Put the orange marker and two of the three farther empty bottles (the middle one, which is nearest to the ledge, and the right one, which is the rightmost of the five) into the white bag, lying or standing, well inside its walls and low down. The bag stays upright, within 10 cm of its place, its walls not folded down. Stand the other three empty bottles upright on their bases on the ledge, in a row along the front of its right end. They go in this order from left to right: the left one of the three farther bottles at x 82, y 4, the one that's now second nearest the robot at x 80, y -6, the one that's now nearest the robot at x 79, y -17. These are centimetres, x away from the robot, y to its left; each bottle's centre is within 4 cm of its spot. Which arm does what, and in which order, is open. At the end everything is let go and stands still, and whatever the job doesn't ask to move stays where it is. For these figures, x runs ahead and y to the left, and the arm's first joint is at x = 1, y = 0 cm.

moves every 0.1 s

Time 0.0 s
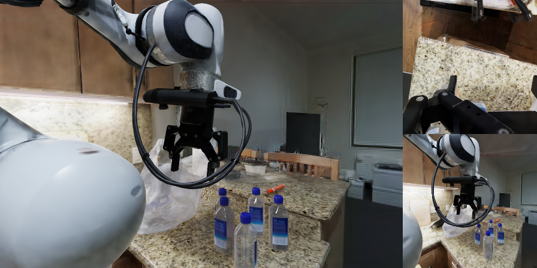C503 R495530351489599499414491550089e431450257

R511500508502500499500
R521501516504500497500
R533502524505499496500
R540502528506499496500
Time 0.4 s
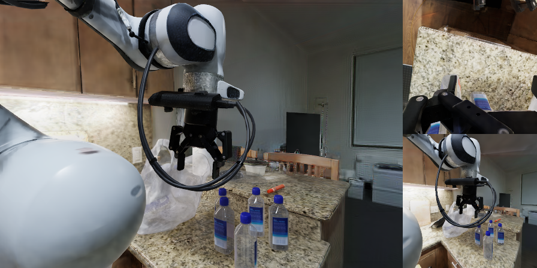C503 R500530356493600504414492550089e432448258

R542502527505498496500
R545502527505498496500
R547502528504498495500
R549502529505498495500
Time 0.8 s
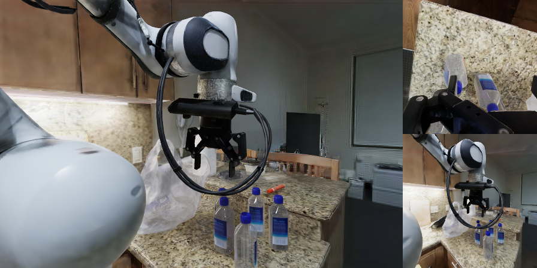C503 R510532364497599511413492549089e438443265

R538501521503498496500
R539502521503498496500
R541503523503498496500
R546504527505498495500
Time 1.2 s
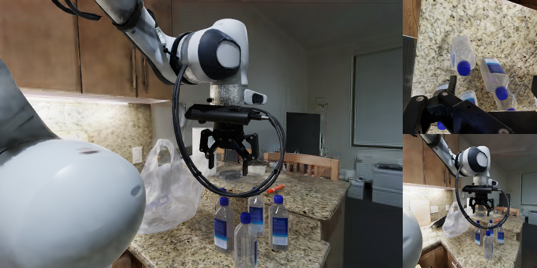C503 R520533371501599516413493548089e443439272

R537503520503498496500
R537505522503498496476
R539506525504498496476
R543506530505498495479
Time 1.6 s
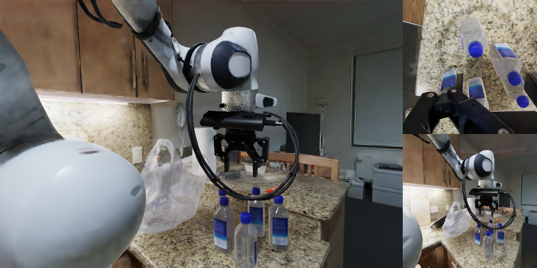C503 R529535377506598520412496548070e449436279

R534505524504498497490
R534507526505498497500
R536508529506498497500
R540509532507497496500
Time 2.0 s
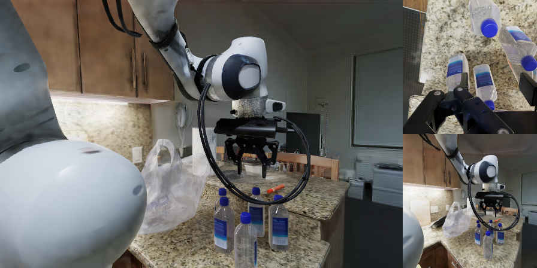C503 R538538383510596525412497547065e455434286

R532507525505498497500
R534509526504498497500
R537510528505498496500
R539511530506498496500
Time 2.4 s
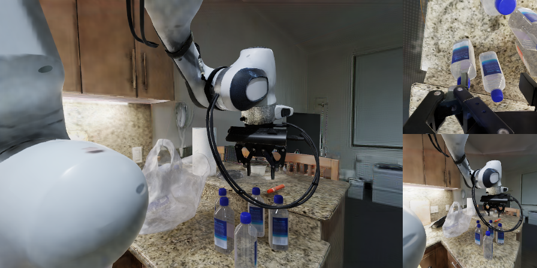C503 R547541390513594530411498546065e461433294

R534510525504498497500
R531510523504498497500
R528508521504498497500
R526506520504498497500
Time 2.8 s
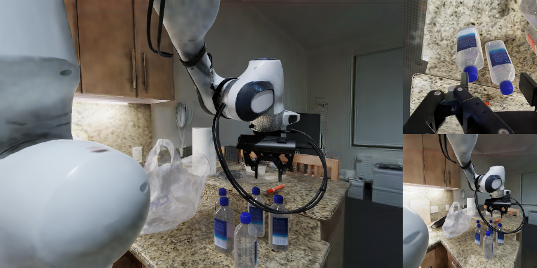C503 R554544395515593534411498545065e467434301

R523504517503499497500
R521503515502499497500
R518502513502499497500
R517501512502499498500
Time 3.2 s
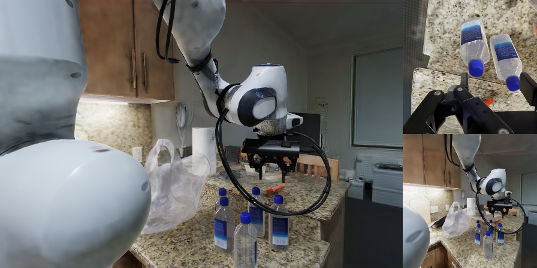C503 R558546399517592535411499545065e470434306

R516501511502499498500
R516501510502499498500
R515501510502498498500
R513500508502498498500
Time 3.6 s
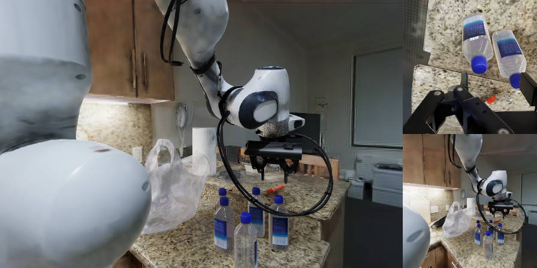C503 R560547400518591536411499545065e471435308

R511499507
R509498505
R508497505
R507497504
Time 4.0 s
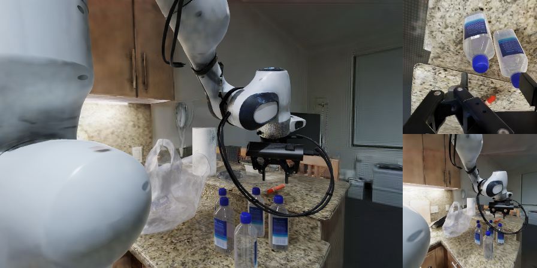C503 R561547401518591537410500544065e472435309

R507497504
R506498503
R504499503
R502500502
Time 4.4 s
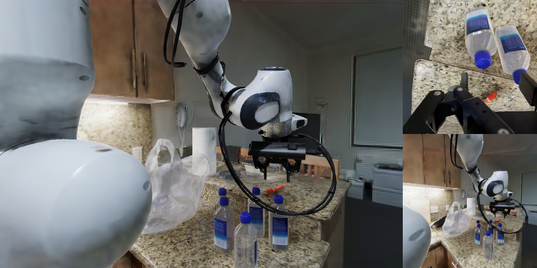C503 R563547402518591538410500544065e472435310

hold
hold
hold
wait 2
R503511504
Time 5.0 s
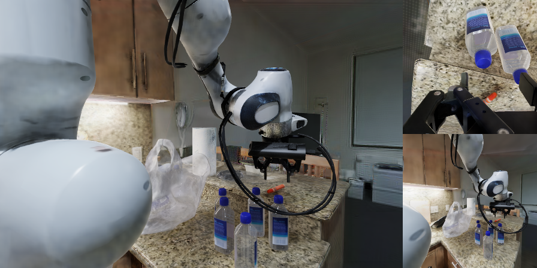C503 R563547402518591538410500544065e473436311

R506523510
R509535515
R511543519
R512543520
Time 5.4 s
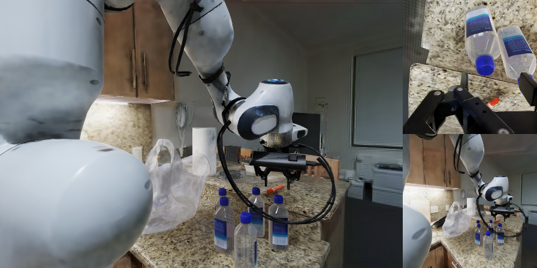C503 R565555405518591538410499544065e476438318

R512540521
R510533519
R509527516
R508520513
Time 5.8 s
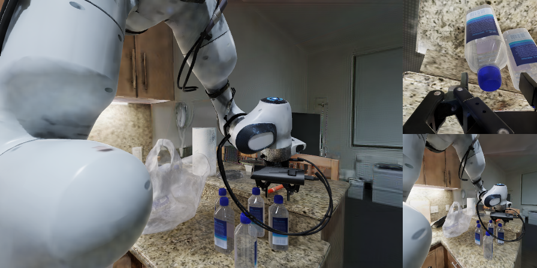C503 R566565409518591537410500544065e480442327

R507515510
R506508506
R504504504
R502501503
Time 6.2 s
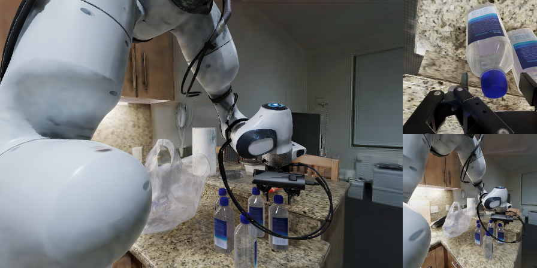C503 R568569411519591537410501544065e483444331

R501499502
R500499502501500500460
R500499502501500500460
R500499501501500500460
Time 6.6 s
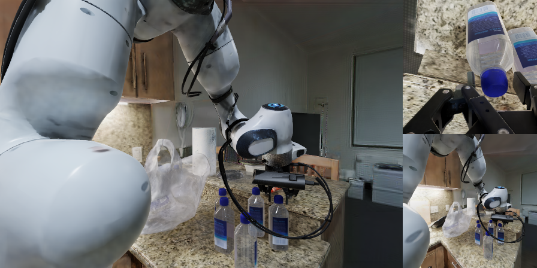C503 R568569411519591538410500544046e483444330

R500499500500500501460
R500499500500500501460
R499500500500500500468
R498500500500500501469
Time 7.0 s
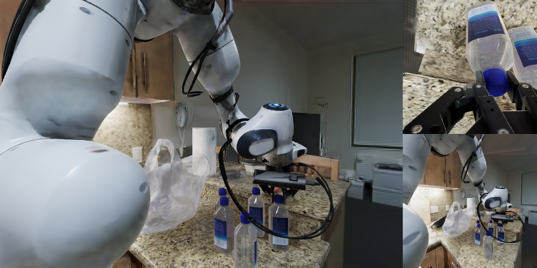C503 R568569412519591538410500544031e483444330

R498500500500500500469
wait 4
R499490497
R499479495
R498462492500499500490
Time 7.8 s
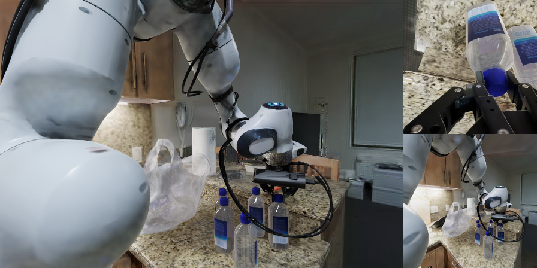C503 R569567412519590538410501543031e483444329

R495447489499498501490
R489433489499495502490
R484425489499492502490
R479422492498488503490
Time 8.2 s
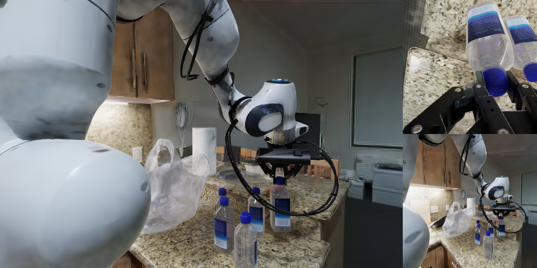C503 R568549411517591539407501537031e478439320

R476422496498484503490
R476427501497481502490
R477433505497478501490
R478442508497475501490
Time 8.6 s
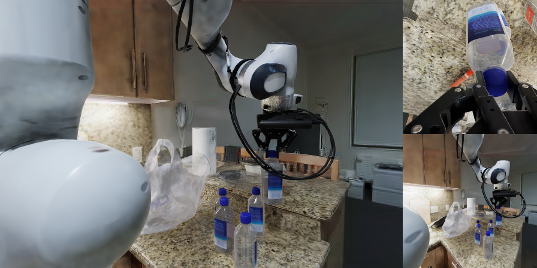C503 R561527412507591541402500518031e472435310

R480449510498474500490
R481455512498474500490
R482459514499474500490
R482461516500474500490
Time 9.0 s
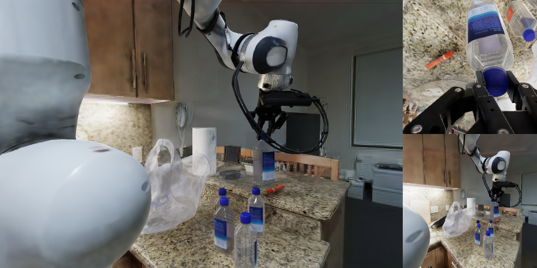C503 R555512416497591541400500492031e471435308

R482461518502474501490
R489474514501481501490
R496487510500489501490
R501498506499495501490
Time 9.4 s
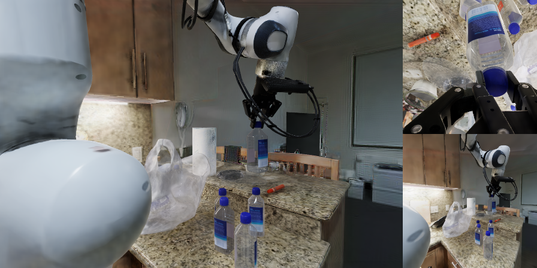C503 R551503419490591541403501475031e471435309

R502503504499497502490
R501503503
R501501502
R502499502
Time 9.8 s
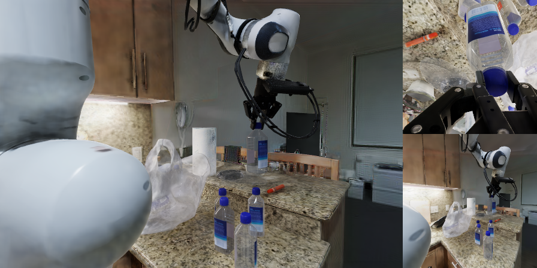C503 R551504420488591540404500473031e472435310

R501499502
hold
hold
hold
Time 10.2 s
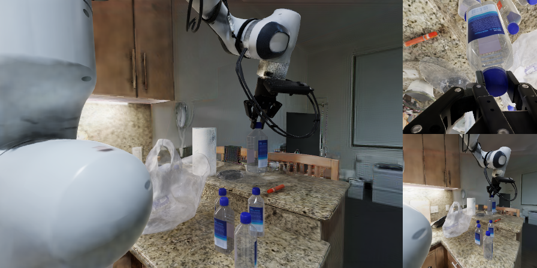C503 R552504420488591540404499472031e473436311

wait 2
R488500506499495499490
R475499512498490498490
R464499519498485498490
R459499523497483497490
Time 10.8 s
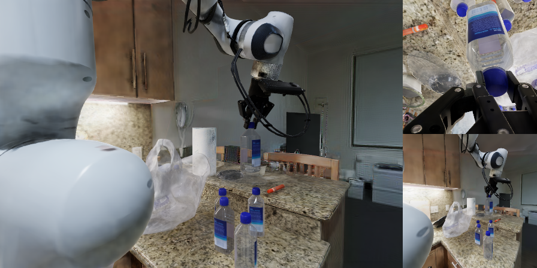C503 R546504423485591539406499465031e472436311

R462499521497483497490
R464500521496483496490
R465501520496482496490
R468501519496483496490
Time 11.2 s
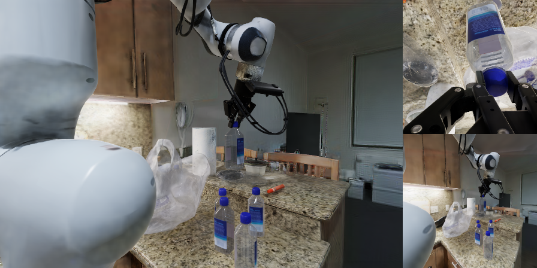C503 R532503430479591534414499449031e471436314

R467502520496482496490
R467502520497482496490
R468501520497482496490
R467501520497482496490
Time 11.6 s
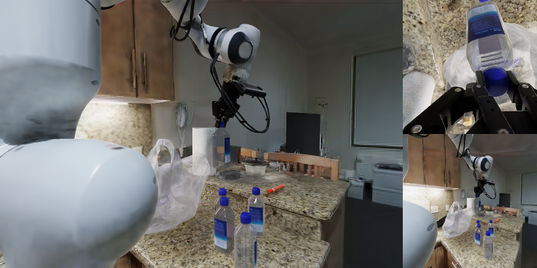C503 R518503438473592528427499432031e471437319

R466501521497482497490
R468501520498483497490
R468501522498482497490
R467501522499482498490
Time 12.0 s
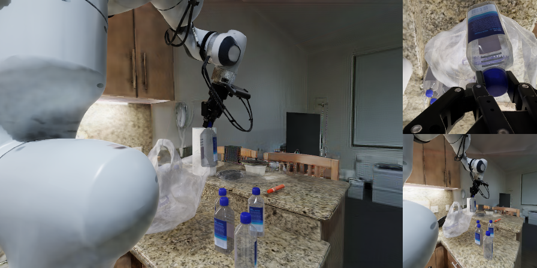C503 R506503444468592522441499419031e471439324

R468500522499482498490
R467501523499482499490
R466501525500481499490
R468501524500483499490
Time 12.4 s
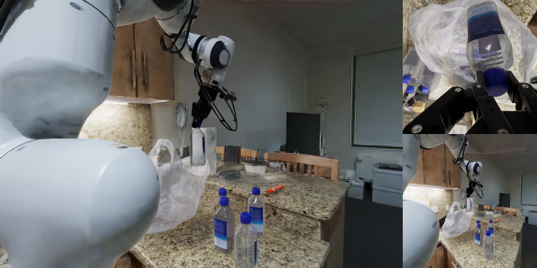C503 R494503450465592515457498410031e471441330

R467505525501482500490
R466508524501481501490
R470509522501483501490
R471516521501483501490
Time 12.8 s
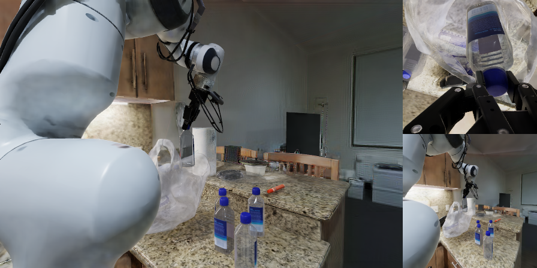C503 R483506456461592509475499403031e471445337

R472522520501482502490
R474524518501483502490
R480532514501484501490
R485537511501486501490
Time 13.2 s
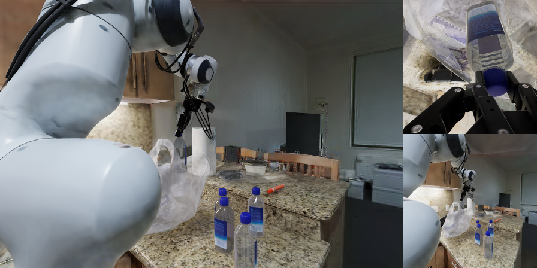C503 R475514460458591502493499400031e472449343

R488542508501486500490
R493531507501491500490
R494533506502492499490
R495536504502492498490
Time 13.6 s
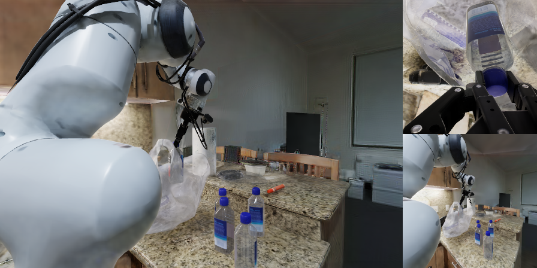C503 R472525461456590496504498400031e472452348

R494542502502492498490
R495535500502494498490
R493538497502495497490
R492539494502495497490
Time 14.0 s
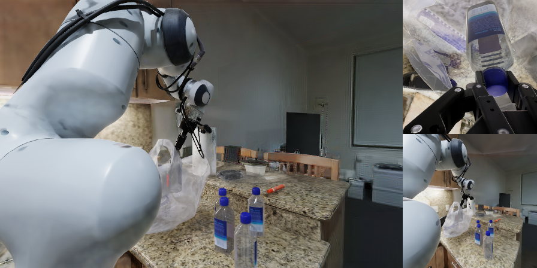C503 R469536461455589494511499401031e472455351

R489543491502495497490
R491535491501496497490
R489536489501497497490
R486537488502499496490
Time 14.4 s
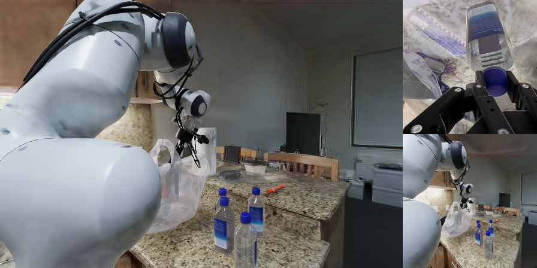C503 R466547459455589492515499401031e472456352

R484538486502499496490
R486532486502499497490
R487528486501500497490
R490523488502500497490
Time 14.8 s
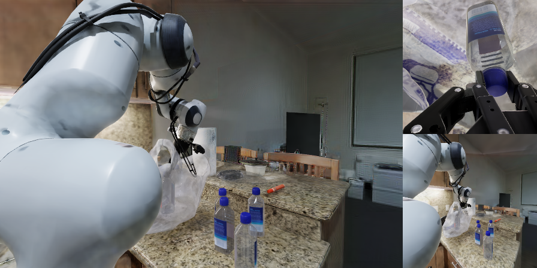C503 R462557457456590492516498401031e471456352

R491520489502500497490
R492518490502500498490
R493515491
R494512492
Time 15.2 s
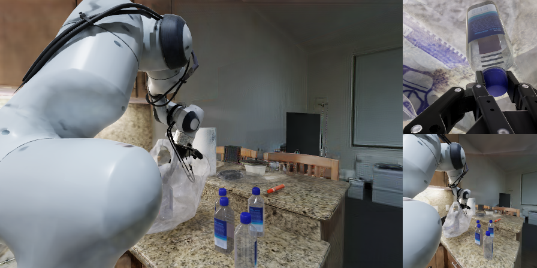C503 R460563455457590491516498401031e470456352

R494510493
R494509494
R493509495
R493509495
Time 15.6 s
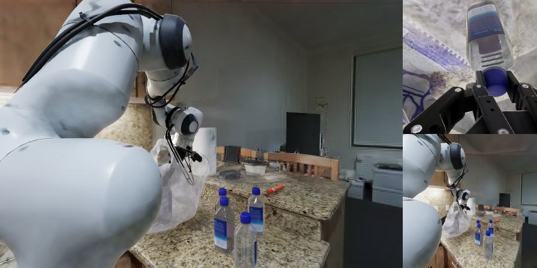C503 R459566454457590491516498401031e470456352

R494507496
R495505496
R496503497
R496502498
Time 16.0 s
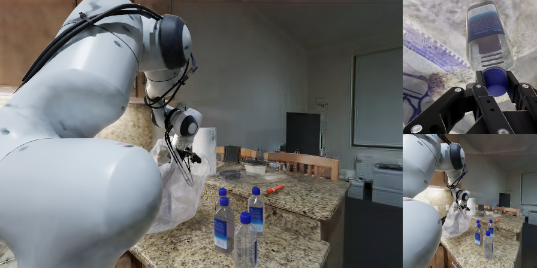C503 R458567453458590491516498401031e470456352

R496501498
R496501498
R497500497
R499498496
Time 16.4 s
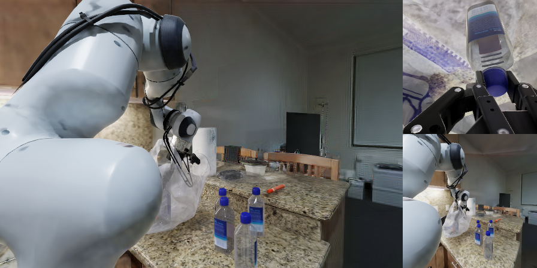C503 R457568454458590493516499401031e469455352

R501497496
R501497496
R501497498
R501498499
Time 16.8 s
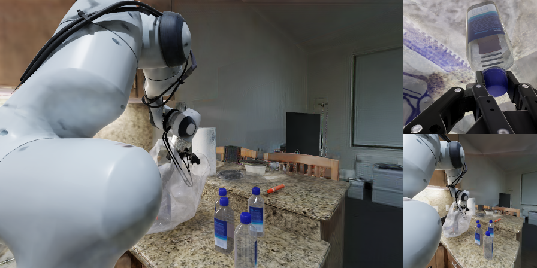C503 R457567453458591493515500401031e469454351

hold
hold
hold
hold
R500500501500500500521
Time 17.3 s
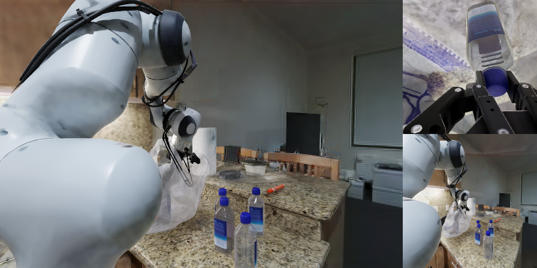C503 R457567453458591493515500401031e469454351

R500500501500500500521
R500500501500500500521
R500500501500500500520
R500500501500500500511
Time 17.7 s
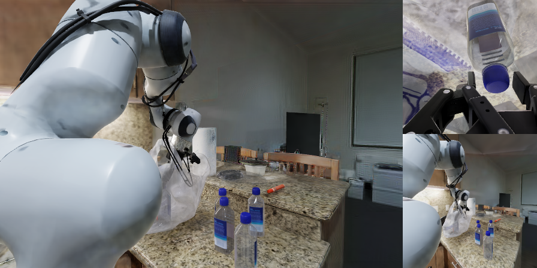C503 R457567453458591493515500401051e470454351

hold
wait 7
R505491504
R511482507
R519467512
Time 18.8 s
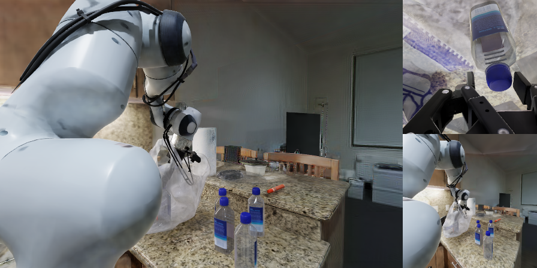C503 R458565454458591495515501401052e470454350

R526454513
R535444512498503499500
R542438511498505498500
R549440506497511497500
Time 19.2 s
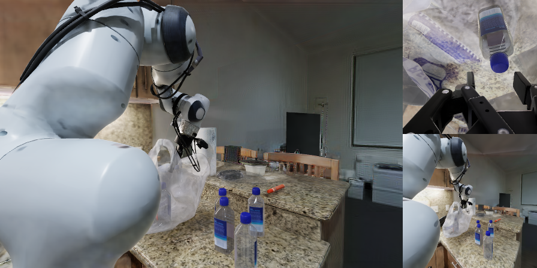C503 R467549459456590498512504401052e472453349

R553444501496516497500
R552460492494520496500
R550475486494522496500
R536488485494518496500
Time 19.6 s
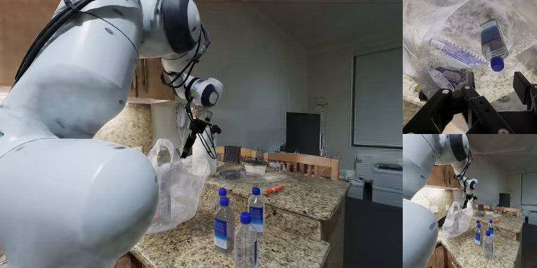C503 R483536460459591505494503400052e475450345

R534497481494519496500
R534503477494521495500
R527504479495517496500
R531506476496519495500
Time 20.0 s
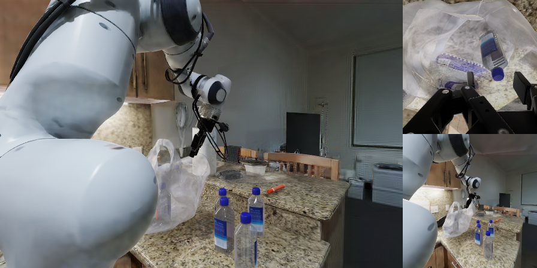C503 R492535457461592508478500402052e476449342

R535507474496522495500
R527506477497518495500
R530507474497520495500
R533508473497522495500
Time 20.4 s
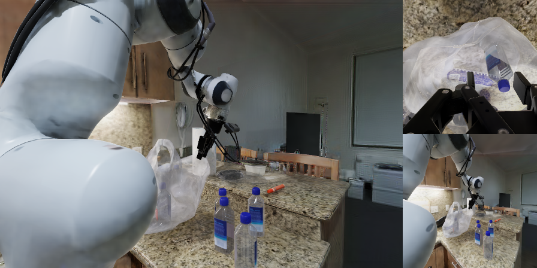C503 R502537452467593514459499409052e476446337

R526507476497518496500
R530508474497520497500
R534508473498522497500
R527506477498518497500
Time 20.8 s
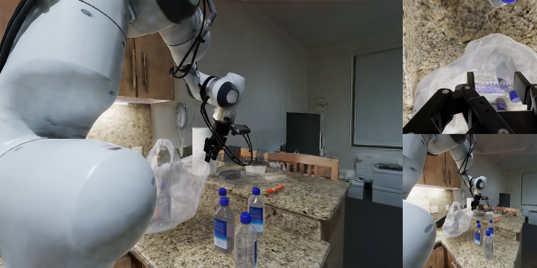C503 R512539447472594519443500418052e475443333

R529507475498520497500
R531507475499522498500
R524506479499518498500
R527506476500520499500
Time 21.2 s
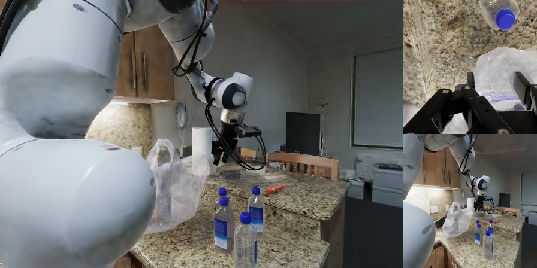C503 R521541442478595523429501430052e476442330

R531507475500523500500
R524505479500519500500
R527506478501520501513
R529506478502522501513
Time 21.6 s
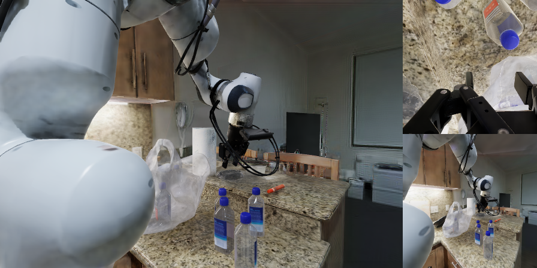C503 R530543437483595528417502444060e476441327

R522504481502518501510
R526506479502520502500
R529506478503522502500
R522505482502518502500
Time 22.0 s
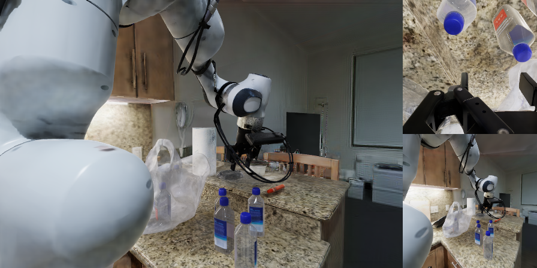C503 R540545432488594533408503460065e477440325

R524507481503519502500
R523507483503519502500
R523508483503518502500
R519510486502516503500
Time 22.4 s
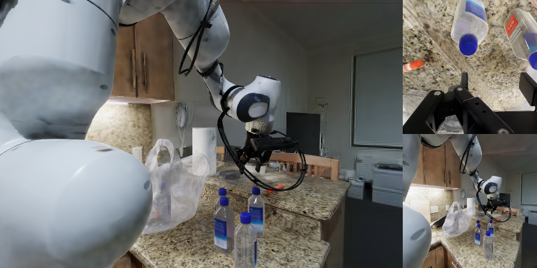C503 R547548428493592538403502476065e478440324

R515511490502513503500
R512512494502511502500
R510512496501509502500
R509513497500508501500
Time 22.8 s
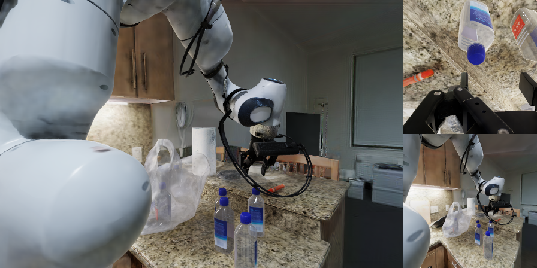C503 R551550426495591541401501485065e478440324

R509512498500507501500
R509512498500507501500
R509511498500507502500
R509511498500506502500
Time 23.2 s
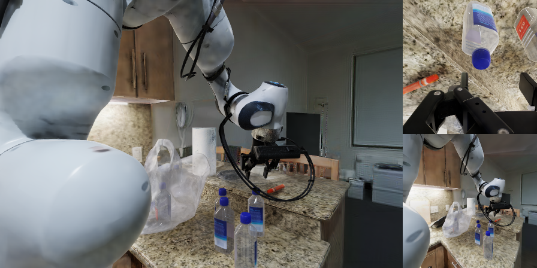C503 R553552426496591542401501490065e479441325

R507508498500505501500
R505506499500503501500
R504504500
R503504500
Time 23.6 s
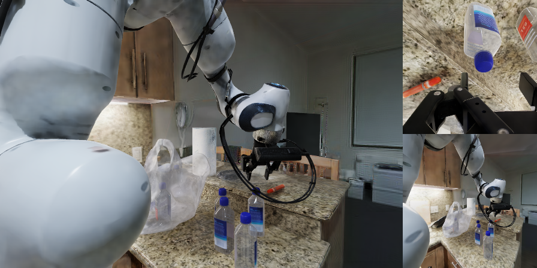C503 R553553426496591542400500492065e480441326

R503504500
R503504500
R503504500
R503503500
R502501501
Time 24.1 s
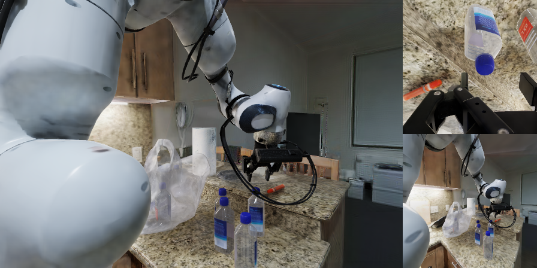C503 R554554425496591542400499493065e480442326

R501500502
R501498503
R500498503
R500499502
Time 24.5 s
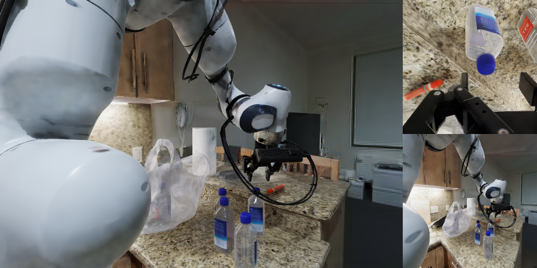C503 R554554425497591542400500493065e480442326

hold
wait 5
R500510505
R499521510
R499529514
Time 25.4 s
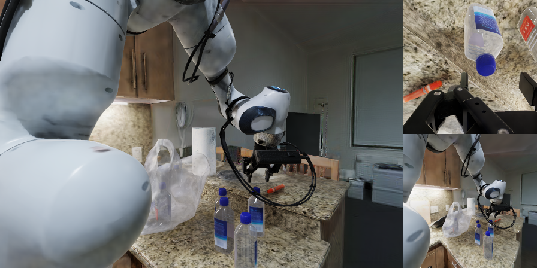C503 R554557427496591542400499494065e481443328

R500534517
R501532517
R501528516
R502520513
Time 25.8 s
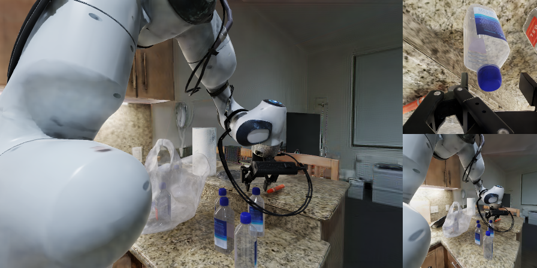C503 R553565430496591541400498495065e483446334

R501515511
R501507508
R501503505
R501499503
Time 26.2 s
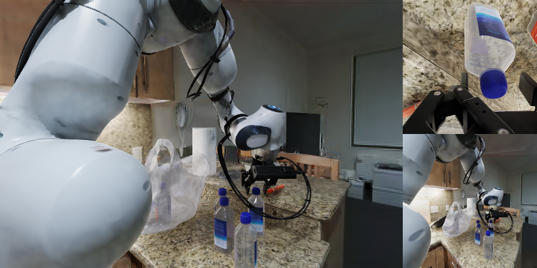C503 R554569432497591541400498495065e485448337

R500498502
R500499502501498499460
R499499501501498499460
R499499501501499499460
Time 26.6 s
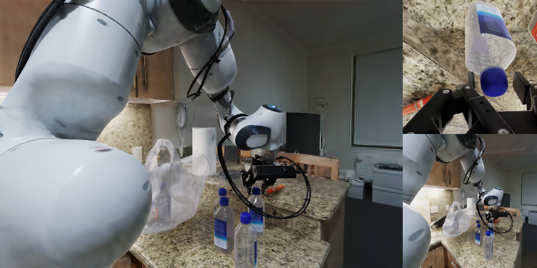C503 R554569433497591541400499494046e485449337

R500500500501499499460
R500500499501499500460
R500500498500500500468
R500500497500500500468
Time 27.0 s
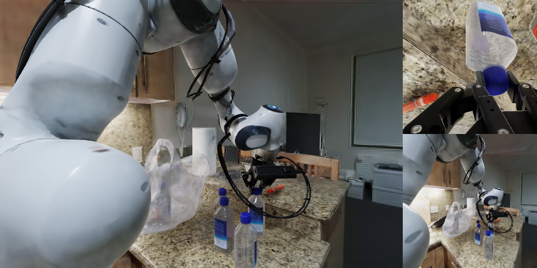C503 R554569433497591542400500493032e485448337

R499500498500500500468
R498500498
R498500498
R498500498
R499500498
R498491496
R498481494
R498465491
R497452487
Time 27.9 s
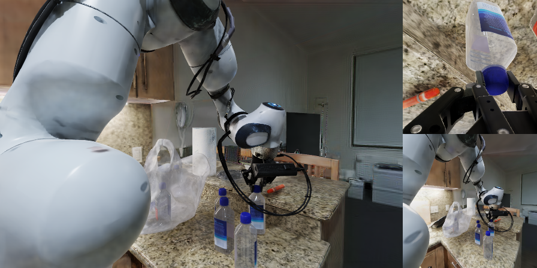C503 R555565433498590543400501493032e484447335

R495438482498499501490
R493430478498498502490
R492426476498497502490
R492425475497497502490
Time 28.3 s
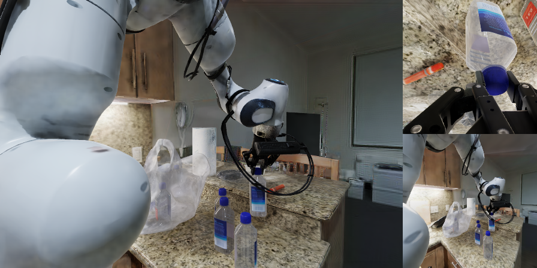C503 R554546430497590544401502489032e479441326

R492427475497496502490
R492429476497495502490
R494429478497494501490
R497429480496493501490
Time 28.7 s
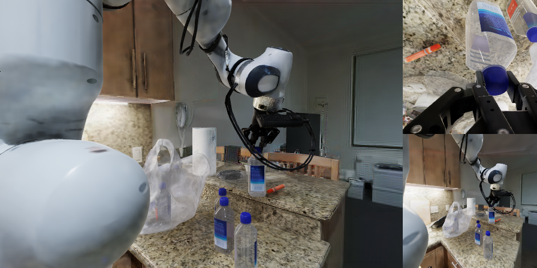C503 R552524425493589544402501482032e474437315

R498429481496492501490
R499430481496491501490
R502451485496494501490
R504472489496496500490
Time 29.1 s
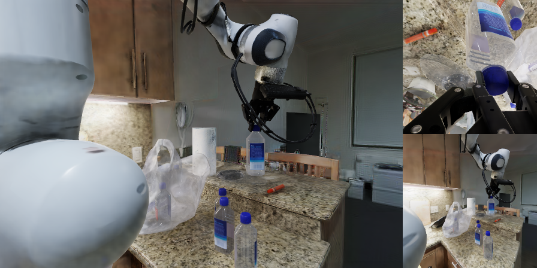C503 R550505422489589544403501474032e472435310

R505491492496498500490
R505501494496499500490
R505502494496499500490
R505502494496500500490
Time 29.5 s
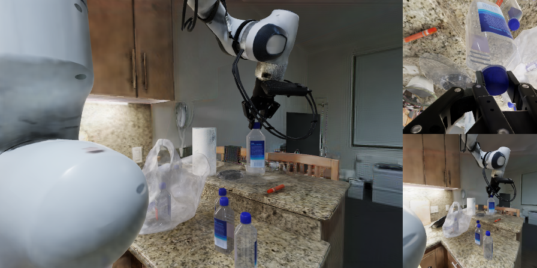C503 R550504421488590543404501473032e472435310

R505500496496500500490
R504498499
R503498501
R501498503
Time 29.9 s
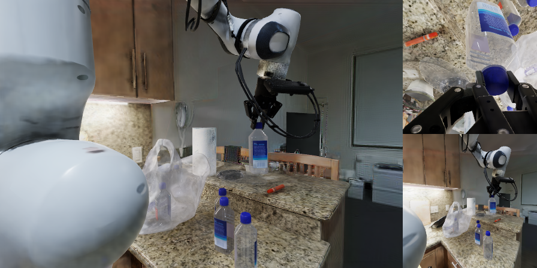C503 R552504420488591540404500472032e472435310

R499500502
R499500501
hold
hold
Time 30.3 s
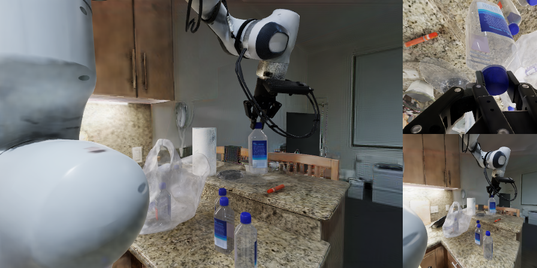C503 R551504420488591540404500472032e473435311

hold
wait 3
R487499506500497500490
R475499513500493500490
R464499520499490499490
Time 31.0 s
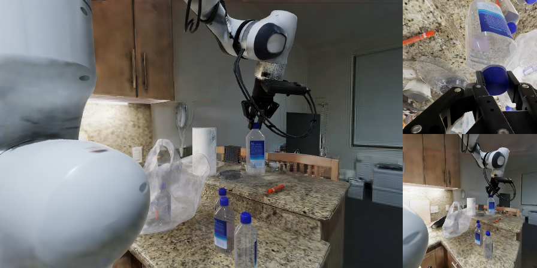C503 R548504422487591539405499470032e472436311

R457498524499488499490
R457498523500487499490
R458497522500487499490
R459498521500487499490
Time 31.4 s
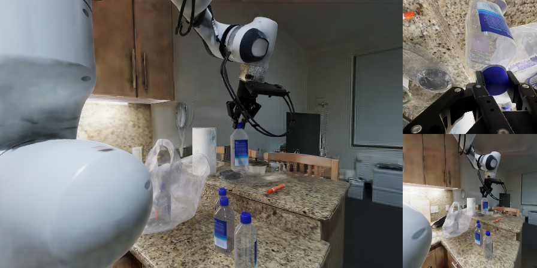C503 R535504430483592536408499460032e471436313

R459498521500486498490
R470498516500489498490
R470499517500489499490
R469499518500488499490
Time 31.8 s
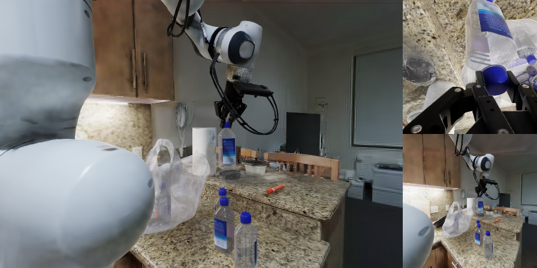C503 R524503435480592534413499451032e470436314

R464500522500486499490
R472501519501488499490
R471501521501488499490
R469501521501488500490
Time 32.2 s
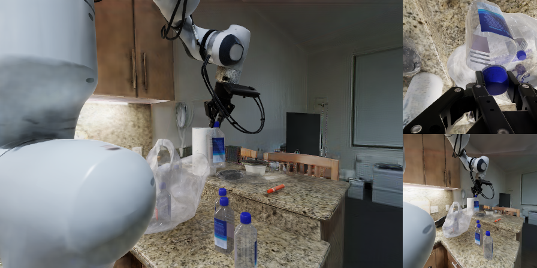C503 R514503440477592532418499442032e469436316

R464500524501486500490
R471500520501489500490
R469500522501488500490
R468500523501487500490
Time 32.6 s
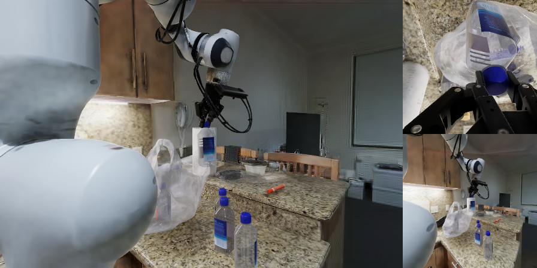C503 R504503446474592529425499434032e469437319

R463500526501486501490
R471500522502489501490
R470503523502488501490
R468505523502487501490
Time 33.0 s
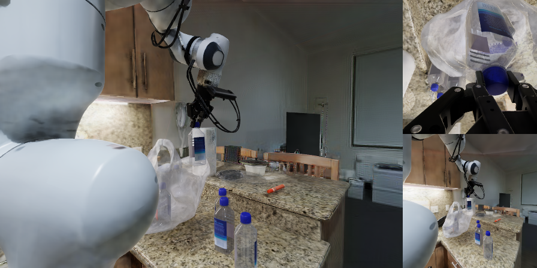C503 R494503452471592526432499427032e468438323

R462507526502486502490
R470505522502488502490
R470512523502488502490
R471517523503487502490
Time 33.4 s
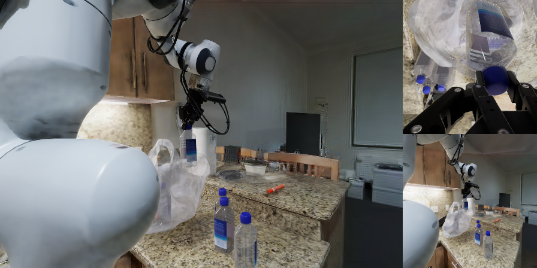C503 R484506457469592523440499420032e468440328

R467523524503485503490
R474518521503488503490
R479525520503489503490
R483531519504490503490
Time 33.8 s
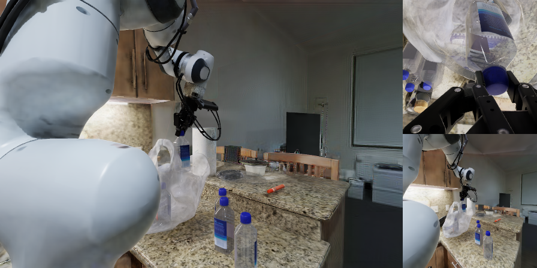C503 R477514460466592518449498414032e469442333

R484538519504490503490
R487530517504492503490
R488534515504493503490
R489536514504493503490
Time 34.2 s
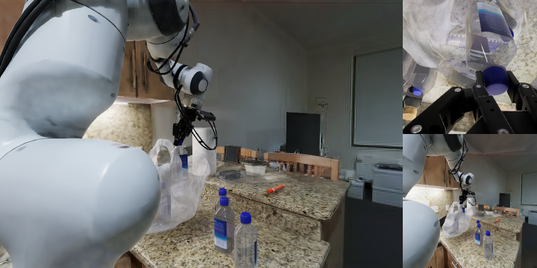C503 R475524463464592515455497411032e470445338

R489541513505493503490
R491533511505494503490
R489536510504495503490
R488538510504495502490
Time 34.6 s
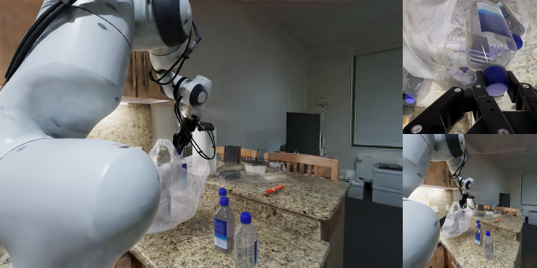C503 R473535466463592513460497408032e471448343

R486542510504495502490
R487534509504496502490
R486536509504498503490
R485537510504498503490
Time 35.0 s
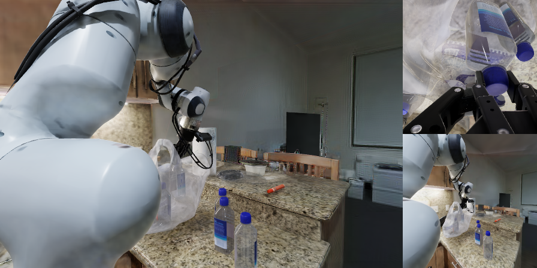C503 R470547468463592512463497407032e471452347

R484539511504499503490
R486533510504499502490
R487530509504499502490
R488526508504499502490
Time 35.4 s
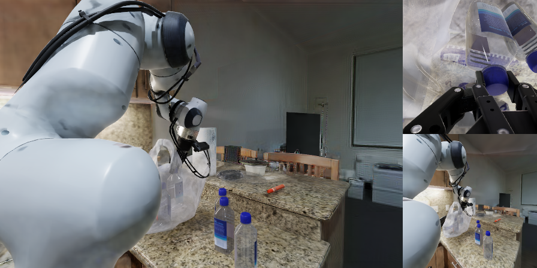C503 R468556470463592512463497407032e471455351

R490522507504499503490
R491519506504500503490
R492516506504500503490
R492513506504500502490
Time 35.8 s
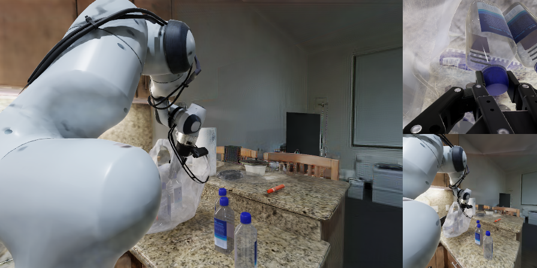C503 R466563471462592512463497407032e472457354

R492511505504499502490
R492510505504499502490
R492509505504499502490
R493510505504500503490
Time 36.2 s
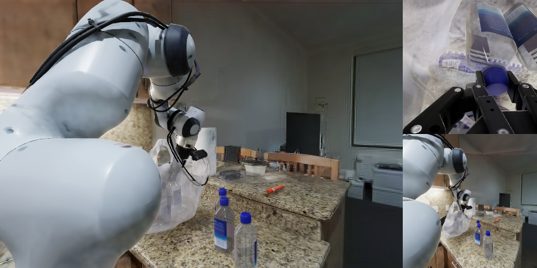C503 R465566471463592512464497407032e471459355

R494507505504500503490
R494505504504500503490
R495502504504499502490
R495500504504499502490
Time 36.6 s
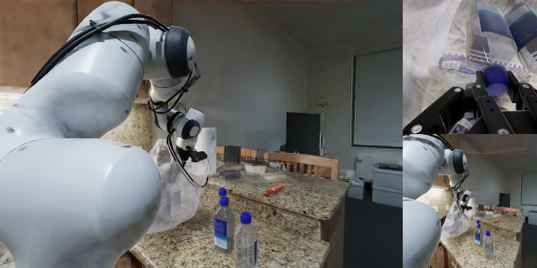C503 R465567471462592512464497407032e472459356

R495500504504499502490
R495500504504500502490
R496501502503500502490
R498501500
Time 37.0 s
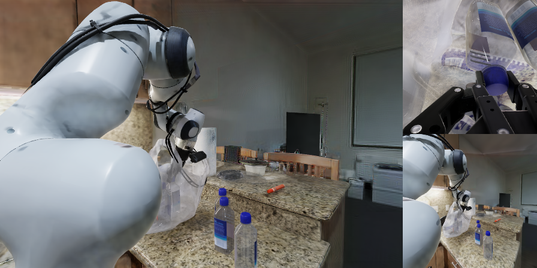C503 R464567473461591514464499407032e471459356

R500501498
R501500498
R501500498
R500500498
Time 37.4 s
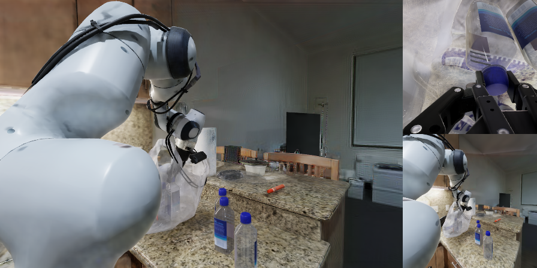C503 R464567473460591515464500407032e472459355

R500500498
R500500498
R500500498
R500500498500500500520
R500500498500500500520
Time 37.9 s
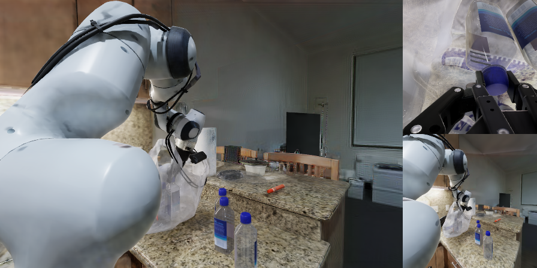C503 R464568473460591515464500407035e472459355

R500500498500500500520
R500499499500500500513
R500497500
R500496501
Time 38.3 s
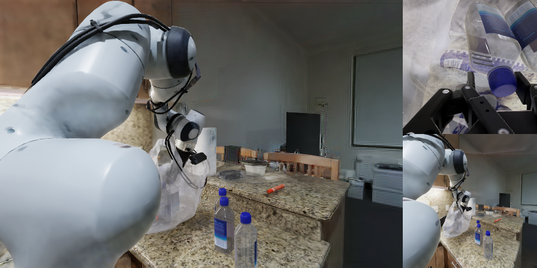C503 R464568472461591515464499407052e472459355

R500496501
R500497501
hold
hold
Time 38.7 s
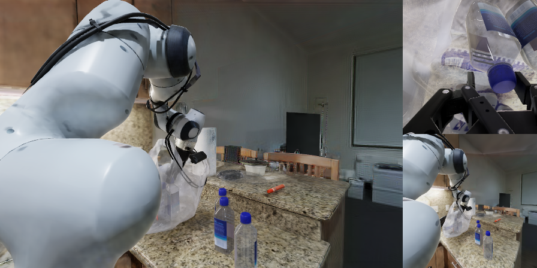C503 R464567472461591515464500407052e472459355

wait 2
R503491497
R507480495
R513463490
R517449486
R525438483499502500500
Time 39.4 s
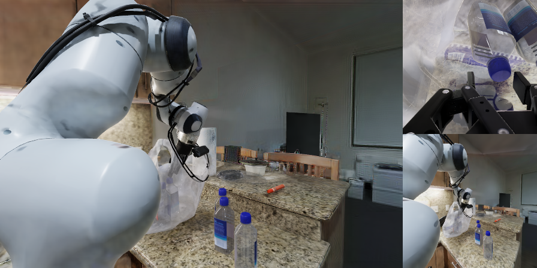C503 R467558471460590516463501407052e472455351

R531433482499504499500
R540440482497510498500
R547449482496516497500
R550469485494521496500
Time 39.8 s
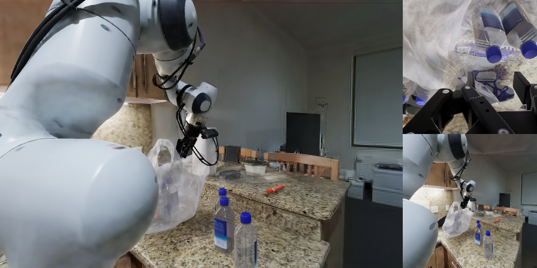C503 R479538468462590521455502411052e473449343

R550485486493524495500
R547499487492526494500
R545506489493527493500
R545509492494528493500
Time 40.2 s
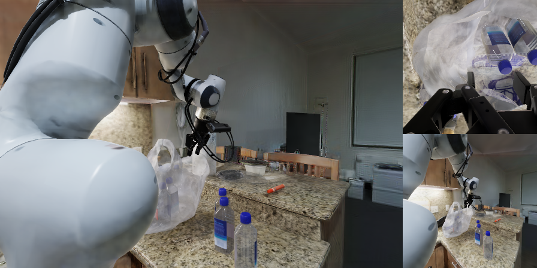C503 R493536465470592525434499425052e474447339

R544510493495528493500
R544510493497528493500
R543510494497528493500
R542510493498528493500
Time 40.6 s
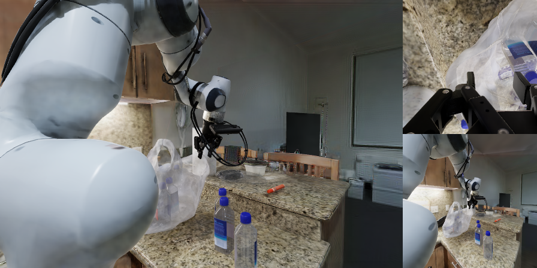C503 R505538464480594528418500443052e474446338

R541510494499529493500
R541510494500529494500
R541510494501528494500
R541510494501528495500
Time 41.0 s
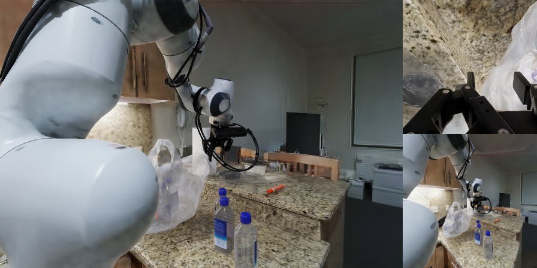C503 R519542463494594533404504471052e474446338

R541509494502528495500
R541509495503528495500
R541510496504528495500
R540511497505527496500
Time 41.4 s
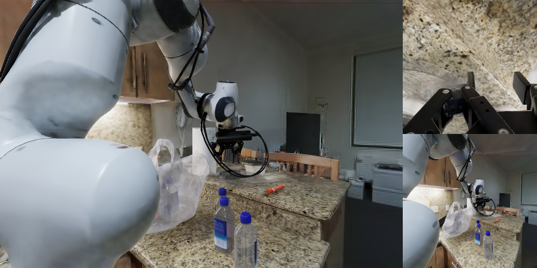C503 R531544460506593537400507499052e475446338

R541512498505527496500
R542513500506527497500
R542513501507527497500
R542514502508526497500
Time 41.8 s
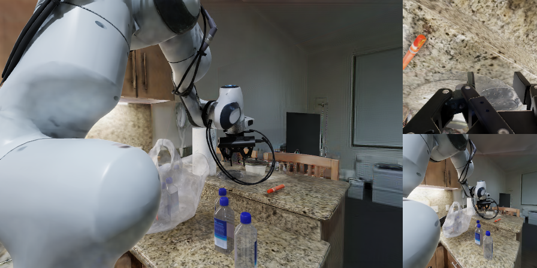C503 R543547458517590541404507526052e475447340

R542514502509526497500
R542514502509525497495
R541513503510525497495
R541514504511524498500
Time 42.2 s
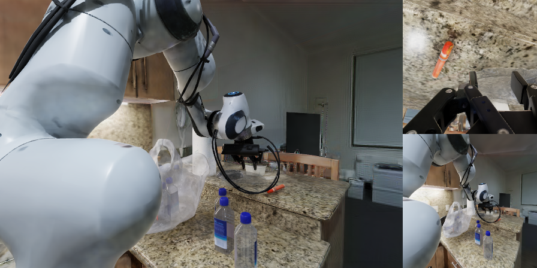C503 R556550457529585543414504551046e477450343

R541514505512524498500
R541516506513523499500
R538517507513521499500
R530514509511516499500
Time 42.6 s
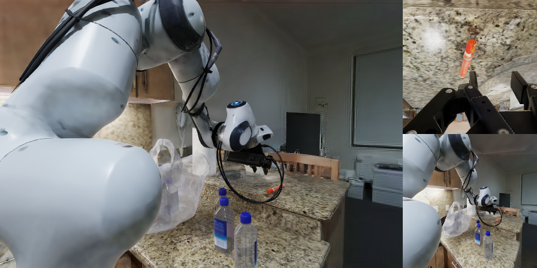C503 R567555455540580546428496569046e478454348

R525514512508512499500
R521513514507509499500
R519512516506508499500
R517511517505506499500
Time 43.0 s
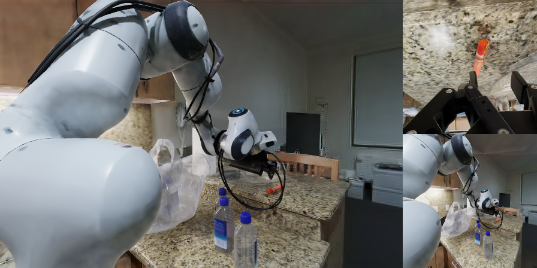C503 R573559454544577546435492575046e480458351

R514510517505505499500
R512509517505504499500
R511508517504503500500
R511508517504503500500
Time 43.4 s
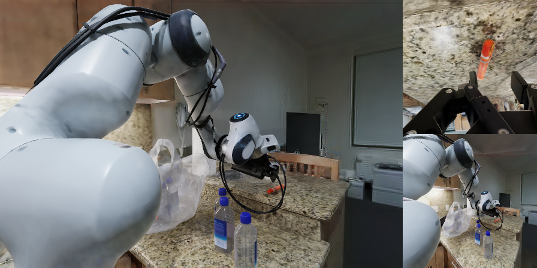C503 R575562455546576546438490578046e481460353

R511507517504503499500
R509505516504502499500
R506504516503501499500
R504503516
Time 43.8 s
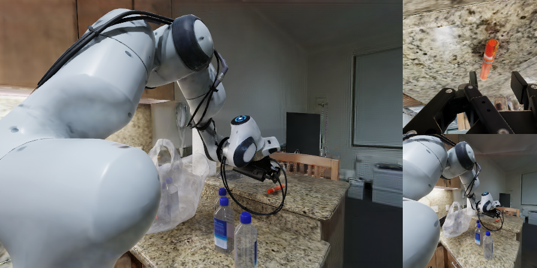C503 R577563455547575546439489579046e482462354

R503501515
R503500515
R502500515
R502501513
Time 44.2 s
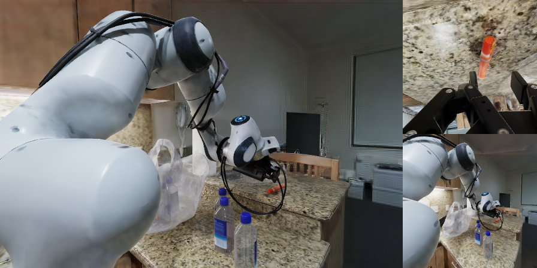C503 R577563457547574547439488579046e483463355

R502502509
R502502504
R502501501
hold
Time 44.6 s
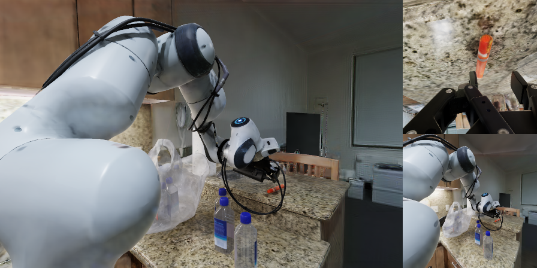C503 R578564459547574548439488579046e483464357

R500498499
R499498499
R498499499
R498499498
R498499498
R498499498
R498499498
R498499498
R498499498
R498499498
R498499498
R498499498
R498500498
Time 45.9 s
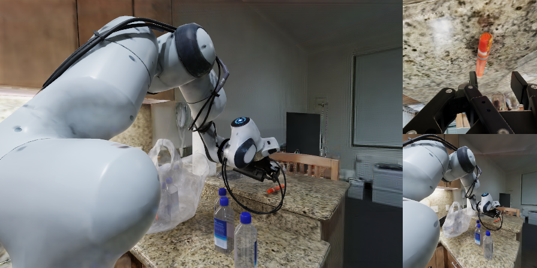C503 R578563459548574548439488579046e483464356

R498500498
R498501498
R499501498
hold
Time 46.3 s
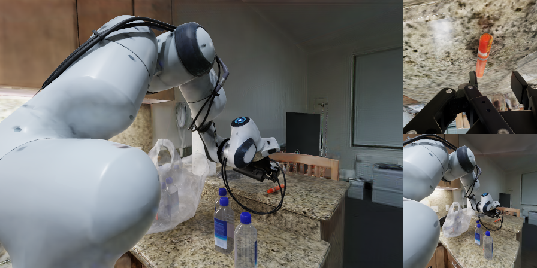C503 R578563459547574548439488579046e483464356

hold
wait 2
R503510504
R507521508500501500500
R509530510
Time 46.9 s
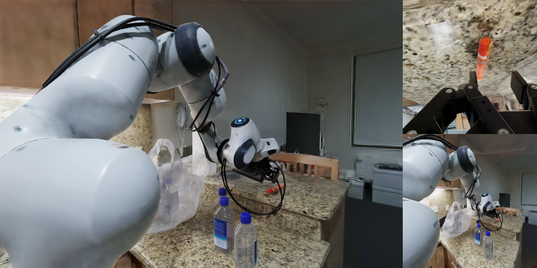C503 R577565459547575548439488579046e484465357

R512536511
R513535513
R513532514
R512525513502501498500
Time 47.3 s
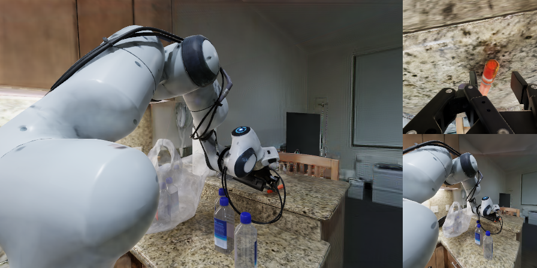C503 R577574459546576546440489579046e486469359

R511520513502501498500
R511512512503501498500
R510507511503501498500
R510504510503501498500
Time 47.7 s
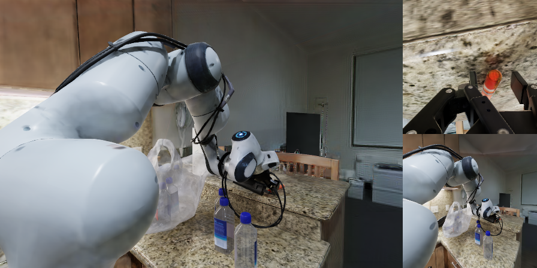C503 R578577459546575546440489579046e487472360

R510504510
R509504510502501499460
R509504509502501499460
R508505508501501499460
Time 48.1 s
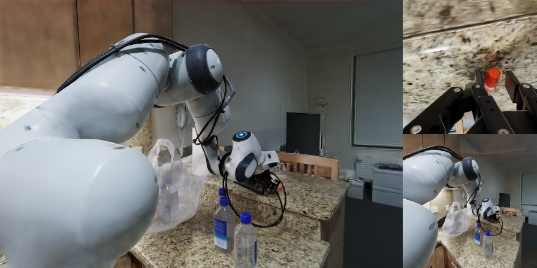C503 R579577461547575547440488579028e488473361

R506504506501501499467
R503503504501501499477
R501503501500501500482
R500503498499500500482
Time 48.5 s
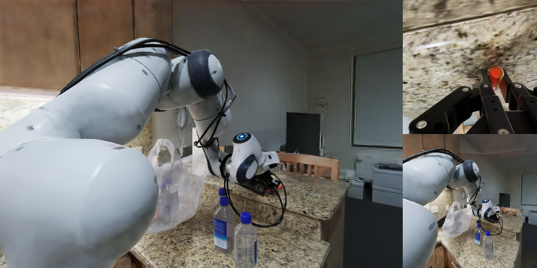C503 R580577462548573548440487579018e488475362

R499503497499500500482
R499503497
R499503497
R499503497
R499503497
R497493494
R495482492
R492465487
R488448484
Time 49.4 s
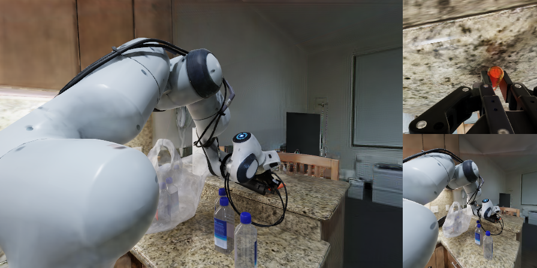C503 R581577462549573548440489579018e488475362

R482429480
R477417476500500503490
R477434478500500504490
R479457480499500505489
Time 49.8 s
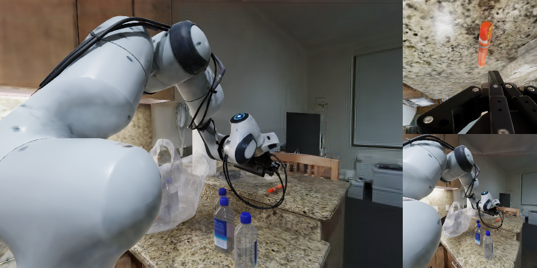C503 R579557460550572548440489579000e481463356

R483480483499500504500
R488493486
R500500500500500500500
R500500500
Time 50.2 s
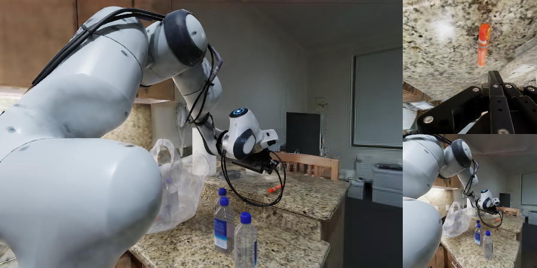C503 R577555457549574547440489579000e479460354

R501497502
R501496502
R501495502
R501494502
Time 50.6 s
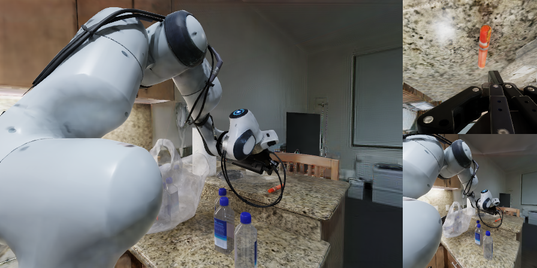C503 R577556457549574547440489579000e479460354

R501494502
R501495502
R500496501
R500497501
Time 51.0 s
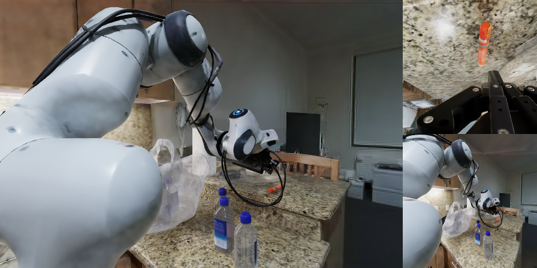C503 R578555458550573547440489579000e479460354

R499497501
R499498501
R499498501
R499498501
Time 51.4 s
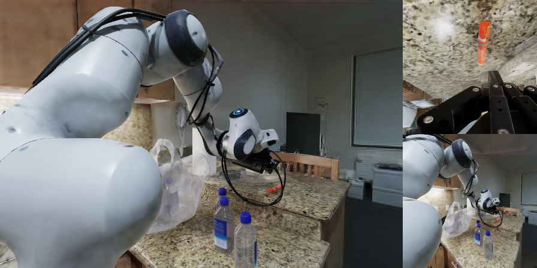C503 R578555458549573548440489579000e480460354

hold
hold
hold
hold
hold
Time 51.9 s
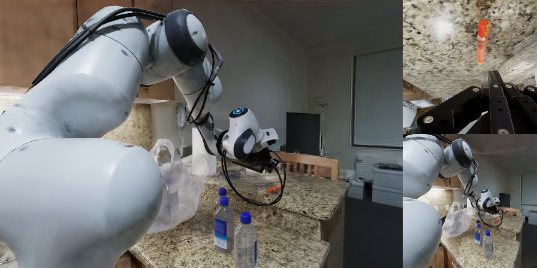C503 R578554458549573548440488579000e480460354

R504513504496499500540
R507525509494498499540
R512537514492498498540
R517542517492498496534
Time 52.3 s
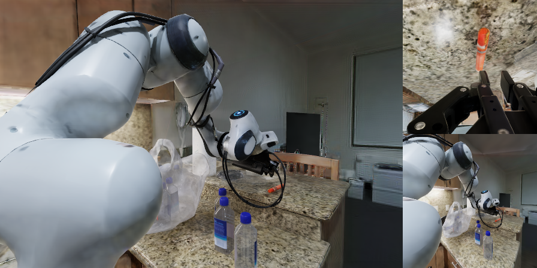C503 R578559459548575546438492578027e480463356

R518536516493499496524
R517533514495499496515
R514528513496500497506
R512524511496500497500
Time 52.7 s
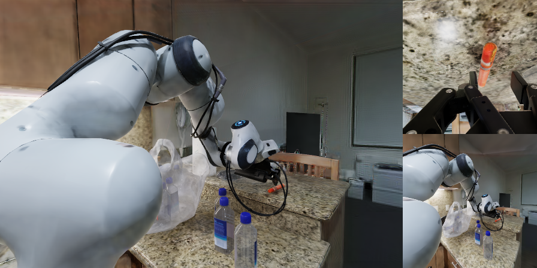C503 R580569462548576543437497578047e482470361

R510517509497500498500
R509514507
R507513506
R507513504
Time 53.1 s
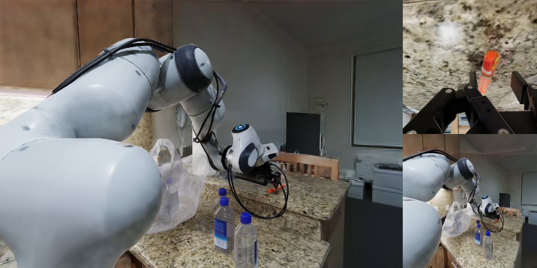C503 R581573463549577542437499577047e483473363

R506513504
R505511504
R505511504
R504512505
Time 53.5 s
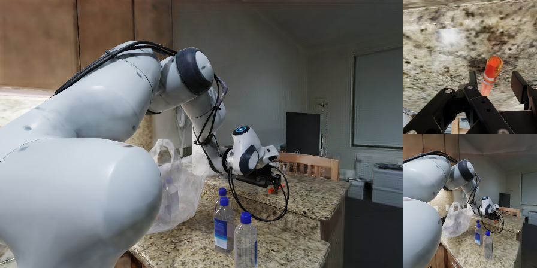C503 R582575463549577541437499577047e483475364

R504511505
R504509505
R504507505
R504505505
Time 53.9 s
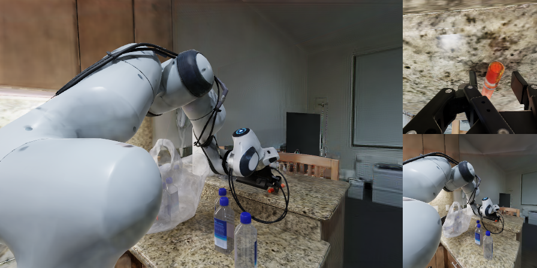C503 R582577463549577540437500577047e483476365

R503504506
R503503505501500498460
R502502504501500499460
R502501502501500499460
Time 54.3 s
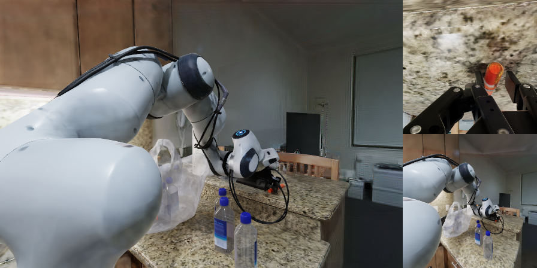C503 R582578464549577541437500577033e483477365

R501500501500500499467
R501499500500500500476
R500499499500500500482
R500499499500500500482
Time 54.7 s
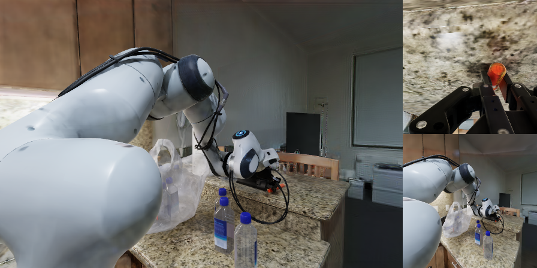C503 R583578464550576541437500577018e484478365

R500499499500500500482
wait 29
R498494497
R497488496
R495478494
R493470492
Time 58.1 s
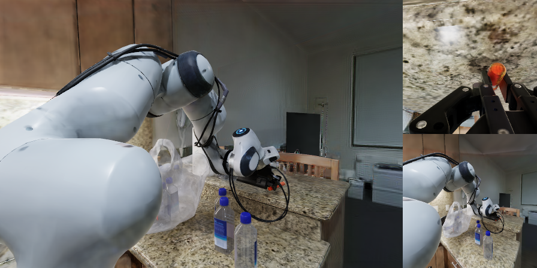C503 R583574464550576542437499578018e483475364

R490460489
R488454487
R485449484
R483445482497500501490
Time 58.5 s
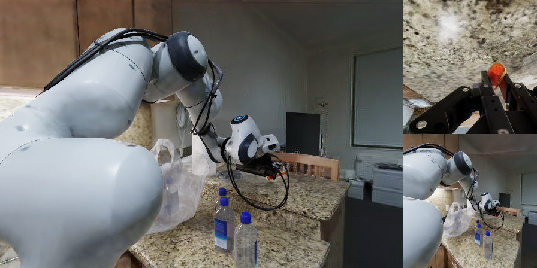C503 R581560461551575543437498578018e479467360

R486462484497500501490
R489479488497500501490
R493495492497500501490
R497503494497500501490
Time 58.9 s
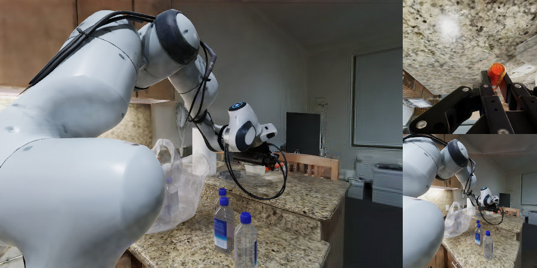C503 R578551458550575542437498578018e476460355

R499505497
R499503499
hold
hold
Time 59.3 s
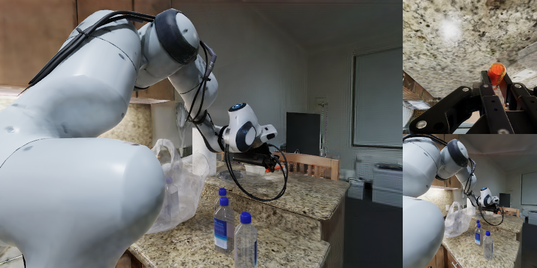C503 R578553458550576541437500577018e475460355

R500499502
R501499502
R501499502
R501499502
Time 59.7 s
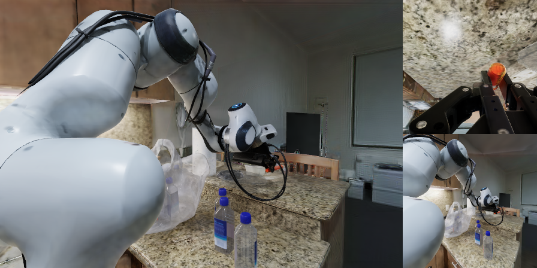C503 R578553457550577541437500578018e475460355

R501499502
R501499502
R501499502
R501500502
hold
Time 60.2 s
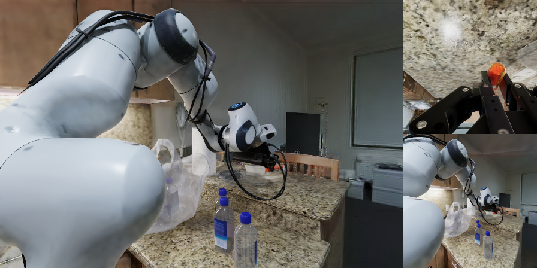C503 R578552458550577541437500578018e475460355

hold
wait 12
R488493500499501503490
R475488500498502507490
R461482500496502511490
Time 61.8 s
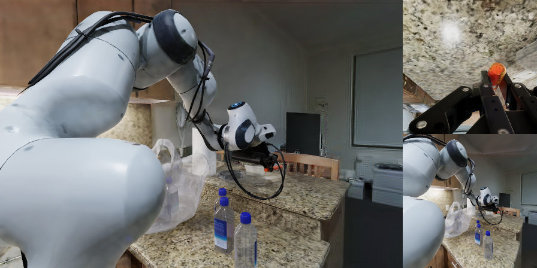C503 R576552459548579539438499579018e474460355

R451476500495502514490
R447473497495503515490
R447472495495503515490
R448474493495503515490
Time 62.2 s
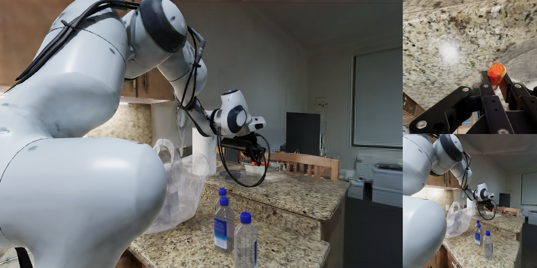C503 R562545460538586533441494581018e469455351

R448476492495503515490
R459482493496503511490
R459482493496503511490
R457482493495503512490
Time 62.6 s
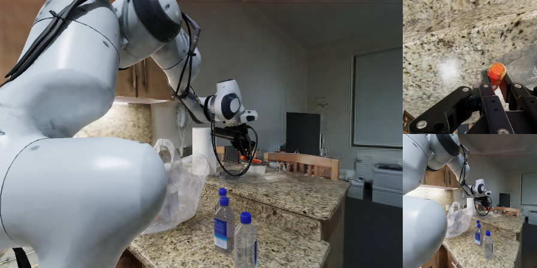C503 R550540460528592528445491583018e467451347

R452480494494503513490
R460482495495502511490
R458480496495502511490
R456480496495503512490
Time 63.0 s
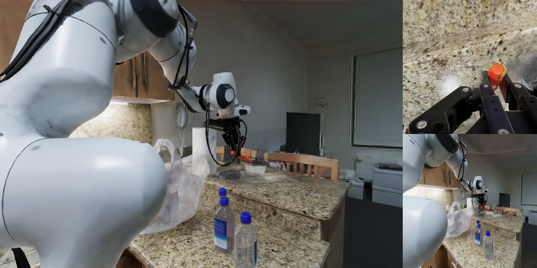C503 R539535459519596522449490585018e465449345

R451479497495503513490
R458482498496503511490
R455482499496503512490
R452482499495503513490
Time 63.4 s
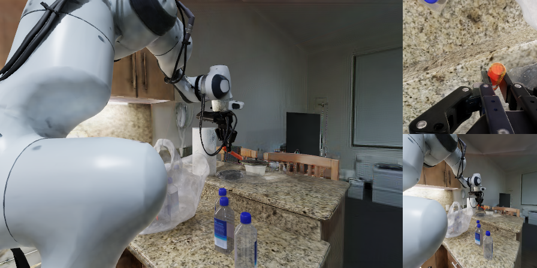C503 R529530459510598516454491588018e465448344

R447480500495503515490
R455482501497502513490
R454481502497502513490
R452480501496503514490
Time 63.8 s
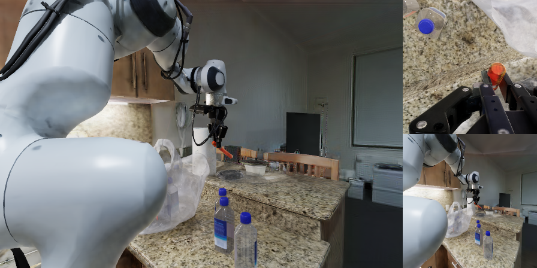C503 R518525459501599510458491590018e464448344

R447479501495503515490
R455482503496503513490
R456482504496503513490
R455483504495503514490
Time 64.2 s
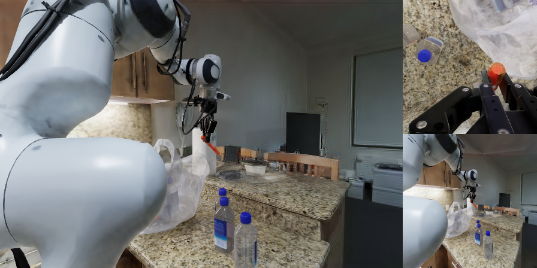C503 R505519458490599505462492592018e464449345

R451482505494503515490
R460486506495503512490
R458490507494503512490
R454494507493503514490
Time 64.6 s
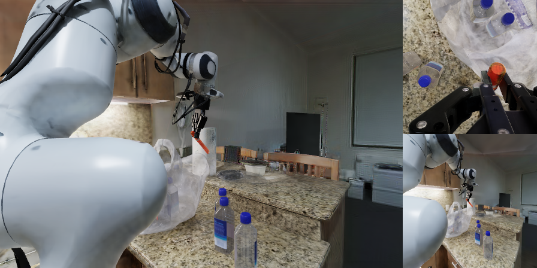C503 R495515458481598500466494594018e464450346

R447495507491504515490
R459496507494503512490
R464509507493503511490
R465520505493503511490
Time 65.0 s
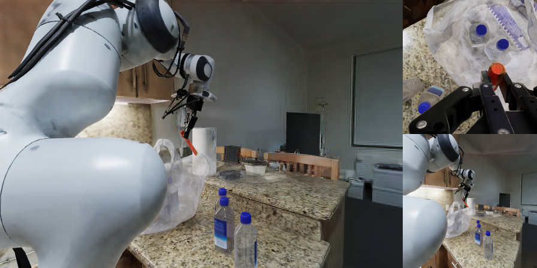C503 R483515458470595492471499596018e464454351

R462529504491504513490
R470523504494503510490
R477528504495502508490
R483531503496501507490
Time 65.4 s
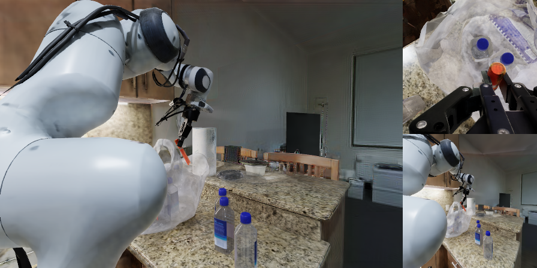C503 R477524458464592486473504596018e464457355

R484537502496502507490
R486532501497502507490
R486536501497502507490
R487538502498502506490
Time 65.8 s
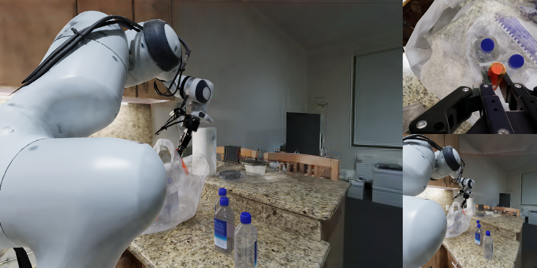C503 R475536457461590480474510596018e464461358

R486543502498502506490
R487535503500502506490
R487537503500501505490
R488538502500501505490
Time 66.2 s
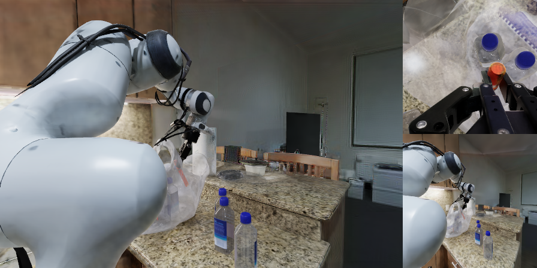C503 R475548457460589477475514596018e465465361

R488542502500501505490
R489535502501500506490
R490537502501500506490
R491539503501500505490
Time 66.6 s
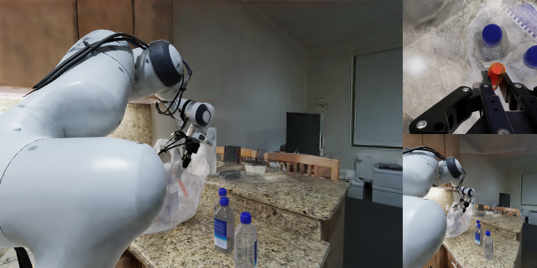C503 R474558456459588474476517596018e465469364

R491542503501499505490
R491536503501499505490
R491533503502499505490
R491528505502499505490
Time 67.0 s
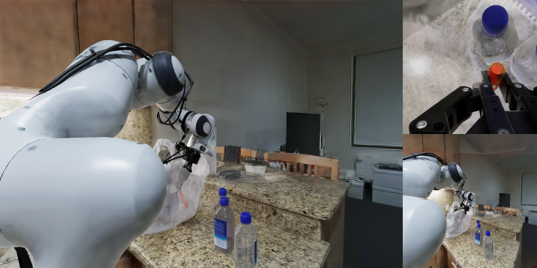C503 R475572455459587472475519595018e465474367

R491523505503500505490
R491519506503500504490
R491515506503500504490
R491512506503499504490
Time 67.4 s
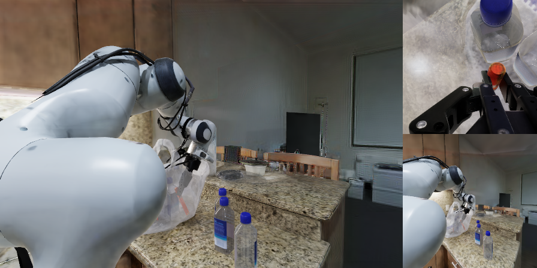C503 R475578455459586471475520595018e466477369

R491510506503499505490
R491509507503499505490
R492509508503500504490
R492510508503500504490
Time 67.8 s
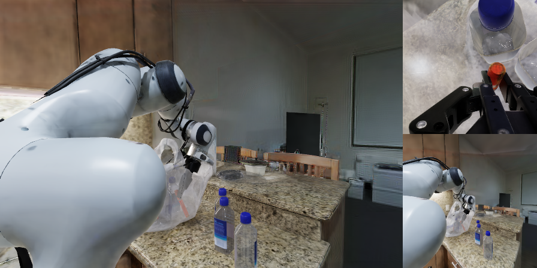C503 R475580455459586471475520595018e466478369

R492510507503500504490
R492508507503500504490
R492506507503499504490
R492505507503499504490
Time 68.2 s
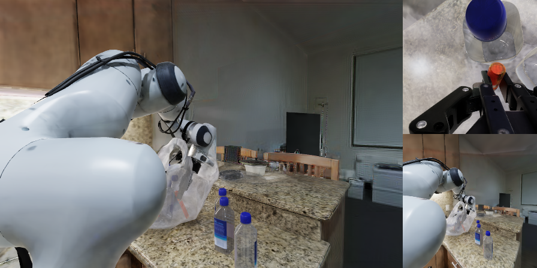C503 R475581455458586470475521595018e466479370

R492505507503499504490
R492505506503499504490
R493504505503500503490
R496503504
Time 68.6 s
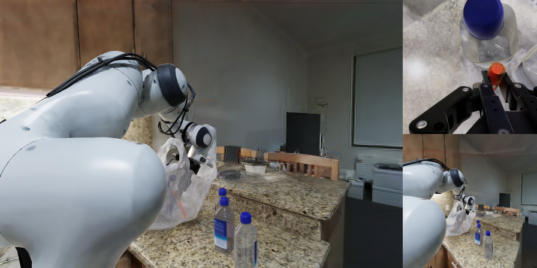C503 R473582457456585472474518595018e466479370

R498501502
hold
hold
hold
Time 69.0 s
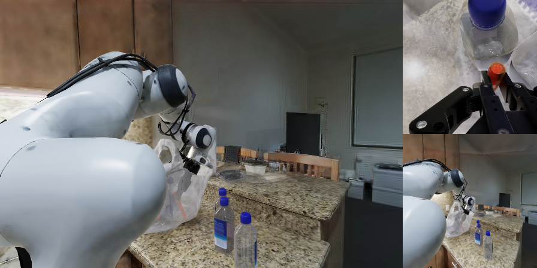C503 R473583457456585473474517595018e467480370

R500498498
R500498498
R500498498
R499498498
R499498498
R499498498
R499498498
R499498498
R499498498
R499498498
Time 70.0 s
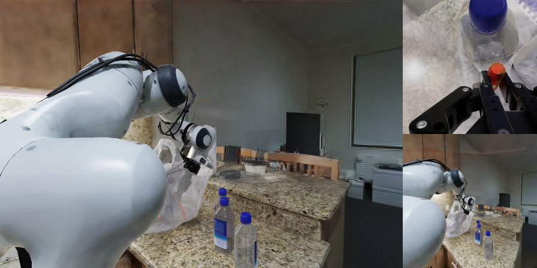C503 R473583457456585473474517595018e467480370

R500498499
R499498499
hold
hold
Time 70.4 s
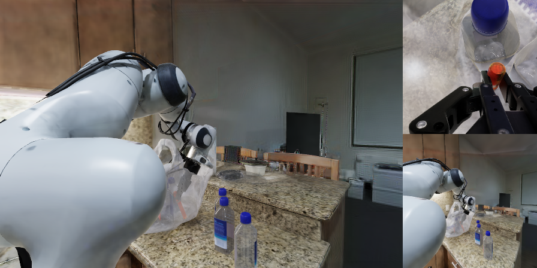C503 R473582457455585473474517595018e467479370

hold
hold
hold
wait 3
R501500501500500500515
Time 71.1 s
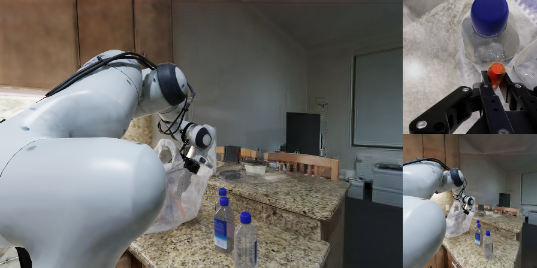C503 R473582457455585473474517595018e466479370

R501500501500500500515
R501500501500500500515
R501500501500500500507
hold
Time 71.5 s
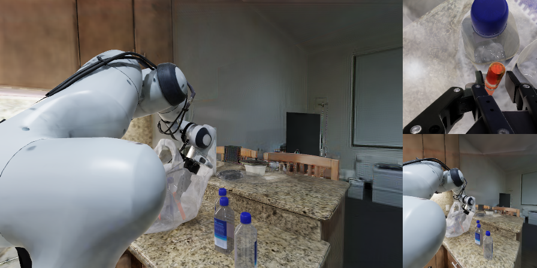C503 R473582457455585473474517595033e466479370

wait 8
R500489501
R500478501
R498459500502500500500
R497444498
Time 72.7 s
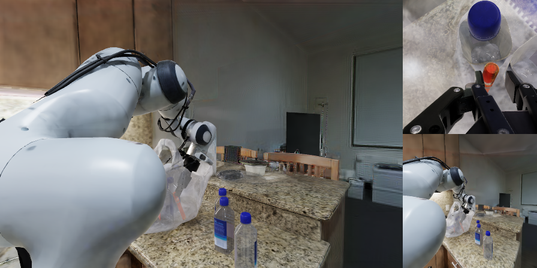C503 R473577459455586475474514596033e466476369

R497430495502501500500
R498422493502501499500
R499419491502501498500
R500420490503501498500
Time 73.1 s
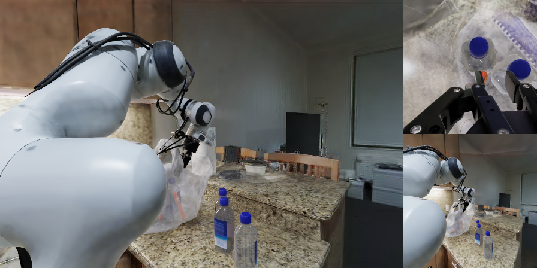C503 R472554460455587481474508596033e466467363

R506427487506498495500
R511434485508496493500
R519456477511493490500
R523477470513490489500
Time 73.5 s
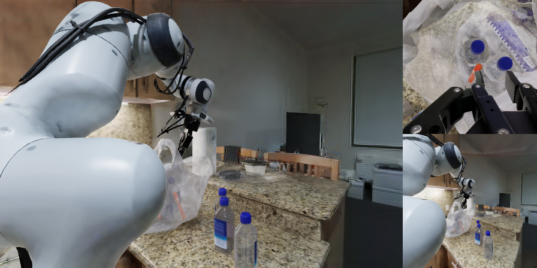C503 R477533460463592489471499596033e466457354

R527498464515487487500
R527512459515485486500
R527518455515484485500
R526520453514484485500
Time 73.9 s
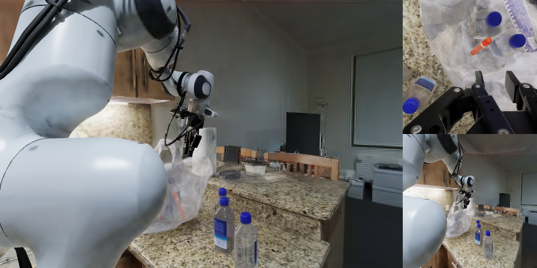C503 R488534453479598501457490590033e464446341

R525519452514483485500
R525518452514483485500
R525517453513483484532
R525517454513483483532
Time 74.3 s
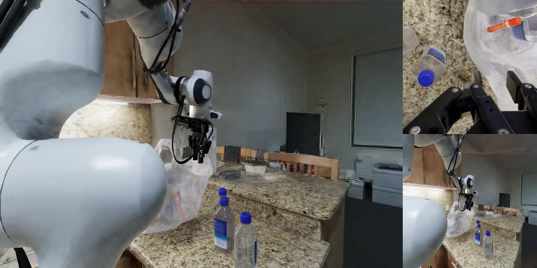C503 R499539444495599513442487581041e464439327

R525517455512482483528
R524517456511482482519
R524517458510483483510
R521516462509484484500
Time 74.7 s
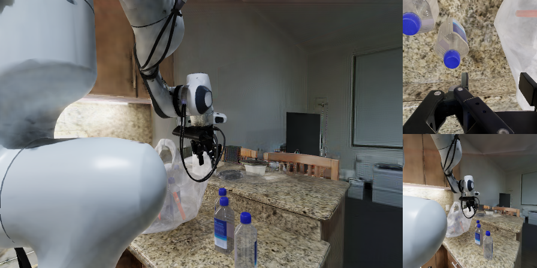C503 R509544435512596524428491569065e466436316

R516514468507487487500
R513515476505490490500
R510515482504492493500
R509514487503493494500
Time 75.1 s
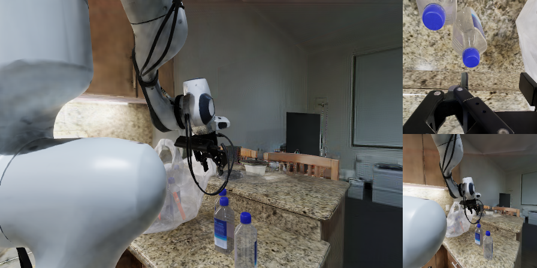C503 R513548429519593531422495562065e467435311

R508513490502494495500
R508512492502495495500
R508511493501495496500
R508512493501496496500
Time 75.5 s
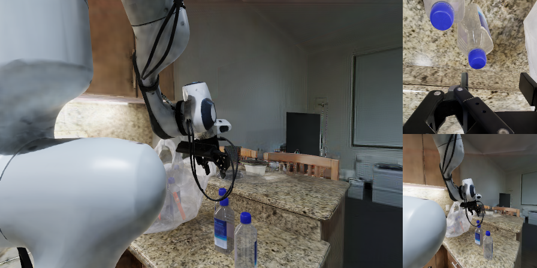C503 R515550428521592534419497559065e467435311

R508512494501496496500
R508513494501496496500
R507511495500497497500
R505509496499498498500
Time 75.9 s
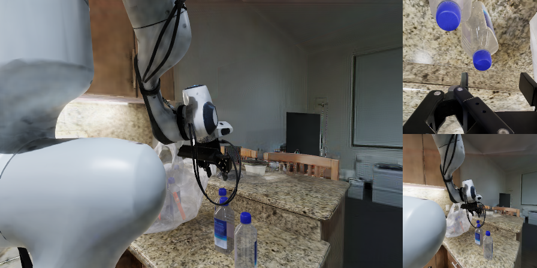C503 R517552427523591536418498557065e467435312

R504507497
R503506497
R503505498
R503505498
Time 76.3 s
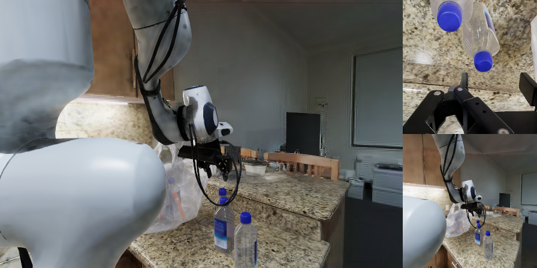C503 R517552427523591535418499557065e467435312

R503505498
R502504498
R501502499
hold
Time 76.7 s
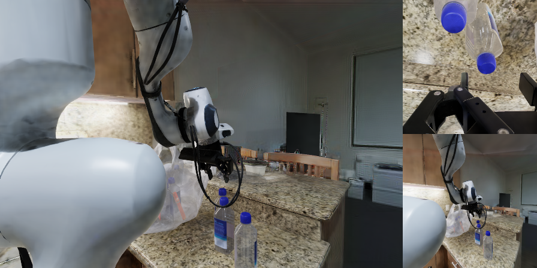C503 R518554426524591535417500556065e467435313

hold
hold
R502510504
R505520508
R507529511
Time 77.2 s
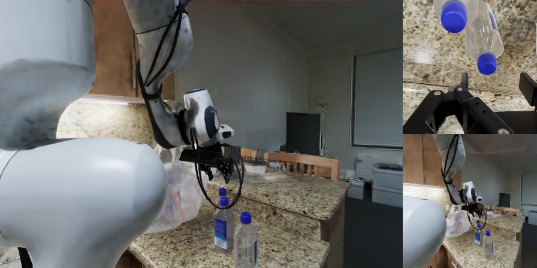C503 R518556427524590536417500556065e467436315

R508534513
R509532514
R508528516
R507521516
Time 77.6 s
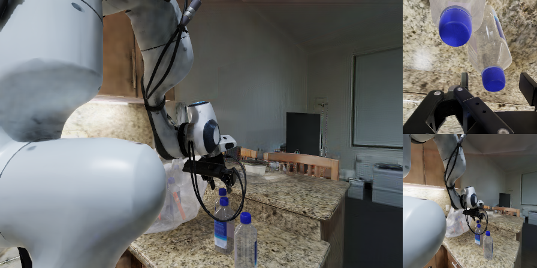C503 R521565428524591535417500556065e467438324

R505515515
R504509513
R502504510
R501501509
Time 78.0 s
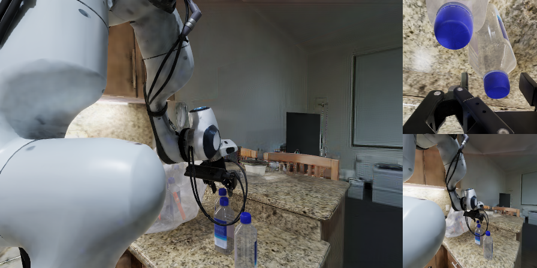C503 R522568430524591535417501556065e468440329

R500499508
R500499507501501501460
R499499507501501501460
R499500506501501501460
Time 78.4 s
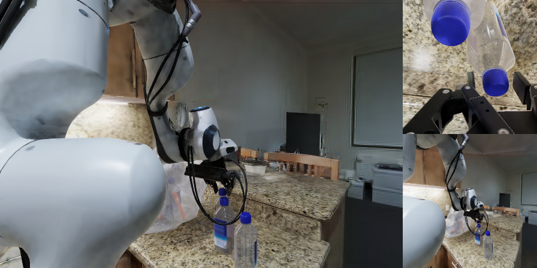C503 R522568431524590535417500556046e468440329

R500501504500500500460
R500501502500500500460
R501501501500500500468
R500501500500500500469
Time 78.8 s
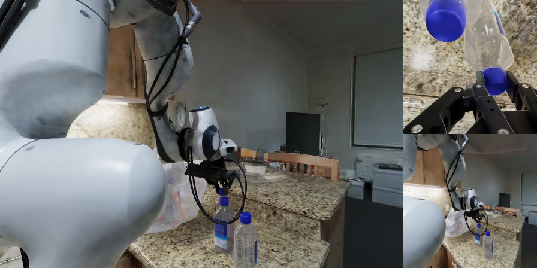C503 R522568432524590536417500556031e468441330

R500501499500500500469
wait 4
R501490501
R502480502
R504462505
R506447507
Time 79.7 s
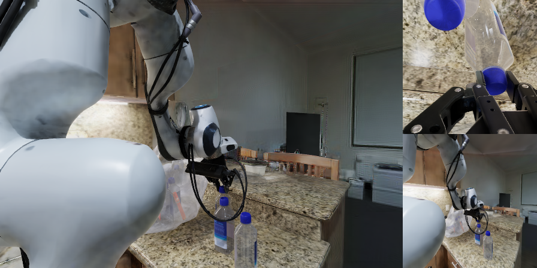C503 R523565434524590536417499556031e468440328

R507430507
R507420506
R507416505
R507416504
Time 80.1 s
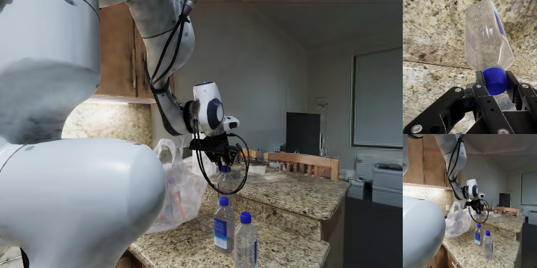C503 R525547438524590537417499555031e468437320

R505440500
R503464497
R501486494
R500497493497500499490
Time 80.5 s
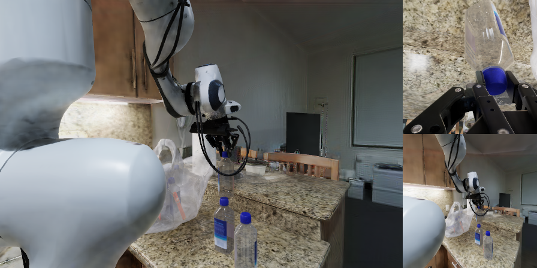C503 R526532439523590538417498556031e467435314

R500498494497500499490
R500498494
R500496495
R500495497
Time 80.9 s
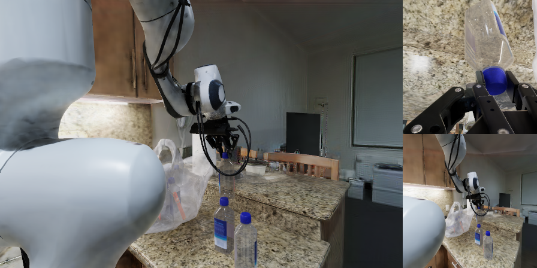C503 R526533438524590536417500555031e467435314

R499495498
R499496499
R499497499
hold
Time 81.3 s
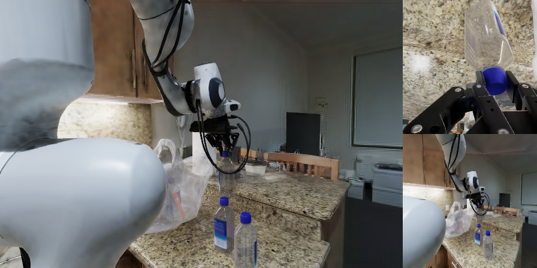C503 R526532438524590535417500556031e467435313

hold
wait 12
R510501506
R520501513
R532501521
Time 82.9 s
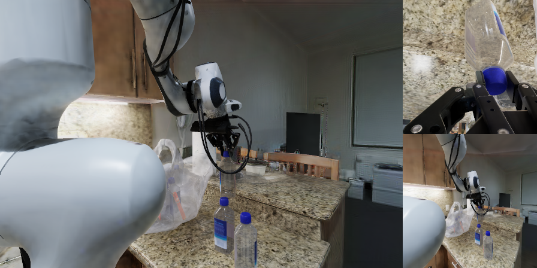C503 R528532438524590535418500557031e467435314

R541500529
R539500530
R541501533
R542501534
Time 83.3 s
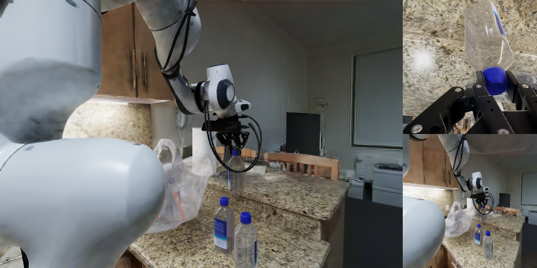C503 R538531444524590535418500557031e469438323

R542500535
R545500536
R545501537500497500490
R543501537500497501490
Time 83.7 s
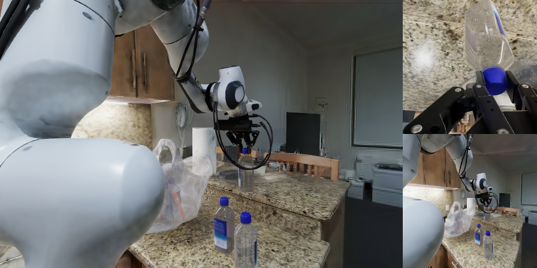C503 R549531450525590535418501557031e471442331

R543503538500497501490
R543504539
R540505538
R531505532501497501490
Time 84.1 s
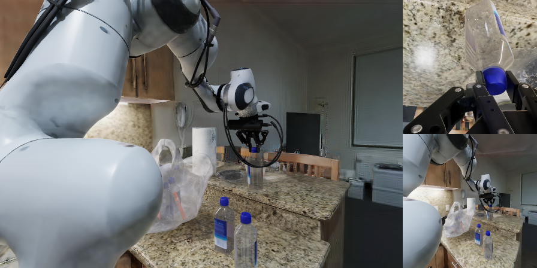C503 R561531458525591534418501557031e476449341

R525510528501497501490
R519513524502497501490
R516514521502498502490
R514513519502498502490
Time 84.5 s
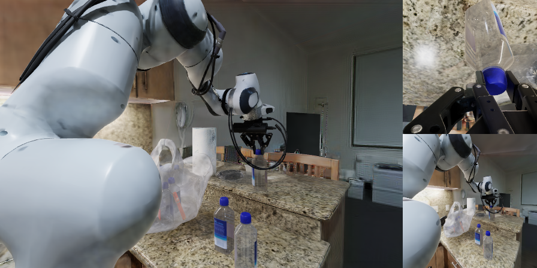C503 R567535462525591534418502556031e480454347

R513511517502498502490
R511509516502497502490
R510508515502497502490
R509507514502497502490
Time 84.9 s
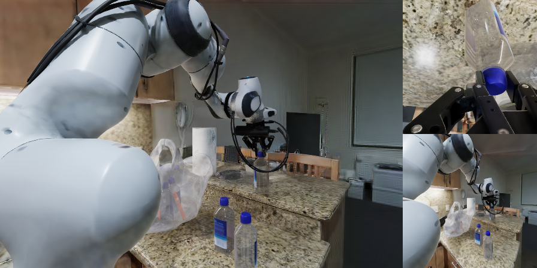C503 R569538464525591534417502556031e482456349

R509507514502498502490
R508506513502498502490
R506504512502498502490
R504503510502498502490
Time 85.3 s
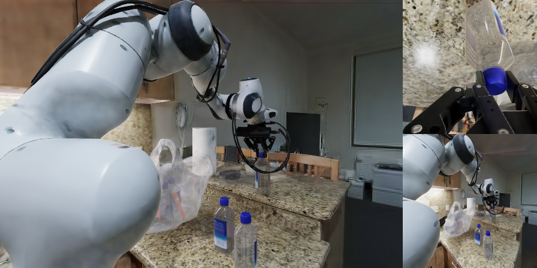C503 R571538465526591534417502556031e483458351

R503503509502498502490
R502503508502498502490
R502503508502498502490
R502503507502498502490
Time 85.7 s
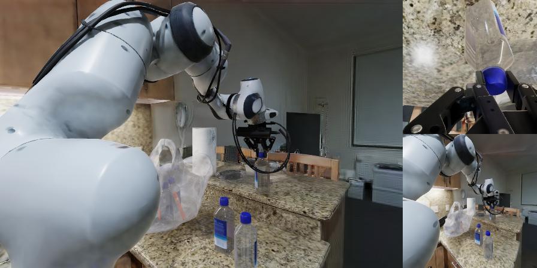C503 R571539466524590535417501556031e483459351

R502503505
R501503503
R500503501
R498503500
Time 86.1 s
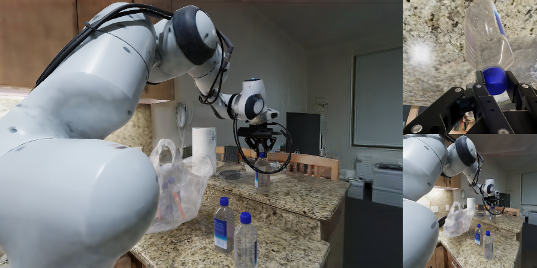C503 R572539467523590536416500555031e484460352

R498503499
R498503499
R498503499
R498503499
R498503499499500500521
R498503499499500500521
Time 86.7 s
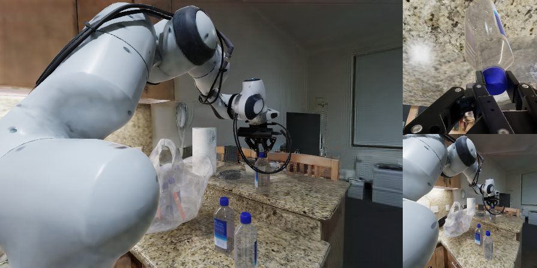C503 R572539467523590536416500555031e484460352

R498502499499500500521
R499502499499500500520
R501498500500500500511
R502493500
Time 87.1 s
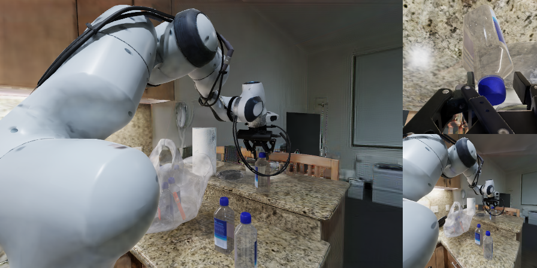C503 R571542467522591535416500554052e485460352

R502490500
R502491499
R502493498
R501495497
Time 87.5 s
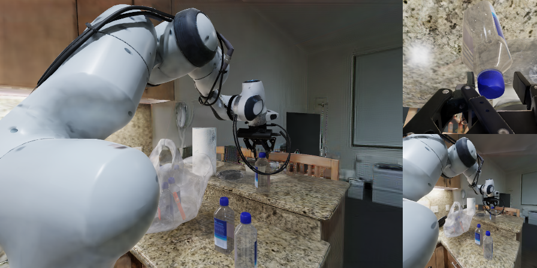C503 R571540468523591536416500554052e485460352

R501497497
R500499497
R499501497
R496493493
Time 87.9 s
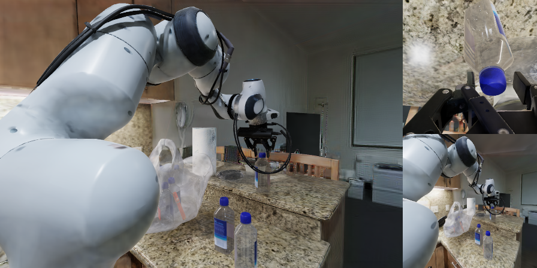C503 R572539467523590536416499555052e485460352

R492484489
R484477479
R476475469
R475480468
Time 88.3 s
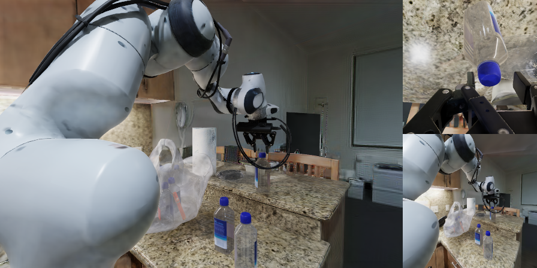C503 R570534465522590537416498555052e483456349

R469489462
R466498459497501500500
R464504456
R463508456
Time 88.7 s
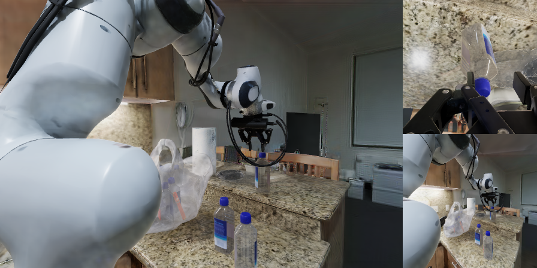C503 R561531454521592534416499554052e478447339

R463511456
R462512455499502499500
R462513455
R462512456
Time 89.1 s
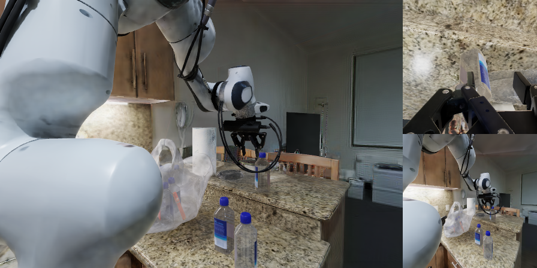C503 R551534443520593532416499555052e473441329

R463512457501501499500
R472508469
R472507469501501499513
R472507468501501499513
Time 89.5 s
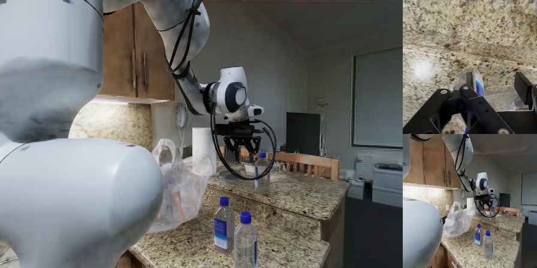C503 R543537433519593531416499555059e470437320

R468509465501501499510
R475507473
R473507472
R471507471501501499500
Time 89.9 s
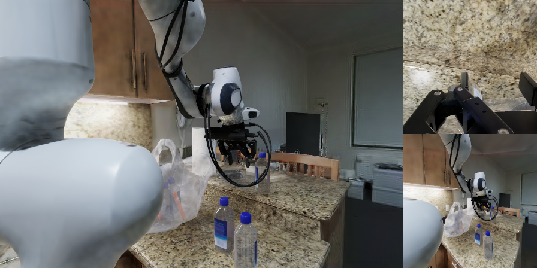C503 R536540424519594530417499555065e469435312

R467509467
R473505476
R472506475
R472507473
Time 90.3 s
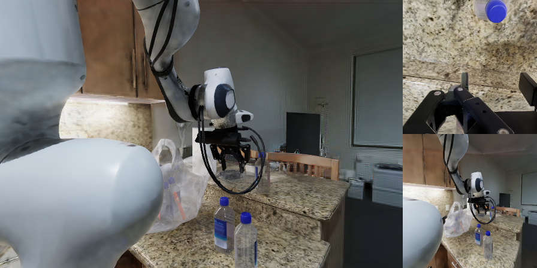C503 R529543416519594528417500555065e467434304

R471509471502501499500
R475508475
R480509480
R485510485
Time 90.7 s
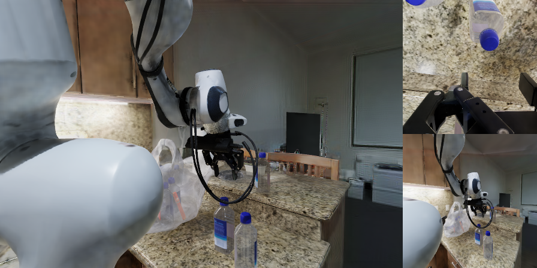C503 R522547409518594528417499556065e465433297

R488511488
R491511491
R492509494502501498500
R494507495
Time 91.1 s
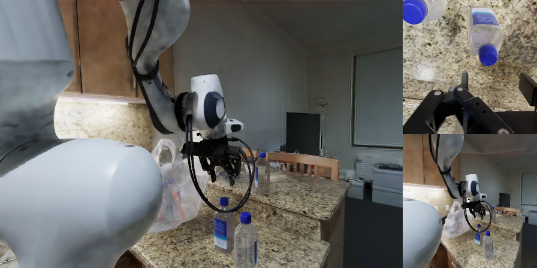C503 R519551406517594528417499556065e465433295

R494506496
R495505497
R495505497
R496504497
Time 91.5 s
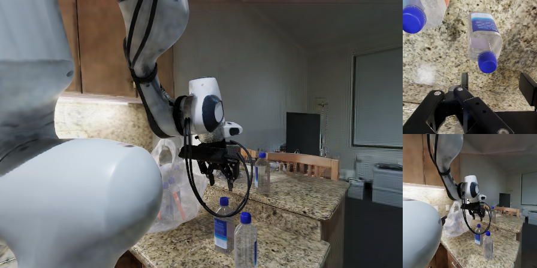C503 R518553404518595527417499556065e464433295

R497501499
R498499500
R499498501
R499498501
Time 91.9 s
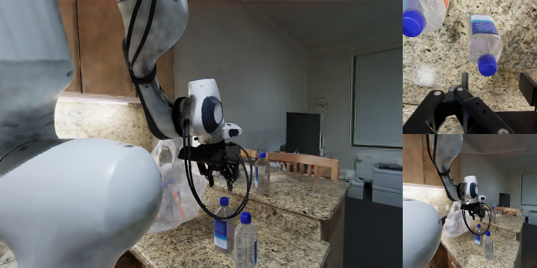C503 R517553404518594528417499556065e464433295

R499498501
R499499501
R499499500
hold
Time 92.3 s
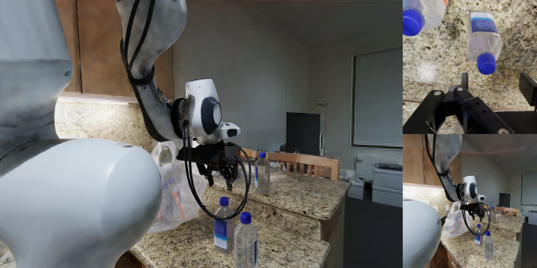C503 R517553404519594529417499556065e464433295

hold
hold
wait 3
R502511504
R504522507
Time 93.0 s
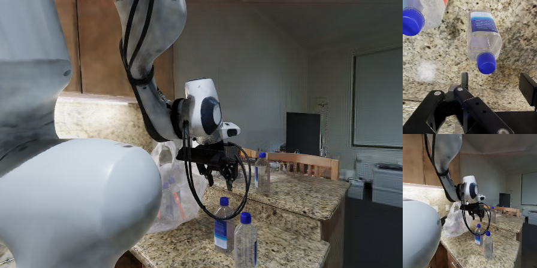C503 R517553404520593530417499556065e464433295

R506532510
R509538511
R510538512
R511534512
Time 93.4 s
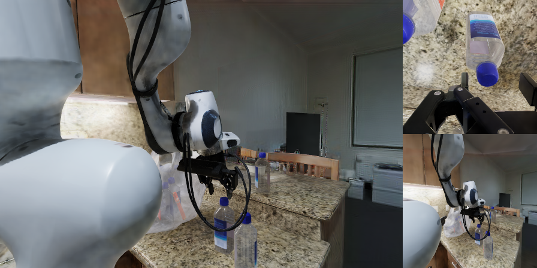C503 R517562406520593530417499556065e466434303

R511527511
R511520512
R510513511
R508507510
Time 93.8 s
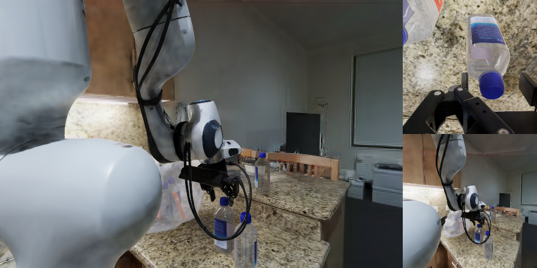C503 R519567407520593530418499557065e468435310

R507504508
R506503508
R505503507499499500460
R505503507499499500460
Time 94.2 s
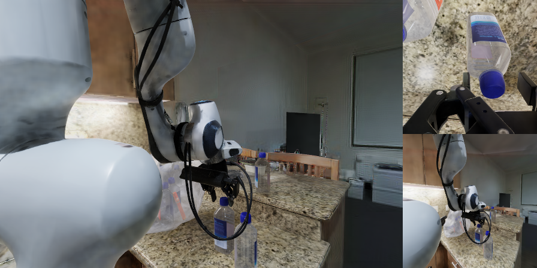C503 R519568407520593530418499557056e468435311

R505503506499499500460
R504503504498499500460
R502502502499499500460
R500501500499500500469
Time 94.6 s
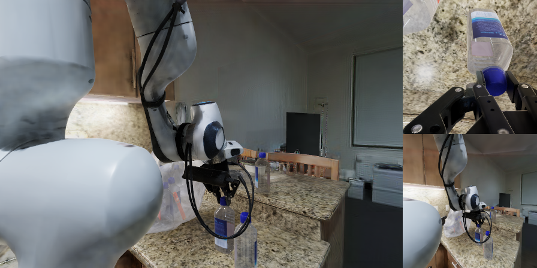C503 R520568409520593530417500556031e468435313

R499501498499500501469
R499501497499500501469
R499501497
R498501497
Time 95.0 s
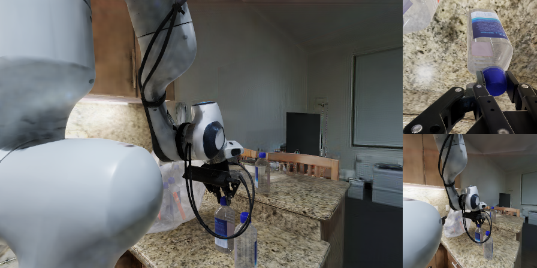C503 R521568409519594530417499556031e468435313

R498501497
R498501497
R500491498
R503480499
R506463501
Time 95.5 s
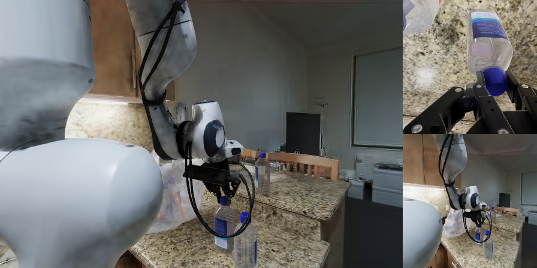C503 R521567409519594527417500556031e468435312

R510446504
R513429506
R515419506
R517414505503500498490
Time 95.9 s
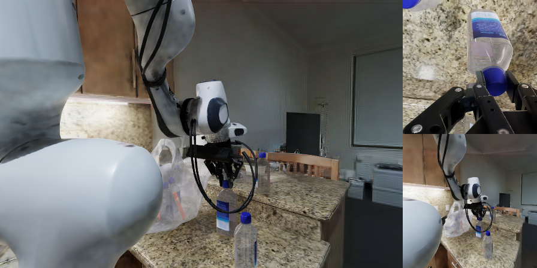C503 R523551411518595527417499556031e466434303

R518414504502500498490
R514438501
R510462500
R507483500
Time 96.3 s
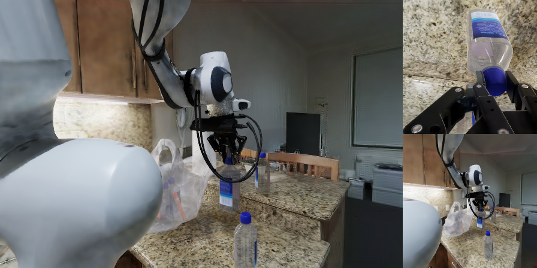C503 R526533412517594528417499556031e464433294

R505494500
R506496500
R505496501
R505496501
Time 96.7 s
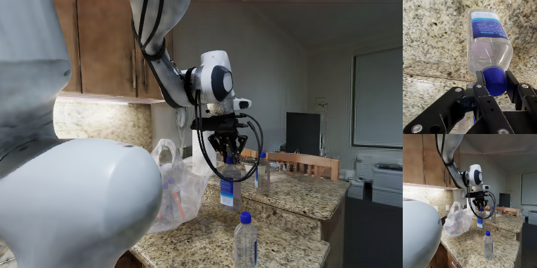C503 R527533411518594528417499556031e464433294

R503496502
R502497502
R501498502
R501499501
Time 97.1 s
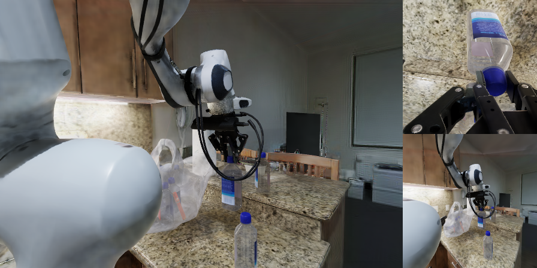C503 R527532412519594528417500556031e464433294

hold
hold
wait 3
R510500506
R522500513501502500490
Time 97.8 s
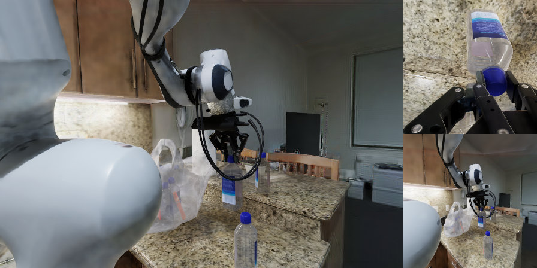C503 R528532412520594529417500556031e464433295

R534500521
R543502526500502501490
R543503528
R544504531499501502490
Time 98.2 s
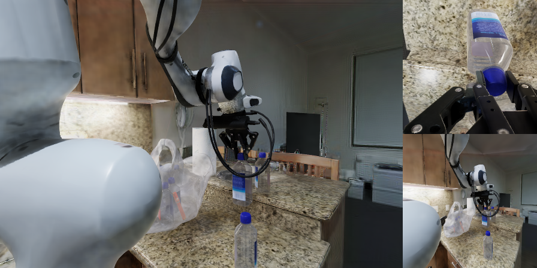C503 R539531417521593529419500558031e467434302

R544504532499501501490
R545503533499501501490
R533503525
R534503525498501502490
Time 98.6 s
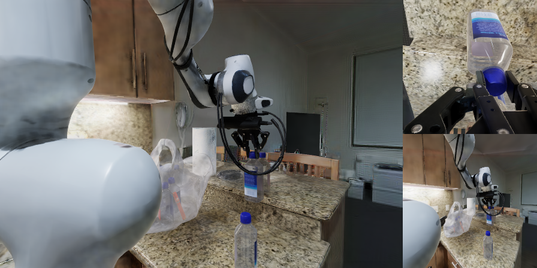C503 R551531425523593529420501560031e471436314

R535502525498501502490
R540500527499501503490
R531500522
R533501523
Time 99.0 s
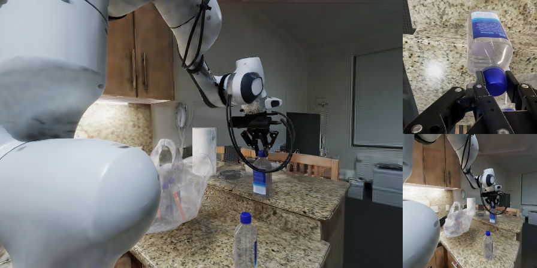C503 R560531429523593529422500562031e474438322

R534502526498500502490
R539501529
R530501524
R532503526
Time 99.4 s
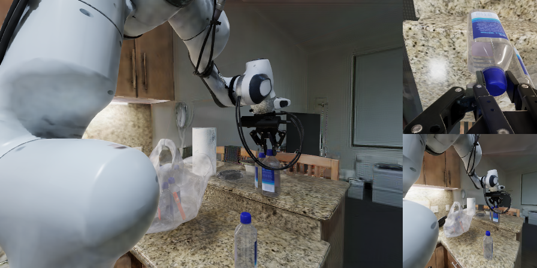C503 R571531435524593527423501564031e478443331

R533504528499500502490
R535504529
R529504526
R524509524
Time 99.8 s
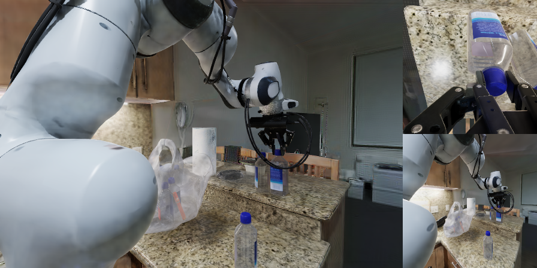C503 R580532440524593526424502565031e483449338

R518512522500498503490
R513513521500498503490
R510511519500498503490
R508509517501498502490
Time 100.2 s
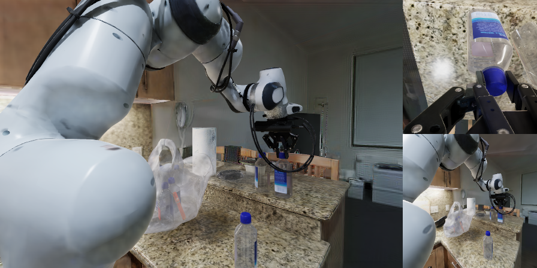C503 R586536444524594525425502566031e487454343

R506507515501498502490
R504505513501498503490
R504505513501497503490
R504505513501497503490
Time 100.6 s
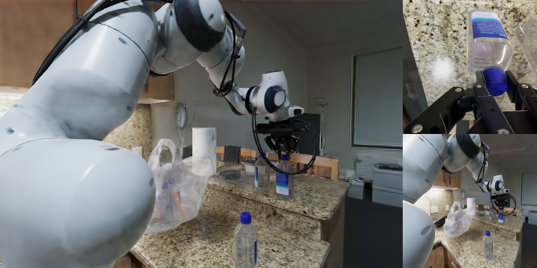C503 R588538445525594526425502566031e489456345

R503505512501497502490
R500503511501497502490
R498501510501497502490
R496502509500497503490
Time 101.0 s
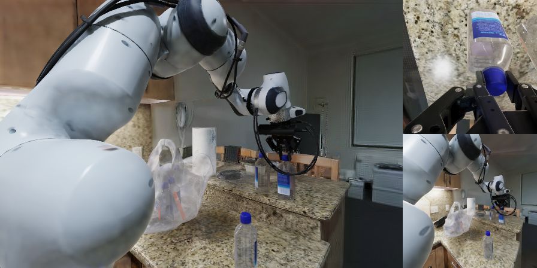C503 R589539446525593526425502566031e490458346

R496502508500498503490
R496502508500498503490
R497502507501498502490
R498502505
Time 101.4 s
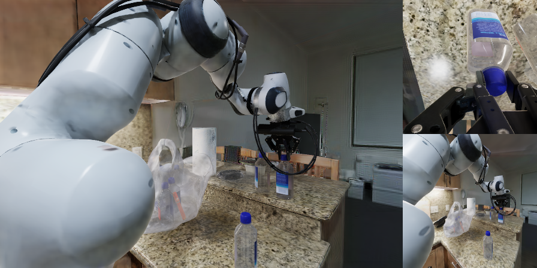C503 R589539448523594527424500565031e490458347

R498502502
R499501500
R498501499
R498501499
R498501499
R499501499
R499501499
R499501499
R499501499
R499501499
R499501499
R499501499
R499501499
R499501499
R499501499
R499501499
R499501499
R499501499
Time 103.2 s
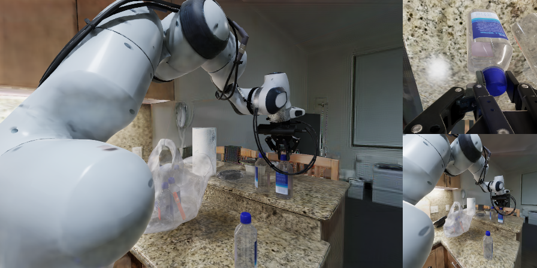C503 R589539448522594527424500564030e491459347

R499501499499500500521
R499501499499500500521
R499501499499500500521
R501498500500500500514
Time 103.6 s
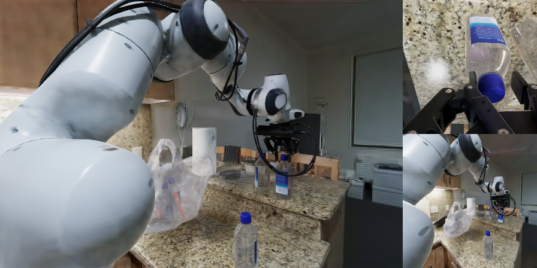C503 R588541448521594526423499564049e491459347

R503495501501500499505
R504493501
R504493501
R503493501
R503494501
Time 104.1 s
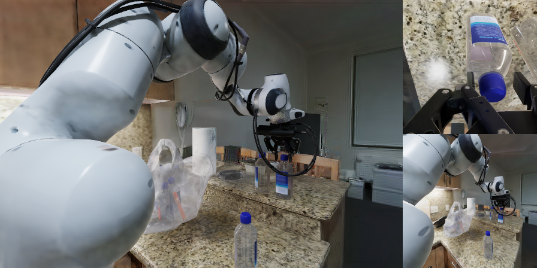C503 R588540448521594526424499564052e491459347

R502495501
R501497501
hold
R497492496
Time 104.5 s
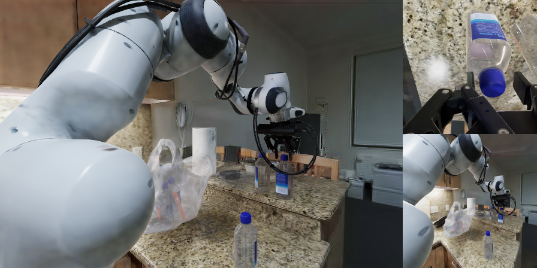C503 R588539448522594527424499564052e490458347

R494483492
R485477482
R477474471499498500500
R475481468497498501500
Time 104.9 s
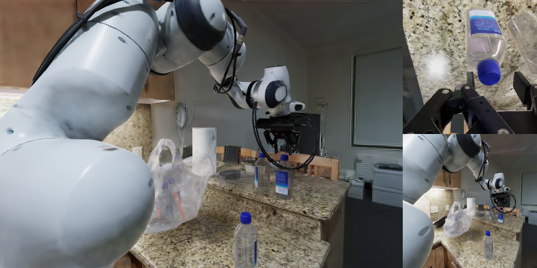C503 R587532446522593529423498564052e488455344

R469490461497497501500
R465498455496497501500
R462504451496496500500
R461508450497496500500
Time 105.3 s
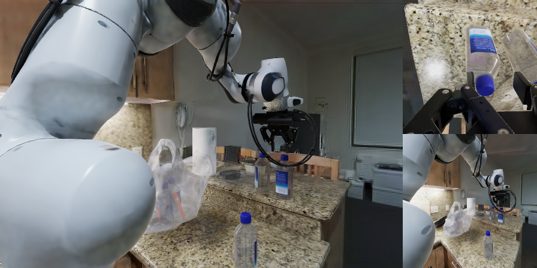C503 R580529437520594528422498562052e483447335

R460511449498496500500
R460513449498496499500
R460515449498495499500
R459515449498495499500
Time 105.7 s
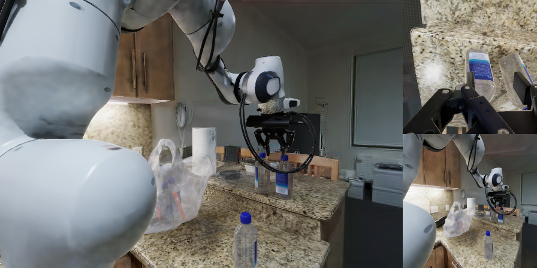C503 R571532425519594528420499559052e478441325

R459515450498495500500
R460514451499495500500
R461513451499495500500
R461513452499495499500
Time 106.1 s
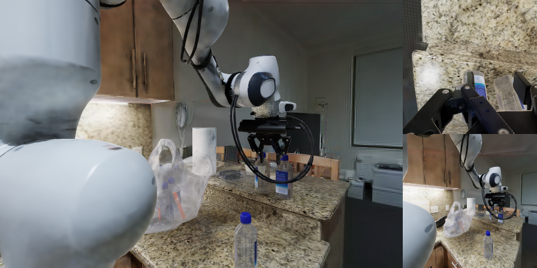C503 R561536413517595527417499556052e473436314

R462513452499495499512
R462513453500495499512
R462513453500495500510
R463513452500495500500
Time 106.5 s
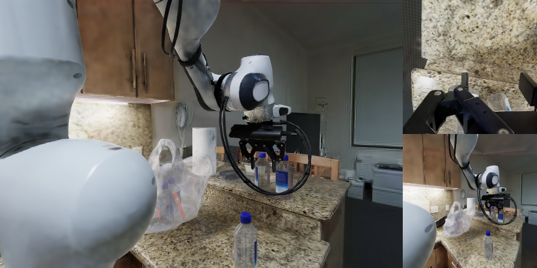C503 R551539402516595528415499553064e468434303

R464513452500495499500
R465513452500496499500
R465514453500496499500
R465514454500495499500
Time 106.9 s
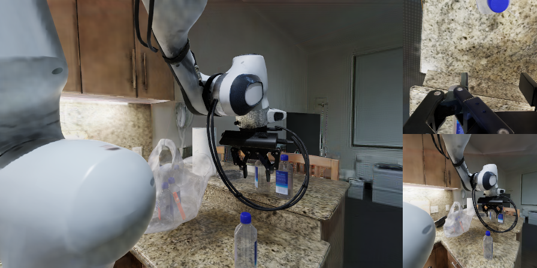C503 R543543390515595527413499550065e463434291

R467513458500495499500
R473510466500496499500
R478512473500497499500
R483514479
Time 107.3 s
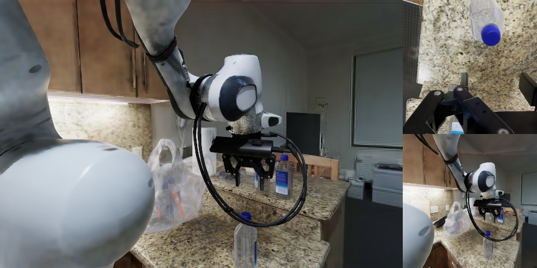C503 R536546382513595528412498547065e459434283

R486516482
R489516485500498498500
R491514486
R492511488
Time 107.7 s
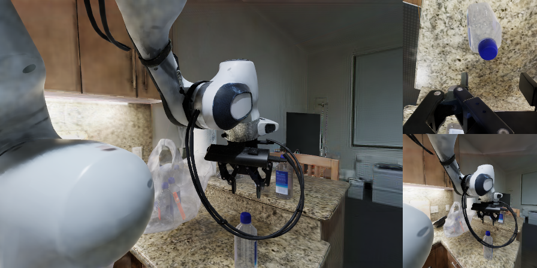C503 R532550379513595528411498546065e458435280

R493510488
R494509489499498499500
R494509489
R495508490
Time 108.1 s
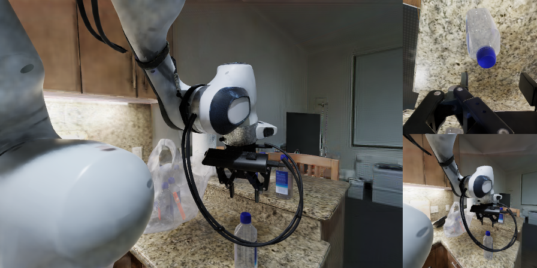C503 R531552377513595528411499545065e457435280

R496506491
R498504492
R498503493
R499502494
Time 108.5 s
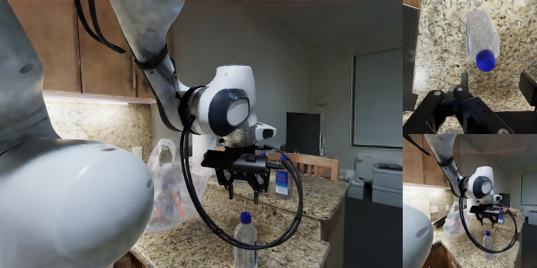C503 R530553377513595528411499545065e457435279

R499502494
R499502495
R499501496
hold
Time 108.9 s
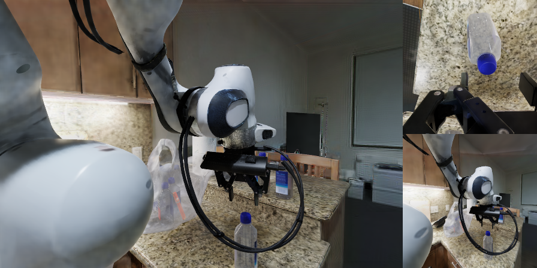C503 R530554375513595528410500544065e457435279

hold
hold
hold
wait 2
R502512504
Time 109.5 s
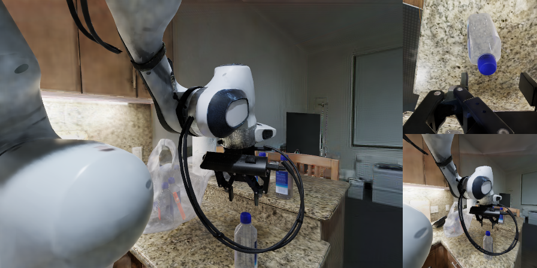C503 R530553375514595528410500544065e457435279

R503523508
R503532511
R503538513
R504537514
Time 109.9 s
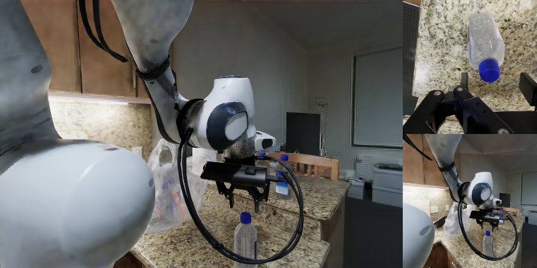C503 R530560376515595529411500545065e461434284

R505534513
R505527512
R506521511
R506513510
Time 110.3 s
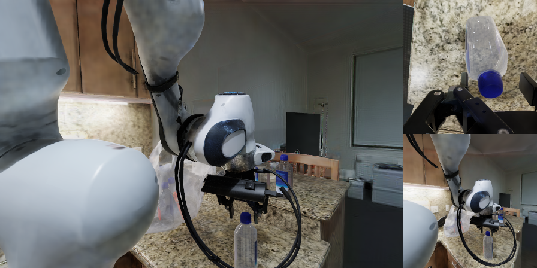C503 R530568378514595528411500545065e466434292

R506507509
R506503508
R505502507
R504502507500499500460
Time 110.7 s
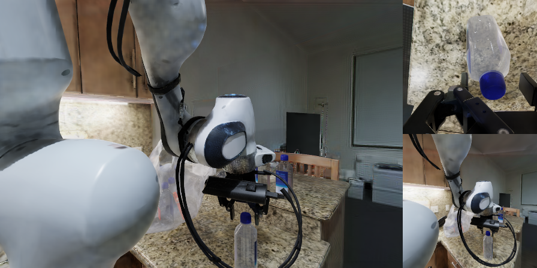C503 R531568378514595528411500545065e467434294

R503502506500499500460
R503502506500499500460
R503502504500500500460
R502502502500500500460
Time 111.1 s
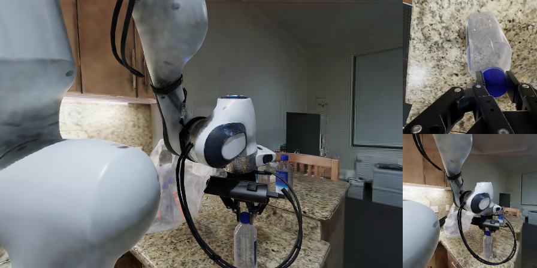C503 R532569380514595529410500544031e468434295

R501501500500500500468
R500501499499500500469
R499501498499500500469
R499501498
R499501498
R499501498
R499501498
R501491499
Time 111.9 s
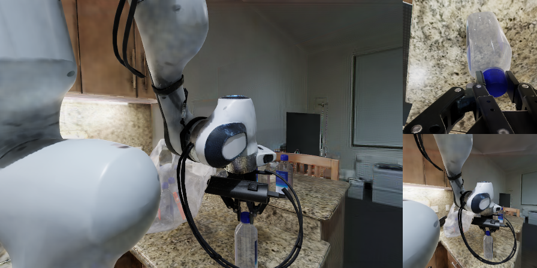C503 R532569380514595529410500544031e468434296

R503480500
R506463502
R508446504
R510429506
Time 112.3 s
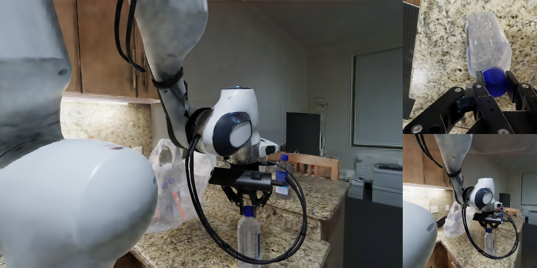C503 R535562381514596526410501543031e465434292

R511419506503501501490
R511414505503501501490
R510413504
R505437502
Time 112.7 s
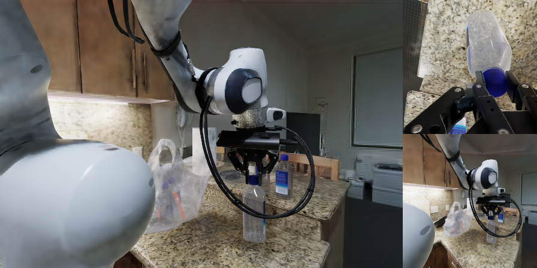C503 R539540383513595528410500543031e459435282

R501461500
R498483498
R497494498
R497496499
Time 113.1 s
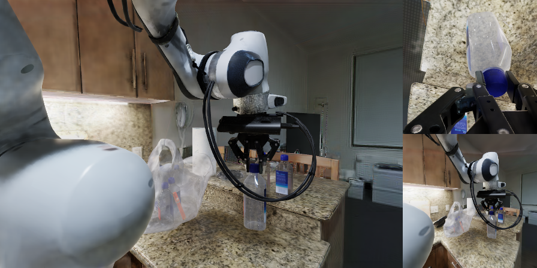C503 R539534383513595528410499543031e458435279

R498495499
R499495499
R500496499
R500498499
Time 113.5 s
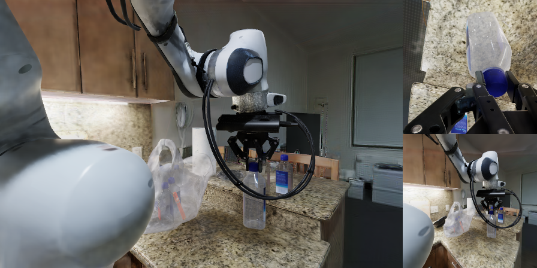C503 R539533383513595528410499544031e457435278

R500499500
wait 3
R511501508500502500490
R522501515499504500490
R535501523499506500490
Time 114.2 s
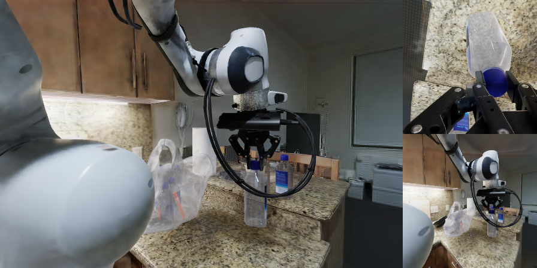C503 R541531384514595528411500546031e458435280

R544503530499507500490
R546505532499507501490
R548506534500507501490
R549506536500507501490
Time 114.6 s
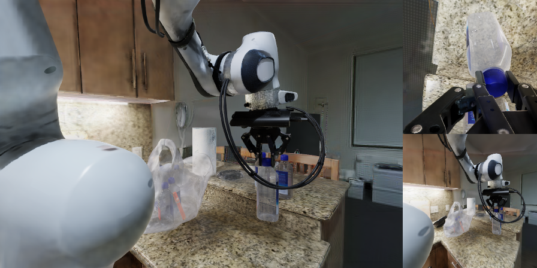C503 R552531390516595526414501551031e463434291

R549505538501507501490
R538505531501505501490
R538505532501505501490
R539504532501506501490
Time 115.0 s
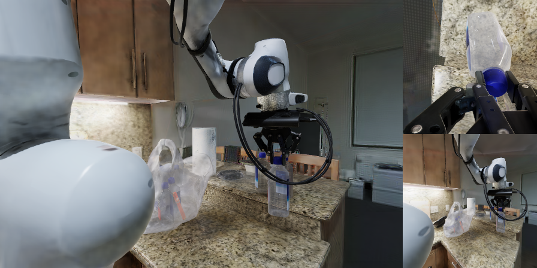C503 R563531397518595525417501556031e469434303

R543503534501506501490
R535503528501505501490
R536504529500505501490
R539504531500506501490
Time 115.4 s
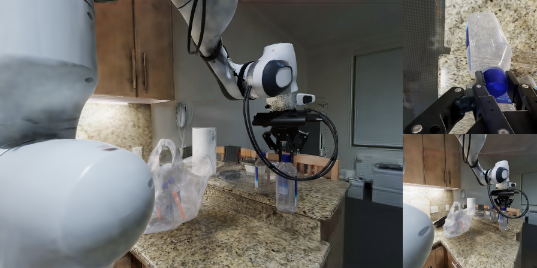C503 R572531404519595524420501560031e475436313

R543503533501507501490
R536503528501505501490
R539504528500506501490
R541504529500506501490
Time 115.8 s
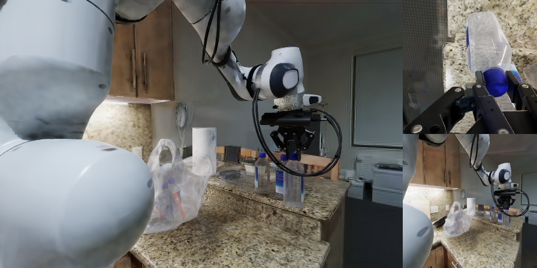C503 R582531411520595523424500565031e480440322

R546503532501507501490
R538504527501505500490
R539507529501505500490
R541508531501506500490
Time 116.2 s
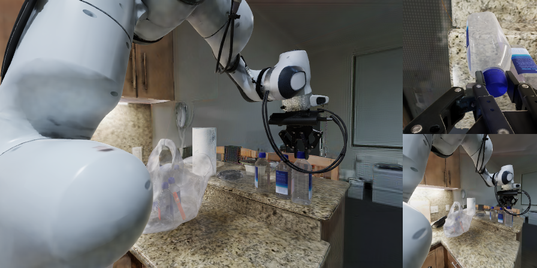C503 R592531417522595522427501569031e485445330

R542508533501506501490
R537507529501505500490
R532512527501504500490
R527515524501503500490
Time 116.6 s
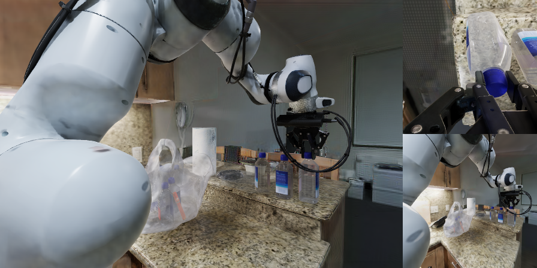C503 R600532422523595521431501572031e491451337

R523516522
R520515520502502501490
R517512518
R514510517
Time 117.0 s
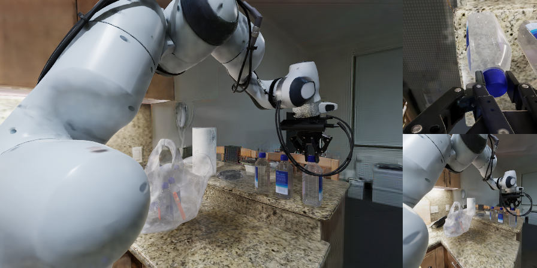C503 R605537425523595520432501574031e495456341

R512508516
R510508516502501501490
R510508515
R509508515
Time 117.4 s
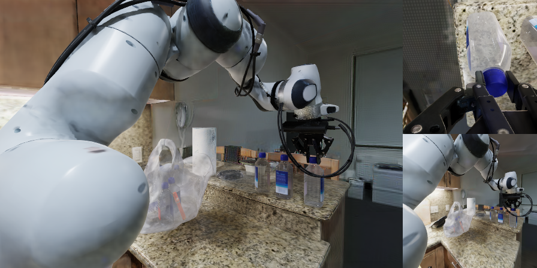C503 R607538426523595519433501574031e497459343

R508507513
R506506512
R504504511
R503503510
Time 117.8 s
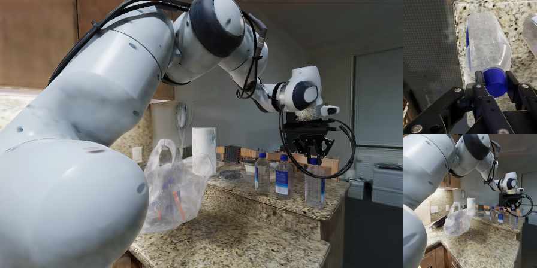C503 R609539427523595519433501574031e498461344

R502503510
R502503508
R502503505
R502502503
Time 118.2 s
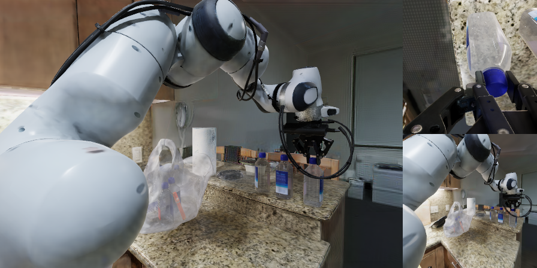C503 R609539430523595521434500575031e499462345

hold
hold
hold
R499501499
R499501499
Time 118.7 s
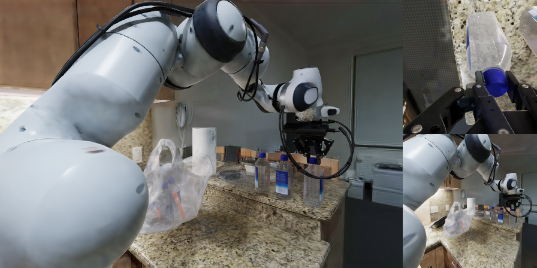C503 R610539430523595521433499575031e499462345

R499501499
R499501499
R499501499
R499501499
R499501499
R499501499
R499501499
R499501499
R499501499
R499501499
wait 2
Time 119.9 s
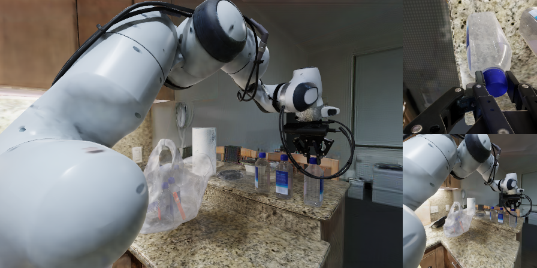C503 R610540430523595521433500574031e499462345

R499501499500501500521
R499501499500501500521
R499501499500501500521
R499499500500501499514
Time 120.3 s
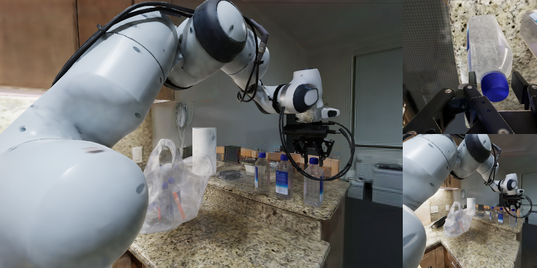C503 R609541429522595520433500574050e499463345

R500496501
R501494502
R501494502
R501494502
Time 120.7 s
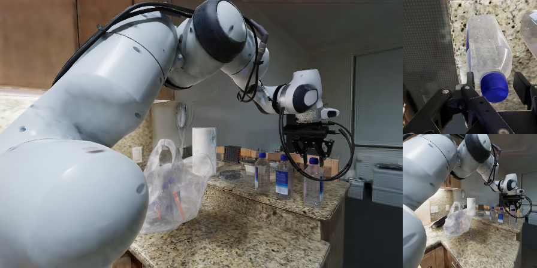C503 R609541429522595520433500574052e499463345

R501495501
R500496499
R500498498
R501499497
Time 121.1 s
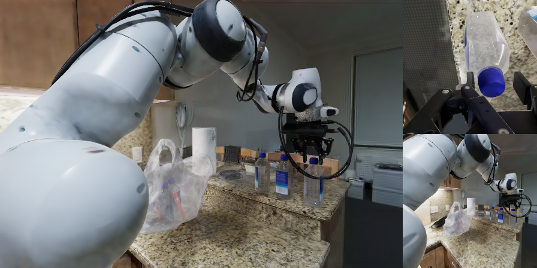C503 R609540430523595521433499575052e499462345

R498490495
R495481493
R491465487
R486453481
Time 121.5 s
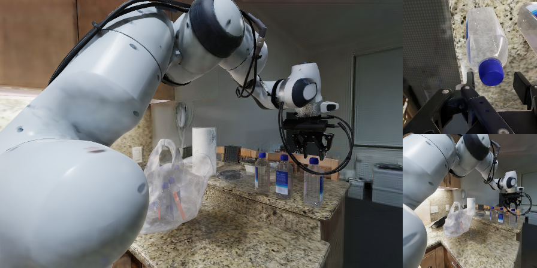C503 R609534430525594522434500575052e497460343

R481445469
R478440460
R481458466498499503500
R485478476498499503500
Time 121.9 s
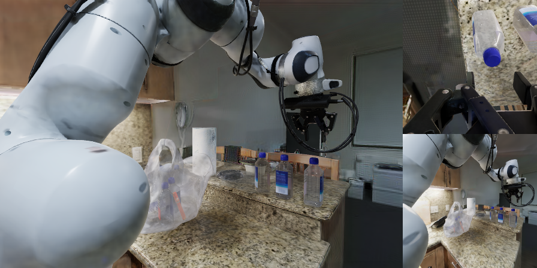C503 R606516422525594523434499575052e493452337

R489497487498499502500
R494508494497498501500
R496510497497498501500
R498507498
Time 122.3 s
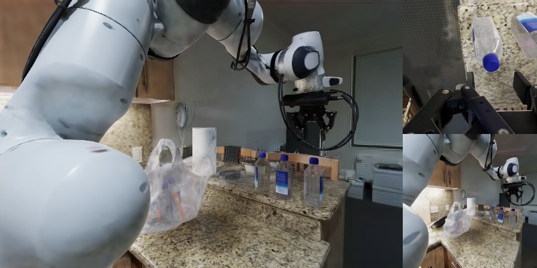C503 R604516420523595522434499575052e491450335

R500503499
hold
hold
hold
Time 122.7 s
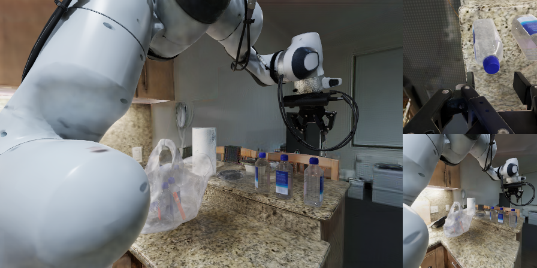C503 R604517419523595521433500575052e491450335

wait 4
R502499500
R502499501
R502499501
R502499501
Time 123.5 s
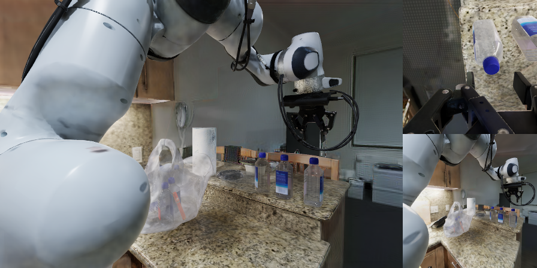C503 R603517419523595521433500574052e491450335

hold
hold
hold
hold
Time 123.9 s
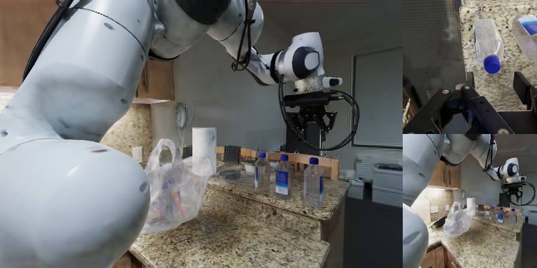C503 R604517419523595521433500574052e491450335

done
